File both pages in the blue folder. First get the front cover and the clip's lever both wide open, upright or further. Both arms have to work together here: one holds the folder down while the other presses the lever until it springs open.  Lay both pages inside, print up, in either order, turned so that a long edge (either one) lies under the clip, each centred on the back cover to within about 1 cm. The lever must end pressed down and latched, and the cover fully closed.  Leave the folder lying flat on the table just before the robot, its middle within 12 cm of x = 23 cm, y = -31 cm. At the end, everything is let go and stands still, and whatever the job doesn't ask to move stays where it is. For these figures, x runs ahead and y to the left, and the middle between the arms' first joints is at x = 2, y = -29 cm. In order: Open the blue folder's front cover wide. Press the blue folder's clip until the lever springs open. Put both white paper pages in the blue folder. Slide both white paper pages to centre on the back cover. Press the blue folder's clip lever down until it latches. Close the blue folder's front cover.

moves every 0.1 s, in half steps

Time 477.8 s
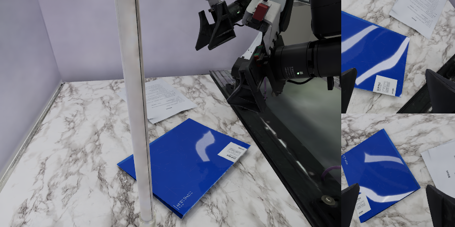C533 R524550422416537459470530590091 L535551360429536560548463579091

R492520498497490487469 L509518505491502495460
R486538497494480477469 L516536508484504492460
R479556496492472467478 L523552512475506487460
R488564478489458463500 L527560514471508486460
R498560463487448464500 L526562511469508486460
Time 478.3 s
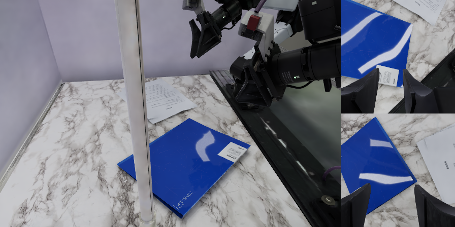C533 R518560425426551456474538589060 L538559362434547559549467581022

R502554461484444465500 L525558508469506486468
R502546465482446469500 L525554508470506489488
R499544470482448469500 L523552507470506489500
R498540472481450470500 L523548507470506489500
R497534474480450472500 L521546506470506489500
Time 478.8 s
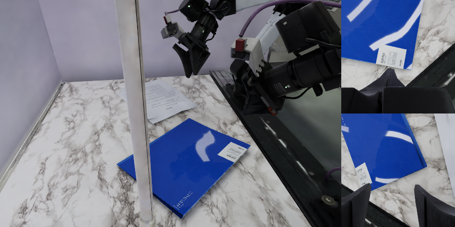C533 R515576422457565438469555578060 L544573364444566550550478584000

R492524476479452476500 L522540509471508490500
R486514479477454479500 L521536511473508491500
R485516481478456478500 L521532513475508492500
R486520484479458476500 L520528514477506493500
R489522486480458474500 L519528516477506493500
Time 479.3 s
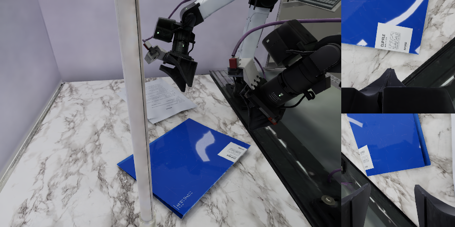C533 R511587421488566426469569566060 L550585366455580539554490583000

R491524487478460473500 L518528518477506493500
R490524488477460470500 L516528517477504493500
R492524489478462469500 L516528517477504493500
R494520490478464469500 L513532513483502494500
R497512492479468471500 L510532512488502496500
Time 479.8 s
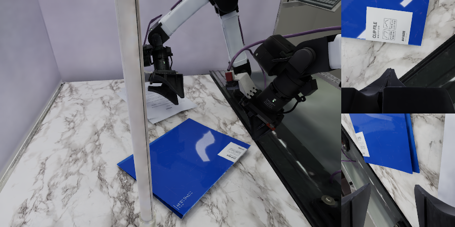C533 R506599420518560422472579554060 L554595368463589528558499581000

R505500491479474476500 L506528510494500499500
R506492492481480479500 L503528508
R508484493482486482500 L502530505
R505480491486488484500 L501530503
R505480491488490485500 L498522504
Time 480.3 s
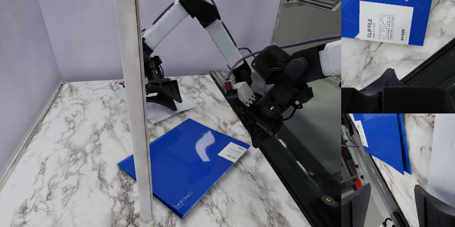C533 R505604420533553422475585547060 L555601367465590525559500581000

R503478490488492485500 L498518508
R505480489489492486500 L498516508
R505480489489494486500 L499518506
R504480488489494486500 L498518504
R505476489490496488500 L498512504
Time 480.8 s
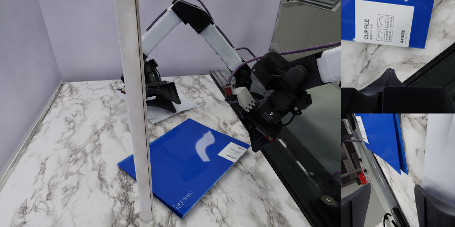C533 R504606421539549422477587544060 L556604367465590526559500581000

R506474488491496491500 L497506505
R509470487493498492500 L496502507
R506470488492500494500 L497502505
R505470487492500494500 L498502504
R505472487492500494500
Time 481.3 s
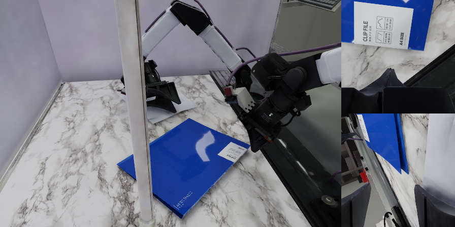C533 R505605420540548422478588543060 L555605368464589526559500581000

R504474488494500495500
R505480489496500494500
R505488494
R504494497
hold
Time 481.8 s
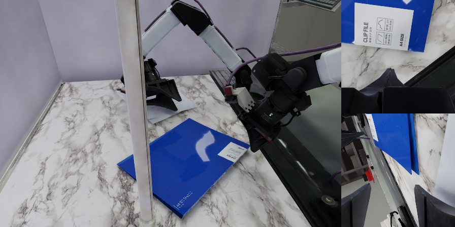C533 R505602419542545421481589540060 L555605368463589526558501581000

hold
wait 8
R506508492 L500514500
R514514482 L501528498
R522518473 L498542499
R531518466 L496542503
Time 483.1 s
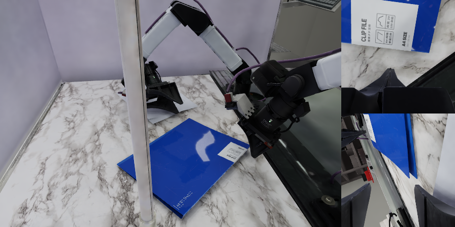C533 R508605417543545422481589541060 L556610367464590524558502581000

R526512471 L490528511
R517504475497504505500 L486516518505500503500
R511500479496504507500 L486504518507500504500
R512498481496504507500 L489500512
R513500479497502505500 L492496507
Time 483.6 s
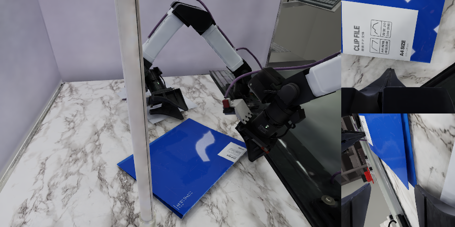C533 R511608413543545422481589541060 L555613368463590525558501581000

R517500480 L494496504
R517502480 L495496502
R517502480 L495496502
R518502478497502505500 L496496500
R519502476497502505500 L497496501
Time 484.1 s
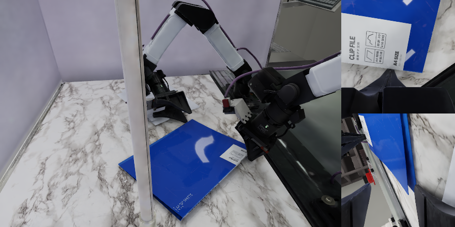C533 R514609410543545421482589541060 L555613368463589525558501581000

R520502479499502506500
R521502477 L496496503
R523502476 L495494506
R524502474 L494494508
R527502473 L492492512
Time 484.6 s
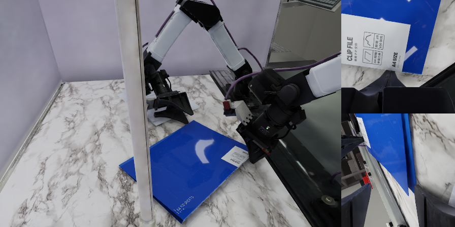C533 R515609408540547421480588543060 L556614367464590523559502581000

R530502472 L491492513505500503500
R528504476496496498500 L490492515507498504500
R529504479496496496500 L490492515507498504500
R528504480496496496500 L489492517507498504500
R528504480496496496500 L489492517507498504500
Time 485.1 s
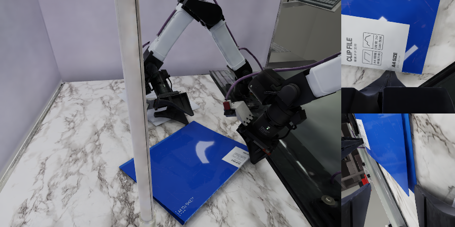C533 R515609407539548421479588543060 L556614366465591523559502581000

R530504481496496496500 L489490517507498504500
R530504481496496496500 L489492517507498504500
R530504481496494496500 L489492517507498504500
R530504481496494496500 L489490517506498505500
R530504481494494495500 L489490517506498505500
R530504481494494495500 L489490517506498505500
R530502481496494496500 L489492517506498505500
R530504481496494496500 L489492517506498505500
R530502481494494495500 L489490517506498505500
R521498490494494495500 L489490517506498505500
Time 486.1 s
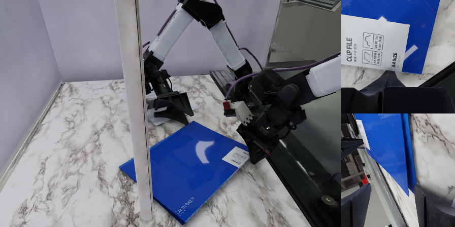C533 R515609407538548421479588543060 L556614366465591523559502581000

R513494497494494495500 L489490517506498505500
R505490503496494496500 L489490517506498505500
R502488505496496494500 L489492517506498505500
R502488510497498492500 L494494508
R504490509497500492500
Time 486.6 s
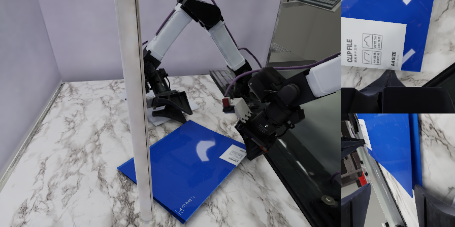C533 R514607407540547421476588541060 L555613369462589527559500581000

R503490513498500490500 L503500495
R502490514498500490500 L504500493
R496490516500502491500 L504500493
R495490518499502493500 L505502491495500497500
R496494516 L509508487494502495500
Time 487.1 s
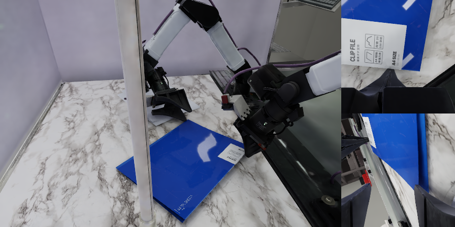C533 R513606409541546421478589541060 L553612371460587528558500582000

R495498513 L513512484494502495500
R500500509 L513510484494502495500
R500502509 L513510484494502495500
R500502509 L512510486494502495500
R498502508 L510508489496502496500
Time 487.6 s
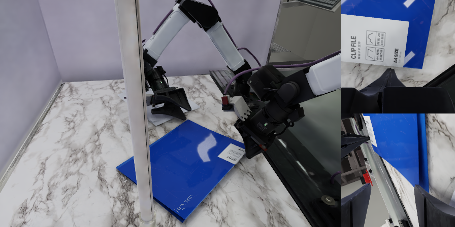C533 R513605409542545421479589540060 L554612369461588526558501582000

R499502506 L508508493
R498502504 L507506495
L504506496
L504506496
L503506495
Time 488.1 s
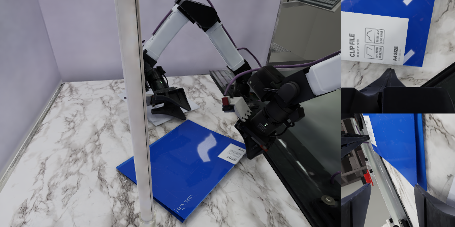C533 R513606410542545421480589540060 L555612369463589526558500581000

L503504495
L502504496
L500500500
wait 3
R501504498499498502500
R502506496497496505500
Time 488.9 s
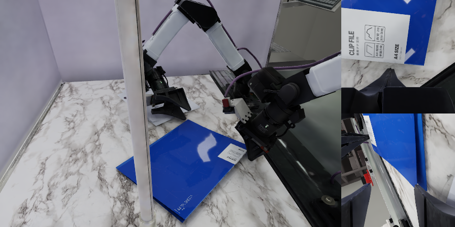C533 R513606410542545421480589540060 L555613369463589526558501581000

R503510495496496507500
R503512495495494509500
R504512493495496509500
R505514489496496507500
R507512486497498505500
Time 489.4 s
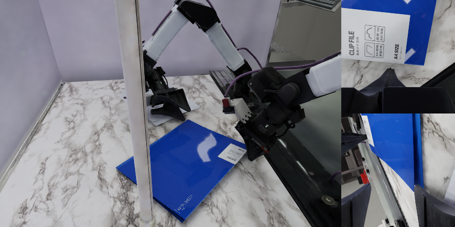C533 R512607410541545421476589539060 L555613369463589526558501581000

R513512484
R520510479
R527508473
R523502476
R520498474
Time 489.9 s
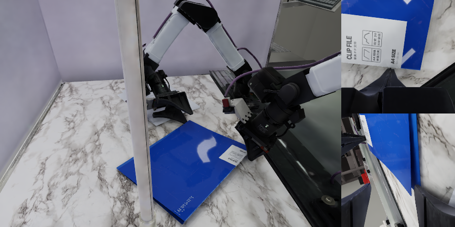C533 R515608408542544421478590539060 L555613369463589526558501581000

R516498477499498506500
R517498475498498508500
R519498476498496508500
R519498476498496508500
R519498476498496508500
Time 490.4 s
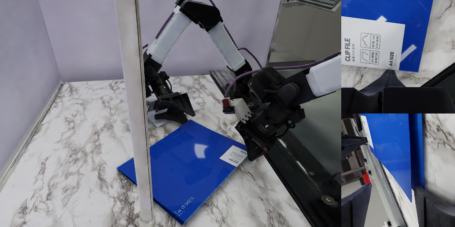C533 R516608405542544421479590538059 L555613368463589526558501581000

R517500480498498508500
R513500484498498508500
R510500489498498508500
R509498491501498507500
R509500491501496507500
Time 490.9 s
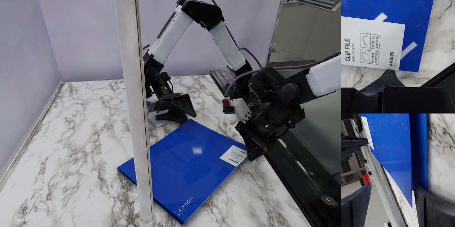C533 R517608404542544420478590538059 L555613368463589526558501581000

R509498491500496509500
R508498493499496506500
R504500496
hold
hold
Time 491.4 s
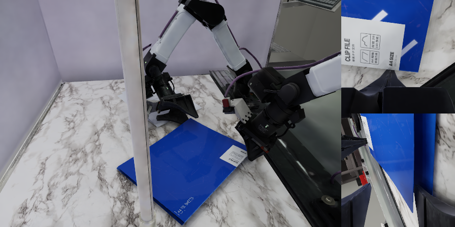C533 R518608403542545421475589537059 L555613368463589526558501581000

hold
hold
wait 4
R503486495 L499494497
R505472489504502497500 L500488496
R509456487 L502482492
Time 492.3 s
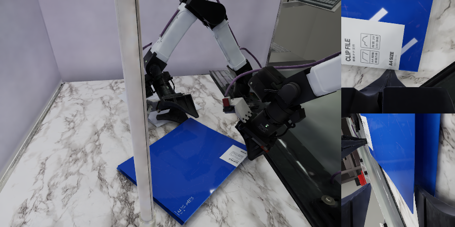C533 R519607402541546421474589538059 L555612369463589527558500581000

R511442483503500495500 L504480488
R514436485503496495500 L508476484
R516434486505492491500 L510472480
R514428485504490493500 L513460479495500497500
R513424484503490495500 L514448480495500497500
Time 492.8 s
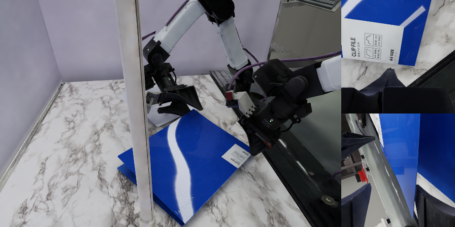C533 R521597399544548424471588538059 L555606368462588528558499581000

R517418484503488495500 L517442480495500497500
R520418483503486495500 L518442473493500496500
R522418482504484497500 L522446471491500495500
R525420481504482497500 L524448470489500495500
R521440490504486497500 L523468476489500495500
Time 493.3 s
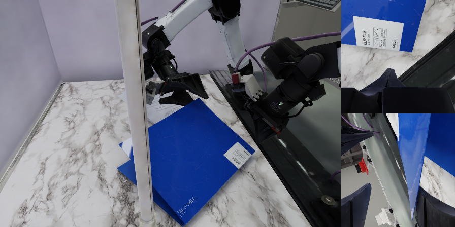C533 R523585395551550430466586537059 L556594366461587530559499581000

R513458496502492496500 L519486480489498495500
R509476505501498494500 L515502483490498493500
R504482504 L512504486492498494500
R503484504 L509502491494498495500
R501484503 L508502493496498496500
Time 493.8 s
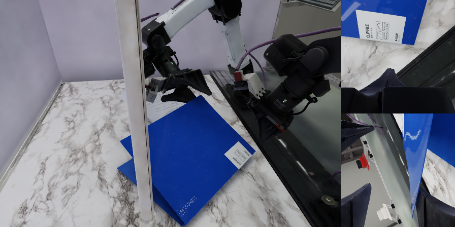C533 R525583395554550432466587537059 L558593364462588527559501581000

R499486502 L506502496
R496488500 L505502498
R496492500 L504502500
R496496500
hold
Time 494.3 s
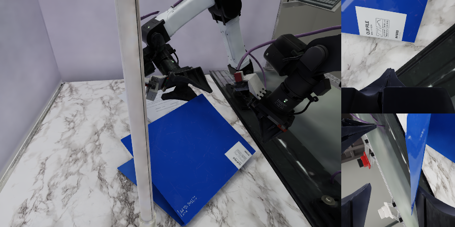C533 R525581395554550432467587537059 L558593364463589526558501581000

hold
hold
R496506500498502499460 L500502491506488501500
R494514504498502499460 L498502481513474502500
R490520506498502499460 L498502472517462502500
R490526506498500499478 L499506462519456503500
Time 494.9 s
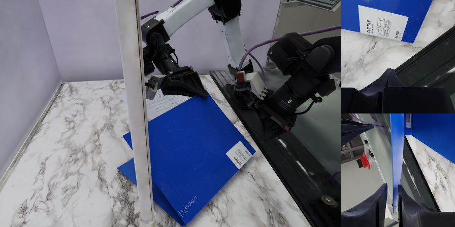C533 R524581396553550432466587536010 L559592363460587527550496587000

R490532506501500498484 L497512458519452503500
R492538507 L498518456519452503500
R491542509 L496518455519450503500
R490546511 L493518456519450503500
R509540509502506496500 L492516458519448503500
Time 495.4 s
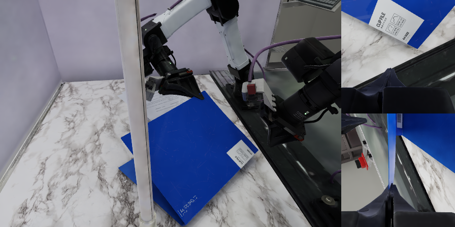C533 R523584397553550431465587536001 L560591357451583527526484595000

R528534507502512496499 L491518455517448502500
R546528503502522496499 L493520452517446502500
R550514498504528496499 L495524448515448501500
R547508490506534496499 L496524446515448501500
R544510480504538496499 L496526446513448500500
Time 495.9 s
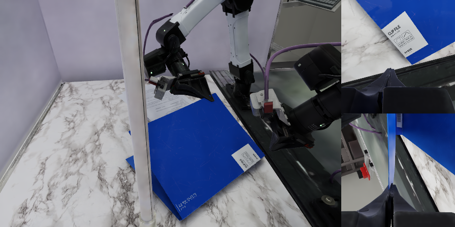C533 R532586399543549425469587539001 L559591352443578524499470595000

R543514468503542495499 L496524446513448500500
R540514460503546495499 L496526446512446499500
R532514454503550495499 L497526445513448500500
R525512450504554493499 L498528445511448501500
R516512443504558493499 L499528444511448501500
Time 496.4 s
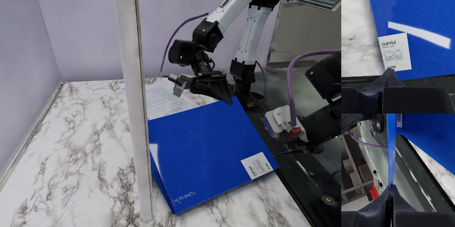C533 R545586394526549417479587545001 L559590346436575518473456586000

R507512438504562493499 L499528444511448501500
R499512432504566493499 L496530442510448498500
R492512431504570493499 L497528440510448498500
R483512431504572493499 L496528442509448496500
R478514433501574494499 L496530442510448494500
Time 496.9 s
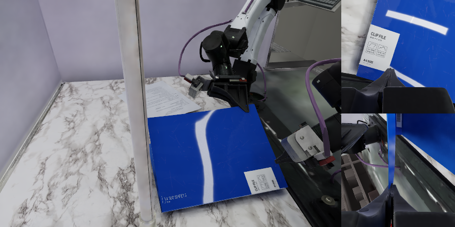C533 R553586384505550413490587549001 L559591340434575509450448569000

R470514435501576494499 L496532446511448492500
R466516438501576494499 L496534446509448491500
R461516444500576496499 L493540447506452492500
R456518449500574496499 L490544448504460493500
R453518456500568496499 L486556453498472495500
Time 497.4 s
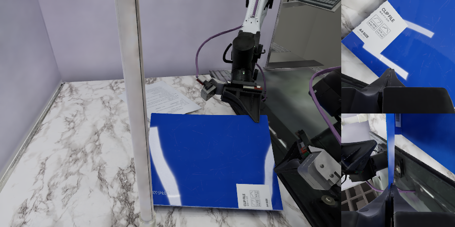C533 R556586372482550415505586551002 L557593334436577498432444547000

R451516464499562497499 L485558463496484498500
R451514473501554498499 L486556479496494500500
R456512480500546500499 L488548492496504504500
R460510486500540500499 L487540498496506507500
R465510489500534500499 L490538497496506507500
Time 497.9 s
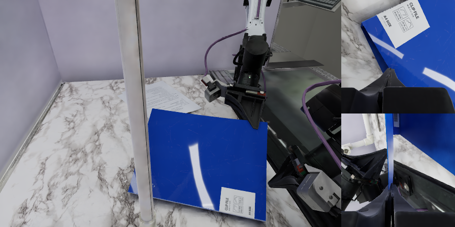C533 R553587367468551420514586549002 L555600331435576495430443543000

R470512489500530500499 L489536495495504506500
R473512491500526500499 L488534492495502506500
R476512490500524500499 L487534491494500508500
R477512493500524500499 L489530490494500508500
R479512494500522500499 L490526488493500505500
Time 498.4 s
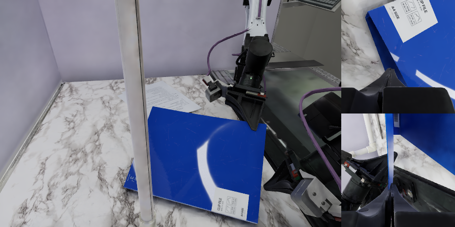C533 R552587366463551422517586548002 L553603332433574496432440543000

R481512497500520500499 L493520487493500505500
R481512497500518500499 L496518487491500504500
R482512500500516500499 L497520485492500503500
R483512498500516500499 L497520483490500502500
R485512499500514500499 L498516486493500501500
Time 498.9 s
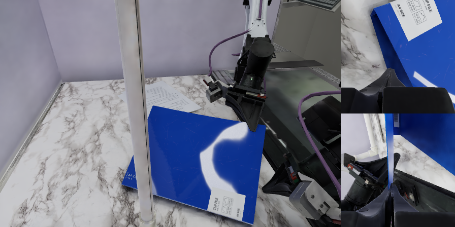C533 R551587365460551424519586547002 L553605331432573495433440544000

R486510502502510501499 L497508492
R489508504502508501499 L499502497
R493506505
R497506505
R500506504
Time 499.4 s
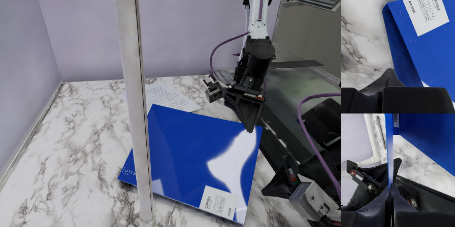C533 R549587365456550426521586546002 L552606330431572494433440545000

R503506504
R504506502
R504506502
R503506504
R504506502
R504506502
R504506502
R503504504
R499492493503496499540 L482514495506486496500
R495482484502492496540 L462526494514476494500
R492462471499490497540 L448536496522468493500
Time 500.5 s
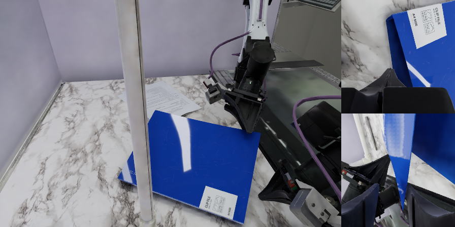C533 R550591367457556429523582552041 L550608327433573487428441537000

R488430453489488499521 L444538510526472493500
R483410444484488501517 L448524532525488499500
R482412446484488501509 L448514541521498504500
R483418449485488499500 L464508540517504506500
R485420450487486500500 L479510532514506507500
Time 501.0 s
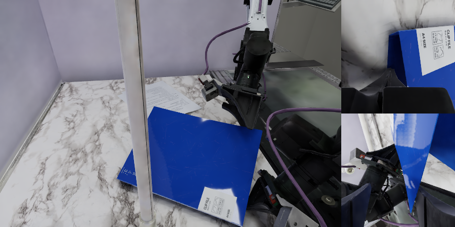C533 R547584361462558428523582553060 L543615328438577484422442524000

R487418451487486500500 L494514521512506506500
R487416451486486502500 L504522513508506502500
R482412442486490502500 L509520509505506498500
R479410435487494503500 L512520506503506495500
R474408427487498503500 L516520504500506491500
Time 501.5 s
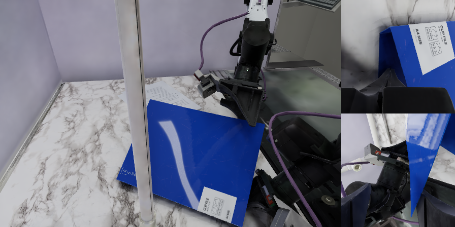C533 R545576353466559427523581554060 L540615329433573488426436521000

R471408425487500503500 L517520502500506491500
R468412426489502504500 L517520502498506490500
R466414425490502502500 L517520502498506490500
R464412421487504503500 L519520503498506490500
R461420422487506503500 L518518500498506490500
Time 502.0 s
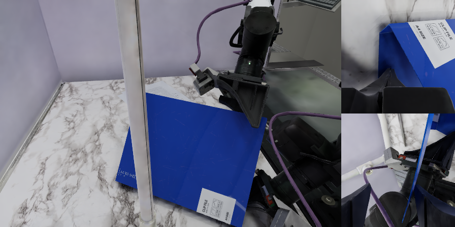C533 R540568339467561428523579556060 L540615330432573488427435521000

R461432422488508501500 L518518500498506490500
R458438423490508502500 L516516499498506490500
R457442420490508502500 L516516499498506490500
R455442421490508502500 L516516499498506490500
R457446422490508502500 L518516500498506490500
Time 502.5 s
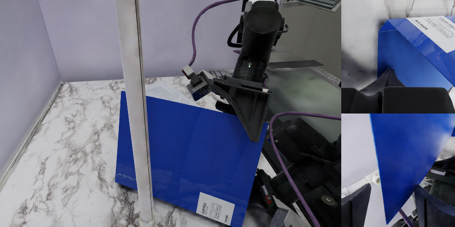C533 R535565325465563430526578557060 L540615330432573489427435521000

R457452422490510502500 L516516499497504492500
R458458427490510502500 L517516497496504491500
R461462435490508502500 L517516497496504491500
R464464448489508504500 L515516497496504491500
R471460465487506503500 L515516497496504491500
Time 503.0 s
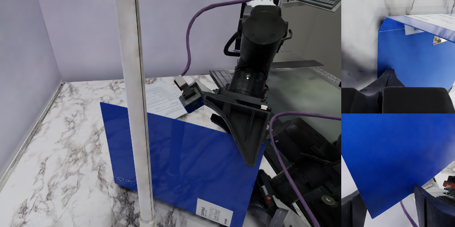C533 R530566313464565433528576558060 L540615330432573489427435521000

R472458470487506504500 L515516497496502491500
R472454470485506503500 L515516497496502491500
R472452466485506503500 L515516497496502491500
R474454467485506503500 L516516495496502491500
R475458469487506504500 L516516495496502491500
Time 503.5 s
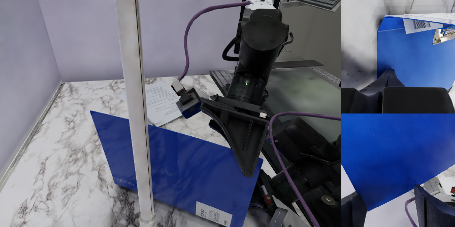C533 R529566309463565434529576558060 L540615330432573489427435521000

R476458472487504504500 L516516495496502491500
R474458471487504504500 L516516495496502491500
R476458477485504503500 L516516495496502491500
R480456481485504503500 L516516495496502489500
R482456486485504503500 L516516495496502491500
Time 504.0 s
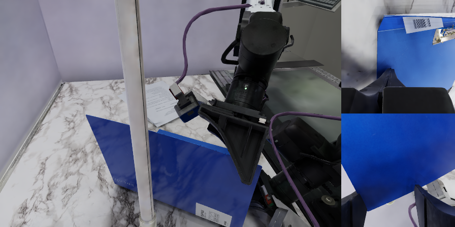C533 R528567307463565434529576558060 L540615330432573489427435521000

R482456486485504503500 L516516495496502491500
R482456486485504503500 L516516495496502491500
R482456486487504504500 L516516495496502491500
R483458489487504504500 L516516495496502491500
R485466490489502504500 L516516495496502491500
R489480495492502503500 L516516495496502491500
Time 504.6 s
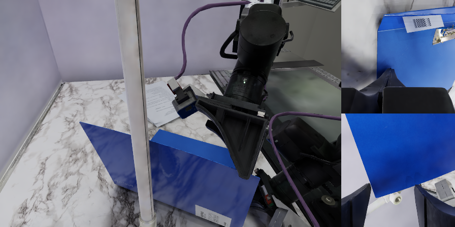C533 R526563306461563432530578555060 L540615330432573489427435521000

R494484495495500502500 L516516495496502491500
R500488496 L516516495496502491500
R502490496 L516516495496502491500
R502496496 L516516495496502491500
R503498499 L516516495496502491500
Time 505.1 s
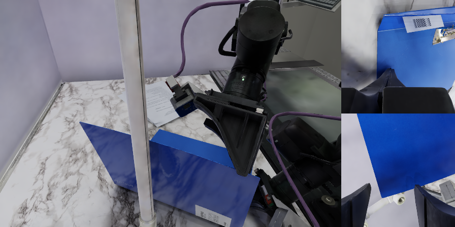C533 R525561305461561431529579553060 L540615330432573489427435521000

L516516495496502491500
L518516496496502489500
L516516495496502491500
R513494527500500500460 L516516495496502491500
R524490555500500500460 L516516495496502491500
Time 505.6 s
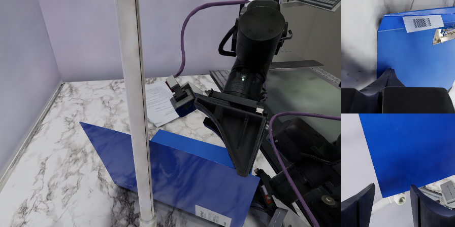C533 R525561306460560430529580552038 L540615330432573490427435521000

R524490555500500500460 L516516495496502491500
R521504578508494506473 L516516495496502491500
R514526579512486515481 L516516495496502491500
R510538573514486516487 L517516493496502491500
R508554582520480522489 L517516493496502491500
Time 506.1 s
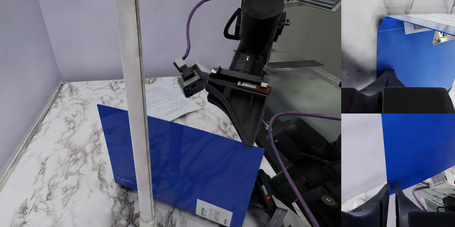C533 R529556317461555426521583551010 L540615330432573490427435521000

R499570587525478526491 L516516495496502491500
R492578586527480527492 L517516493496502491500
R483596595535478533492 L517516493496502491500
R473616598539478538492 L517516493496502491500
R468614585539484533492 L517516493496502491500
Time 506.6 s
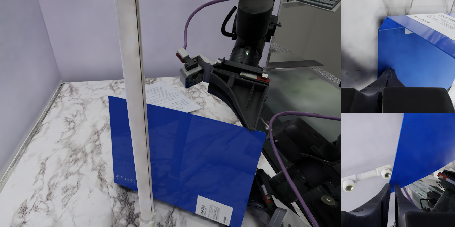C533 R533556326465547419503587549008 L540615331432573490427435521000

R465616574542490528492 L517514493496502491500
R459632569549488532492 L516514490494502490500
R460632565549492527492 L516514490494502490500
R462632566549496523492 L516514490493502492500
R461632563550502516492 L516514490493502492500
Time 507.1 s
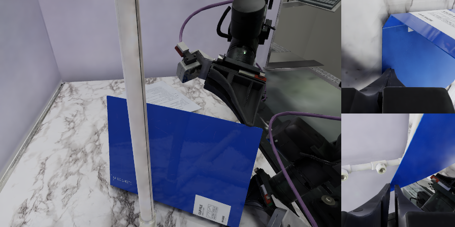C533 R532556328467541415489588547009 L540615331432573491427435520000

R462632562550506512492 L517514488493502492500
R462632562551508510492 L515514488493502492500
R464632562551508510492 L515514488493502492500
R462632562549508509492 L517514488493502492500
R462632562549508509492 L515514488493502492500
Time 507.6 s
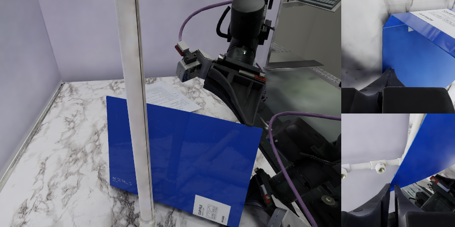C533 R532556328467541415487587547009 L540615331432573491427435520000

R462634562550508507492 L515514488493502492500
R462634562550508507492 L515514488493502492500
R464634562550508507492 L515514488493502492500
R464634562550510507492 L515514488493502492500
R464632562550510507492 L515514488493502492500
R500500500500500500492 L515514488493502492500
L515514488493502492500
L515514488493502492500
R496504503 L515514488493502492500
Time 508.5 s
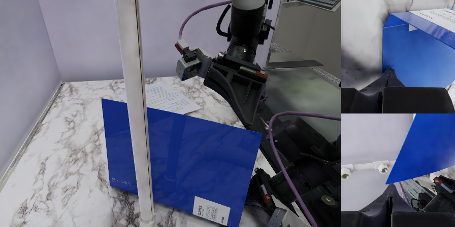C533 R532554328467539414487588545000 L540615331432573491427435520000

R497516505 L515514488493502492500
R499516506 L515514488493502492500
R500514504 L515514488493502492500
R500512504 L515514488493502492500
R501510503 L515514488493502492500
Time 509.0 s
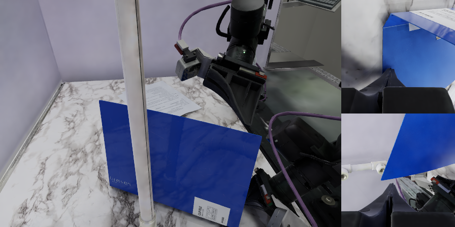C533 R532555328466540415487588547000 L540615331432573491427435520000

R501508503 L515514488493502492500
R502506501 L515514488493502492500
R500506500 L515514488493502492500
R500506500 L515514488493502492500
R492532498508506497500 L515514488493502492500
R485560499513510496500 L515514488493502492500
R476574490519514494500 L515514488493502492500
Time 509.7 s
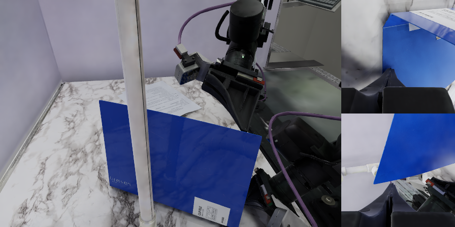C533 R531560328465544417488586550000 L540615331432573491427435520000

R471574486520516492500 L515514488493502492500
R467550472515514492500 L515514488493502492500
R465514458507514495500 L515514488493502492500
R468478452497510496500 L515514488493502492500
R474470458494508499500 L515514488493502492500
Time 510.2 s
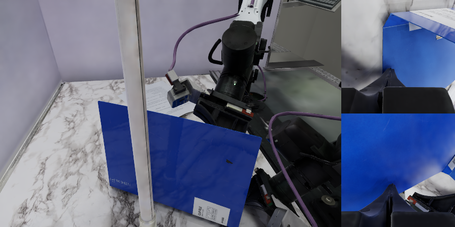C533 R526571323461554425493580560000 L540615331432573491427435520000

R481476463495506497500 L515514488493502492500
R481482463495504497500 L515514488493502492500
R481486461495504497500 L515514488493502492500
R481484461495504497500 L515514488493502492500
R481482461495504497500 L515514488493502492500
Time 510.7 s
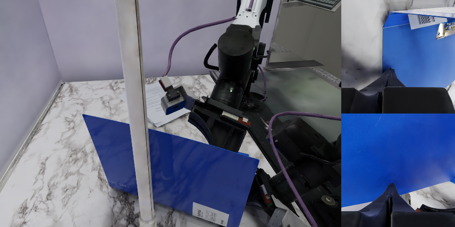C533 R522572316461554425494579560000 L540615331432573491427435520000

R481478459495504497500 L515514488493502492500
R488482483495504497500 L515514488493502492500
R498488508495502497500 L515514488493502492500
R508498542501494507500 L515514488493502492500
R513504567508486515500 L515514488493502492500
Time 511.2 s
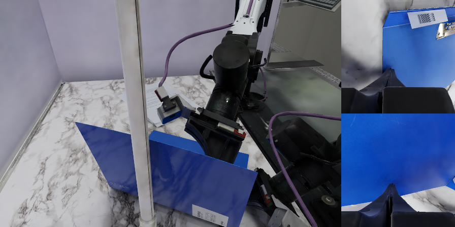C533 R521579317461558429494576565000 L540615331432573491427435520000

R517484578507480526500 L515514488493502492500
R516458575502474532500 L515514488493502492500
R514446552496474529500 L515514488493502492500
R508468547498472530500 L515514488493502492500
R504492545502468532500 L515514488493502492500
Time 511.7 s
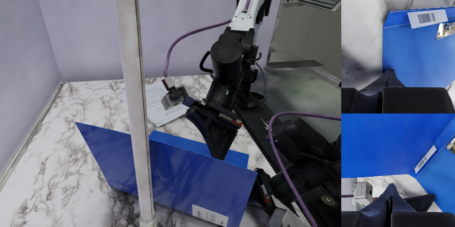C533 R523583332462560430476567570000 L540615331432573491427435520000

R504498536503474526500 L515514488493502492500
R502492523499472529500 L515514488493502492500
R502476505494466533500 L515514488493502492500
R500478504493460537500 L515514488493502492500
R497484505495458540500 L515514488493502492500
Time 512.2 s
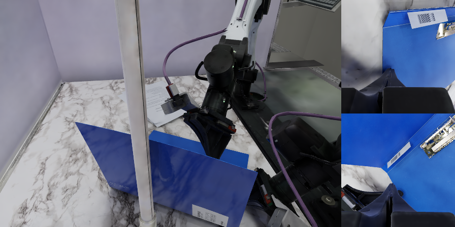C533 R523591339465561429455556570000 L540615331432573491427435520000

R492486503494458542500 L515514488493502492500
R492490498494456542500 L515514488493502492500
R492496494494456542500 L515514488493502492500
R490504493497454541500 L515514488493502492500
R491516491497454541500 L515514488493502492500
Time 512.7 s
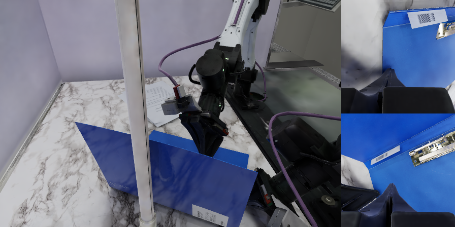C533 R520595341469556423430541558000 L540615331432573491427435520000

R491530491500454540500 L515514488493502492500
R497522492499466529500 L515514488493502492500
R498518490500468527500 L515514488493502492500
R499510488498470526500 L515514488493502492500
R496510489496470525500 L515514488493502492500
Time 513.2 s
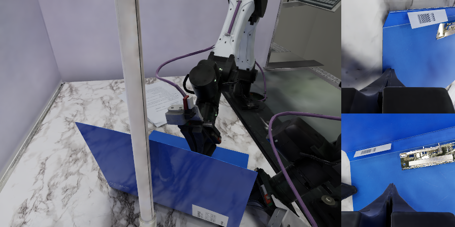C533 R518601342474555421415525545000 L540615331432573491427435520000

R497508492495476518500 L515514488493502492500
R501508494497478514500 L515514488493502492500
R502504492495480513500 L515514488493502492500
R503506490495480513500 L515514488493502492500
R502508492497480514500 L515514488493502492500
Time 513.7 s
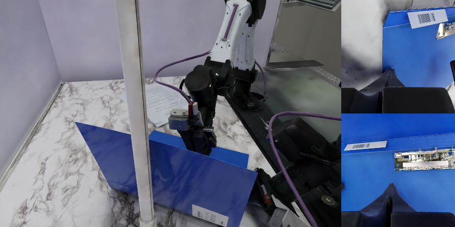C533 R516604342477555419409516537000 L540615331432573491427435520000

R502512492497480514500 L515514488493502492500
R504506493496482512500 L515514488493502492500
R506500492495486506500 L515514488493502492500
R506496492494490504500 L515514488493502492500
R507492490493492501500 L515514488493502492500
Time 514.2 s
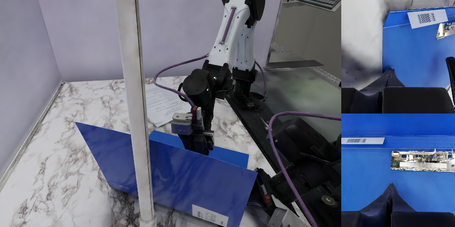C533 R515607343479555419406510532000 L540615331432573491427435520000

R509492491494494499500 L515514488493502492500
R509494491494494499500 L515514488493502492500
R508496493494496499500 L515514488493502492500
R505496494 L515514488493502492500
R504498497 L515514488493502492500
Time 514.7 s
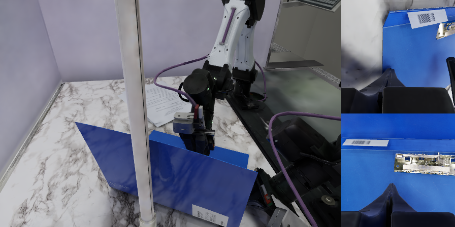C533 R516606342481552417405511529000 L540615331432573491427435520000

L515514488493502492500
L515514488493502492500
L515514488493502492500
L515514488493502492500
L515514488493502492500
R492502485 L515514488493502492500
R483504467 L515514488493502492500
R473504451 L515514488493502492500
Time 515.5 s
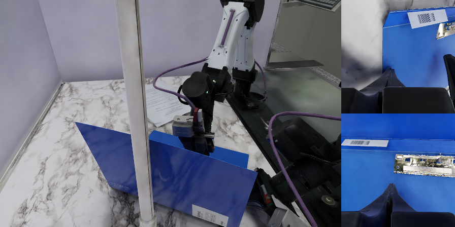C533 R516608340481553417405512529000 L540615331432573491427435520000

R465494440500500500500 L515514488493502492500
R474484453 L515514488493502492500
R481490466 L515514488493502492500
R489502474 L515514488493502492500
R490506479 L515514488493502492500
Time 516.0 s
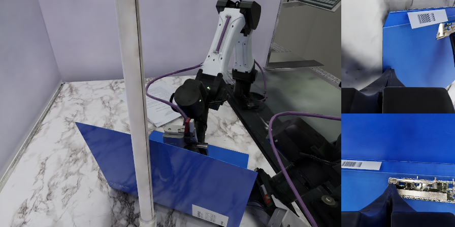C533 R511609333481552417405511529000 L540615331432573491427435520000

R494510486 L515514488493502492500
R498504490 L515514488493502492500
R498502490 L515514488493502492500
R496498489 L515514488493502492500
R497504492 L515514488493502492500
R497510492 L515514488493502492500
R498516495 L515514488493502492500
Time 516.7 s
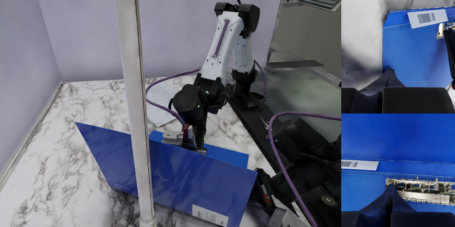C533 R511611333481553417405512529000 L540615331432573491427435520000

R498516495 L515514488493502492500
R500516496 L515514488493502492500
R501516498 L515514488493502492500
R500516500 L515514488493502492500
R500516500 L515514488493502492500
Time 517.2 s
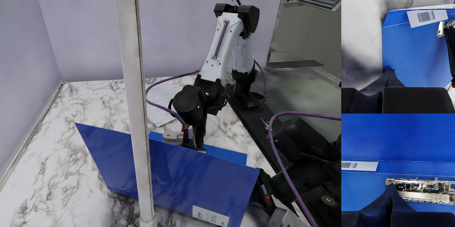C533 R511611332482552416405512528000 L540615331432573491427435520000

R500516500 L515514488493502492500
R499516502 L515514488493502492500
R501516503 L515514488493500492500
R503516504 L515514488493500492500
R502516505506502496500 L515514488493500492500
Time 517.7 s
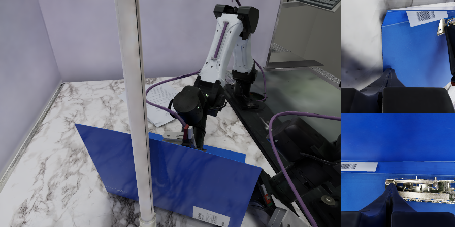C533 R511611331481550416405511528000 L540615331432573491427435521000

R504516506506502496500 L515514488493500492500
R504516506506502496500 L515514488493500492500
R504514506506502496500 L515514488493500492500
R504514506506502496500 L515514488493500492500
R504518506505502498500 L515514488493500492500
R503520508505502498500 L515514488493500492500
R503520508505502498500 L515514488493500492500
R503520508505502498500 L515514488493500492500
R504500509505502498500 L515514488493500492500
R504480509505500498500 L515514488493500492500
R505462516505500498500 L515514488493500492500
R506444523505500498500 L515514488493500492500
R507440553505500498500 L515514488493500492500
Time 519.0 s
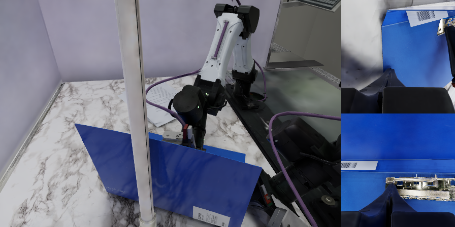C533 R511611333482553417405512529000 L540615331432573491427435521000

R505436579 L515514488493500492500
R501434574 L515514488493500492500
R484426571496500507500 L515514488493500492500
R480422566495498511500 L515514488493500492500
R486428554495494511500 L515514488493500492500
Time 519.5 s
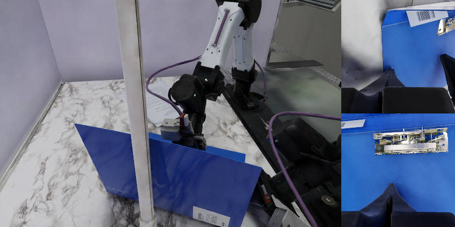C533 R512612349481561423407514534000 L540615331432573491427435521000

R486438558499494511500 L515514488493500492500
R483446552501494512500 L515514488493500492500
R484454554504494511500 L515514488493500492500
R487452538502494510500 L515514488493500492500
R487450529499492511500 L515514488493500492500
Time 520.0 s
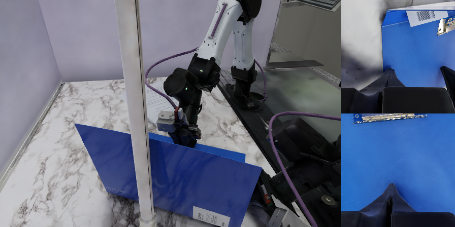C533 R509613360480568429407511536000 L540615331432573491427435521000

R490448524496492512500 L515514488493500492500
R487448525496494512500 L515514488493500492500
R486446522495494511500 L515514488493500492500
R486448520495496511500 L515514488493500492500
R487450516495494511500 L515514488493500492500
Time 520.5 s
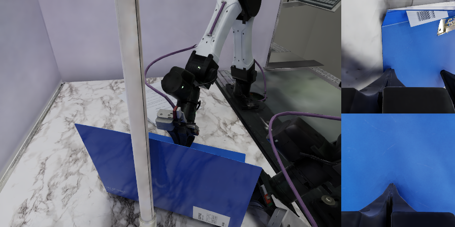C533 R508614364481571432407509536000 L540615331432573491427435521000

R490450515495496511500 L515514488493500492500
R489452517495496511500 L515514488493500492500
R489454517495496509500 L515514488493500492500
R489454512495496511500 L515514488493500492500
R490454506493496510500 L515514488493500492500
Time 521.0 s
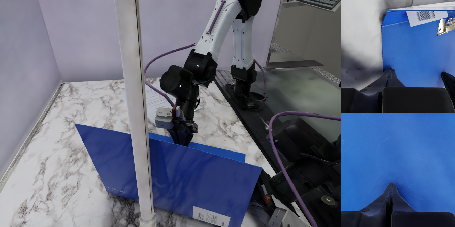C533 R508614367481572434407508535000 L540615331432573491427435521000

R492452503493496510500 L515514488493500492500
R492452503493496510500 L515514488493500492500
R492452503493496510500 L515514488493500492500
R492454503491496509500 L515514488493500492500
R491454500491498509500 L515514488493500492500
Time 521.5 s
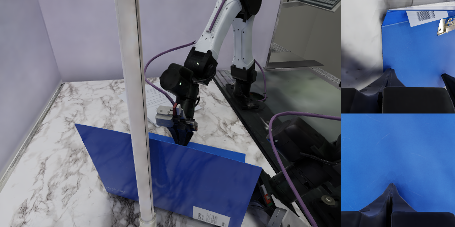C533 R507612368480572434406506535000 L540615331432573491427435521000

R494460495492498507500 L515514488493500492500
R497474492493498505500 L515514488493500492500
R501490494 L515514488493500492500
R503500495 L515514488493500492500
R503502495 L515514488493500492500
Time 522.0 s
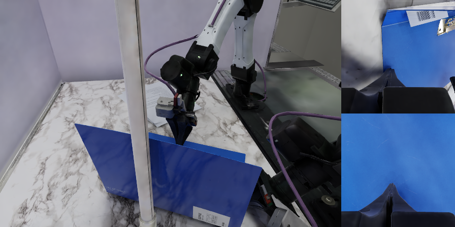C533 R507608368478570432406504534000 L540615331432573491427435521000

R500502496 L515514488493500492500
L515514488493500492500
L515514488493500492500
L515514488493500492500
L515514488493500492500
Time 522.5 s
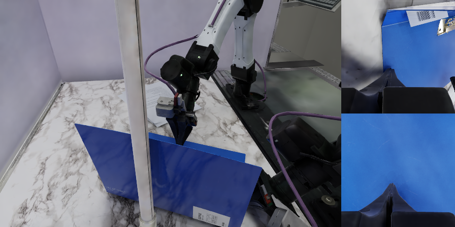C533 R506607367479569431406505534000 L540615331432573491427435521000

L515514488493500492500
L515514488493500492500
R502504501 L515514488493500492500
R502504501 L515514488493500492500
R502520501 L515514488493500492500
R502534501 L515514488493500492500
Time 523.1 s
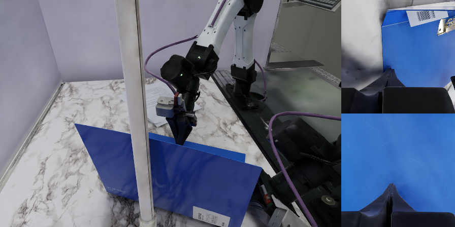C533 R506608367478568431406504534000 L540615331432573491427435521000

R501542503 L515514488493500492500
R501544503 L515514488493500492500
R499536502 L515514488493500492500
R496526498 L515514488493500492500
R499518506 L517514493493500492500
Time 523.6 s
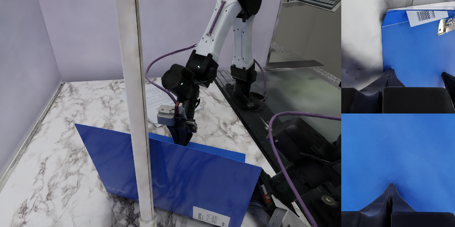C533 R507613368478569431406504534000 L540615331432573491427435521000

R503514513 L519514498493500492500
R509516522 L521514504493500492500
R511516530504500496500 L519514507494500490500
R512516538507500495500 L520514510494500490500
R514516543510500494500 L521514511495502488500
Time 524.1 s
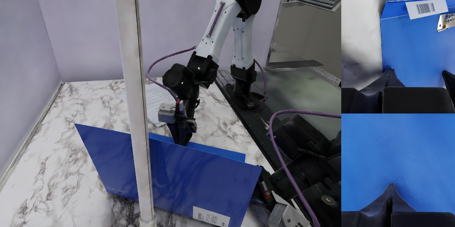C533 R507613369478565428406505533000 L540615333431572490428434521000

R513508536512502495500 L521514506496502489500
R512498529512502495500 L520514501496502489500
R512480522511500496500 L519514498496502489500
R509464518511500496500 L517514497495502488500
R507450490501500498500 L517514497495502488500
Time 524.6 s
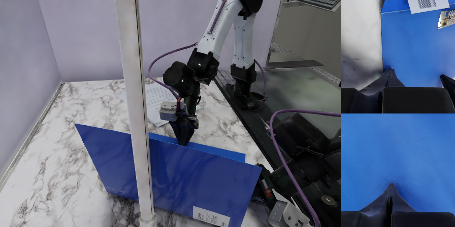C533 R509613372480569430406507533000 L541615334431572490428434520000

R503440459493500501500 L518514496495504488500
R497440427483500503500 L518514496495504488500
R504446403479498503500 L518514496496504489500
R508460401477498502500 L518514496496504489500
R506472395477498502500 L518514496496504489500
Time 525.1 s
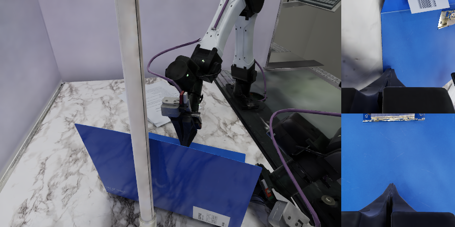C533 R510606361481562424405509531000 L541615334431572490428434520000

R504478394475498501500 L518514496496504489500
R500472399474500503500 L518514496496504489500
R498470402479500503500 L518514496496504489500
R497472413485502503500 L518514496496504489500
R495476421489502504500 L518514496496504489500
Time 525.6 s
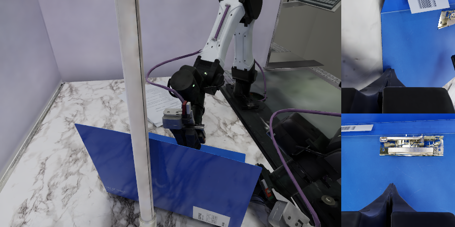C533 R512606347483555418405513528000 L541615334431572490428434520000

R496480442492504503500 L518514496496504489500
R495488453494504504500 L518514496496504489500
R494490459496504503500 L518514496496504489500
R493488456496504504500 L518514496496504489500
R495488457496504504500 L518514496496504489500
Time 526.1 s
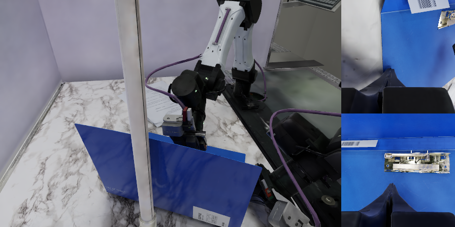C533 R512607341483554418405513528000 L541615334431572490428434520000

R498488461 L518514496496504489500
R498488461 L517514497496504489500
R496488460 L518514496496504489500
R496486464 L518514496496504489500
R495486470 L518514496496504489500
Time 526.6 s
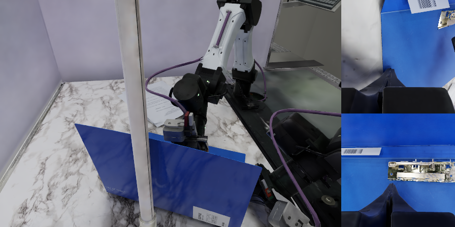C533 R512607338483554418405513528000 L541615334431572490428434520000

R497486476 L518514496496504489500
R496486478 L518514496496504489500
R496486478 L518514496496504489500
R496486478 L518514496496504489500
R498488481 L518514496496504489500
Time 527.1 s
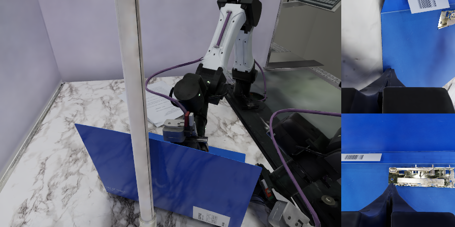C533 R512606335482553417405512529000 L541615334431572490428434520000

R498494490 L518514496496504489500
L518514496496504489500
R497504501 L518514496496504489500
L518514496496504489500
L518514496496504489500
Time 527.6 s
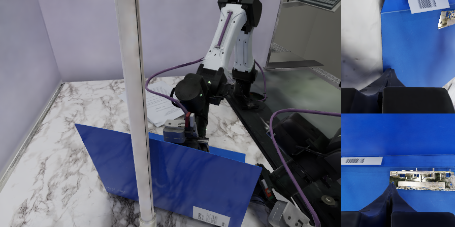C533 R512606334481553417405512529000 L541615334431572490428434520000

L518514496496504489500
L518514496496504489500
R497502487 L518514496495504488500
R497506476 L518514496496504489500
R494510468 L518514496496504489500
R500518469 L518514496496504489500
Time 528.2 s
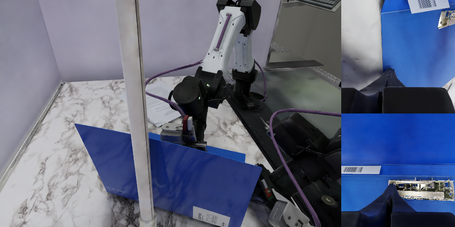C533 R510606331481551417405512529000 L541615334431572490428434520000

R505524480 L518514496496504489500
R505526491 L518514496496504489500
R504526500 L518514496496504489500
R502522501 L518514496496504489500
R502516501 L518514496496504489500
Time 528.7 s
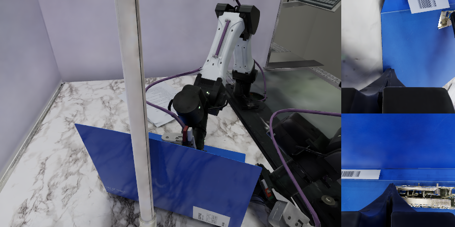C533 R511610329481552417405512529000 L541615334431572490428434520000

R503522504 L518514496496504489500
R505528507 L518514496496504489500
R506532510 L518514496496504489500
R507532513 L518514496495504488500
R510532516506500496500 L518514496495504488500
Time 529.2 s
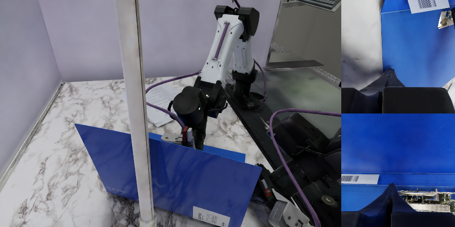C533 R510610327480550416405511529000 L541615334431572490428434520000

R510532516506500496500 L518514496496504489500
R512532517509500496500 L518514496496504489500
R512530517509500496500 L518514496496504489500
R512530517509500496500 L518514496496504489500
R512530517509500496500 L518514496496504489500
R512530517509500496500 L518514496496504489500
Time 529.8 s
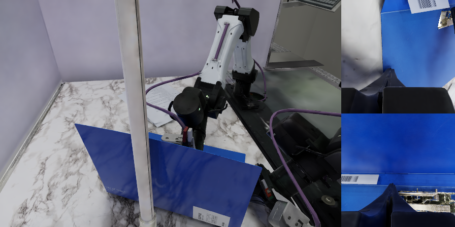C533 R510610327480549415405511529000 L541615334431572490428434520000

R510528516509498496500 L518514496496504489500
R510528516509498496500 L518514496496504489500
R510528516509498496500 L518514496496504489500
R511526514509500496500 L518514496495504488500
R509524513510500494500 L518514496496504489500
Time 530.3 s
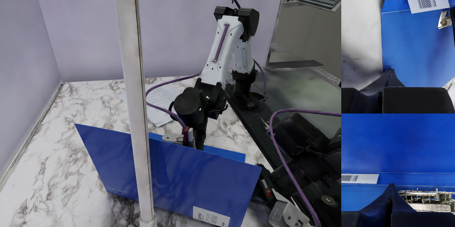C533 R510610328480548415405511529000 L541615334431572490428434520000

R509524513510500494500 L518514496496504489500
R509522513509500496500 L518514496496504489500
R507520513507500495500 L518514496496504489500
R507520513507500495500 L518514496496504489500
R507520513507500495500 L518514496495504488500
R508520511507500495500 L518514496495504488500
R508520511507498495500 L518514496496504489500
R508520511507498495500 L518514496496504489500
R507520513507500495500 L518514496496504489500
R505520512509500496500 L518514496495504488500
R505520512509500496500 L518514496496504489500
R507520513509500496500 L518514496496504489500
R507496513507500495500 L518514496495504488500
R506472514507500495500 L518514496495504488500
R510452530507500495500 L518514496496504489500
R510434543506500496500 L516514495495502488500
R510424561 L515514492494502490500
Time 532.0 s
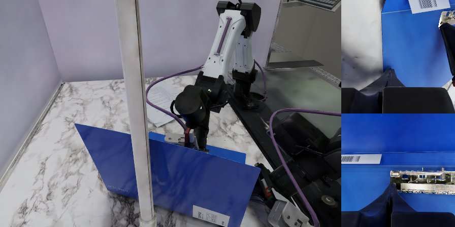C533 R514613335483560422406514531000 L541615335432572491428434521000

R498402557487500507500 L515514492494502490500
R488384554478498513500 L515514492494502490500
R471382521471498517500 L515514492494502490500
R459378515469502520500 L515514492494502490500
R455374513469506522500 L515514492494502490500
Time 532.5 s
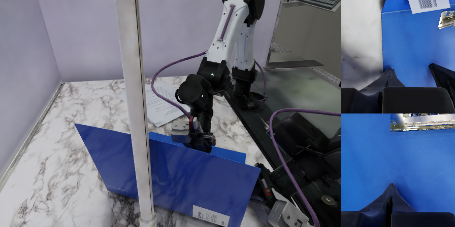C533 R520613353487570429407517533000 L541615335432572490428434521000

R455370527470508523500 L515514492494502490500
R447374534474512520500 L515514492494502490500
R436380533478516522500 L515514492494502490500
R433394535483520520500 L515514492494502490500
R437402513479514523500 L515514492494502490500
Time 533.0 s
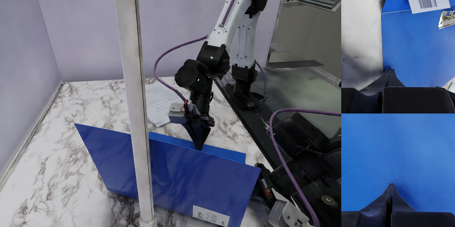C533 R520610370485576437411518543000 L541615335432572490428434521000

R436408515484516523500 L515514492494502490500
R434410520484516523500 L515514492494502490500
R428412535488520523500 L515514492494502490500
R429410516483516525500 L515514492494502490500
R428414518485516526500 L515514492494502490500
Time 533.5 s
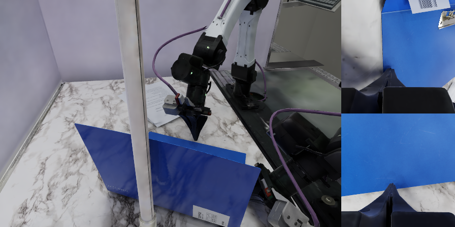C533 R519610384483583448417516553000 L541615335432572490428434521000

R430420523487516525500 L515514492494502490500
R428426540493520523500 L515514492494502490500
R426422518486516527500 L515514492494502490500
R427426521488516528500 L515514492494502490500
R427432526491516527500 L515514492494502490500
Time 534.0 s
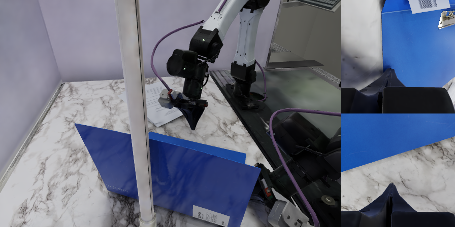C533 R518610397483590459423514563000 L541615335432572490428434521000

R425434543495518524500 L515514492494502490500
R421432523488516528500 L515514492494502490500
R422434526490516529500 L515514492494502490500
R422438530494514529500 L515514492494502490500
R421440541497516528500 L515514492494502490500
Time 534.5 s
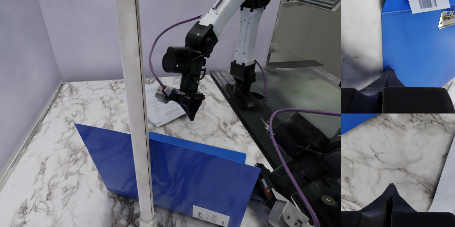C533 R517610410484595471431510571000 L541615335432572490428434521000

R418442528494514530500 L515514492494502490500
R419442517493512532500 L515514492494502490500
R419442509490510533500 L515514492494502490500
R418442508489510535500 L515514492494502490500
R414442506489508535500 L515514492494502490500
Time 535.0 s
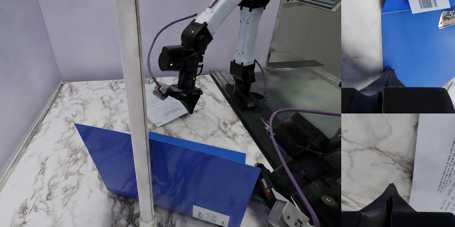C533 R517610421487597481436506577000 L541615335432572490428434521000

R413442499488508537500 L515514492494502490500
R413442490485506537500 L515514492494502490500
R411442486485504539500 L515514492494502490500
R409442485485504539500 L515514492494502490500
R409442485485504539500 L515514492494502490500
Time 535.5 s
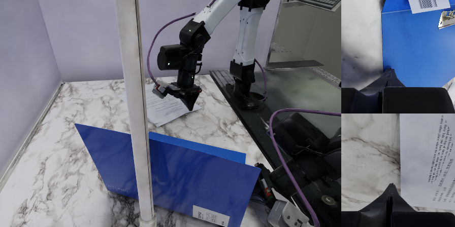C533 R517610426489598486439505579000 L541615335432572490428434521000

R409444485485506539500 L515514492494502490500
R407442480484504541500 L515514492494502490500
R408442474483502543500 L515514492494502490500
R408442469481502542500 L515514492494502490500
R407442466481502542500 L515514492494502490500
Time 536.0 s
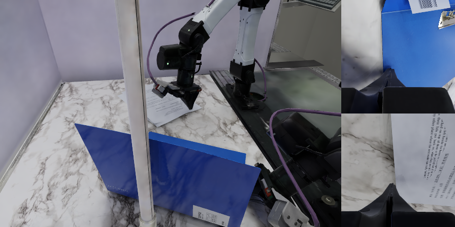C533 R517610428490599488440504580000 L541615335432572490428434521000

R407442466481502542500 L515514492494502490500
R407442466481502542500 L515514492494502490500
R410444466481502542500 L515514492494502490500
R420456468484500537500 L515514492494502490500
R439474474486500527500 L515514492494502490500
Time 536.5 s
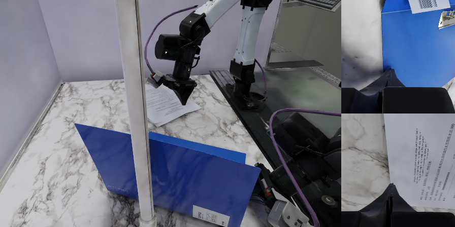C533 R510604425478596483440500580000 L541615335432572490428434521000

R460492482492500516500 L515514492494502490500
R473498486495500511500 L515514492494502490500
R483500489496500507500 L515514492494502490500
R490502493 L515514492494502490500
R496504496 L515514492494502490500
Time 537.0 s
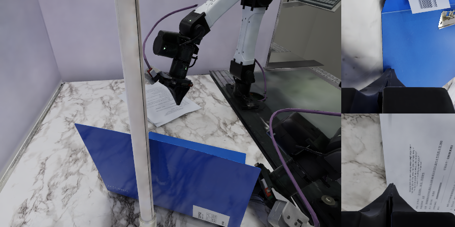C533 R505603423471594479440499580000 L541615335432572490428434521000

R501504498 L515514492494502490500
R504506500 L515514492494502490500
R505506503 L515514492494502490500
R505506503 L515514492494502490500
R504506502 L515514492494502490500
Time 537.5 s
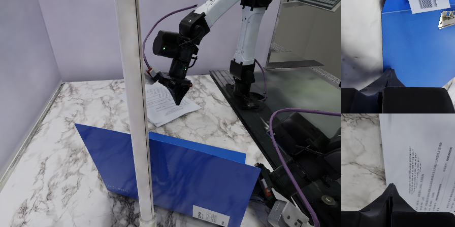C533 R505603423471593479440499580000 L541615335432572490428434521000

R504504502 L515514492494502490500
R504502502 L515514492494502490500
L515514492494502490500
L515514492494502490500
L515514492494502490500
R504500502500500500540 L515486492494502490500
R504500502500500500540 L513458493494502490500
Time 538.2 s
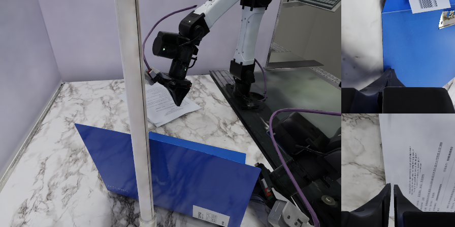C533 R505603423471594480440499580022 L542615335433574490426436521000

R504500502500500500540 L517436484490510493500
R504500502500500500512 L511414479488514501500
R504500502501500498508 L500394473489524517500
L491380469489532526500
R505512503 L489376465488538532500
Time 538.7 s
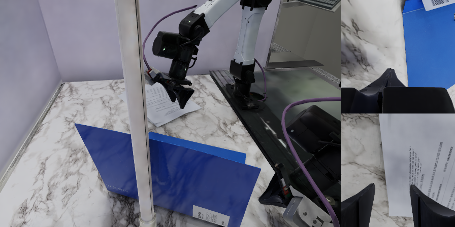C533 R505604423471594480440499580049 L552609327439579492425446539000

R508524502 L490374461483544534500
R508536502500498500500 L488376462479548532500
R508544502 L483372462480550535500
R504544500 L472376470478554538500
R499542497 L465380480478560543500
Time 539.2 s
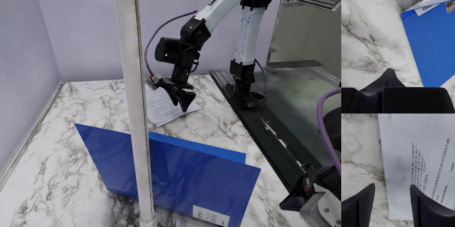C533 R508608424472594480440499580049 L556599317438578498436451559000

R497542496 L456382489477566546500
R497542496 L448378487475568550500
R496538496 L439378483471566553500
R496536496 L436378476466566554500
R496526496 L433380473463566555500
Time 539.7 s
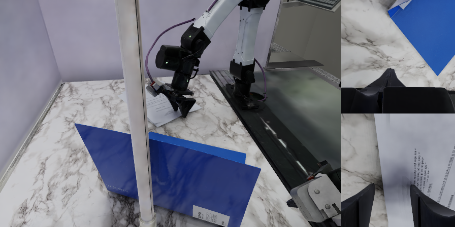C533 R508614424472594480440499580049 L555591315436575516461450578000

R497520496 L432380466459564558500
R497514496 L432384457458562557500
R499512497 L434388453456558556500
R501514498 L442404459461544550500
R503514499 L445408459459540549500
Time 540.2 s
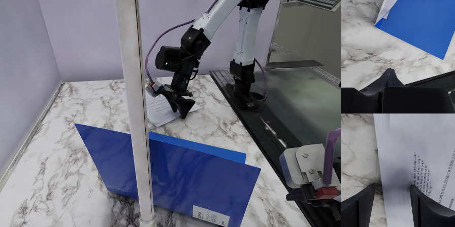C533 R507615424471593480440499580049 L550582312435569532495454589000

R504512500 L449414459461534545500
R504510500 L447412453461530545500
R504510500 L450422457466522541500
R504508500 L454428459467518539500
R504508500 L455430460468516537500
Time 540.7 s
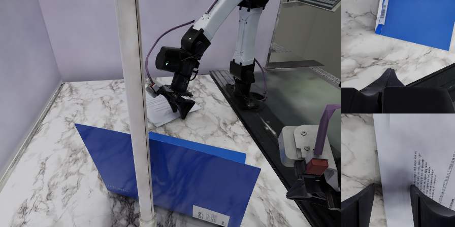C533 R507615424471593479440499580049 L548578310436566539514460591000

R504508500 L453426456468516537500
R504508500 L453426456469516536500
R504508500 L453428456469516536500
R504508500 L456432458470512537500
R504508500 L459438461471508535500
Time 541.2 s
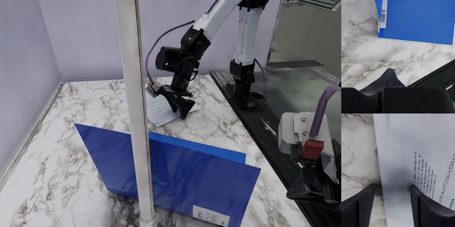C533 R507615424471593479440499580049 L547575308438566543525465590000

R504508500 L463442463475502532500
R504508500 L462442465476500530500
R504508500 L460442464477498531500
R504508500 L460442464478496529500
R504508500 L463450468479496528500
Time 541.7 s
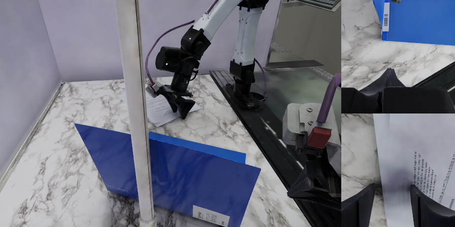C533 R507615424471593479440499580049 L546572307435564541528469591000

R504508500 L469462473482498522500
R504508500 L475478478487498516500
R504508500 L483486485492498512500
R504508500 L489492490495498506500
R504508500 L494496495
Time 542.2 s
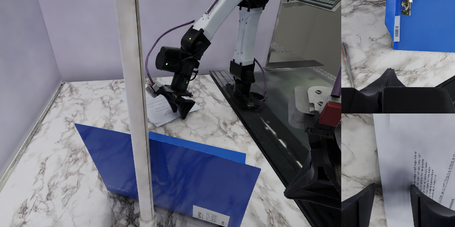C533 R507615424471593479440499580049 L542568304429561537530478593000

R504508500
R504508500
R504508500
R504508500 L502504501
R504508500 L502504501
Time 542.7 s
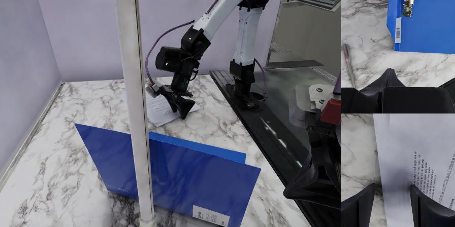C533 R507615424471593479440499580049 L542568303429560536529479593000

R504508500 L502504501
R504508500
R504508500
R504508500
R504508500 L503504499
R504508500501498498460 L487504504501502498530
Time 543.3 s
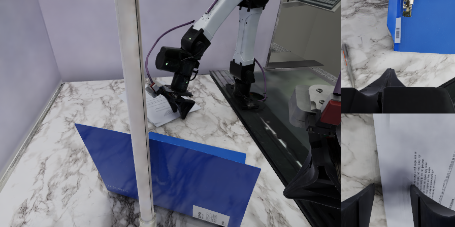C533 R506615424470593480440498580044 L542568304429560536529478593002

R504508500501498498460 L470504510501502498530
R509508496498498495462 L456502516501502498525
R510510503501500494487 L449502512
R508510506503500495492 L461502502
R508508506503500495492 L463502497499494502500
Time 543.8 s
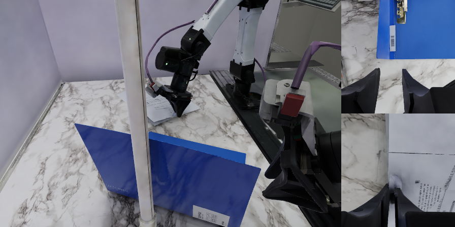C533 R506615423470593478439499579008 L535568307431561540532477592030

R508508506503500495492 L466502496
R508508506 L465502503
R508508506 L473504500
R508508506 L476502499497498501500
R508508506 L478502495
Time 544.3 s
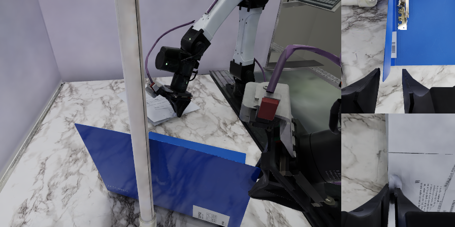C533 R506615423470593478439499579008 L531569308432561540531475592030

R508508506 L478500500
R508508506 L475496501
R508508506 L475494501
R508508506 L477494497
R508508506 L482492495
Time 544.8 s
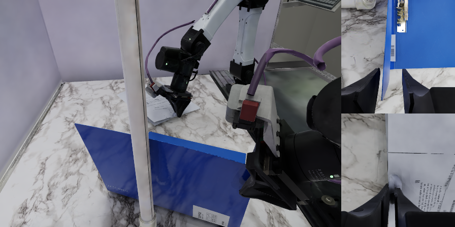C533 R506615423470593478439499579008 L528570310433562541531474591030

R508508506 L486490493
R508508506 L489490495
R508508506 L492492494
R508508506 L491492495
R508508506 L493494496
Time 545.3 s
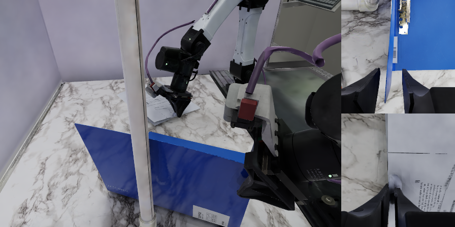C533 R506615423470593478439499579008 L527569309432562539531476592030

R508508506 L495494497
R508508506 L496498498
R508508506 L501498498
R508508506 L500500500
R508508506
R508508506
R508508506
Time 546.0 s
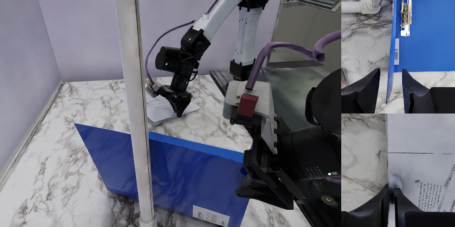C533 R506615423470593478439499579008 L526569309431561539531477592030

R511498505 L502500501503500499470
R511490505 L502500501503500499470
R512480504 L502500501503500499482
R513470502
R513462502
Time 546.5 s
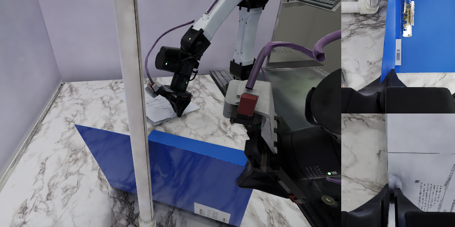C533 R506615423471593478439499579008 L526569309431561539532476592002

R513454500
R510446498 L504502502
R503440495 L506502505504502497499
R496440491 L508502506
R494448490499500506492 L509504509506502496499
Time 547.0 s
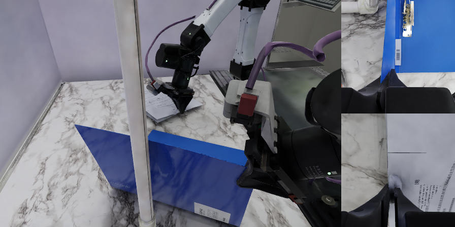C533 R509612424474595480439500579008 L526569309431561540532476592002

R496458491 L512504511508502497499
R494462490 L515506514509502496499
R492462489497500505492 L519506516512502495499
R492462489496500507492 L520506517512504495499
R491466491496502507492 L523508521512504495499
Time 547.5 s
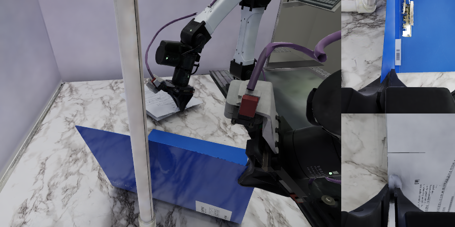C533 R508609424473594480438499579008 L527568310432561540531474591002

R495478493 L520508519512504495499
R499492497 L518508518511504496499
L516508517511506496499
R502504501 L516508517510506498499
R500504500 L513508518508506497499
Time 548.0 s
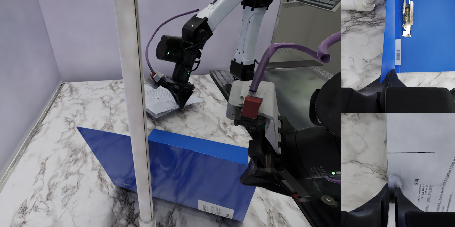C533 R508606423472594480439499579008 L528568310432561541530473591002

L513508518508506497499
L512510515508506497499
L510510512506504496499
L507508508
L503502504
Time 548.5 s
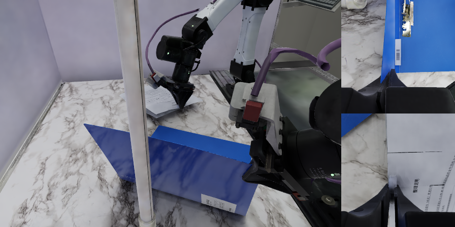C533 R508606423472594480439499580008 L529569312434560545532469589002

hold
hold
hold
hold
hold
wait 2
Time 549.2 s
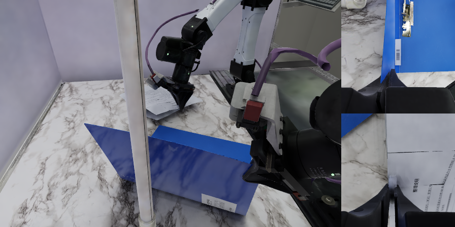C533 R508607423472594480439499580008 L530569312434560545532469589002

R498492495500494500492 L499502497500500500539
R496484489500490500492 L499502497500500500539
R497478485500486500492 L499502497500500500532
R502476483501484498492
R510482471500478496492
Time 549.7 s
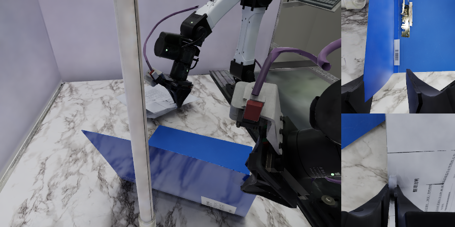C533 R506603420470593478436498577008 L530569312434560545533469589040

R515486458501472494493
R516490441503464495493
R518492429501460494493
R524496422501458494492
R526498421501458494492
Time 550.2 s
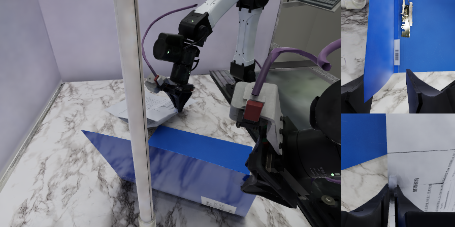C533 R507601407475593473422497563008 L530569312434560545532469589040

R535500421501460494493
R541500420500464496493
R533500447500474496492
R538502447500476496493
R539504446501476494493
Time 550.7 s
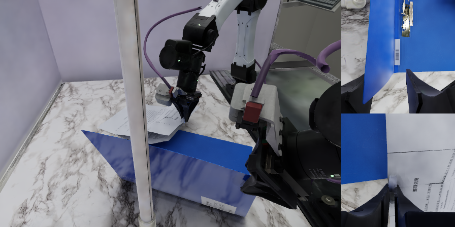C533 R512601393481593469412497547008 L530569312434560545532469589040

R532504455500478496492
R543504450500480496492
R550504454502482496492
R565504443502486496493
R575506441502492496492
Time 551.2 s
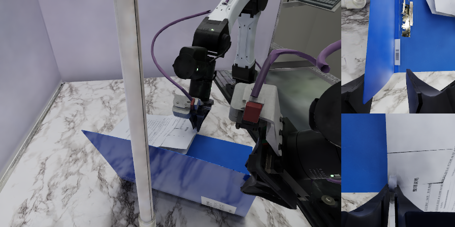C533 R521601381486593467406498534008 L530569312434560545533469589040

R553506466
R549506473
R550506472501508498492
R542506474500506500492
R553508466
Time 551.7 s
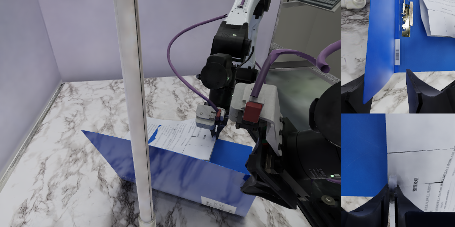C533 R533602374488594468405499532008 L530569312434560545533469589040

R554510465498506499492
R539510472500506500492
R541516472498506499493
R537518472497508501493
R525512477496508503493
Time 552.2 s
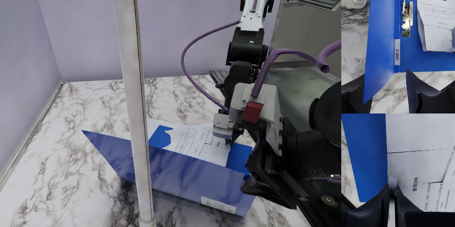C533 R542605369488594468406499533008 L530569312434560545533469589040

R531518480
R526522484
R525526486
R520524492
R517524497
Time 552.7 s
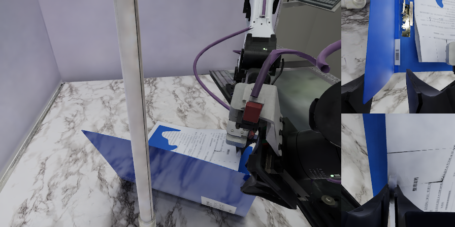C533 R548607364487594467406499534008 L530569312434560545533469589040

R513522500
R515522501
R516524504
R515524505
R513524505
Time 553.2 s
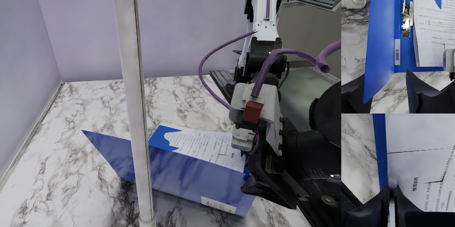C533 R551609362487593466406499535008 L530569312434560545533469589040

R512524506
R509522509
R504518511
R501516512
R500516513
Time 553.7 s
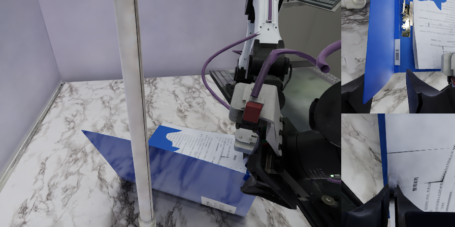C533 R552610362486593466406499535008 L530569312434560545533469589040

R500516513
R501512512
R499506506
hold
hold
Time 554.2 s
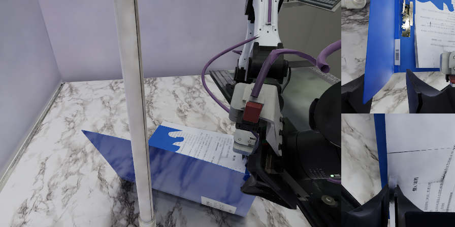C533 R552612363486594468407498536008 L530569312434560545533469589040

hold
R504490497
R506482492500504500493
R504482484
R501482476500506500492
R496482469
R492484467500506500493
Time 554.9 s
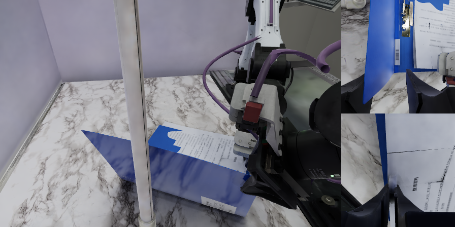C533 R552611361485594469408498538008 L530569312434560545533469589040

R493488470
R494488472
R496488482
R496492487500498500493
R497494487498494499493
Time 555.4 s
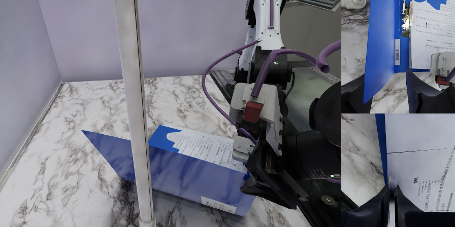C533 R552612358485594470408498539008 L530569312434560545533469589040

R497498485498490499493
R497502485498488499493
R497498483496488500492
R497492483496490500493
R497488483494492499493
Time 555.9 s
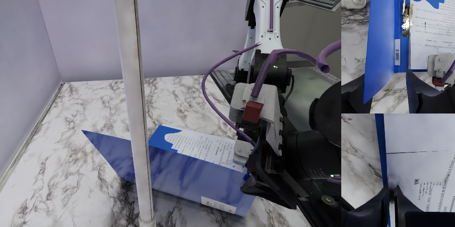C533 R552614358485594470407497537008 L530569312434560545533469589040

R499490484495494497493
R499490484495494497493
R498490486495494497493
R498490486496496498492
R497490487
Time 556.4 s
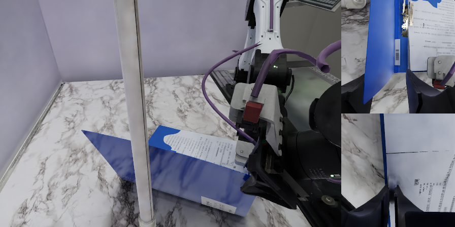C533 R552614357487594469406498534008 L530569312434560545533469589040

R496490489
R496494498
hold
hold
R498500504
hold
R500500504
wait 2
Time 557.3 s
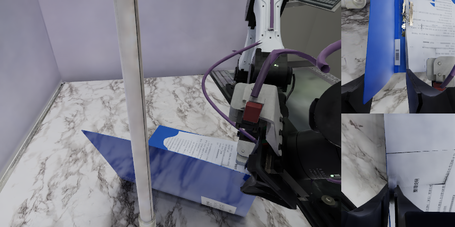C533 R552613356487594468406499533008 L530569312434560545533469589040

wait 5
R497502501
R496504500
R493508501
R493510501
R496510500
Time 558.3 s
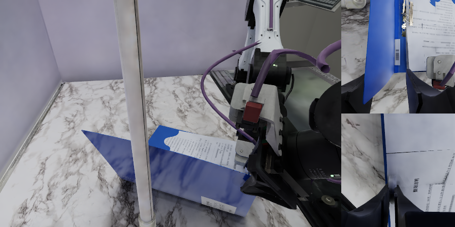C533 R551613356487594468406499534008 L530569312434560545533469589040

R496510500
R498510499
R498510499
R498510499
R498510499
R500508500
R499506502
R501506503
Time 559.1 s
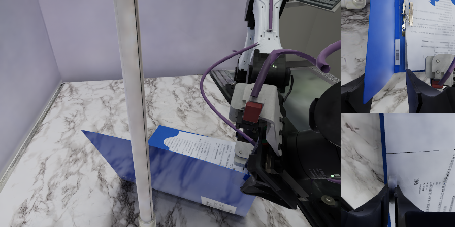C533 R551613355487594467406499534008 L530569312434560545533469589040

R500506504
R502506505
R502504505
R502504505
R502502505
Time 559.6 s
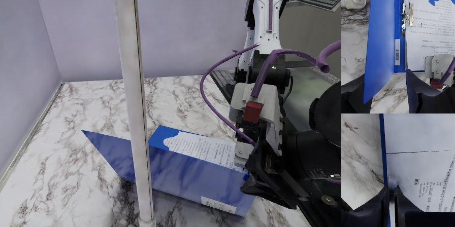C533 R551614356487594468406499534008 L530569312434560545533469589040

R501502503
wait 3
R501496503500500500540 L498500495500500500510
R501494503500500500540 L496500489500500500510
R501472503500500500537 L518500482500500500507
R499448502500500500505 L539496480
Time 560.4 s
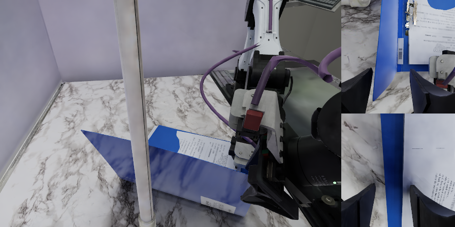C533 R551614356487594468406498534048 L530570309433560543530469590049

R479434501492504494500 L561492482
R459420493482508491500 L575492489499508502500
R432416484467512486500 L574502513499510502500
R419412475458514481500 L570510533499510502500
R437422470459510484500 L555512541500510500500
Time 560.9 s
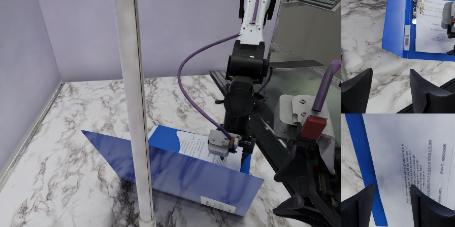C533 R540609359490593464410507543049 L540570306430560539529473592049

R446434466460506486500 L545528561499504497500
R455442466460504486500 L533538573497500496500
R454442463458504485500 L530552582494494495500
R463446468465502489500 L516536548493486496500
R453446469462504490500 L503532533491476500500
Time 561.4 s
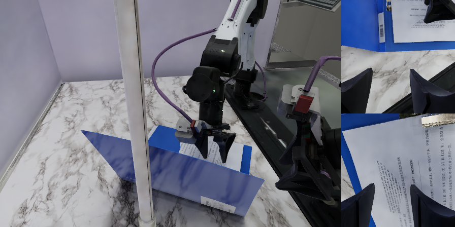C533 R528606357495588452415522549049 L548577321433561542537478590049

R451448468462504487500 L494540529489468499500
R442448464458506485500 L501550543487470500500
R428454466456510485500 L491546545486464506500
R421460462457510483500 L473544531485452508500
R429466459457508483500 L462538521487448512500
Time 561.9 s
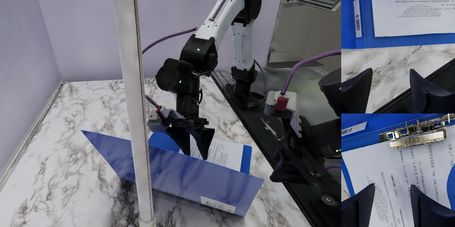C533 R515604356498579439422537551049 L553588336436567538540486591049

R424468455457508483500 L444536521488452514500
R420460450454510484500 L432536524491460518500
R419452448453508487500 L432532528495470520500
R416450449453508487500 L427530537497482523500
R415452450453508487500 L423524546501490525500
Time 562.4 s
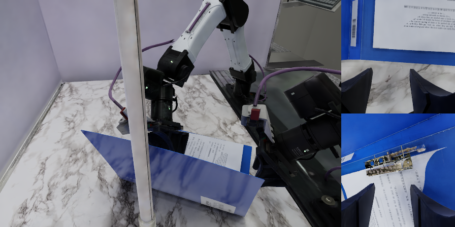C533 R500606354499568426433554551049 L546600341432570522527497596049

R414452452454508488500 L418522551502494523500
R420460455456508489500 L427524546500496522500
R428466457458506490500 L435520539502498523500
R451460459465502494500 L452506525503498521500
R470468462473498500500 L463498515505496521500
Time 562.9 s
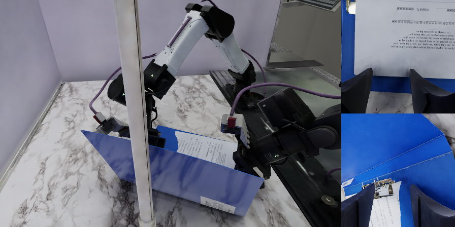C533 R488609351498556417444568547049 L539610348430569521529500596049

R484474465479496505500 L474500507504496518500
R487488469483496507500 L486508497502494514500
R488496471486496506500 L493510492498494513500
R490502475488496505500 L493502492499494511500
R492500480491498504500 L496500491499494511500
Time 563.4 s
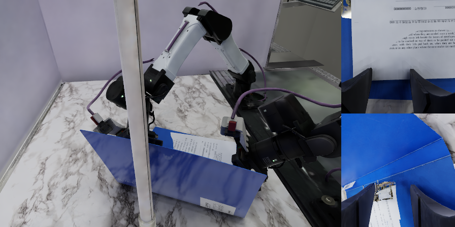C533 R486609348499550413443571542049 L537612348427565522528499596049

R493500483494498504500 L500504491498494508500
R496500487 L503506490496496507500
R495500488 L508510488496496504500
R495500488 L511514488496496503500
R495500488 L513516487495496502500
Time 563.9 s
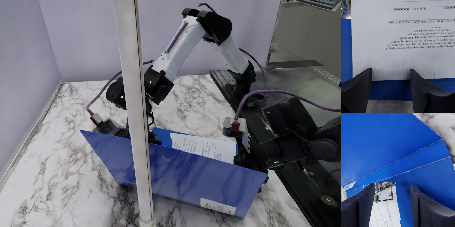C533 R486609348499548413442571540049 L537613348425562522528499596049

R496502489 L513514487496496500500
R497500492 L513514487494496499500
R499500493 L513514487495498497500
R500500496 L513514487495498497500
L513514487495498497500
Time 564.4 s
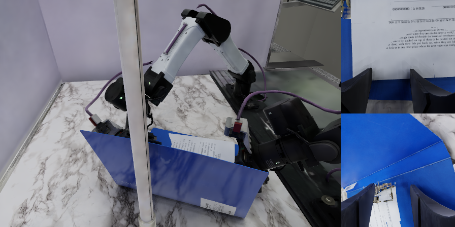C533 R486609347499547412442572539049 L538613348424561522527499596049

L513514487493498496500
L511514488494498495500
L511514488494498495500
L508514488494498495500
L508514488494500495500
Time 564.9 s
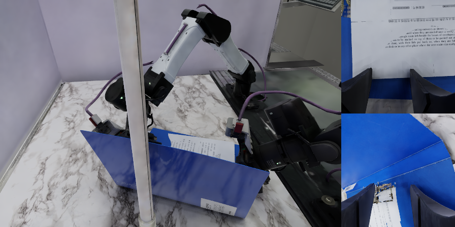C533 R486609346499547412442571539049 L538613348423561521526499597049

L508514488494500495500
L507512490496500496500
L506510492
L506510492
L506510492
L506510492
L506510492
L506510492
L506508492
L504508493
L503504495
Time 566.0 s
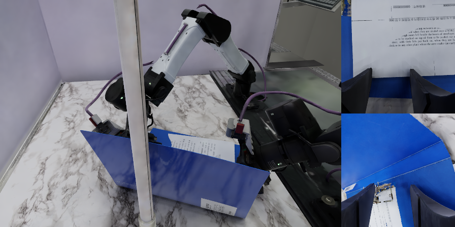C533 R486609346499547412441571539049 L538613347423561521526499597049

L502504496
L502504496
L502504496
L502504496
L504504497
L504504497
L502504496
L502504496
L502504496
R500494500 L504502496496502498500
R501486498 L508502493
R501486494502498501500 L510502489496506498500
R502486487500496500500 L513502488496506498500
R502486483500492500500 L513504488496508498500
R502486479498490499500 L513504491498508499500
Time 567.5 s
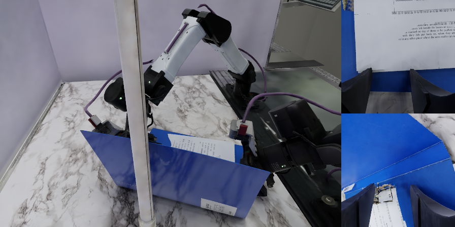C533 R486609346499550414441569541049 L540613346424561522527500596049

R502486474496488500500 L509500496500508500500
R504488475494488499500 L509502496500510500500
R504488479494490499500 L511502496498510499500
R505486485492492498500 L511502496498510499500
R505486489492492498500 L512502495499510497500
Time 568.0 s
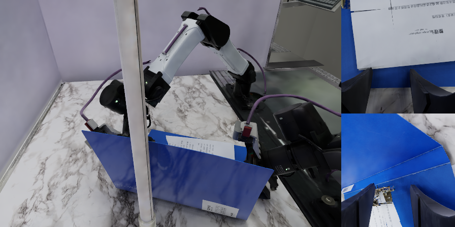C533 R485609343501551414440569540049 L541613344424561524530500595049

R505486491492494498500 L512502495499512497500
R502486492492494498500 L511502496499510497500
R502486492492494498500 L507502499498508499500
R501488494492496498500 L505502503
R502488496494496499500 L503502504
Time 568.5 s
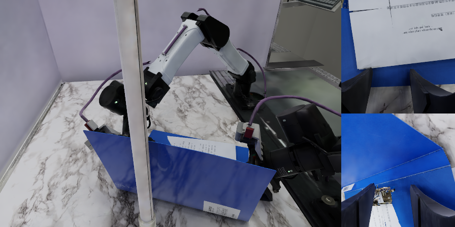C533 R486609342503550414439569538049 L542613343425561525532500595049

R502488496494496499500 L503502504
R499490497
R499490497 L503502504
R496490498 L503502504
R496492500 L503502504
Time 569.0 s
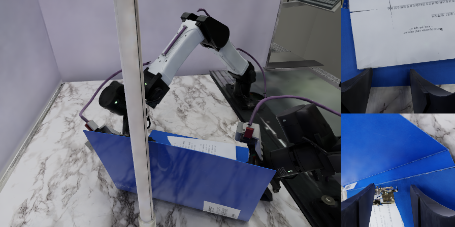C533 R487608342505549413439571536049 L542613343425561525532500595049

R496492500 L503502504
R496494500 L503502504
R498494499 L503502504
R498496499 L503500504
R498496499 L503500504
R498496499 L503502504
R498496499 L503502504
L503502504
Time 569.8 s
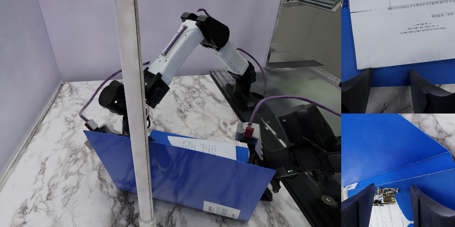C533 R486608342505548412438571535049 L542613343425561525532500595049

L503502504
L503502504
L503502504
L503502504
L503502504
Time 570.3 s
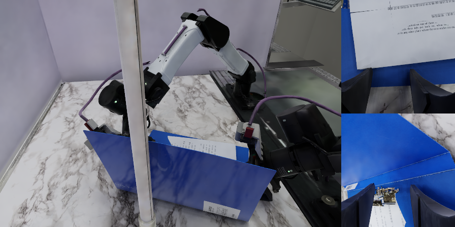C533 R486608342505548412438571535049 L542613343425561525532500595049

L506482501
L511464501
L511454505498508499500
L504450511496512498500
L488444528497524501500
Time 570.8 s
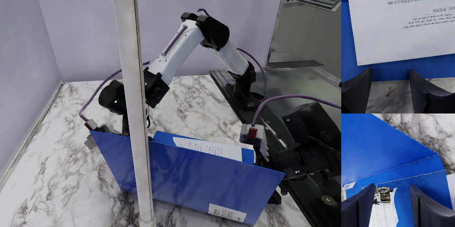C533 R486608342505548412439571535049 L547613340431568525537504593049

L481442537496534503500
L474442547500544504500
L468440555501548507500
L461436563503552508500
L459434567504554511500
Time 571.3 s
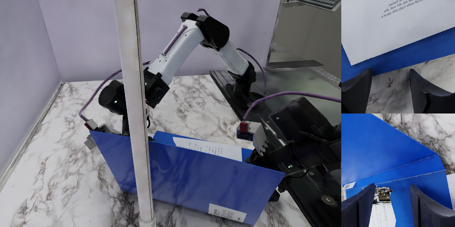C533 R486608342505548412439571535049 L550614341447579531559508580049

L456432570505554512500
L453430570509554513500
L448428572508552515500
L442426574510552516500
L437424576511552519500
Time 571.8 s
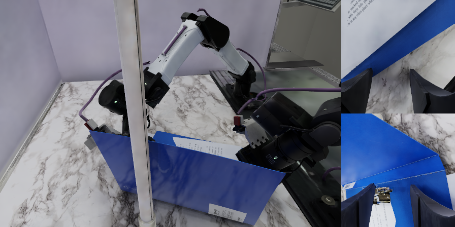C533 R486608342505548412439571535049 L553614344471589536582504557049

L435424575512552520500
L432422577513552522500
L430424577513552522500
L428428576513552522500
L429432574514552521500
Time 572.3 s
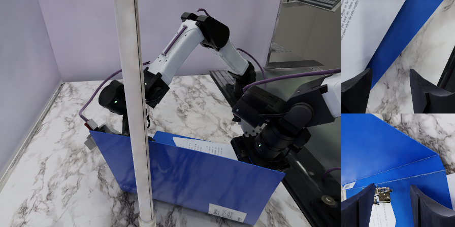C533 R486608342505548412439571535049 L553612348491592537596497529049

L432436573512550520500
L432438573512550520500
L432440573512550520500
L434442572512550520500
L435446566514538521500
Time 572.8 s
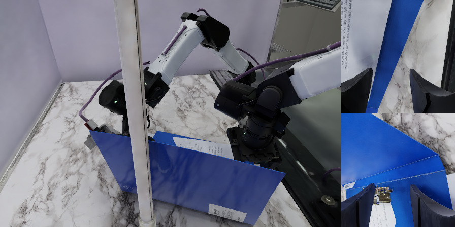C533 R486608342505548412439571535049 L551609352508594532600491502049

L439448568514538521500
L442452569513542518500
L441454569517534520500
L441456564520524523500
L444458557521512524500
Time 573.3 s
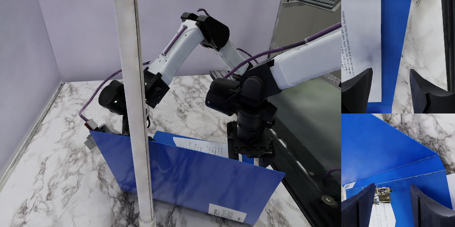C533 R486608342505548412439571535049 L551608353519595526598485484049

L442458558523506525500
L437458562524504528500
L436460564526504529500
L441464560525502526500
L451472547520500522500
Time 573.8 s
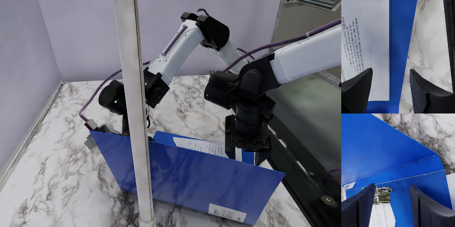C533 R486608342505548412439571535049 L548605357516594530598490481049

L462480535516500517500
L472486524512500513500
L481490515509500509500
L489494508504500506500
L496498504
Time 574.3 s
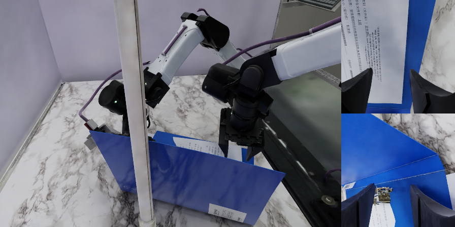C533 R486608342505548413439571535049 L543603361509593535598497480049

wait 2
L500502496
L500502496
L500502496
L500502496
L500502496
L500502496
L500502496
L500502496
L504512493
L507524490
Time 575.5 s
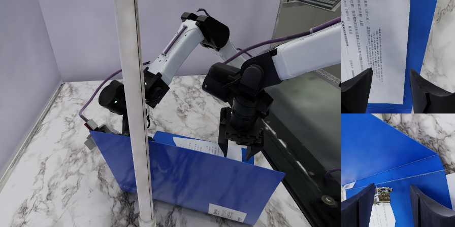C533 R486608342505548413439571535049 L543603361509593536598498480049

L512536486
L516548481498502499500
L520552479
L515548483
L508536488
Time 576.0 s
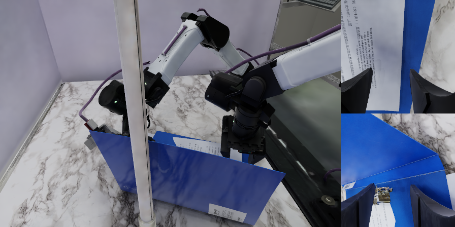C533 R486608342505548413439571535049 L545609359509593535598498480049

L505534489
L505534489
L508536488
L509540487
L510542485
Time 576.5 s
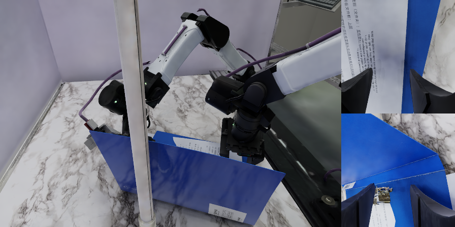C533 R486608342505548413439571535049 L544611360507593537598500480049

L510542485496502496500
L513538484496502496500
L512530486
L512526486
L513526484496500494500
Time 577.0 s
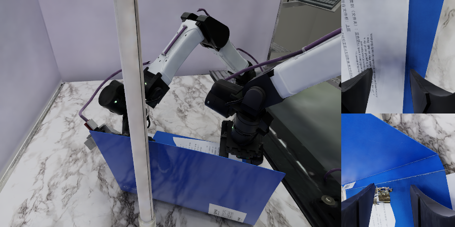C533 R486608342505548413439571535049 L544613360507593537598500479049

L514526485496500494500
L514526485496502494500
L513522487496502494500
L510514489
L510512489
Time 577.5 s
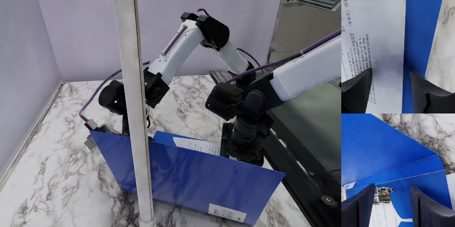C533 R486608342505548413439571535049 L545614359508593536598500478049

L509512491
L509512491
L509510491
L509510491
L509510491
L509510491
L509510491
L509510491
L509510491
L509510491
L509510491496498496460
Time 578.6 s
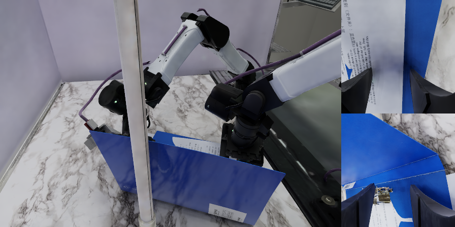C533 R486608342505548413439571535049 L545614359508592537598500478044

L509510491496498496460
L512510490496498496462
L502510492496498500485
L497510492494498504492
L498510490494498504492
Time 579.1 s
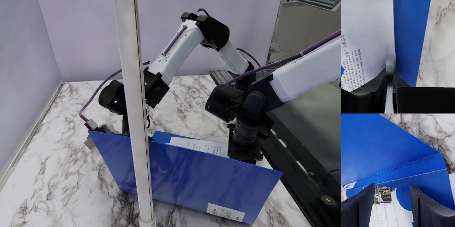C533 R486608342505548413439571535049 L546614359511592538597497478009

L498510490494498504492
L497510492494498504492
L497510492494498504492
L498510490494498504492
L498510490492498503492
L498510490492498503492
L498510490494498504492
L498510490494498504492
L498510490494498504492
L498510490492498503492
L498510490492498503492
L497510492492498503492
L498510490492498503492
L498510490492498503492
L497502492492498503492
L498496495492500503492
L500488496492500503492
L500482496492500503492
L500480496494500504492
L503478495494502504492
L508478493494504504492
L512478490494504504492
L517478488494506504492
L520478488496506503492
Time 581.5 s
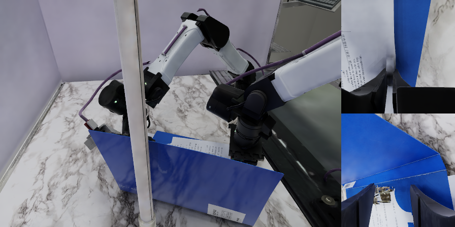C533 R486608342505548413439571535049 L547614358511592536597497476008

L522478488496508503492
L523478489498508504492
L522480491498508504492
L522480491499508502492
L516480495499506502492
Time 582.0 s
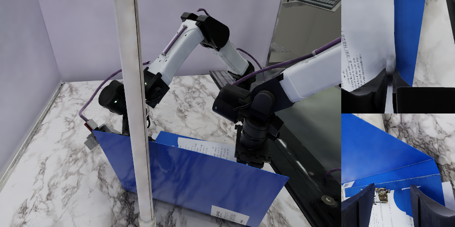C533 R486608342505548413439571535049 L550614356512593535596497473008

L512480499
L508480502
L508480502
L505480503
L505480503
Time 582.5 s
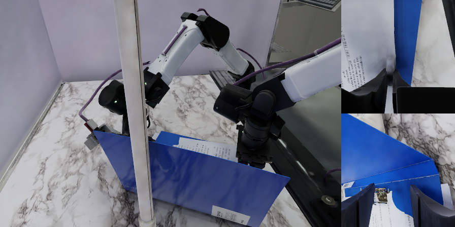C533 R486608342505548413439571535049 L551613356513593534596497472008

L505482503
L501488503
L498492504
L494496504
L493496505
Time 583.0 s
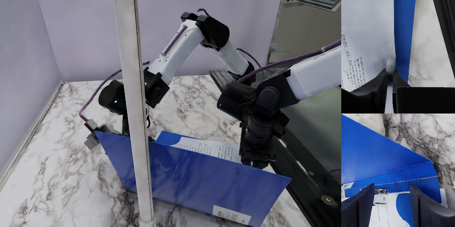C533 R486608342505548413439571535049 L553612355513593534596497471008

L492496507
L492496507
L492496507
L492496507
L493498505
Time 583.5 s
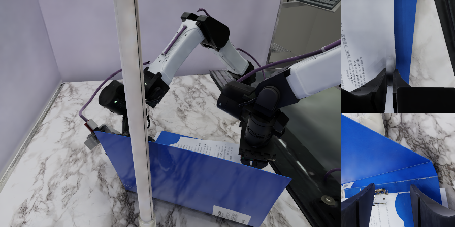C533 R486608342505548413439571535049 L552611356513593534596498471008

L496498504
hold
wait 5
R502506496501504503500
R503512490504506504500
R503518490504506506500
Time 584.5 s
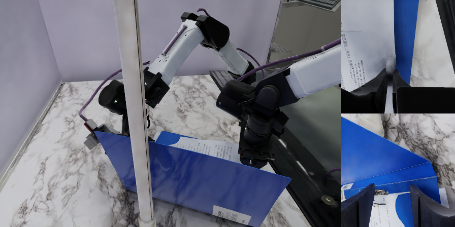C533 R486608342504549413439570537049 L552611356512593534596498472008

R505524491504506506500
R508528493502504505500
R513534496
R513530496
R513526496
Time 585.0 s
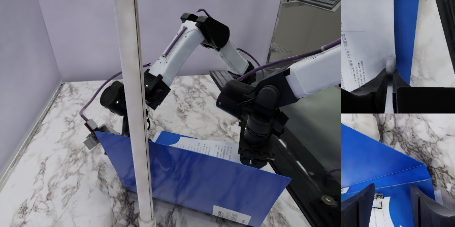C533 R485609341500548412438569538049 L552611356513593534596498472008

R515526497 L506500496
R515526497 L512500495
R515526497 L517500493
R515526497 L522500491
R516526499 L519502489
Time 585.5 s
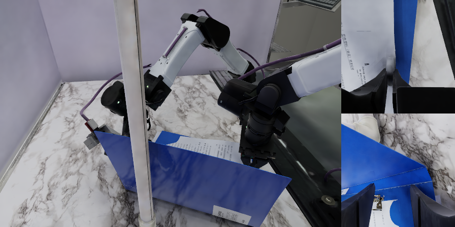C533 R485609341499547412437568537049 L553610357512593535596499471008

R515526501506500496500 L522506484
R513524505507500495500 L523510480
R511524505507500495500 L522510478499504497492
R512524508508498493500 L521508477
R510524507508500493500 L516508477498506499492
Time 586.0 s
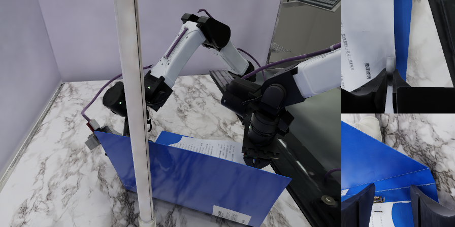C533 R485609340499547412436568536049 L554610356511593535596499471008

R510522507507500495500 L517508475499508497492
R510522507507500495500 L516510477499508497492
R510522507507498495500 L515510479499506497492
R510522507507498495500 L514510480
R508520506504500496500 L514508482
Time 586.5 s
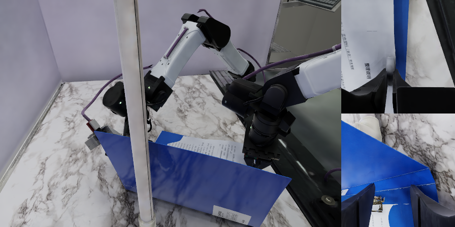C533 R485609340499547412436568536049 L554610355512593535595500469008

R508518506505500494500 L514508482
R508518506505500494500 L514508482
R508518506505500494500 L513508487
R508518506505500494500 L510504494
R508518506505500494500 L507502499
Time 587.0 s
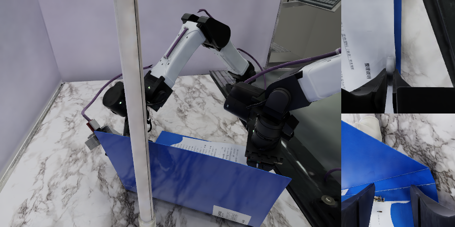C533 R485609340499547412436568536049 L555611353512593534595499468008

R508518506505500494500 L504500502
R508518506505500494500
R508518506505500494500
R508518506505500494500
R508518506505500494500
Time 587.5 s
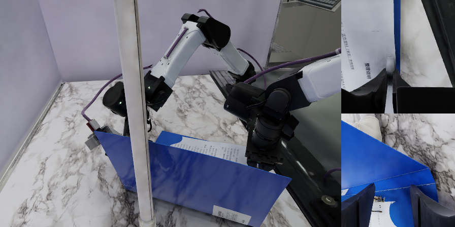C533 R485609340499547412436568536049 L556611353513593535595499468008

R508518506505500494500
R508518506505500494500
R508518506505500494500
R508518506505500494500
R508518506505500494500
R508518506505500494500
R508518506505500494500
R508518506505500494500 L500498500500500500540
R508518506505500494500 L500494500500500500540
R508518506505500494500 L496474498500500500536
R508518506505500494500 L492454498499500502505
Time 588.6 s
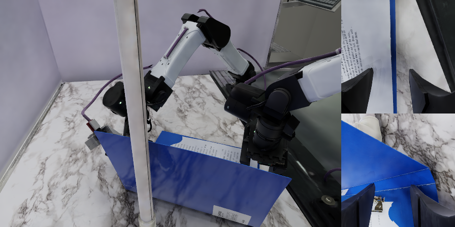C533 R485609340499547412436568536049 L557611352516593533595496468049

R508518506505500494500 L484452501505484507500
R508518506505500494500 L475456505512470513500
R508518506505500494500 L475470501516456513500
R508518506505500494500 L475484496515448510500
R508518506505500494500 L475496492515444510500
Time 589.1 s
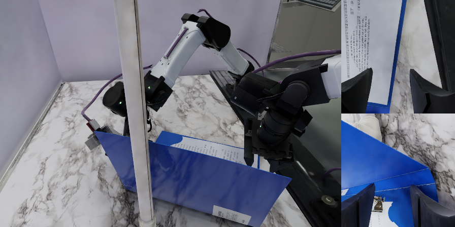C533 R485609340499547412436568536049 L556604351506591541599501484049

R508518506505500494500 L470496498516442513500
R508518506505500494500 L462494499517442515500
R508518506505500494500 L455492500516440517500
R508518506505500494500 L452492498516438517500
R508518506505500494500 L451492495516436517500
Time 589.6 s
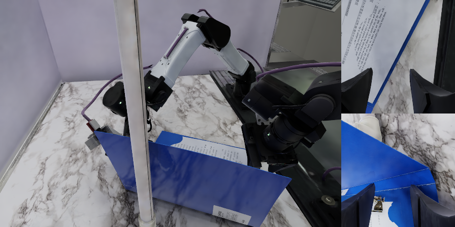C533 R485609340499547412436568536049 L554604350489587548599504515050

R508518506505500494500 L451490495517436520500
R508518506505500494500 L449488494517434520500
R508518506505500494500 L449488494517434520500
R508518506505500494500 L448486496517434520500
R508518506505500494500 L448488496519434521500
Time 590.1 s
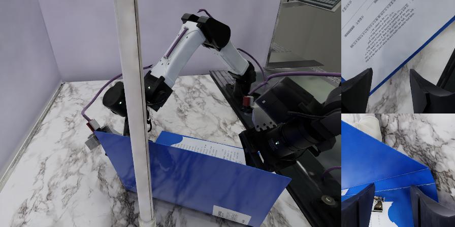C533 R485609340499547412436568536049 L551605347468582547588507548050

R508518506505500494500 L450486497519434521500
R508520506505500494500 L450486497520434523500
R508518506505500494500 L448484496520434523500
R508518506505500494500 L445486493520434523500
R508518506505500494500 L444486492521432524500
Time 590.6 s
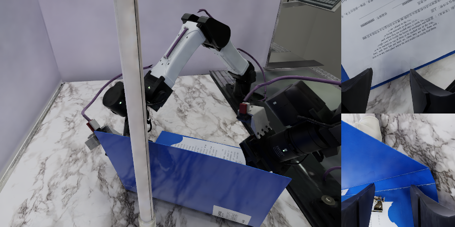C533 R485609340499547412436568536049 L548606345450577539568507573050

R508518506505500494500 L445488493521432524500
R508518506505500494500 L447488493523432525500
R508518506505500494500 L447486493525432526500
R508518506505500494500 L450486493524430528500
R508518506505500494500 L452492493520440526500
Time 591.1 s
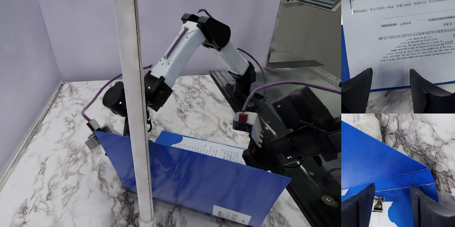C533 R485609340499547412436568536049 L545608344435571527541503591050

R508518506505500494500 L456500494517450524500
R508518506505500494500 L462506492514462521500
R508518506505500494500 L469508495512474520500
R508518506505500494500 L477500502512482522500
R508518506505500494500 L482498500508486520500
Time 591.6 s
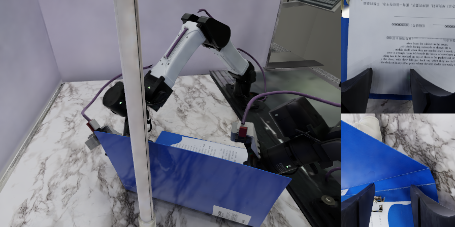C533 R485609340499547412436568536049 L543613342429568520528501596050

R508518506505500494500 L486496497505488516500
R508518506505500494500 L492502494503488513500
R508518506505500494500 L496506491502490510500
R508518506505500494500 L498508490502490510500
R508518506505500494500 L501510489501490507500
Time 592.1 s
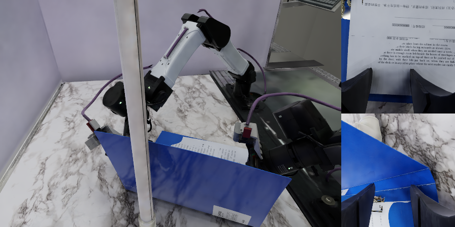C533 R485609340499547412436568536049 L543613343426564520526500596050

R508518506505500494500 L505514489501490507500
R508518506505500494500 L505514489500492504500
R508520506505500494500 L505514489498492504500
R508518506505500494500 L504514488499494502500
R508518506505500494500 L504514488497494501500
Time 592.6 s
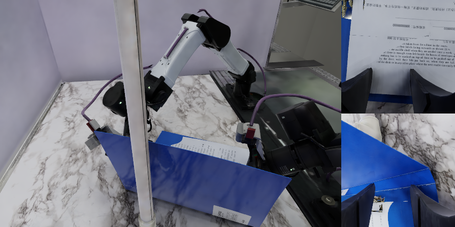C533 R485609340499547412436568536049 L543613343424562520525500597050

R508518506505500494500 L504514488497494501500
R508518506505500494500 L504514488497494501500
R508518506505500494500 L504514488497494501500
R508518506505500494500 L504514488498494499500
R508518506505500494500 L504514488496494498500
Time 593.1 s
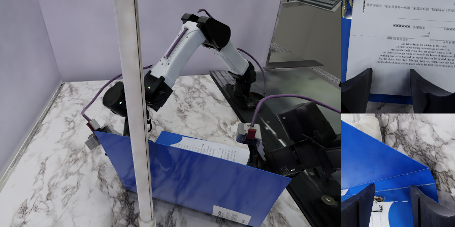C533 R485609340499547412436568536049 L543613343423561520524499597050

R508518506505500494500 L504514488496496498500
R508518506505500494500 L504512488496496498500
R508518506505500494500 L504512488
R508518506505500494500 L504512488496496498500
R508518506505500494500 L504512488496496498500
R511512505504500493500 L504512488496496498500
R514504503503500490500 L504512488496496498500
R520498501503500490500 L504512488
R523494498501502489500 L505512489
R531496496501502489500 L505512489
R535496493499502493500 L505512489
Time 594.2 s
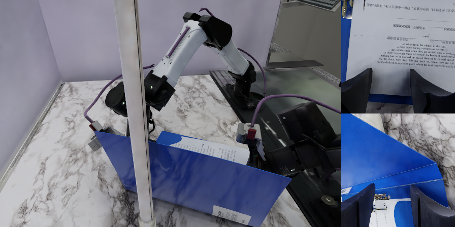C533 R488609340501548412438569538049 L543613343423561520524499597050

R537498489 L505514489
R536500487 L505514489
R530500484 L505514489
R528502485 L505514489
R523502485 L505514489495496497500
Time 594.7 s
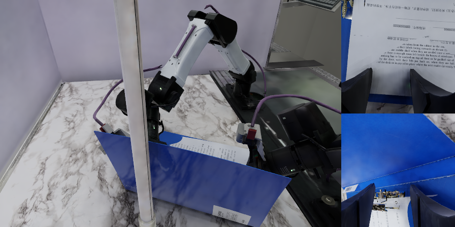C533 R495609338502549413439570538049 L543613343423561520524499597050

R522502488 L505514489495496497500
R522502488 L505514489495496497500
R521502490 L505514489495498497500
R522496491 L505512489
R523492489 L505512489
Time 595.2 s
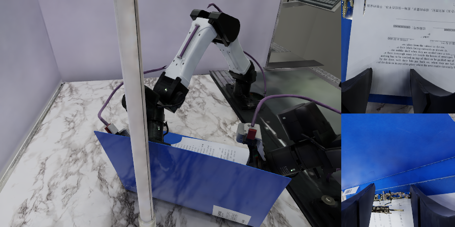C533 R497609337498549413438568539049 L543613343423560519524499597050

R523486489498498495500 L506512488495498497500
R526480489497496492500 L506512488495498497500
R529474488497496492500 L506512488495498497500
R530468486496496494500 L506512488495498497500
R532462485495494493500 L506512488495498497500
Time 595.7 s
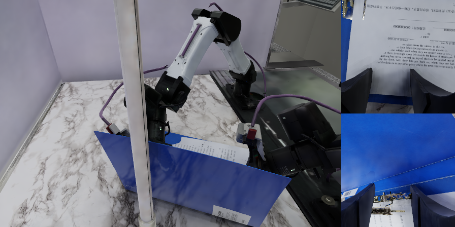C533 R497609336496551414438566542049 L543613343423560519524499597050

R533456483493494492500 L506512488495498497500
R539452481491492491500 L506512488495498497500
R541446481491490491500 L506512488495498497500
R545442478489490490500 L506512488495498497500
R548438477489488490500 L506512488495498497500
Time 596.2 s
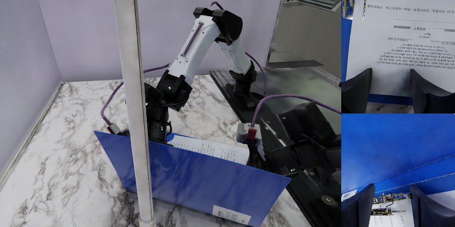C533 R497609336493553416439565546050 L543613343423560519524499597050

R553432475487488491500 L506512488495498497500
R556428473485486490500 L506512488495498497500
R562426471485486490500 L505512487495496497500
R566424466483484489500 L505514487495496497500
R570424464482484486500 L505514487495496497500
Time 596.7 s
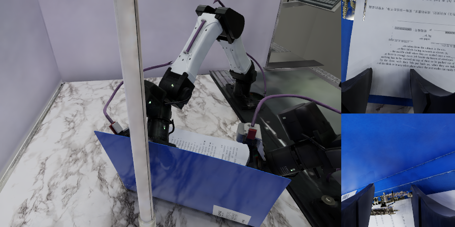C533 R498609337490556418440562550050 L543613343423560520524499597050

R574422461479482487500 L506514488495498497500
R579420459479480487500 L506514488495498497500
R583418457478478486500 L506514488495498497500
R586416454477478488500 L507514486495498497500
R589416453476476486500 L507514486493498496500
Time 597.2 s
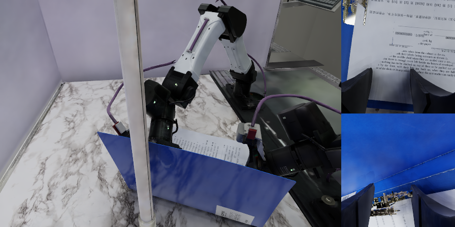C533 R499609337488558419440561552050 L543613343423560520524498597050

R591416452475476487500 L505514485493498496500
R592418450473476486500 L505514485493498496500
R592420450473476486500 L505514485493498496500
R591420449473476486500 L507514486493498496500
R587420448472476488500 L507514486493498496500
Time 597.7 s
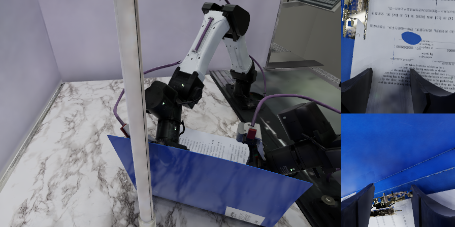C533 R504609336490559420441561552050 L543613344423560521524498597050

R586420449472478488500 L506514483493498496500
R583422450472478488500 L506514483493496496500
R581424451474478489500 L506514483493496496500
R581424451474478489500 L506514483492498498500
R577426454473480491500 L505514482492496498500
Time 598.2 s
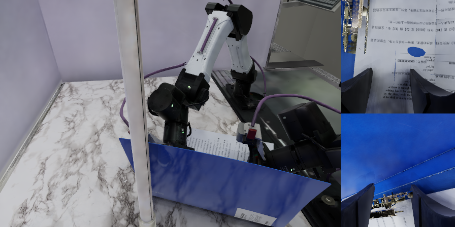C533 R509609334491558419441562552050 L543613344423560521524497597050

R576430456473480491500 L506514483492498498500
R579432455473480491500 L506514483490498497500
R579436455474478489500 L506514483491498495500
R581440456475478487500 L506514483491498495500
R580444457475478487500 L506514483493498496500
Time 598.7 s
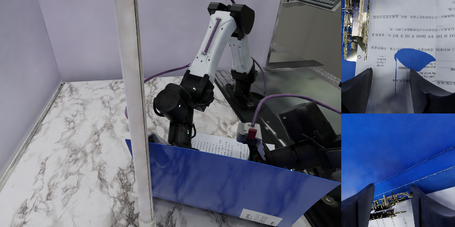C533 R511609333489557419440561551050 L543613343423560520524497597050

R582448458475478487500 L506514483492498498500
R583454459478478486500 L505514485492498498500
R584458462478478486500 L506514483492498498500
R585464465480478486500 L506514483493498496500
R586470467480478486500 L505514485493498496500
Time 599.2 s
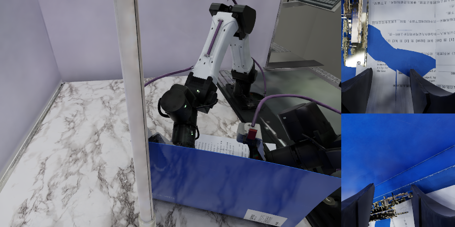C533 R513609332488554417439562549050 L543613343423560520524498597050

R587476470483478485500 L505514485493498496500
R586482472484476483500 L505514485493498496500
R583482473487476482500 L505514485491498495500
R584486475488476483500 L505514485491498495500
R585492478489476481500 L507514486493498496500
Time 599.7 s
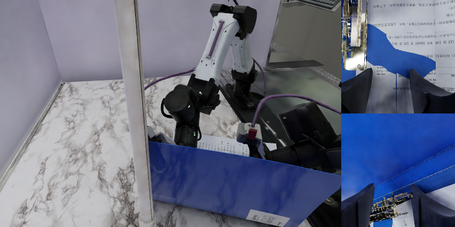C533 R514609331487552416438562548050 L543613343423560520523498597050

R585494478489476481500 L507514486493498496500
R584498480489476481500 L507514486493498496500
R584504484492476480500 L505514485493498496500
R584506484492476480500 L505514485493498496500
R584506484493476478500 L505514485493498496500
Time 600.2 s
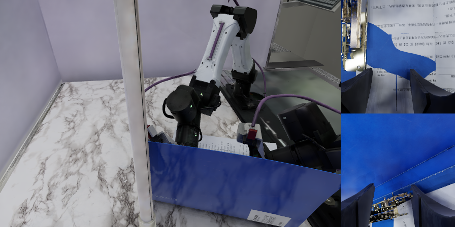C533 R514609331486550414438563546050 L543613343423560520523498597050

R581506485495476479500 L507514486493498496500
R581506485496476478500 L507514486493498496500
R581506485496476478500 L507514486493498496500
R581506485496476478500 L505514485493498496500
R581506485496476478500 L505514485493498496500
R581506485496476478500 L505514485493498496500
R581506487497476479500 L507514486493498496500
R581506487496476478500 L507514486493498496500
R581506487496476478500 L505514485493498496500
R581506487496476478500 L505514485493498496500
R581506487497476479500 L505514485493498496500
R579506486497476479500 L507514486493498496500
R579506486497476479500 L507514486493498496500
R579506486495476479500 L505514485493498496500
R579504486495476479500 L505514485493498496500
R579504486495476479500 L505514485493498496500
R579506486497476479500 L507514486493498496500
R578506488497476479500 L507514486493498496500
R579506486497476479500 L507514486493498496500
R577504485495476479500 L505514485493498496500
R577504485495476479500 L505514485493498496500
R577504485495476479500 L505514485493498496500
R578506488497476479500 L507514486493498496500
R500500500500500500500 L506514488493498496500
L506514488493498496500
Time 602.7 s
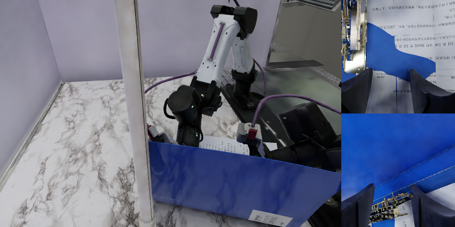C533 R515609331486549414437563546050 L543613343423560520523498597050

L507514486493498496500
R505500498 L507514486493498496500
R508498497 L507514486493498496500
R508498497 L505514485493498496500
R496496503497484492500 L505508489493498496500
R487492507497470485500 L506502492493498496500
R479482510496460482500 L507494495493498496500
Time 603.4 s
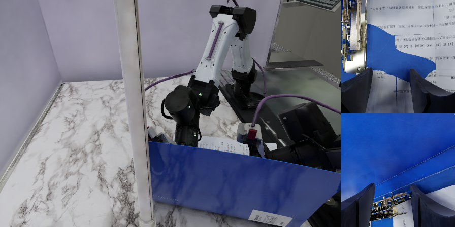C533 R515609331493551414437564543049 L543613343422560520523498597050

R474476511493454478500 L506484496493498496500
R471460517491466487500 L505474494493500496500
R464442518492480494500 L503464490
R461436516490490502500 L499468488
R456432507487496507500 L494470490
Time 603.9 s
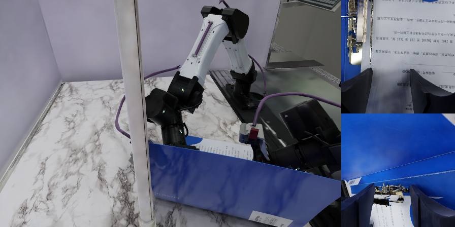C533 R515609335514554417440572536049 L546612341426565518524500597050

R453426501483498512500 L488470494
R446420495479500514500 L481466497501498507500
R443416493478502516500 L479464498502496510500
R438410493478504518500 L477464497501498512500
R438408489477504520500 L476464499501498512500
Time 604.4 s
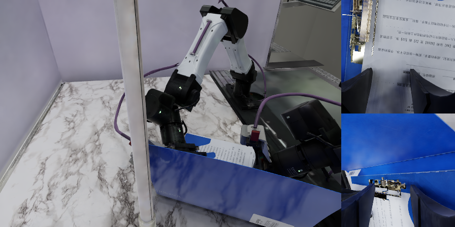C533 R516609337518555419442573537049 L547612340427566519524499597050

R439408487477504520500 L477464502501498512500
R441408484474504520500 L478466504501498512500
R439408483473504522500 L478466504501498512500
R438408480473504522500 L477466506501498512500
R438408480473504522500 L477466506501498512500
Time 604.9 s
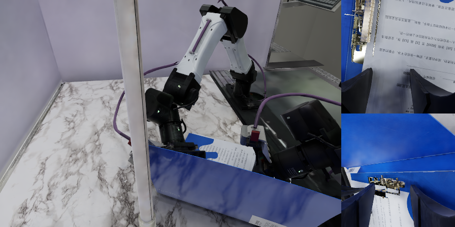C533 R515608338517556419442573538049 L547612339427566518525501597050

R443412480473504522500 L477466506503496513500
R459424479477502520500 L478468507504496511500
R481448479482498513500 L483474507504496509500
R496476482487498507500 L488484505504498506500
R504500488495498502500 L494492504
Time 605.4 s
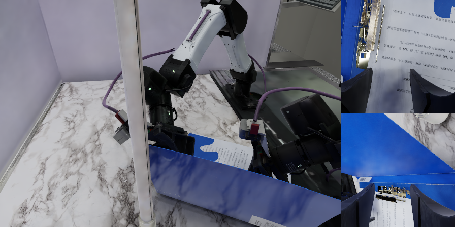C533 R507596336510548413436571531049 L544608339425564517524502597050

R507512495 L498498504
R510516498 L498498504
R511518501 L500500504
R511518501 L500500504
R510518503504500496500
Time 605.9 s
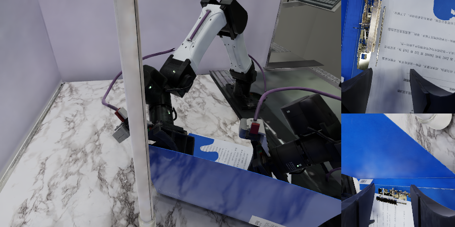C533 R506595335510546412435570529049 L544608339424563517523502597050

R510520503504500496500
R507520504504500496500
R504518504 L503504499
R503514504 L503504499
R501512503 L503504499
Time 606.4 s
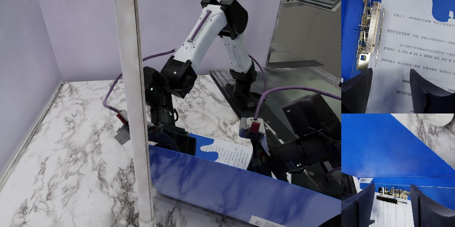C533 R508596335511547412436571530049 L544608340424562517523501597050

R501512503 L503504499
R499510502 L501504498
R499508502 L501504498
R499506502 L503504499
L503504499
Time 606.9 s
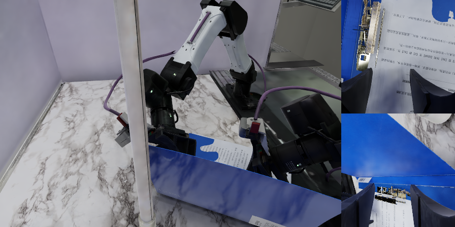C533 R508598335511547413436571530049 L544608340424562517523501597050

hold
L501504498
R489500508500502500500 L496512498499498497500
R478500516500504500500 L487518498
R469500522500506500500 L482520500501496498500
R461500528500508500500 L479522501
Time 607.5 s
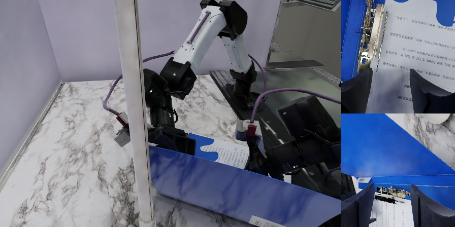C533 R507598336511547413437571531049 L542609339424563515520501598050

R455500531500510500500 L478514509
R456500534500510500500 L473504513
R458498530500508500500 L469500518
R460496529500508500500 L462494521503504504500
R459494528499508502500 L461488525503506504500
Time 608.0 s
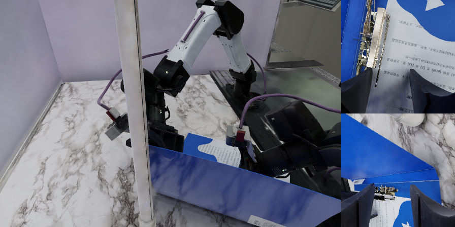C533 R500599340506548412439571535049 L538612340424564514519501598050

R458494530499508502500 L458484526503506504500
R458492530499508502500 L458484526503506504500
R458492530499508502500 L461488525501506503500
R460492531499508502500 L459488524501506503500
R460492531499506502500 L456488525
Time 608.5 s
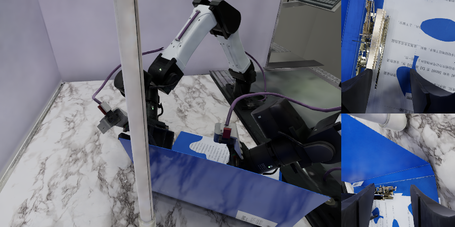C533 R493599345501548412441571538049 L531613342424564514519501598050

R470492523 L454488524
R478492516 L454488524
R487492509 L467488521
R488490505 L468488520
R488490505 L470490519
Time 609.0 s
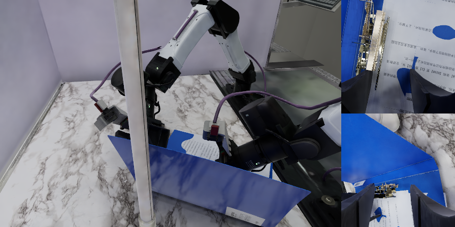C533 R491599347500548412442572540049 L526613344424564514519501598050

R488490505 L468490520
R490490502 L473490518
R490490502 L476488517
R491490500 L475490514
R492490498 L472490515
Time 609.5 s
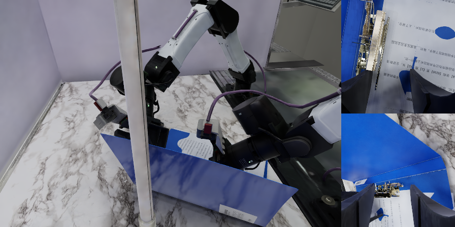C533 R490598347500548412441571539049 L523613346424564514519501598050

R496494498 L470490516
R498496499 L475490514
L482490513
L486490511
L488490510
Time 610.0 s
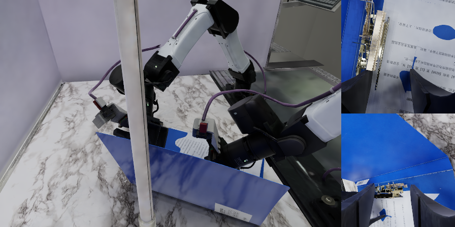C533 R490598347500548412441571539049 L521613346424564514520501598050

L488490510
L488490510
L488490510
L492492507
L496494504
hold
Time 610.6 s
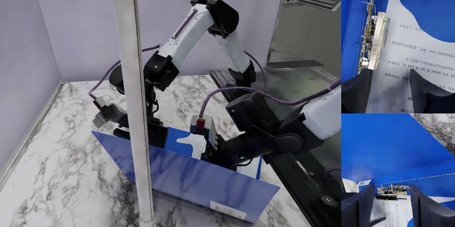C533 R490598347500548412441571539049 L519611348424563516522501598050

hold
hold
hold
L516494499500498500476
L530488499500498500476
L542482501498506499483
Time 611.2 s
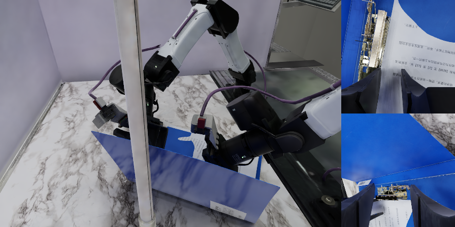C533 R490598347500548412441571539049 L520610348424563517522501597027

L549480500496510498500
L555492497490524493500
L560506492481536488500
L564514494477548484500
L567516496475554483500
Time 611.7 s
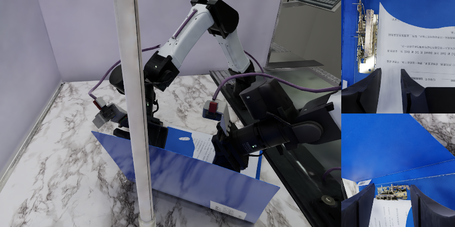C533 R490598347500548412441571539049 L526603350427563527538504593026

L566516498475558483500
L564510501475560483500
L559508503476560486500
L555502507478560486500
L552500508479560487500
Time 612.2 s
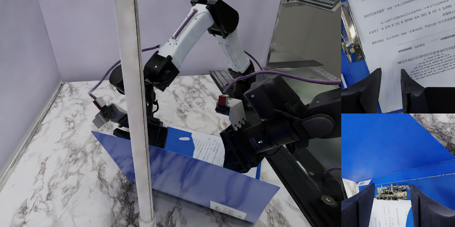C533 R490598347500548412441571539049 L535603351444573540567511574026

L552502508481560488500
L550504507481560488500
L550506507482560486500
L547508508482560486500
L546510507482562486500
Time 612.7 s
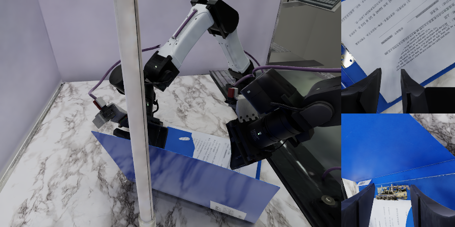C533 R490598347500548412441571539049 L541602353463580547588513546026

R496516500 L548518507480562486500
R492530498502502501500 L549518505481562484500
R487546498503502504500 L549520505481562484500
R485560499505502503500 L548518507483560485500
R487556500505502503500 L543516504488546487500
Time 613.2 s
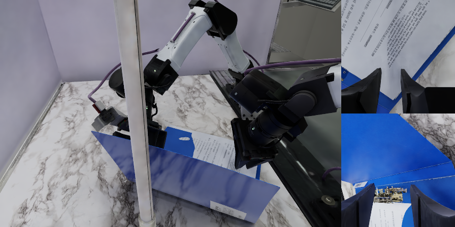C533 R489601347499548412441571539049 L545604353483587546598511515026

R488552501504502504500 L545516505488546487500
R489540499504502506500 L546516506487550487500
R489532499502502505500 L541514507488542487500
R493536501503502504500 L542514506489542486500
R495538502 L543514504489540486500
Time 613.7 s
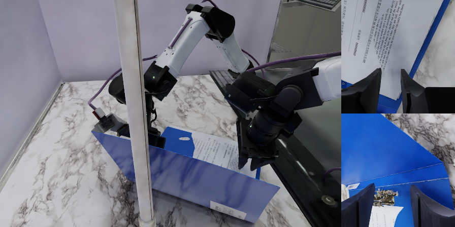C533 R488605347499548412440570539049 L548606354496591542599508491026

R496538503 L543512504489540486500
R497538501 L545514505489540486500
R497538501 L547514501489540486500
R497538501 L547514501488542485500
R497534501 L540512500491532487500
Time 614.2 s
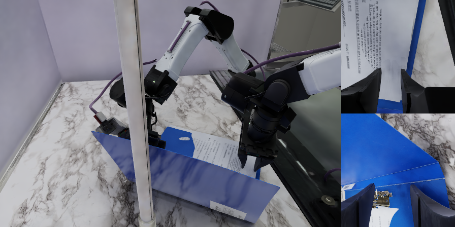C533 R488608347499547412440570539049 L551607356508593536595504470026

R497530501 L535508497494522486500
R497524501 L531506496497512487500
R497522501 L529504497499508488500
R499522502 L527504496499506488500
R499518502 L527504496499504488500
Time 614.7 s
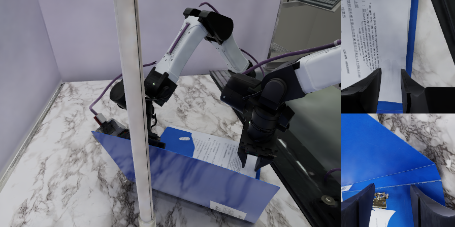C533 R488609346498547412440570539049 L552607356511593535593502464026

R500518504 L524504497498504490500
R502518505 L519504498497502492500
R504518504 L513504497
R504516504 L505504498
R504516504
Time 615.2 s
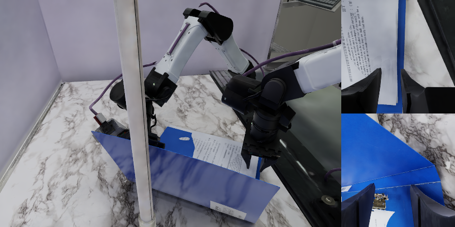C533 R487609346497547412439569538049 L555608356516593534593498463026

R504516506
R504516506
R504516506
R504516504
R504516504
R504514504
R502514505
R502514505
R502514505 L503508504
R504514504 L507516508
R504514504 L509524509
R504516504 L510530507
R502514505 L509528500
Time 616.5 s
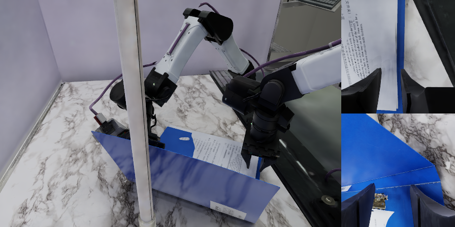C533 R487609346497547412439569538049 L556610357516593533592498462026

R502514505 L506526496
R502514505 L504526496
R504514504 L504524496
R504516504 L506528492
R504514504 L505528494
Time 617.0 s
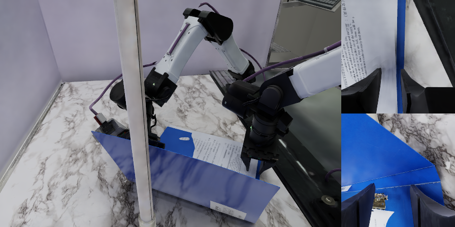C533 R487609346497547412439569538049 L556612358516593534593498462026

R502514505 L505526494
R502514505 L505520494
R502514505 L505514494
R504516504 L505512494
R504516504 L505512494
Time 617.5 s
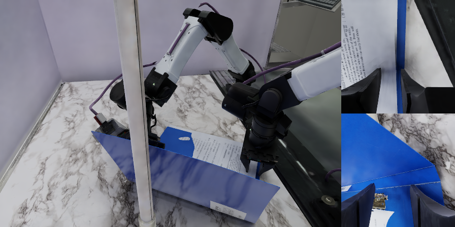C533 R487609346497547412439569538049 L556614358516593534593498462026

R504516504 L506512492
R502514505 L506512492
R502514505 L506510492
R502514505 L506508492
R504514504 L506508492
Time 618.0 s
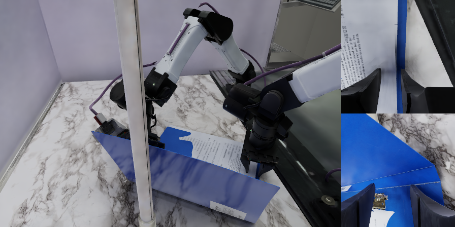C533 R487609346497547412439569538049 L556614358515593535593499463026

R504516504 L506508492
R504514504 L505506491
R502514505 L505506491
R502514505 L506506492
R504514506 L506506492
R504514504 L506506492
R504516504 L506506492
R504514504 L506506492
R502514505 L506506492496500498474
R502516505 L506506492496500498474
R502516505505502498500 L507506490496500498484
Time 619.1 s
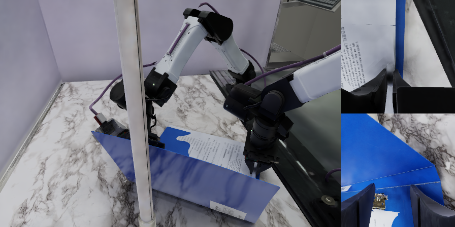C533 R487609346497547412438569538049 L557614358515593535593499463009

R504516504506502496500 L502506492496500498492
R504516506506502496500 L502506492496500498492
R502516505506502496500 L502506492496500498492
R502514505506502496500 L502506492
R502514505506502496500 L502506492
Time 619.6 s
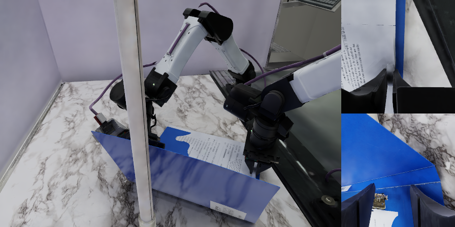C533 R487609346497547412438569538049 L557614358515593535593499463009

R502516505506502496500 L502506492
R502516505506502496500 L502506492
R502514505506502496500 L502506492
R502514505504502496500 L502506492
R502516505506502496500 L502506492
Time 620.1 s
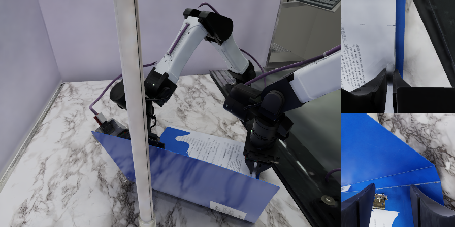C533 R487609346497547412438569538049 L557614358515593535593499463009

R502514505506502496500 L502506492
R504516506506502496500 L502506492
R502514505504502496500 L502506492
R502514505504502496500 L502506492
R502516505506502496500 L502506492
R504514506506502496500 L502506492
R504514506506502496500 L502506492
R502516505504502496500 L502506492
R502516505506502496500 L502506492
R502514505506502496500 L502506492
R502514505506502496500 L502506492
R502516505506502496500 L502506492
R502514505504502496500 L502506492
R502514505504502496500 L502506492
R502514505504502496500 L502506492
R504516506506502496500 L502506492
R504514506506502496500 L502506492
R504514506506502496500 L502506492
R502514505506502496500 L502506492
R502514505504502496500 L502506492
R502514505504502496500 L502506492
R502516505506502496500 L502506492
R504514506506502496500 L502506492
R502514505506502496500 L502506492
R502516505506502496500 L502506492
R502514505504502496500 L502506492
R502514505504502496500 L502506492
R502514505506502496500 L502506492
R504514506506502496500 L502506492
R504516506506502496500 L502506492
R502514505504502496500 L502506492
R502514505504502496500 L502506492
R502514505506502496500 L502506492
R502514505506502496500 L502506492
R504516506504502496500 L502506492
R502516505506502496500 L502506492
R502514505504502496500 L502506492
R504514506506502496500 L502506492
R504516506506502496500 L504494493
R504514506504502496500 L504484493
R502514505504502496500 L504474493
R502516505506502496500 L503462495497502501492
R504516506506502496500 L505460491
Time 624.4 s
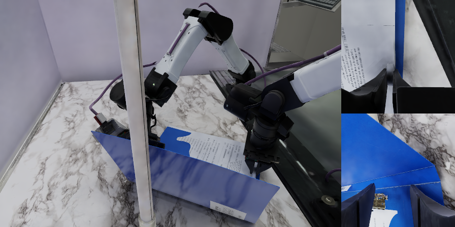C533 R487609346497547412438569538049 L557614357515593534593498463008

R504514506506502496500 L504458488
R502514505506502496500 L501464489
R504516506506502496500 L493468496
R504514506504502496500 L489472499504502504492
R504514506506502496500 L490476502504500504492
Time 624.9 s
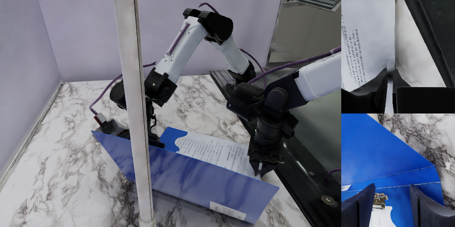C533 R487609346497546411438569538049 L559613355517593532593496463009

R504514506506502496500 L490480502504498504492
R502514505506502496500 L488482501504496504492
R502514505504502496500 L488486501504496504492
R504514506504502496500 L488488501504494504492
R504514506504502496500 L488488501504494504492
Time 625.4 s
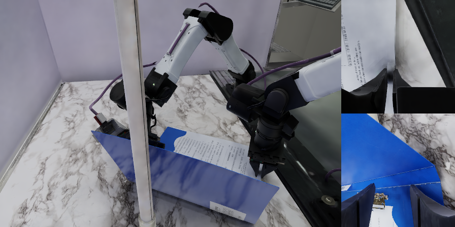C533 R487609346497546411438569538049 L559613354517593531593496463009

R504514506506502496500 L487486503504496504492
R504514506506502496500 L489484504505496503492
R504514506504502496500 L489482504505496503492
R504514506504502496500 L489482504505496503492
R504516506506502496500 L491484504505496503492
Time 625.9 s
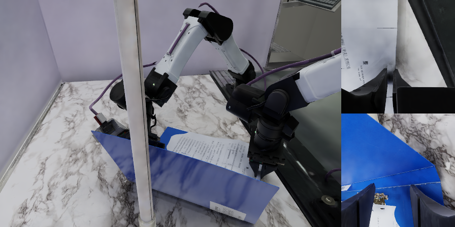C533 R487609346497546411438569538049 L558613354516593532593497464009

R504514506506502496500 L492486507
R504514506504502496500 L496490507
R502514505506502496500 L496492507
R502514505506502496500 L497494505
R504514506506502496500 L497494505
R502514505504502496500 L496494507
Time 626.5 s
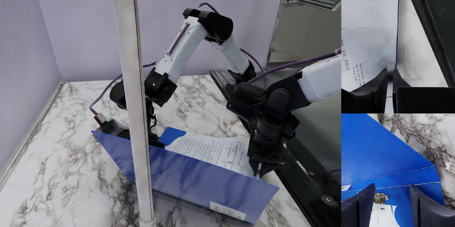C533 R487609346497546411438569538049 L558612354515593533594498465009

R504514506504502496500 L496494507
R504514506506502496500 L497496505
R504514506506502496500
R502514505504502496500
R502514505504502496500
R504514506506502496500 L501500498
R504514506506502496500 L503500495500498500492
R504514506504502496500 L502500492
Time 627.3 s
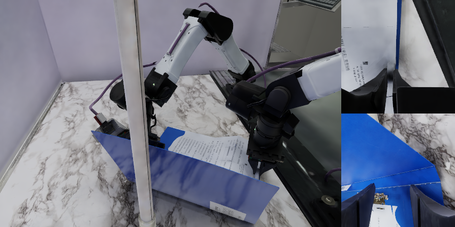C533 R487609346497546411438569538049 L557611355514593534594498466009

R502514505504502496500 L504502488
R502514505506502496500 L504502488
R504514506506502496500 L505504489
R504514506504502496500 L507506490
R502514505504502496500 L509508491
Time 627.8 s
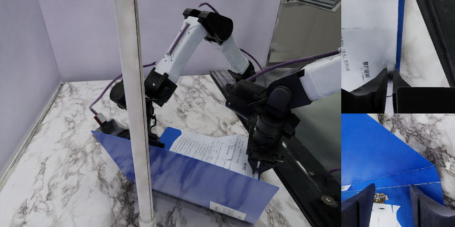C533 R487609346497546411438569538049 L556610355513593535594499467009

R504514506506502496500 L509508491
R504514506506502496500 L509508491
R504514506504502496500 L509508491
R504514506504502496500 L509508491
R502514505506502496500 L508508493
R504514506504502496500 L505506494
R504514506504502496500 L502504496
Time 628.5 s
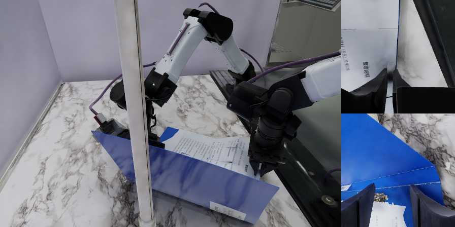C533 R487609346497546411438569538049 L557611354514593535594498467009

R504514506506502496500
R504514506506502496500
R504514506504502496500
R504514506504502496500
R502514505506502496500
R504514506506502496500
R504514506504502496500
R502514505504502496500
R504514506504502496500
R504514506506502496500
R504514506506502496500
R506506505504504496500
R508496502504504496500
R512482504504506496500
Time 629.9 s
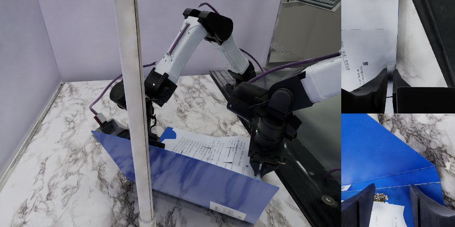C533 R487609346497546411438569538049 L558611354514593535594498466009

R516468504504506493500
R521452504502508492500
R524438505501508489500
R523438503498506490500
R520440497497502492500
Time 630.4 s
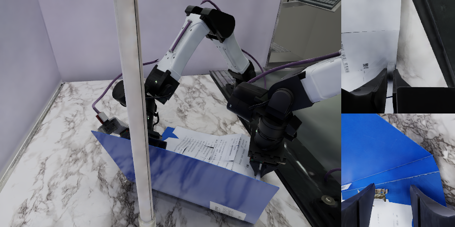C533 R488609348495550413442569543049 L557611354514593535594498466009

R516438490493500496500
R514438489492498498500
R515438488492498498500
R515438488492498498500
R513440488491498500500
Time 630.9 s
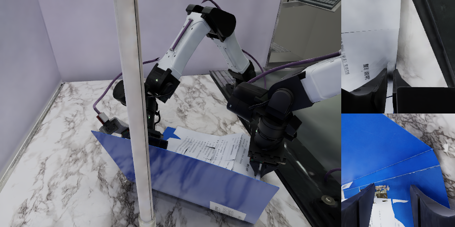C533 R490609349496552415445570546049 L557611354514593535594498466009

R507440486489498504500
R497444483487498507500
R492454485488498510500
R492472489489496508500
R494484490492496507500
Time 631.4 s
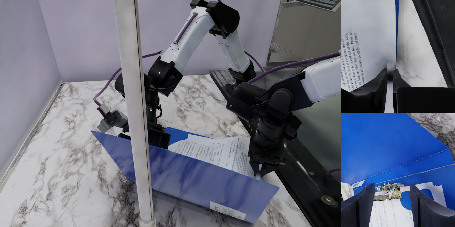C533 R491603348496550413445571544049 L557611353514593534594498466009

R493490492493496505500
R493492492496498504500
R494496495
R495498497
R495500497
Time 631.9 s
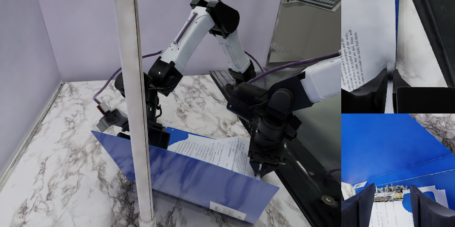C533 R491602347496548412443571541049 L558611353514593534594498466009

R495500497
R496502500
R497504501
R499508502
R501508503
R501508503
R501508503
R501508503 L496500503
R501508503 L491500504
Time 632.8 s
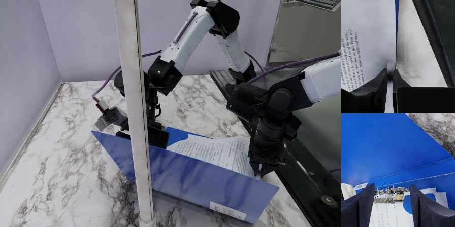C533 R490601347496547412442571541049 L558612353515593534594498466009

R501508503 L488500505
R501508503 L483498507501502503492
R501508503 L478492512
R501508503 L475490514504504504492
R501508503 L474488516504504504492
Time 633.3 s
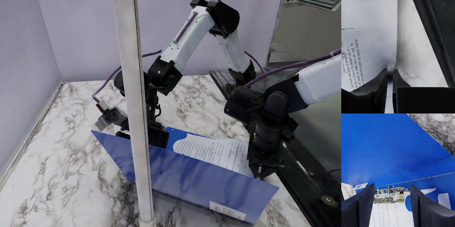C533 R490601347496547412442571541049 L557613353517593532594495466009

R501508503 L476486517504504506492
R501508503 L478484516505502507492
R501508503 L481484515505502507492
R501506503 L481484515506502505492
R501504503 L481484515505502507492
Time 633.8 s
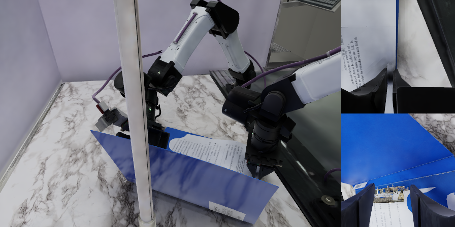C533 R490601347496547412442571541049 L556613353516593532594496465009

L484486514504500504492
L491490509
L496496504
hold
hold
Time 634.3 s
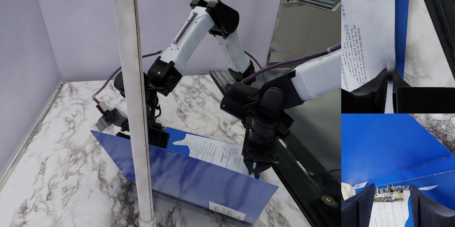C533 R490601347496547412443571541049 L554611355514593534594498465009

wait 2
L504500497500502500492
L507500495
L510500494500506500492
L513500491500506500492
L513500491
L513500491
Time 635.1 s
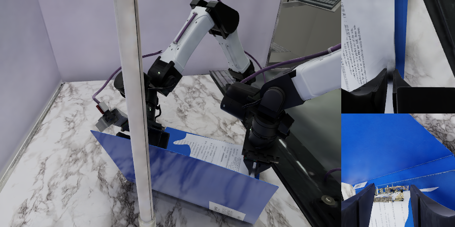C533 R490601347496548412443571541049 L554611355514593534593499463009

L513500491
L513502491
L513502491
L513502491
L513504493
L513506493
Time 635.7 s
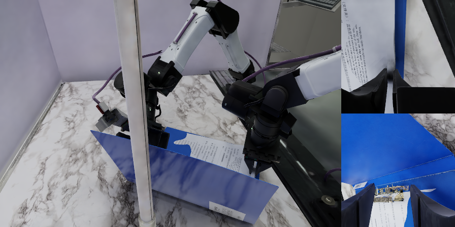C533 R490601347496548412443571541049 L555611354514593534593500463009

L513508493
L507506495
L503502499
hold
hold
hold
L501500503
L503500504
L503500504
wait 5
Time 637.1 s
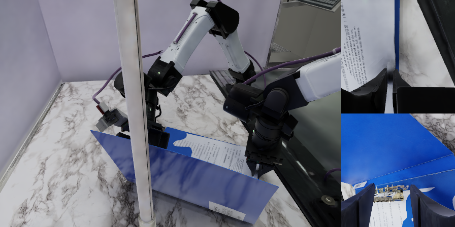C533 R490602347496548412443571541049 L556611353515593533593498462009

hold
hold
hold
hold
hold
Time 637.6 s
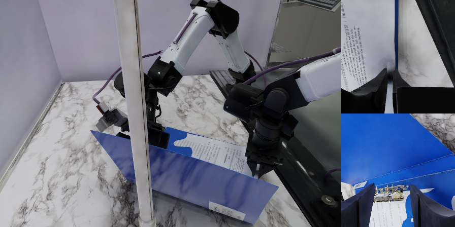C533 R490602347496548412443571541049 L556611353515593533593498463009

L500496500500502500540
L500494500500502500540
L498472499500502500536
L494450499500502500505
L488448501504486504500
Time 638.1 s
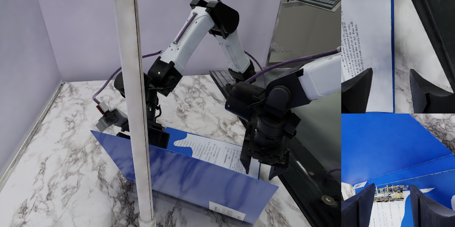C533 R490602347496548412443571541049 L557609353516593533593497463050

L479454505511472510500
L479470503513456513500
L480482499513448513500
L478494495511442514500
L468496497512440517500
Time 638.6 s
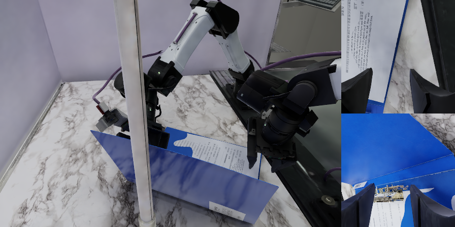C533 R490602347496548412443571541049 L557604352502591542599505486050

L460494500512438520500
L459494502514438521500
L458492503516438522500
L456490502516438522500
L453488503515436523500
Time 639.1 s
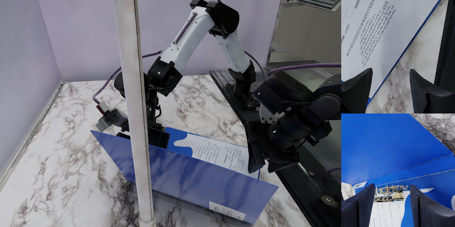C533 R490602347496548412443571541049 L555604351480587545597513519050

L452486502515436523500
L453486501517434524500
L451486500517434524500
L451484500518434527500
L451482500518432527500
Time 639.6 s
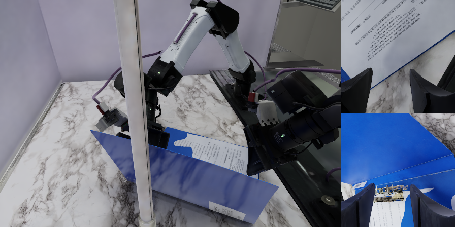C533 R490602347496548412443571541049 L552605350459582540585518550050

L452482498518432527500
L451480495520430528500
L451480495520430528500
L452480493520430528500
L454480494520428528500
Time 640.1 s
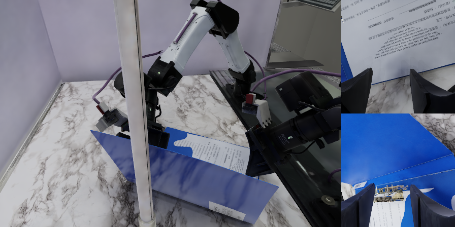C533 R490602347496548412443571541049 L549604350439574529561521576050

L455482491519428530500
L454484488519428530500
L453482487520428531500
L453480487522428531500
L453476492523430534500
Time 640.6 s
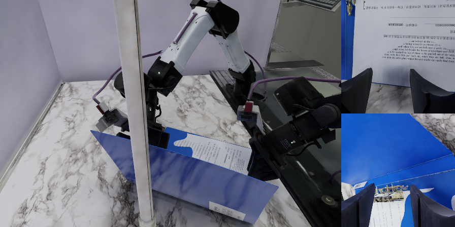C533 R490602347496548412443571541049 L547607347427568508529521593050

L454474497523430534500
L455472500522430536500
L454468502522430536500
L459470497519432537500
L462474492518432536500
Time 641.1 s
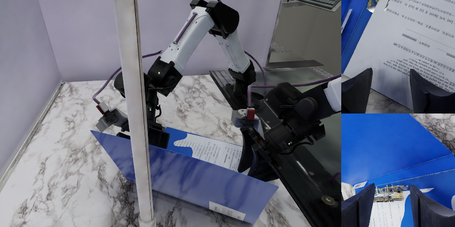C533 R490602347496548412443571541049 L544608346422560485491513599050

L467476490516434535500
L468482488512444533500
L471486487509454531500
L472494488504470527500
L474500494502482523500
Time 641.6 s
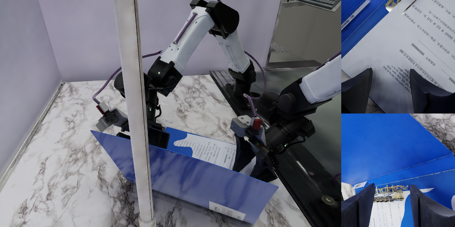C533 R490602347496548412443571541049 L542611345424556467463504593050

L473498500498492521500
L473498500497496519500
L478502500496498516500
L483506498496498512500
R505508491 L488512494494498508500
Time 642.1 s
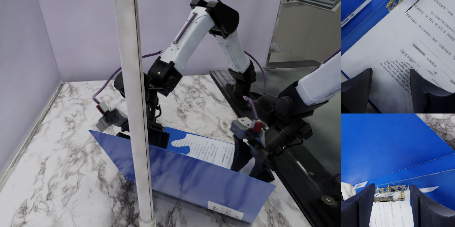C533 R490602347496548412443571541049 L541612346422553466461502592050

R509514482 L493516492494498504500
R509514482 L496516491495498502500
R513520479 L501522489495498497500
R515526479 L504524488496498496500
R517532480 L505528489495498493500
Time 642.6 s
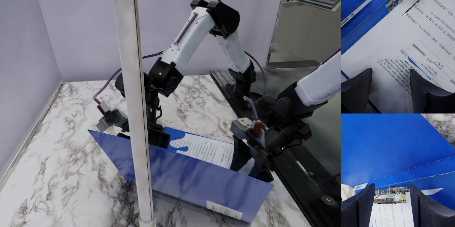C533 R491602346495547412442570541049 L541613346422552466461501592050

R516538481 L505526489495498493500
R514540485 L505526489494498495500
R514542485 L505524489494498495500
R512536486 L505524489494498495500
R512528486 L505524489495498493500
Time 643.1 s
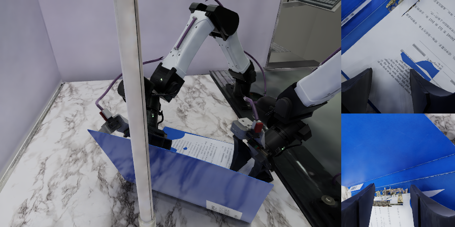C533 R492605345495548412442570542049 L540613346421551466461501592050

R511522488 L505524489495498493500
R511520488 L506524488493500492500
R511520488 L505524489493500492500
R511520488 L505524489493500492500
R512518490 L505524489495500493500
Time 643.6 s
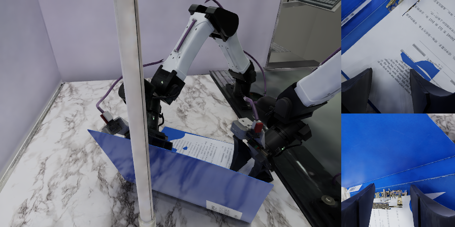C533 R492607344495548412442570541049 L540613346421551466461500592050

R507512495 L505524489495498493500
R501504498 L505524489495498493500
L505524489493500492500
L505524489493500492500
L505524489493500492500
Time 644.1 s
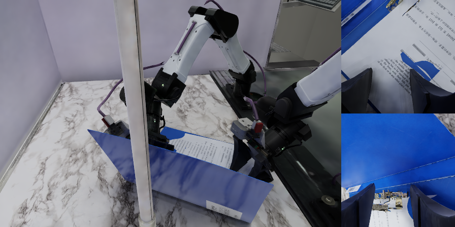C533 R493608344496548412442571541049 L540613346421551466461500592050

L505524489495500493500
L505524489495500493500
R502502496 L505524489495500493500
R504506493501500503500 L505524489493500492500
R507506490 L505524489493500492500
R513504488 L505524489493500492500
R517502488 L507524490493500492500
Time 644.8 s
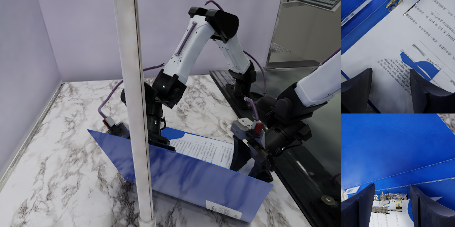C533 R494609343495548412442570541049 L540613346421551466461500592050

R520502492 L507524490493500492500
R522500493 L506524488493500492500
R523502494 L506524488493500492500
R522498496 L506524488493500492500
R521496497 L505524489493498492500
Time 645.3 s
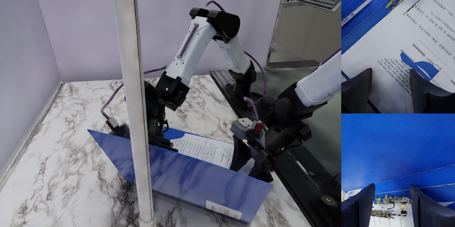C533 R495609341494546411441570540049 L540613346421551466461500592050

R521492499504498496500 L506524488493498492500
R523488498504498496500 L506524488493500492500
R523484498506498496500 L505524489493500492500
R524480497506498496500 L505524489493500492500
R527476496506498496500 L505524489493500492500
R528474494504496497500 L505524489493500492500
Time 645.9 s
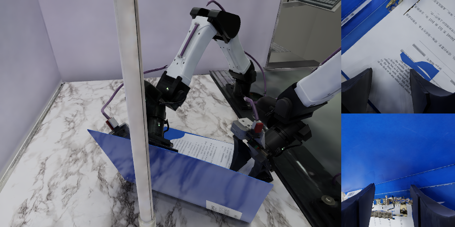C533 R495609341493547412442569542049 L540613346421551466461500592050

R530470493504496497500 L506524488493500492500
R533466492502494496500 L505524489493500492500
R534462490502494496500 L506524488493500492500
R536460491500494496500 L506524488493500492500
R539456490500492496500 L507524490493500492500
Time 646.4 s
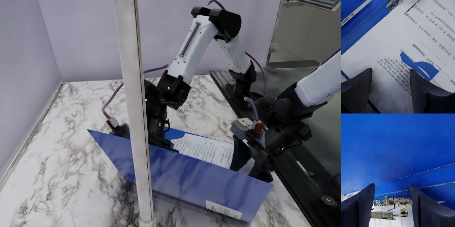C533 R495609341491549413442568544049 L540613346421551466461500592050

R541452489500492496500 L507524490493500492500
R542450488498492495500 L506524488493500492500
R545446487498490495500 L506524488493500492500
R547444483496490496500 L506524488493500492500
R549440482496490496500 L506524488493498492500
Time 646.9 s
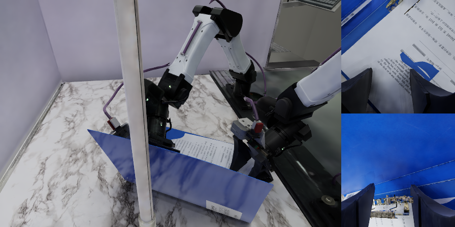C533 R496609341490551414443568547050 L540613346421551466461500592050

R548436480493488496500 L506524488493498492500
R551434479493488496500 L506524488493500492500
R551436479493488496500 L505524489493500492500
R551436479493488496500 L505524489493500492500
R545438482492488498500 L506524488493498492500
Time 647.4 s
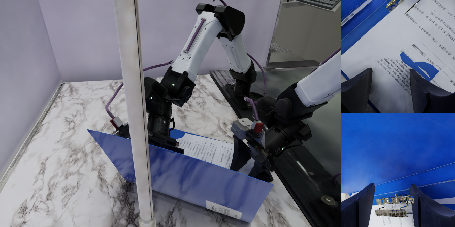C533 R498607339491551415443568546050 L540613346421551466461500592050

R539442486492490498500 L506524488493498492500
R535446489492490498500 L506524488493500492500
R532446489492490498500 L505524489493500492500
R530448489494490499500 L505524489493500492500
R530446490494490499500 L506524488493500492500
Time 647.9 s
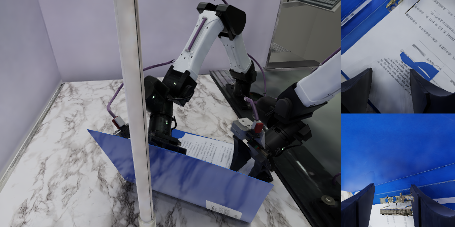C533 R500605339492551414443568546050 L540613346421551466461500592050

R527450491493492501500 L506524488493500492500
R520460492493492501500 L506524488493500492500
R510474494494494499500 L507524490493500492500
R507480495494496499500 L507524490493500492500
R505482494494496499500 L506524488493498492500
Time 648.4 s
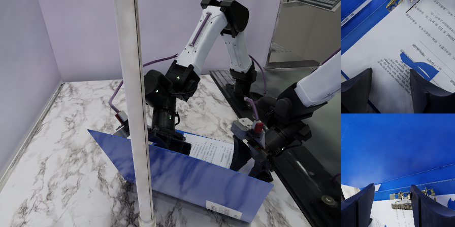C533 R503602338494550414442569544050 L540613346421551466461500592050

R504484493496496500500 L506524488493500492500
R503486495 L506524488493500492500
R500490496 L505524489493500492500
R498492495 L506524488493498492500
R497494496 L506524488493498492500
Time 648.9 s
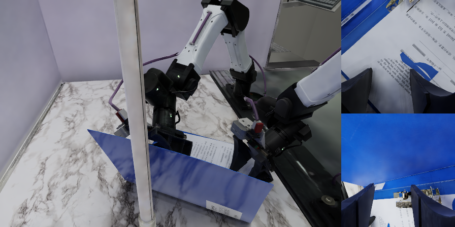C533 R503600338496549413442570542050 L540613346421551466461500592050

R496496496 L506524488493500492500
R496498496 L505524489493500492500
R496498496 L505524489493500492500
R495498497 L506524488493500492500
R495498497 L506524488493498492500
R495500497 L508524488493500492500
R496502500 L508524488493500492500
R496504500 L505524489493500492500
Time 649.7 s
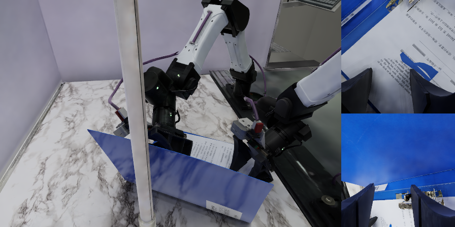C533 R503599337496548412442570541050 L540613346421551466461500592050

R496506503 L506524488493500492500
R496506503 L506524488493500492500
R502506501 L506524488493498492500
R506504496 L506524488493498492500
R512502495 L506524488493500492500
R517502493 L505524489493500492500
R520500492 L505524489493500492500
R521502495 L506524488493498492500
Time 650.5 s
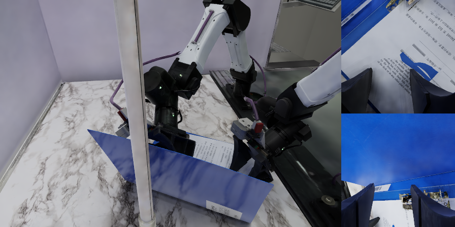C533 R505598336497548412441570540050 L540613346421551466461500592050

R521504495 L506524488493498492500
R519508498 L506524488493500492500
R520512501 L507524490493500492500
R521518504504506497500 L507524490493500492500
R520526505505506498500 L506524488493500492500
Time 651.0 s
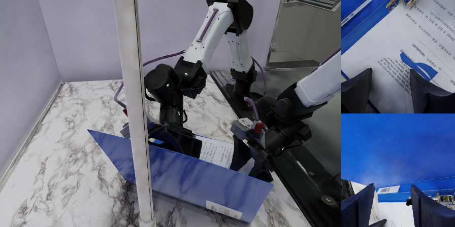C533 R509596333497546411440570539050 L540613346421551466461500592050

R521526506505506498500 L506524488493498492500
R522528505505504498500 L506524488493500492500
R522528505506504496500 L506524488493500492500
R524528505506504496500 L505524489493500492500
R524528505506504496500 L506524488493498492500
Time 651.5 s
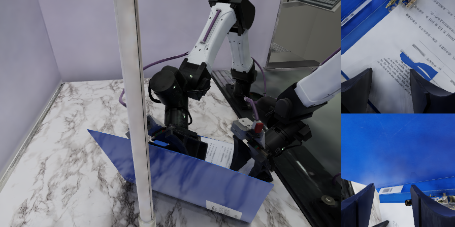C533 R511597332496547412440570539050 L540613346421551466461500592050

R526528506505504498500 L506524488493498492500
R526528506504504497500 L506524488493500492500
R527530505504504496500 L505524489493500492500
R529530506504504496500 L505524489493500492500
R529530506504502496500 L506524488493498492500
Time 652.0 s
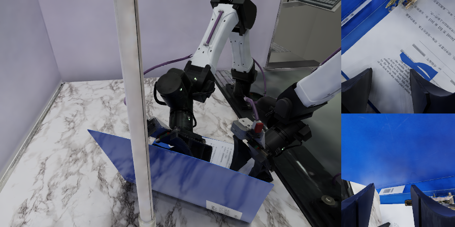C533 R514598331495547412440569540050 L540613346421551466461500592050

R531532505504502496500 L508524488493498492500
R531532505504502496500 L508524488493500492500
R533534506504500496500 L505524489493500492500
R535536506505500494500 L505524491495500493500
R537538507505500494500 L505524489493500492500
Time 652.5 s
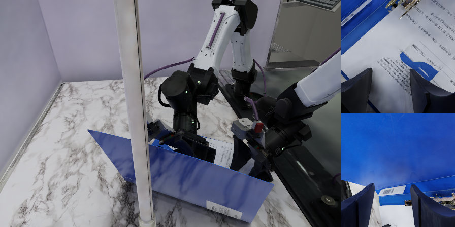C533 R515599331493546411440569540050 L540613346421551466461500592050

R537540507505500494500 L506524488493498492500
R538542508506498492500 L505524489493498492500
R540546509506498492500 L507524490493500492500
R542548510507498490500 L507524490493500492500
R544554511509498491500 L505524489495500493500
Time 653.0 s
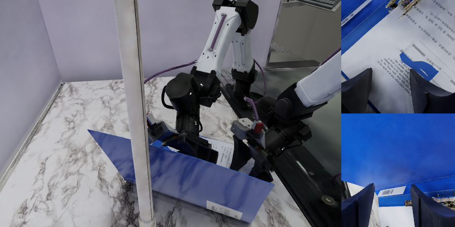C533 R516600330492545411439568540050 L540613346421551466461500592050

R546556512509498491500 L505524489493500492500
R545560514510496489500 L506524488493500492500
R544564515510496489500 L505524489493498492500
R530570524513498488500 L507524490494498490500
R513580536516504490500 L505524489493500492500
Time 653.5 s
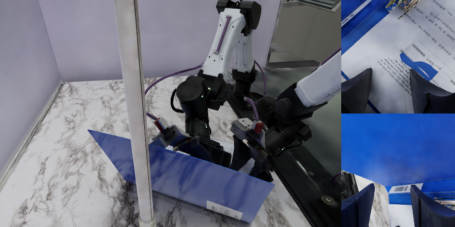C533 R524600328499542409438571533050 L540613346421551466461500592050

R492582538516510495500 L507524490495500493500
R481582537517512497500 L507524490496500491500
R479582537520514497500 L505524489494498490500
R478576534519514498500 L506524488493498492500
R477574533519514498500 L507524490493500492500
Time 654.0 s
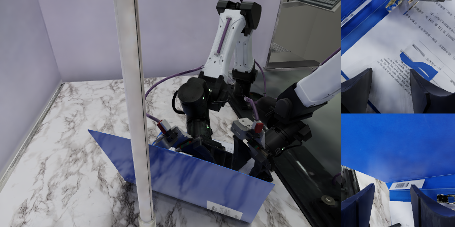C533 R526601328500541409439572532050 L540613346421551466461500592050

R477574533519514498500 L507524490494500490500
R477574533519514498500 L507524490494500490500
R478570529517512497500 L507524490493500492500
R480556521513510500500 L507524490494500490500
R484536514509506500500 L507524490494498490500
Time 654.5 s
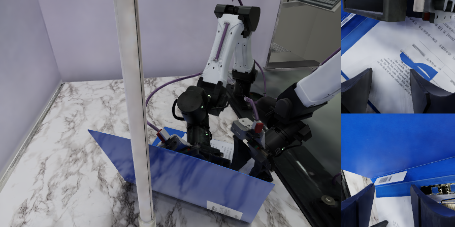C533 R525608331498547412441571539049 L540613346421551466461500592050

R487514507 L508524488494500490500
R487510507 L507524490494500490500
R487510507 L507524490494500490500
R489510508 L507524490493500492500
R490510506 L507524490494500490500
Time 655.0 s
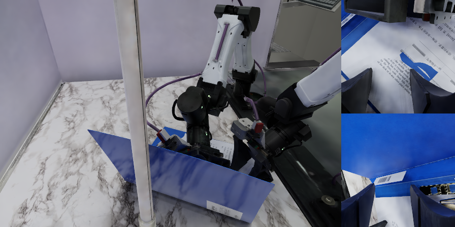C533 R525609331498547412441571539049 L540613346421551466461500592050

R490510506 L507524490494500490500
R490510506 L508524488494498490500
R491508504 L509524491494500490500
R493508505 L509524491494500490500
R496508504 L511524492496500489500
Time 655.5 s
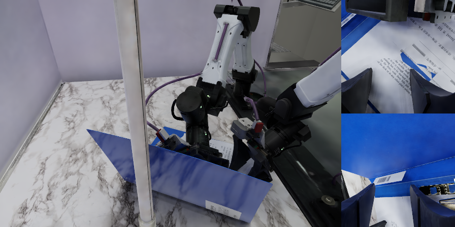C533 R525609332498547412441570539048 L540613346420550466461500592050

R496508504 L511524492496500489500
R496508503 L511524492496500489500
R496508503 L511524492495500488500
R496508503 L511524492495500488500
R496508503 L512524490495500488500
R498508504 L511524492495500488500
R498508504 L511524492496500489500
R498508504 L513524493496500489500
R498508504 L511524492496500489500
R498508504 L512524490495500488500
R496498503 L512524490495500488500
R496490503 L513524491495500488500
R488476505 L511524492495500488500
R483462507 L511524492496500489500
R472452511 L512524490496500489500
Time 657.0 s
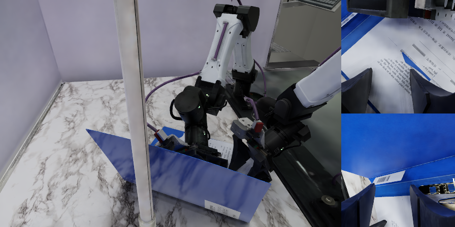C533 R524609332498549413442570541048 L539613346420549466461500592050

R461440514 L513524491496500487500
R447436516 L513524491496500487500
R437434518495502506500 L514524489496500487500
R427442521494500508500 L514526489496500487500
R414452528493500510500 L515526488494500486500
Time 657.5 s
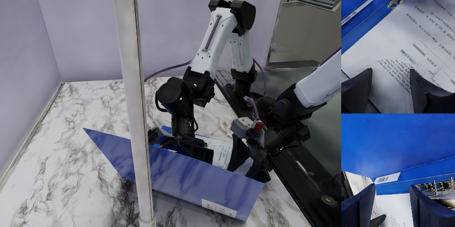C533 R515604336499551414444571543048 L539612347419549467461498592050

R402460533495500511500 L516526486494500486500
R404466530494498508500 L516526486492500485500
R468468502492488503500 L516526486492500485500
R494468490489480499500 L516526486492500485500
R487464487487480503500 L516524486492500485500
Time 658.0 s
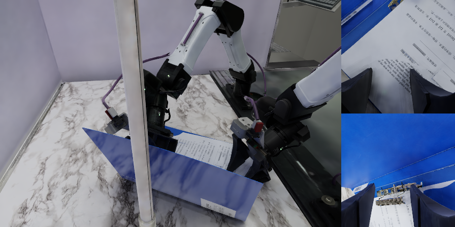C533 R494605345491553416446569549049 L539612347419549467461498592050

R482470486487480503500 L516524486492500485500
R474478489488484505500 L516524486494500486500
R480492490488490510500 L516524486494500486500
R483504489492494512500 L516524486494500486500
R484516487493498514500 L516524486494500486500
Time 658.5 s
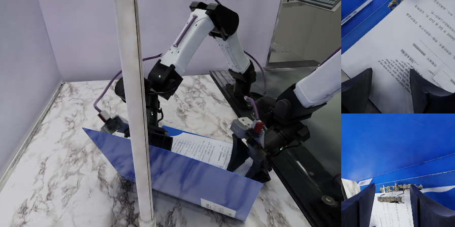C533 R493604346501549413446574541048 L539612347419549467461498592050

R486528484495500515500 L518524487494500486500
R489530481496502516500 L516524486494500486500
R495532479499504515500 L516524486494500486500
R502534479502504514500 L516526486494500486500
R509538478503506513500 L518526487494500486500
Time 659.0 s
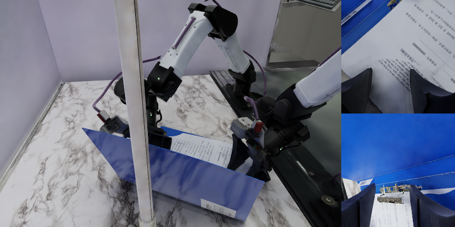C533 R493604345501546411445574538048 L539612347419549467461498592050

R514538476503506513500 L518524487494500486500
R520538474504506511500 L518526487494500486500
R521538477506506510500 L518526487494500486500
R527538478509504509500 L518526487494500486500
R532538476510504507500 L518524487495500484500
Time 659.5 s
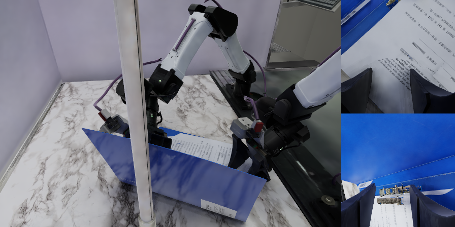C533 R492604344499543410443573536047 L539612347419548466461498592050

R537538476511504505500 L516524486495500484500
R540534478510504503500 L518524487495500484500
R546528485511500496500 L518524487495500484500
R548522489510498494500 L519524489495500484500
R550518490511498492500 L519524489495500484500
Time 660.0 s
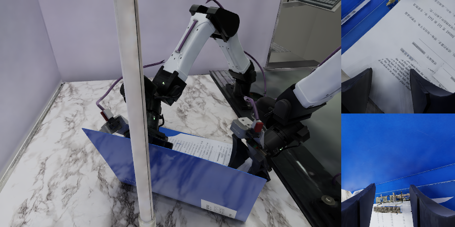C533 R492604341493544410439570538048 L539612347419548466461498592050

R551512488509496491500 L519524489495500484500
R554508487509496491500 L518524487495500484500
R556504488510496489500 L518524487495500484500
R558500487508496488500 L518524487495500484500
R561496486508494488500 L519524489495500484500
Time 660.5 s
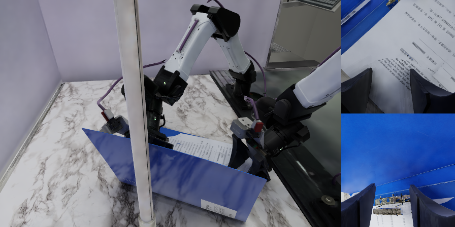C533 R492604341491545411440568541048 L539612347419548466461498592050

R564492485506492488500 L519524489495500484500
R566490484505492489500 L518524487495500484500
R569486483504490488500 L518524487495500484500
R574482482504490488500 L518524487495500484500
R577478481502488487500 L519524489495500484500
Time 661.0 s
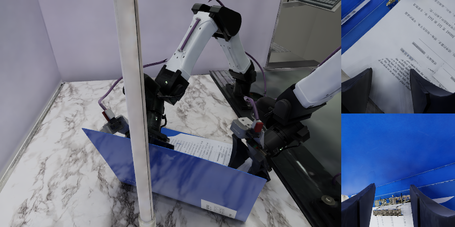C533 R492605341488547412440567544048 L539612347419548466461498592050

R581476478502488487500 L520524488495500484500
R583472477501486485500 L520524488495500484500
R589470475499486484500 L518524487495500484500
R594468474499484484500 L518524487495500484500
R597468473497482485500 L518524487495500484500
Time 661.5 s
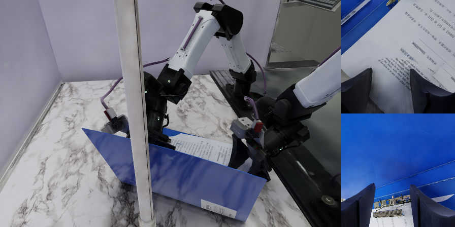C533 R492605341484549414440565548049 L539612347419548466461498592050

R600468470497480485500 L517524488495500484500
R606466468496480482500 L519524489495500484500
R611466467496478482500 L517524488495500484500
R615466464494476481500 L517524488495500484500
R619466464492474480500 L519524489495500484500
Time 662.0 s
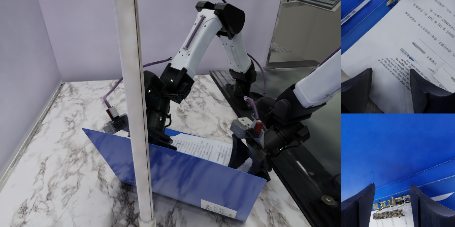C533 R492605341481550416441563551049 L539613347419548466461499592050

R623466461492474480500 L517524488495500484500
R628466460493472478500 L517524488495500484500
R633468458493472478500 L517524488495500484500
R633468458492470476500 L517524488495500484500
R638468458490468475500 L517524488495500484500
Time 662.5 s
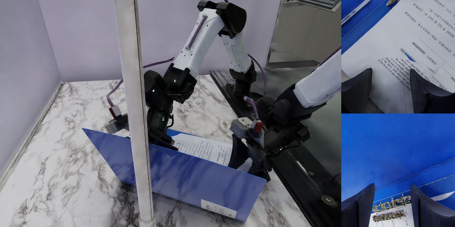C533 R492605340477550417441561553049 L539613347419548466461499592050

R638468458490466475500 L517524488495500484500
R638468458491466473500 L517524488495500484500
R638468458491466473500 L517524488495500484500
R638470458491464473500 L517524488495500484500
R637470460491464473500 L517524488495500484500
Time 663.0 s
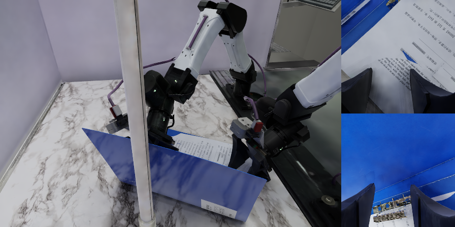C533 R492604340476550416441561553049 L539613346419548466461499592050

R637470460491464473500 L517524488494500486500
R637474460493464474500 L517524488497500485500
R596470466490474484500 L517524488497498485500
R564474476489482490500 L517524488497498485500
R537476485489490495500 L517524488497498485500
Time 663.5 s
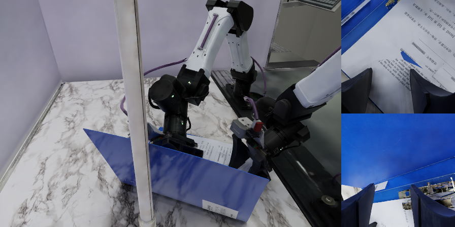C533 R509604336492552415443567547049 L539613346419549466461499592050

R530478486490492497500 L517524488496500487500
R533482483491490500500 L517524488496500487500
R536484482491490500500 L517524488496498487500
R537486481493490501500 L517524488496498487500
R530486484493492501500 L517524488496498487500
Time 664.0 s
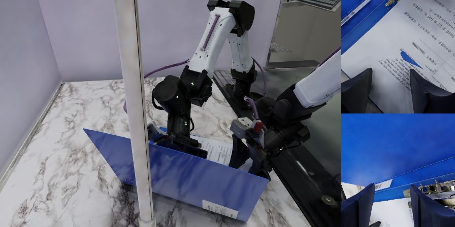C533 R512604335493551414443569545049 L539613346419549466461499592050

R524486488493492501500 L515524488496498487500
R519486489493492501500 L515524488496498487500
R516486490493492501500 L515524488496498487500
R516486490495492502500 L517524488496498487500
R516486490495492502500 L517524488497498485500
R516486490495494502500 L517524488497498485500
R515486492493494501500 L517524488496498487500
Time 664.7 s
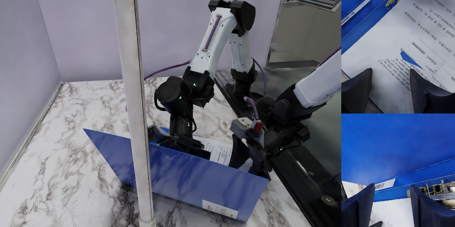C533 R514604334494550414443569544049 L539613346419549466461499592050

R510486494495496502500 L517524488496500487500
R502486496 L517524488496500487500
R496488496 L515524488496498487500
R496488496 L515524488496498487500
R495488497 L517524488496498487500
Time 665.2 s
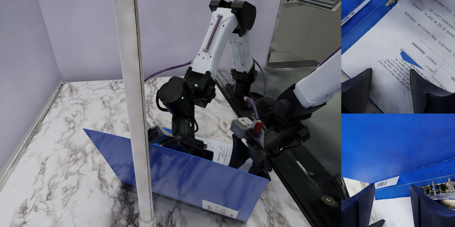C533 R515604334496550413442570542049 L539613346419549466461499592050

R495488497 L517524488496498487500
R493488496 L517524488496498487500
R493488496 L515524488496498487500
R495490497 L515524488496498487500
R495490497 L515524488496498487500
R495490497 L517524488497498485500
R495472502497498501500 L517524488497498485500
R495456506497494501500 L517524488496500487500
R475452514496494503500 L517524488496500487500
R451450518496494504500 L517524488497500485500
R420462520495496506500 L517524488496498487500
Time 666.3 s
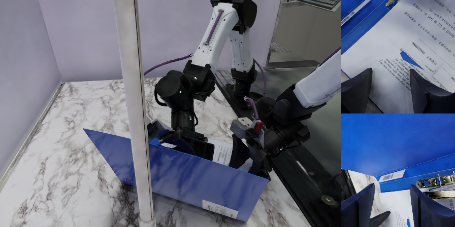C533 R515600336500550414443571541049 L539613346419549466461499592050

R397474526495498506500 L517524488496498487500
R393488529495498506500 L517524488496498487500
R399508532 L515524488496498487500
R406528531 L515524488496498487500
R416538529504494500500 L517524488497498485500
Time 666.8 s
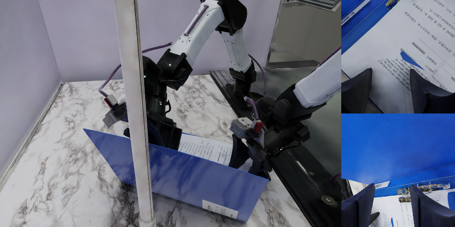C533 R496594341497547412441571540049 L539613346419549466461499592050

R437536522503494499500 L517524488496498487500
R454538515 L517524488496498487500
R466544510 L517524488496500487500
R473552504 L515524488496498487500
R477556502 L515524488496498487500
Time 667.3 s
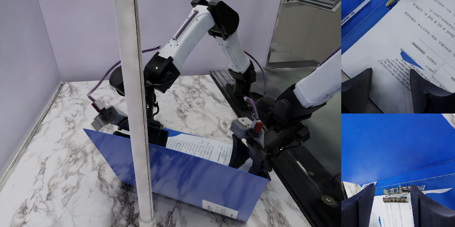C533 R490598344499548412442571540049 L539613346419549466461499592050

R480550499 L517524488497498485500
R479542498 L517524488497498485500
R479538498497500505500 L517524488496500487500
R479538496496500507500 L517524488496500487500
R481542497497500505500 L517524488497500485500
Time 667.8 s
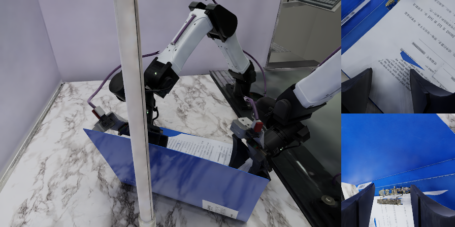C533 R490601343499548412442571540049 L539613346419549466461499592050

R482550500 L517524488497498485500
R483550503 L517524488496498487500
R484546505 L516524490496498487500
R484540505 L517524488496498487500
R484538505 L517524488497498485500
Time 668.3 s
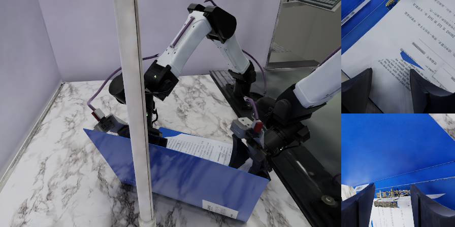C533 R489603343499548412441571539049 L539613346419549466461499592050

R486538506 L517524488497498485500
R486538506 L517524488496498487500
R489534504 L517524488496500487500
R491522504 L517524488496500487500
R494506504 L515524488497498485500
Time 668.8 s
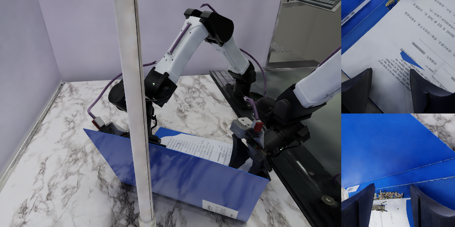C533 R488608343499549413442571540049 L539613346419549466461499592050

R496494500 L517524488496498487500
R500494500 L517524488496498487500
R503494499 L517524488496500487500
R503496499 L515524488496498487500
R503496499 L515524488496498487500
R503496499 L517524488496498487500
R503496499 L517524488497498485500
R503496499 L517524488497498485500
R502496501 L515524488496498487500
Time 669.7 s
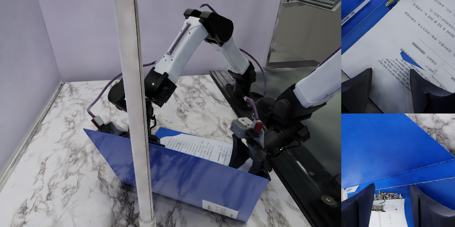C533 R488608343499548412441570539049 L539613346419549466461499592050

L517524488496500487500
R500496500 L517524488497500485500
R500496500 L517524488497498485500
R500496500 L517524488496498487500
R500496500 L517524488496498487500
R504496497 L517524488497500485500
R510498494 L515524488496498487500
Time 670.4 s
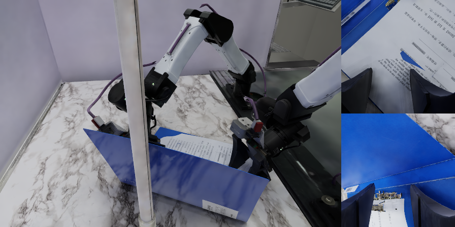C533 R488608344499548412441570540049 L539613346419549466461499592050

R513502493 L517524488496498487500
R514502489 L517524488496498487500
R516500486 L517524488497498485500
R521500486 L515524488497498485500
R524500483 L517524488496498487500
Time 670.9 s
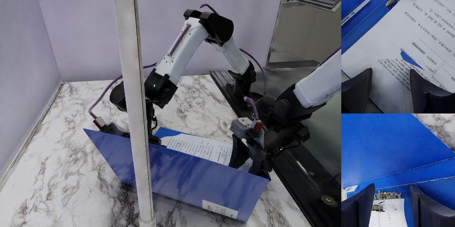C533 R489609343499547412441571539049 L539613346419549466461499592050

R526502484 L517524488496500487500
R526502484 L517524488496500487500
R525502486 L517524488497498485500
R524502488 L517524488496498487500
R524502488 L517524488496498487500
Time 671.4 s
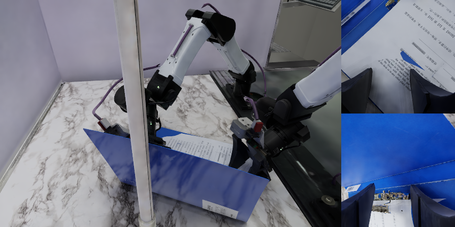C533 R492609342499547412440571538049 L539613346419549466461499592050

R523500489 L517524488497498485500
R522498488 L515524488496498487500
R517492488 L515524488496498487500
R514488489 L517524488496500487500
R515484488 L517524488497500485500
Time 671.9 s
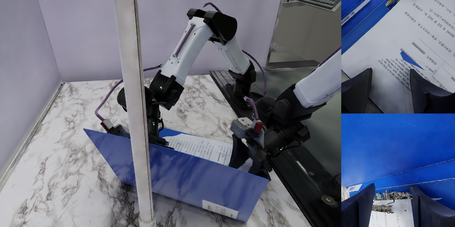C533 R493609341499547412440570538049 L539613346419549466461499592050

R518480487 L517524488497498485500
R519476485 L517524488496498487500
R521472486 L517524488496498487500
R523470485 L517524488496500487500
R526466484 L517524488497498485500
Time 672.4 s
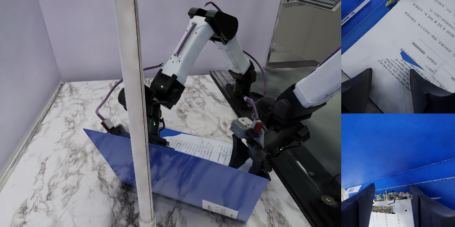C533 R493609341497549413441569541049 L539613346419549466461499592050

R529464483 L517524488496498487500
R530462481 L517524488496498487500
R532462480 L517524488497498485500
R535462480 L515524488497498485500
R538462479 L515524488496498487500
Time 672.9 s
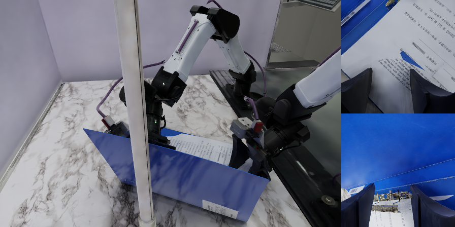C533 R494607341496549413441569542049 L539613346419549466461499592050

R539462477497496496500 L517524488496500487500
R541464476497494496500 L517524488496500487500
R543466477497494496500 L517524488497498485500
R546466476497494496500 L517524488497498485500
R546466476497494496500 L517524488496498487500
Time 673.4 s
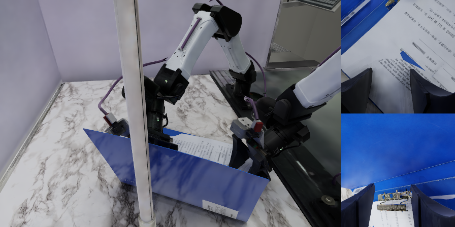C533 R495605340495549413440568542050 L539613346419549466461499592050

R547468474497494496500 L517524488496500487500
R544468475497494496500 L517524488496500487500
R539472480497496496500 L517524488496498487500
R534474481 L517524488496498487500
R529476483 L515524488496498487500
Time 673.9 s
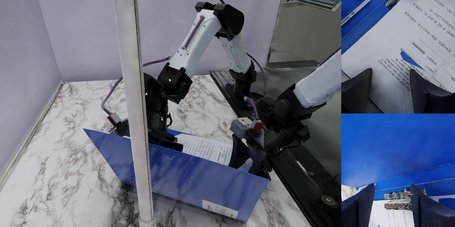C533 R498604339497549413441569541050 L539613346419549466461499592050

R526476484 L515524488497498485500
R524476483 L515524488496498487500
R524476483 L517524488496500487500
R522476484 L517524488496500487500
R517480488 L517524488497498485500
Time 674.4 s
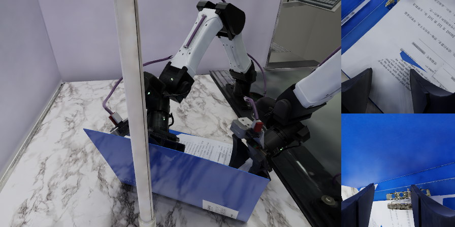C533 R499603338496550414441569542050 L539613346419549466461500592050

R516482490496496498500 L517524488497498485500
R513484491496494498500 L516524490497498485500
R513486493496496498500 L516524490497500485500
R509490496 L516524490496500487500
R506492496 L516524490497500487500
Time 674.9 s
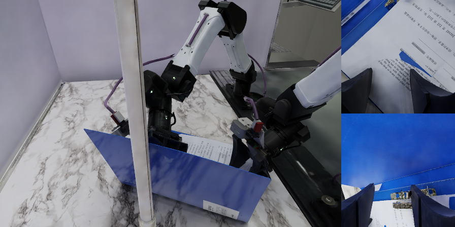C533 R501601337497550413441569542050 L539613346419549466461500592050

R503494499 L515524492497498487500
R500496500 L516524490498498486500
R500496500 L516524490497498487500
L516524490497498487500
L516524490497500487500
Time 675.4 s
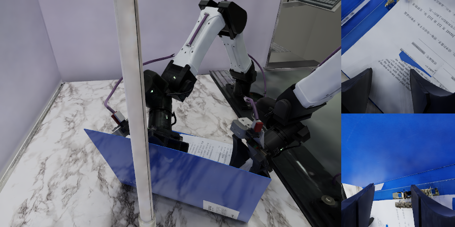C533 R502601337498549413441570541050 L539613346419549466461500592050

L514524489497498487500
L514524489497498487500
L516524490497498487500
R496500500 L516524490497498487500
R496500500 L516524490497498487500
R496500500 L514524489497498487500
R497502496 L514524489497498487500
R498504490 L514524489497498487500
R500504487 L516524490497498487500
R502506483 L516524490498498486500
R507504481 L516524490498498486500
R511504479 L516524490497498487500
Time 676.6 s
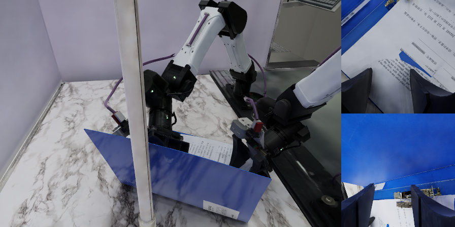C533 R502601337499549413441570540050 L539613346420549466461500592050

R514502478 L515524492497500487500
R518502478 L515524492497500487500
R518504478 L514524489497498487500
R520504479 L515524492497498487500
R519506480 L515524492498498486500
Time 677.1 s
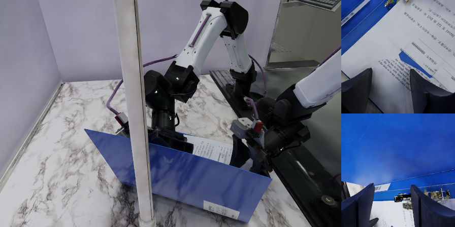C533 R505600334500547412440571538050 L539613346420549466461500592050

R519508485 L515524492497498487500
R518512487504506502500 L513524491497498487500
R516516490504506500500 L515524492497500487500
R516524495504506500500 L515524492497498487500
R513532500507508499500 L515524492497500487500
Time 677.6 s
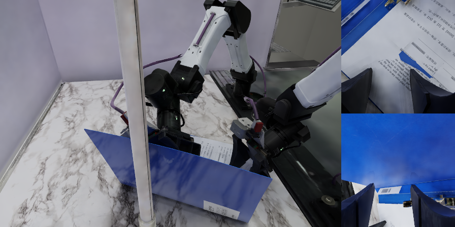C533 R509597331502545410439571534050 L539613346420549466461500592050

R512540504509510500500 L515524492497498487500
R512542504510510498500 L513524491497498487500
R511546505512510499500 L513524491497498487500
R508548506513512497500 L513524491497498487500
R508548506513512497500 L515524492497500487500
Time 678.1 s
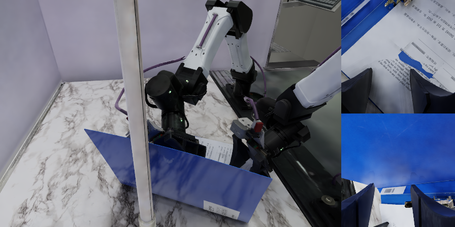C533 R511598330502543410438571533050 L539613346420549466461500592050

R510550507512512499500 L515524492497500487500
R505548507512510499500 L515524492498500486500
R503546508512510499500 L515524492497498487500
R500542509514510498500 L515524492497498487500
R497542510513510497500 L515524492497500487500
R500542509513510497500 L513524491497498487500
R498542508513510497500 L513524491497498487500
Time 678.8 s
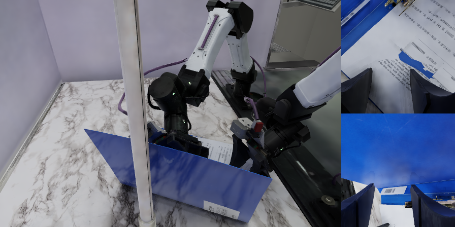C533 R513599330501544410439571534050 L539613346420549466461500592050

R497542510512510499500 L515524492497498487500
R495538511512508499500 L515524492497500487500
R494536512510508498500 L515524492497500487500
R491530513510506498500 L513524491497498487500
R492528512510506498500 L513524491497498487500
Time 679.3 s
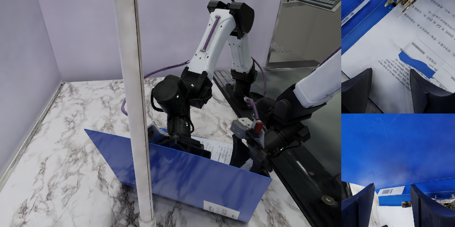C533 R513601330499545411439570537050 L539613346420549466461500592050

R493524510508504497500 L515524492497498487500
R495522509506502496500 L515524492497500487500
R498520508506500496500 L515524492497500487500
R498518508 L513524491497498487500
R498518508 L513524491497498487500
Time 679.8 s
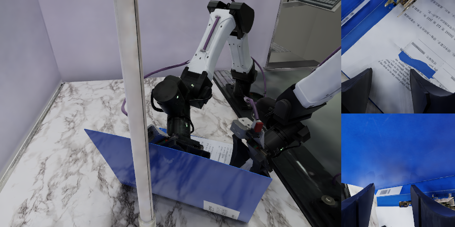C533 R513601330498546411439570538050 L539613346420549466461500592050

R499516506 L515524492497498487500
R499516506 L515524492497500487500
R499514506 L515524492497500487500
R498508504 L513524491497498487500
L513524491498498486500
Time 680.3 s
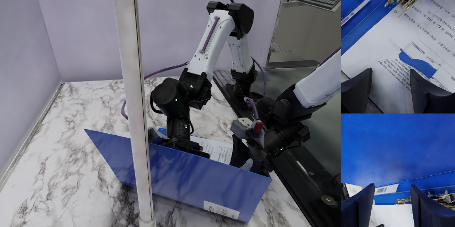C533 R513603331498549413441570540050 L539613346420549466461500592050

L513524491498498486500
L515524492497500487500
R499496497 L515524492497500487500
R499494497 L515524492497500487500
R499494497 L515524492497500487500
R499494497 L515524492498498486500
R497494496 L515524492498498486500
R497494496 L515524492497498487500
R502496496 L515524492497500487500
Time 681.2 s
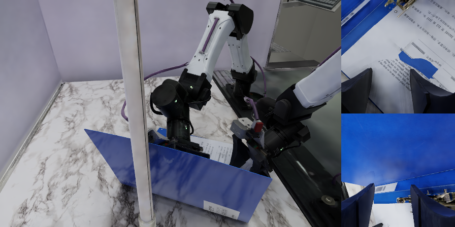C533 R513604331499549413441570540050 L539613346420549466461500592050

R507498495 L515524492497500487500
R509500496 L513524491497498487500
R512504495 L515524492497498487500
R516506495 L515524492497498487500
R521508495 L515524492498500486500
R522512496 L513524491497498487500
R525514495 L513524491497498487500
R527516496 L515524492497500487500
R530518497 L515524492497500487500
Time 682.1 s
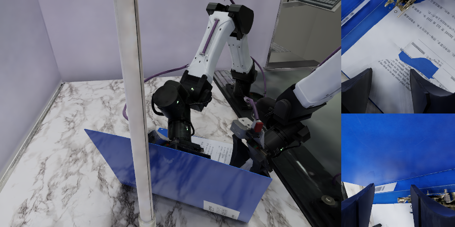C533 R514605331499548412440570539050 L539613346420549466461500592050

R530520497 L515524492498500486500
R530522497 L515524492497498487500
R527522500 L515524492497498487500
R524522501 L515524492497500487500
R520522501 L513524491497498487500
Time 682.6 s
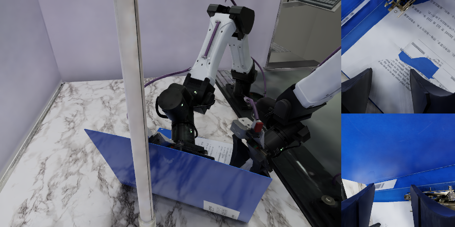C533 R516607331499547412439570538049 L539613346420549466461500592050

R519526503 L513524491497498487500
R519526503 L515524492497500487500
R519524503 L515524492497500487500
R519524503 L515524492497500487500
R519526503505504498500 L513524491497498487500
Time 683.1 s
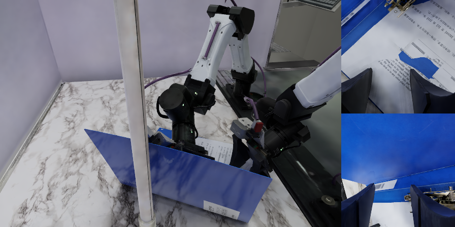C533 R516607331499546411439570537049 L539613346420549466461500592050

R519526503505504498500 L513524491497498487500
R519524503505504498500 L515524492497498487500
R516524504506502496500 L515524492498500486500
R510522507506502496500 L515524492497500487500
R506520510506502496500 L515524492497498487500
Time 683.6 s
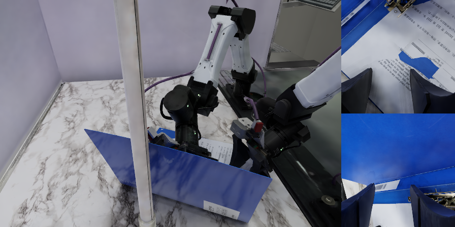C533 R518607330498545411438570536049 L539613346420549466461500592050

R506520510506502496500 L515524492497500487500
R506520510507502495500 L515524492497498487500
R505518507506502496500 L513524491497498487500
R504518509506502496500 L513524491497498487500
R504518509506500496500 L513524491497498487500
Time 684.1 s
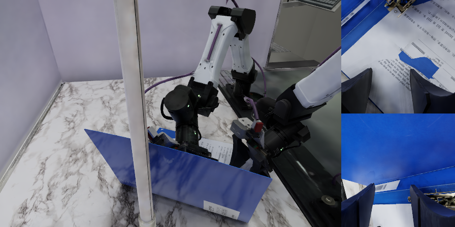C533 R518607330498544410439570536049 L539613346420549466461500592050

R505516507506500496500 L515524492497500487500
R505518507508500497500 L515524492497500487500
R504518509508500497500 L515524492498500486500
R504518509508500497500 L515524492498498486500
R505518507506500496500 L515524492497498487500
R505518507506500496500 L515524492497500487500
R505516507508500497500 L515524492497500487500
R504510506508500497500 L515524492497498487500
R501504503508500497500 L515524492498498486500
R497496501506500496500 L513524491497498487500
R495488502506500496500 L513524491497498487500
R490480502506500496500 L515524492497500487500
R486472502 L515524492497500487500
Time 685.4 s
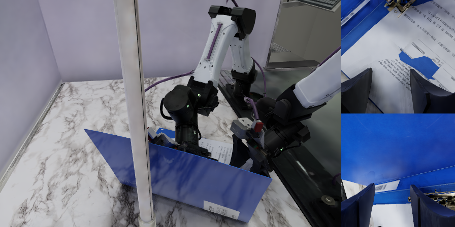C533 R518607330498546411440570538049 L539613346420549466461500592050

R481464502 L515524492497500487500
R474454503 L515524492497500487500
R474456503 L515524492497498487500
R475456501 L515524492497498487500
R478456500493498505500 L513524491498498486500
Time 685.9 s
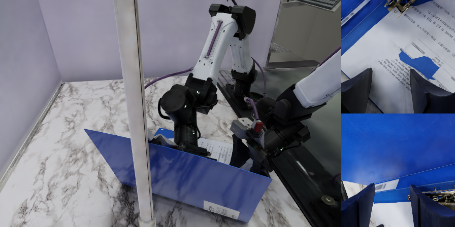C533 R518607330499550413442570541049 L539613346420549466461500592050

R478456500493498505500 L513524491497498487500
R478456500493498505500 L515524492497498487500
R478456500493498505500 L515524492498500486500
R480456499493498505500 L515524492497500487500
R481458497492500507500 L515524492497498487500
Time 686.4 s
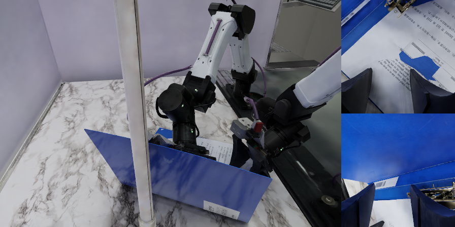C533 R517607332501552415443570542049 L539613346420549466461500592050

R483462494491500509500 L515524492498500486500
R484464487488502510500 L515524492497498487500
R485464481487502512500 L513524491497498487500
R485464481486502511500 L515524492497500487500
R485464481486502511500 L513524491497498487500
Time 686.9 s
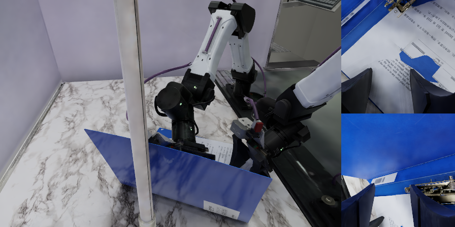C533 R517606333501553415443570543049 L539613346420549466461500592050

R485466481487502509500 L515524492498500486500
R488470483489502508500 L515524492497500487500
R491474487490500506500 L515524492497500487500
R494478490493500505500 L515524492497500487500
R496482491495500502500 L515524492497498487500
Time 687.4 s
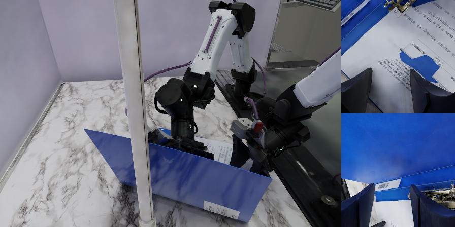C533 R516603331499549413440570540049 L539613346420549466461500592050

R498490495 L515524492498498486500
L515524492497498487500
R504504502 L513524491497498487500
R504506502 L515524492497500487500
R505506503 L513524491498498486500
R504506502 L515524492497500487500
R504506502 L515524492497500487500
R504506502 L515524492497500487500
R504506502 L515524492498498486500
R504506502 L515524492498498486500
R504506502 L515524492497500487500
R506490528 L513518493496500489500
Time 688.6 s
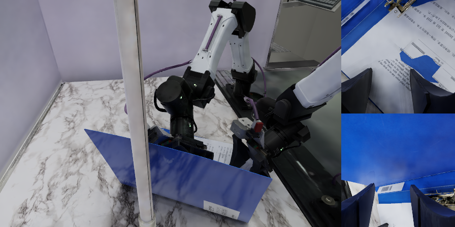C533 R515602330498548412440570539049 L539613346420549466461500592050

R507474553 L509514496497500492500
R510466568 L507510495499500493500
R510460581 L504504496500500496500
R514466583 L502500496499500497500
R520486580505496498500 L501498498500500500500
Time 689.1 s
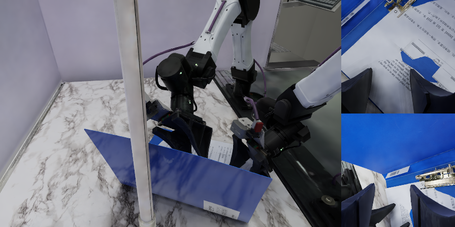C533 R515591341496545411441571539049 L539613346420549466461500592050

R524498586510494503500 L501484498
R525504591514494507500 L500470500
R528508595517494511500 L499460497
R529512598520496514500 L504446488500504500500
R528518599520496517500 L503432481501508503500
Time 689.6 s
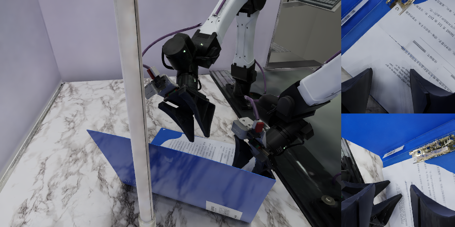C533 R517585357493548412436565541049 L542611346422554468461499592050

R528528604524498519500 L504420475502512505500
R524534608527500518500 L511416456499520506500
R523536610529500519500 L519418440496526504500
R521536609529500519500 L524418431495530502500
R522538612529500519500 L522418430495532502500
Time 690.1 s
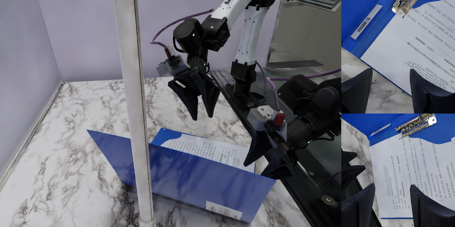C533 R521582374485553417428552546049 L547597340420559486475488596050

R524540613529500519500 L520424425491532500500
R524542611529500517500 L521432419487532500500
R526542612529500517500 L512440414485530499500
R527542610530500515500 L504444412485530499500
R526544612530500515500 L498444411486530497500
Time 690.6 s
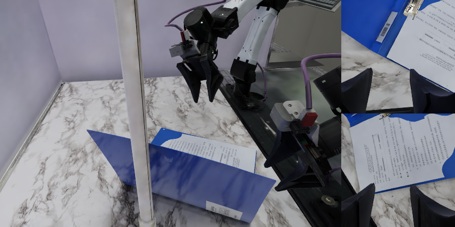C533 R523580393475557422422536552049 L550587326422562501487483598050

R529544611531500514500 L491438419489536499500
R529544611532498512500 L485430432493544501500
R530546605533498510500 L479422449497552505500
R527548579529496504500 L480428483496556512500
R526554551524496497500 L479436498495560513500
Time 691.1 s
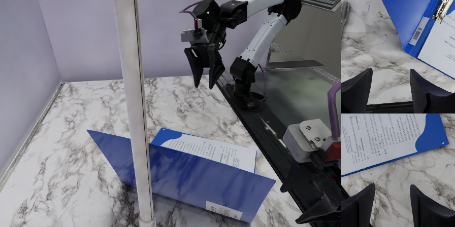C533 R525578409464559428420520556049 L549582309428569507491480598050

R521556529519494489500 L479440501495554515500
R515554519515496488500 L479438480494538517500
R512548515513498488500 L480442474492528516500
R512544511513498488500 L481448479490526515500
R511544510511498488500 L485454481488520514500
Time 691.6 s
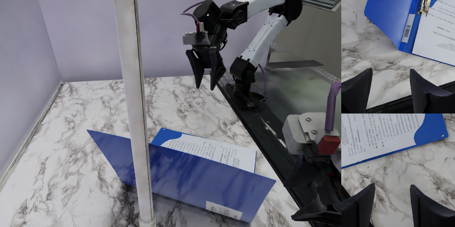C533 R527581411466562430419519556049 L547577307430567524509475596050

R509538509510498489500 L486456479489516512500
R505524507507500495500 L486458475487512512500
R503508504 L487460473488510510500
L487462473488508510500
L489464477488506510500
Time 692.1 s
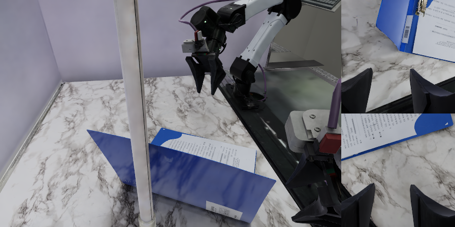C533 R528585413469567432420520556049 L546575305431566529514474595050

L491468482487504509500
L492470485487504509500
L492470485487502509500
L490470484487500509500
L490470484487500509500
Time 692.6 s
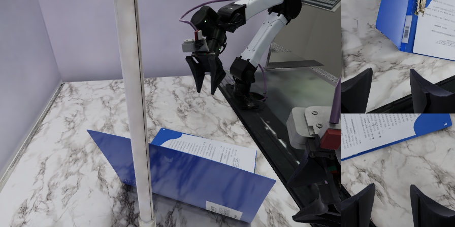C533 R528585413468567432420519557049 L546573305430565529517476595050

L490476484489498508500
L495488488491498504500
L498496490
L497498492
L497498492
L499500493
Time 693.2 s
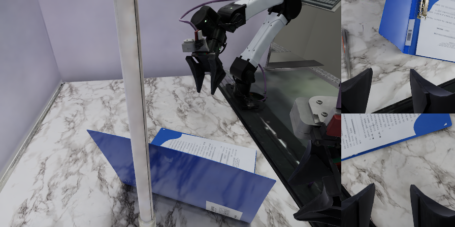C533 R528585413468567432420519557049 L545571303429565527517479596050

L498498495
L497500496
hold
hold
hold
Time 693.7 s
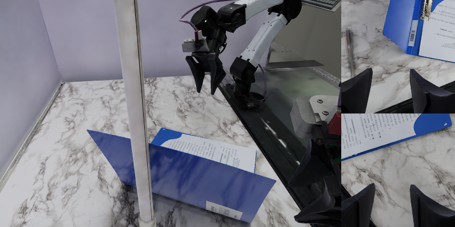C533 R528585413468567432420519557049 L545571303428565525517481597050

hold
hold
L482512513504500502500
L463526524504500504500
L447538534505500507500
L442552535508496506500
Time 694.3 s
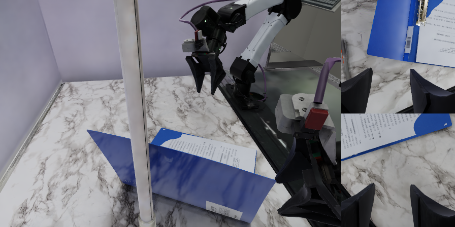C533 R528585413468567432420519557049 L540573307427563529521481596050

L447542529504494506500
L454532528500494509500
L475516532493496510500
L493510537488500510500
L507508539485504508500
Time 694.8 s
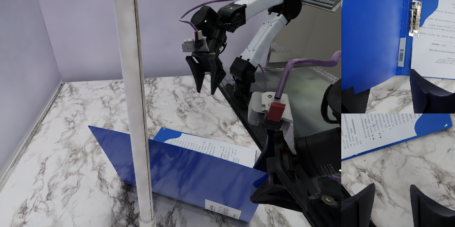C533 R528585413468567432420519557049 L535576316425559530527485595050

L514510539482504504500
L515516537481504502500
L516522535479502501500
L517522529479500501500
L516522526479500503500
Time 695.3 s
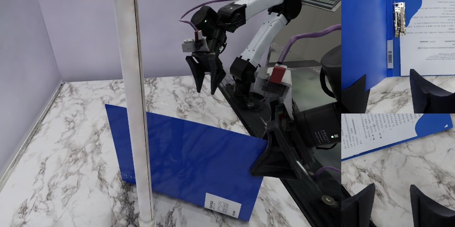C533 R528585413468567432420519557049 L538574327425557533539498592050

L514526525472502502500
L515528528467506503500
L515532528461510507500
L511536523458512508500
L505540516454512510500
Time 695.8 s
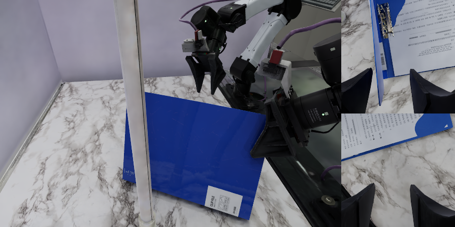C533 R528585413468566432420519557049 L542575337427559535553516583050

L500542513452512511500
L499544515450516515500
L495542518451518518500
L495542518451520518500
L495542520452522519500
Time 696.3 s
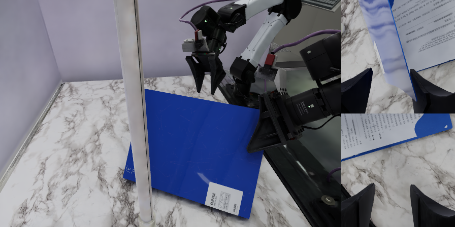C533 R528585413468566432420519557049 L544580345429563531564539566050

L495544522452524519500
L497546523453526521500
L499550524453526521500
L498550526455526522500
L499554524456526520500
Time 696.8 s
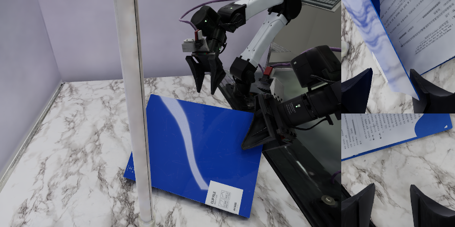C533 R528585413468566432420519557049 L546589353430565529571559539050

L500554522456528520500
L503556517458528521500
L502554514462528521500
L502552510465524520500
L503550504469522518500
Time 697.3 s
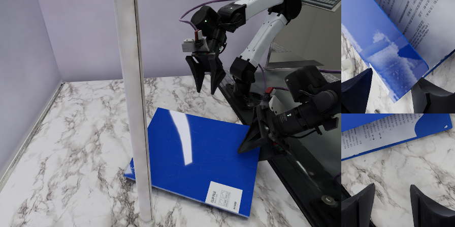C533 R528585413468566432420519557049 L548600358431568526572569510050

L504542497474516516500
L505538491479512514500
L510528485485506512500
L515520479490504511500
L520512474493500510500
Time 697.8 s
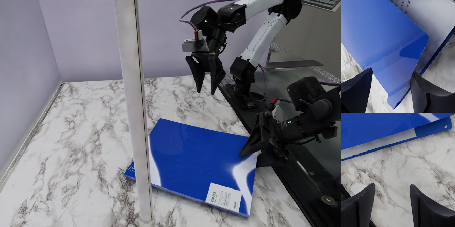C533 R528585413468566432420519557049 L551606360431567527569572497050

L521508468494498508500
L523506464496494507500
L523506458495492506500
L528496449492492507500
L532486442490492506500
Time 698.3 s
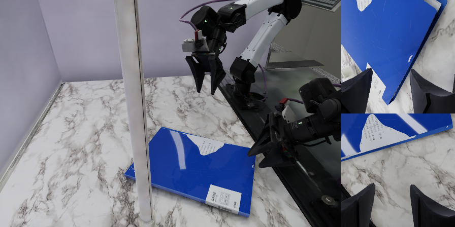C533 R528585413468566432420519557049 L556605360431566530569573498050

L530466432499482502500
L522450426508472497500
L514436424517462493500
L513430426522458488500
L513434421522456488500
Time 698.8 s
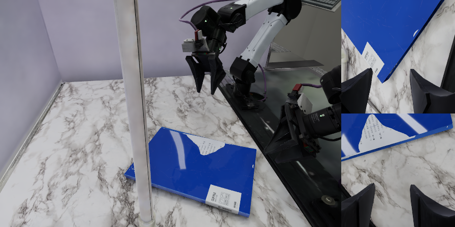C533 R528585413468566432420519557049 L562594353432566531573566518050

L514438420521456486500
L508462432509468491500
L500482446499478497500
L498500459490488502500
L497504470489492504500
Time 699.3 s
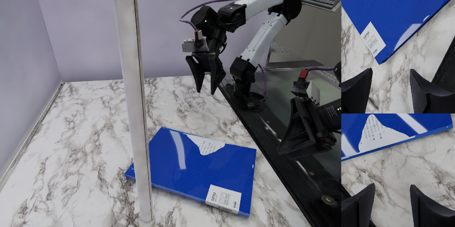C533 R528585413468566432420519557049 L564587346432568528573558536050

L496502478491494504500
L496500482493496505500
L494498486493498505500
L494496490495498506500
L494496495
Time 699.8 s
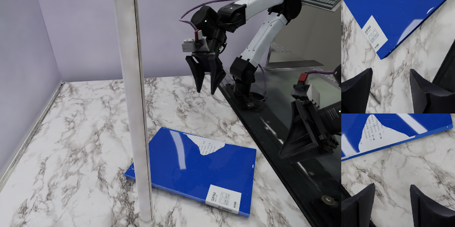C533 R528585413468566432420519557049 L564588344431568525572560535050

L496496498
hold
hold
hold
hold
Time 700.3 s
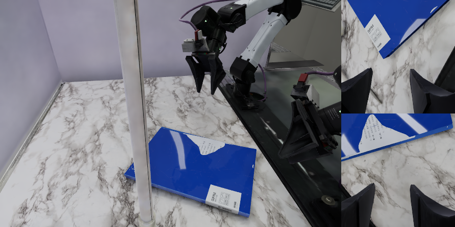C533 R528585413468566432420519557049 L563587344430567524571562535050

hold
hold
hold
hold
hold
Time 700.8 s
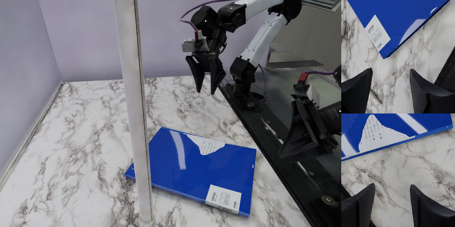C533 R528585413468566432420519557049 L563587344430567524571561535050

hold
hold
hold
hold
hold
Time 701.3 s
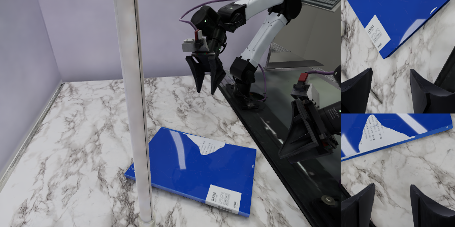C533 R528585413468566432420519557049 L563587344430567524571561535050

done
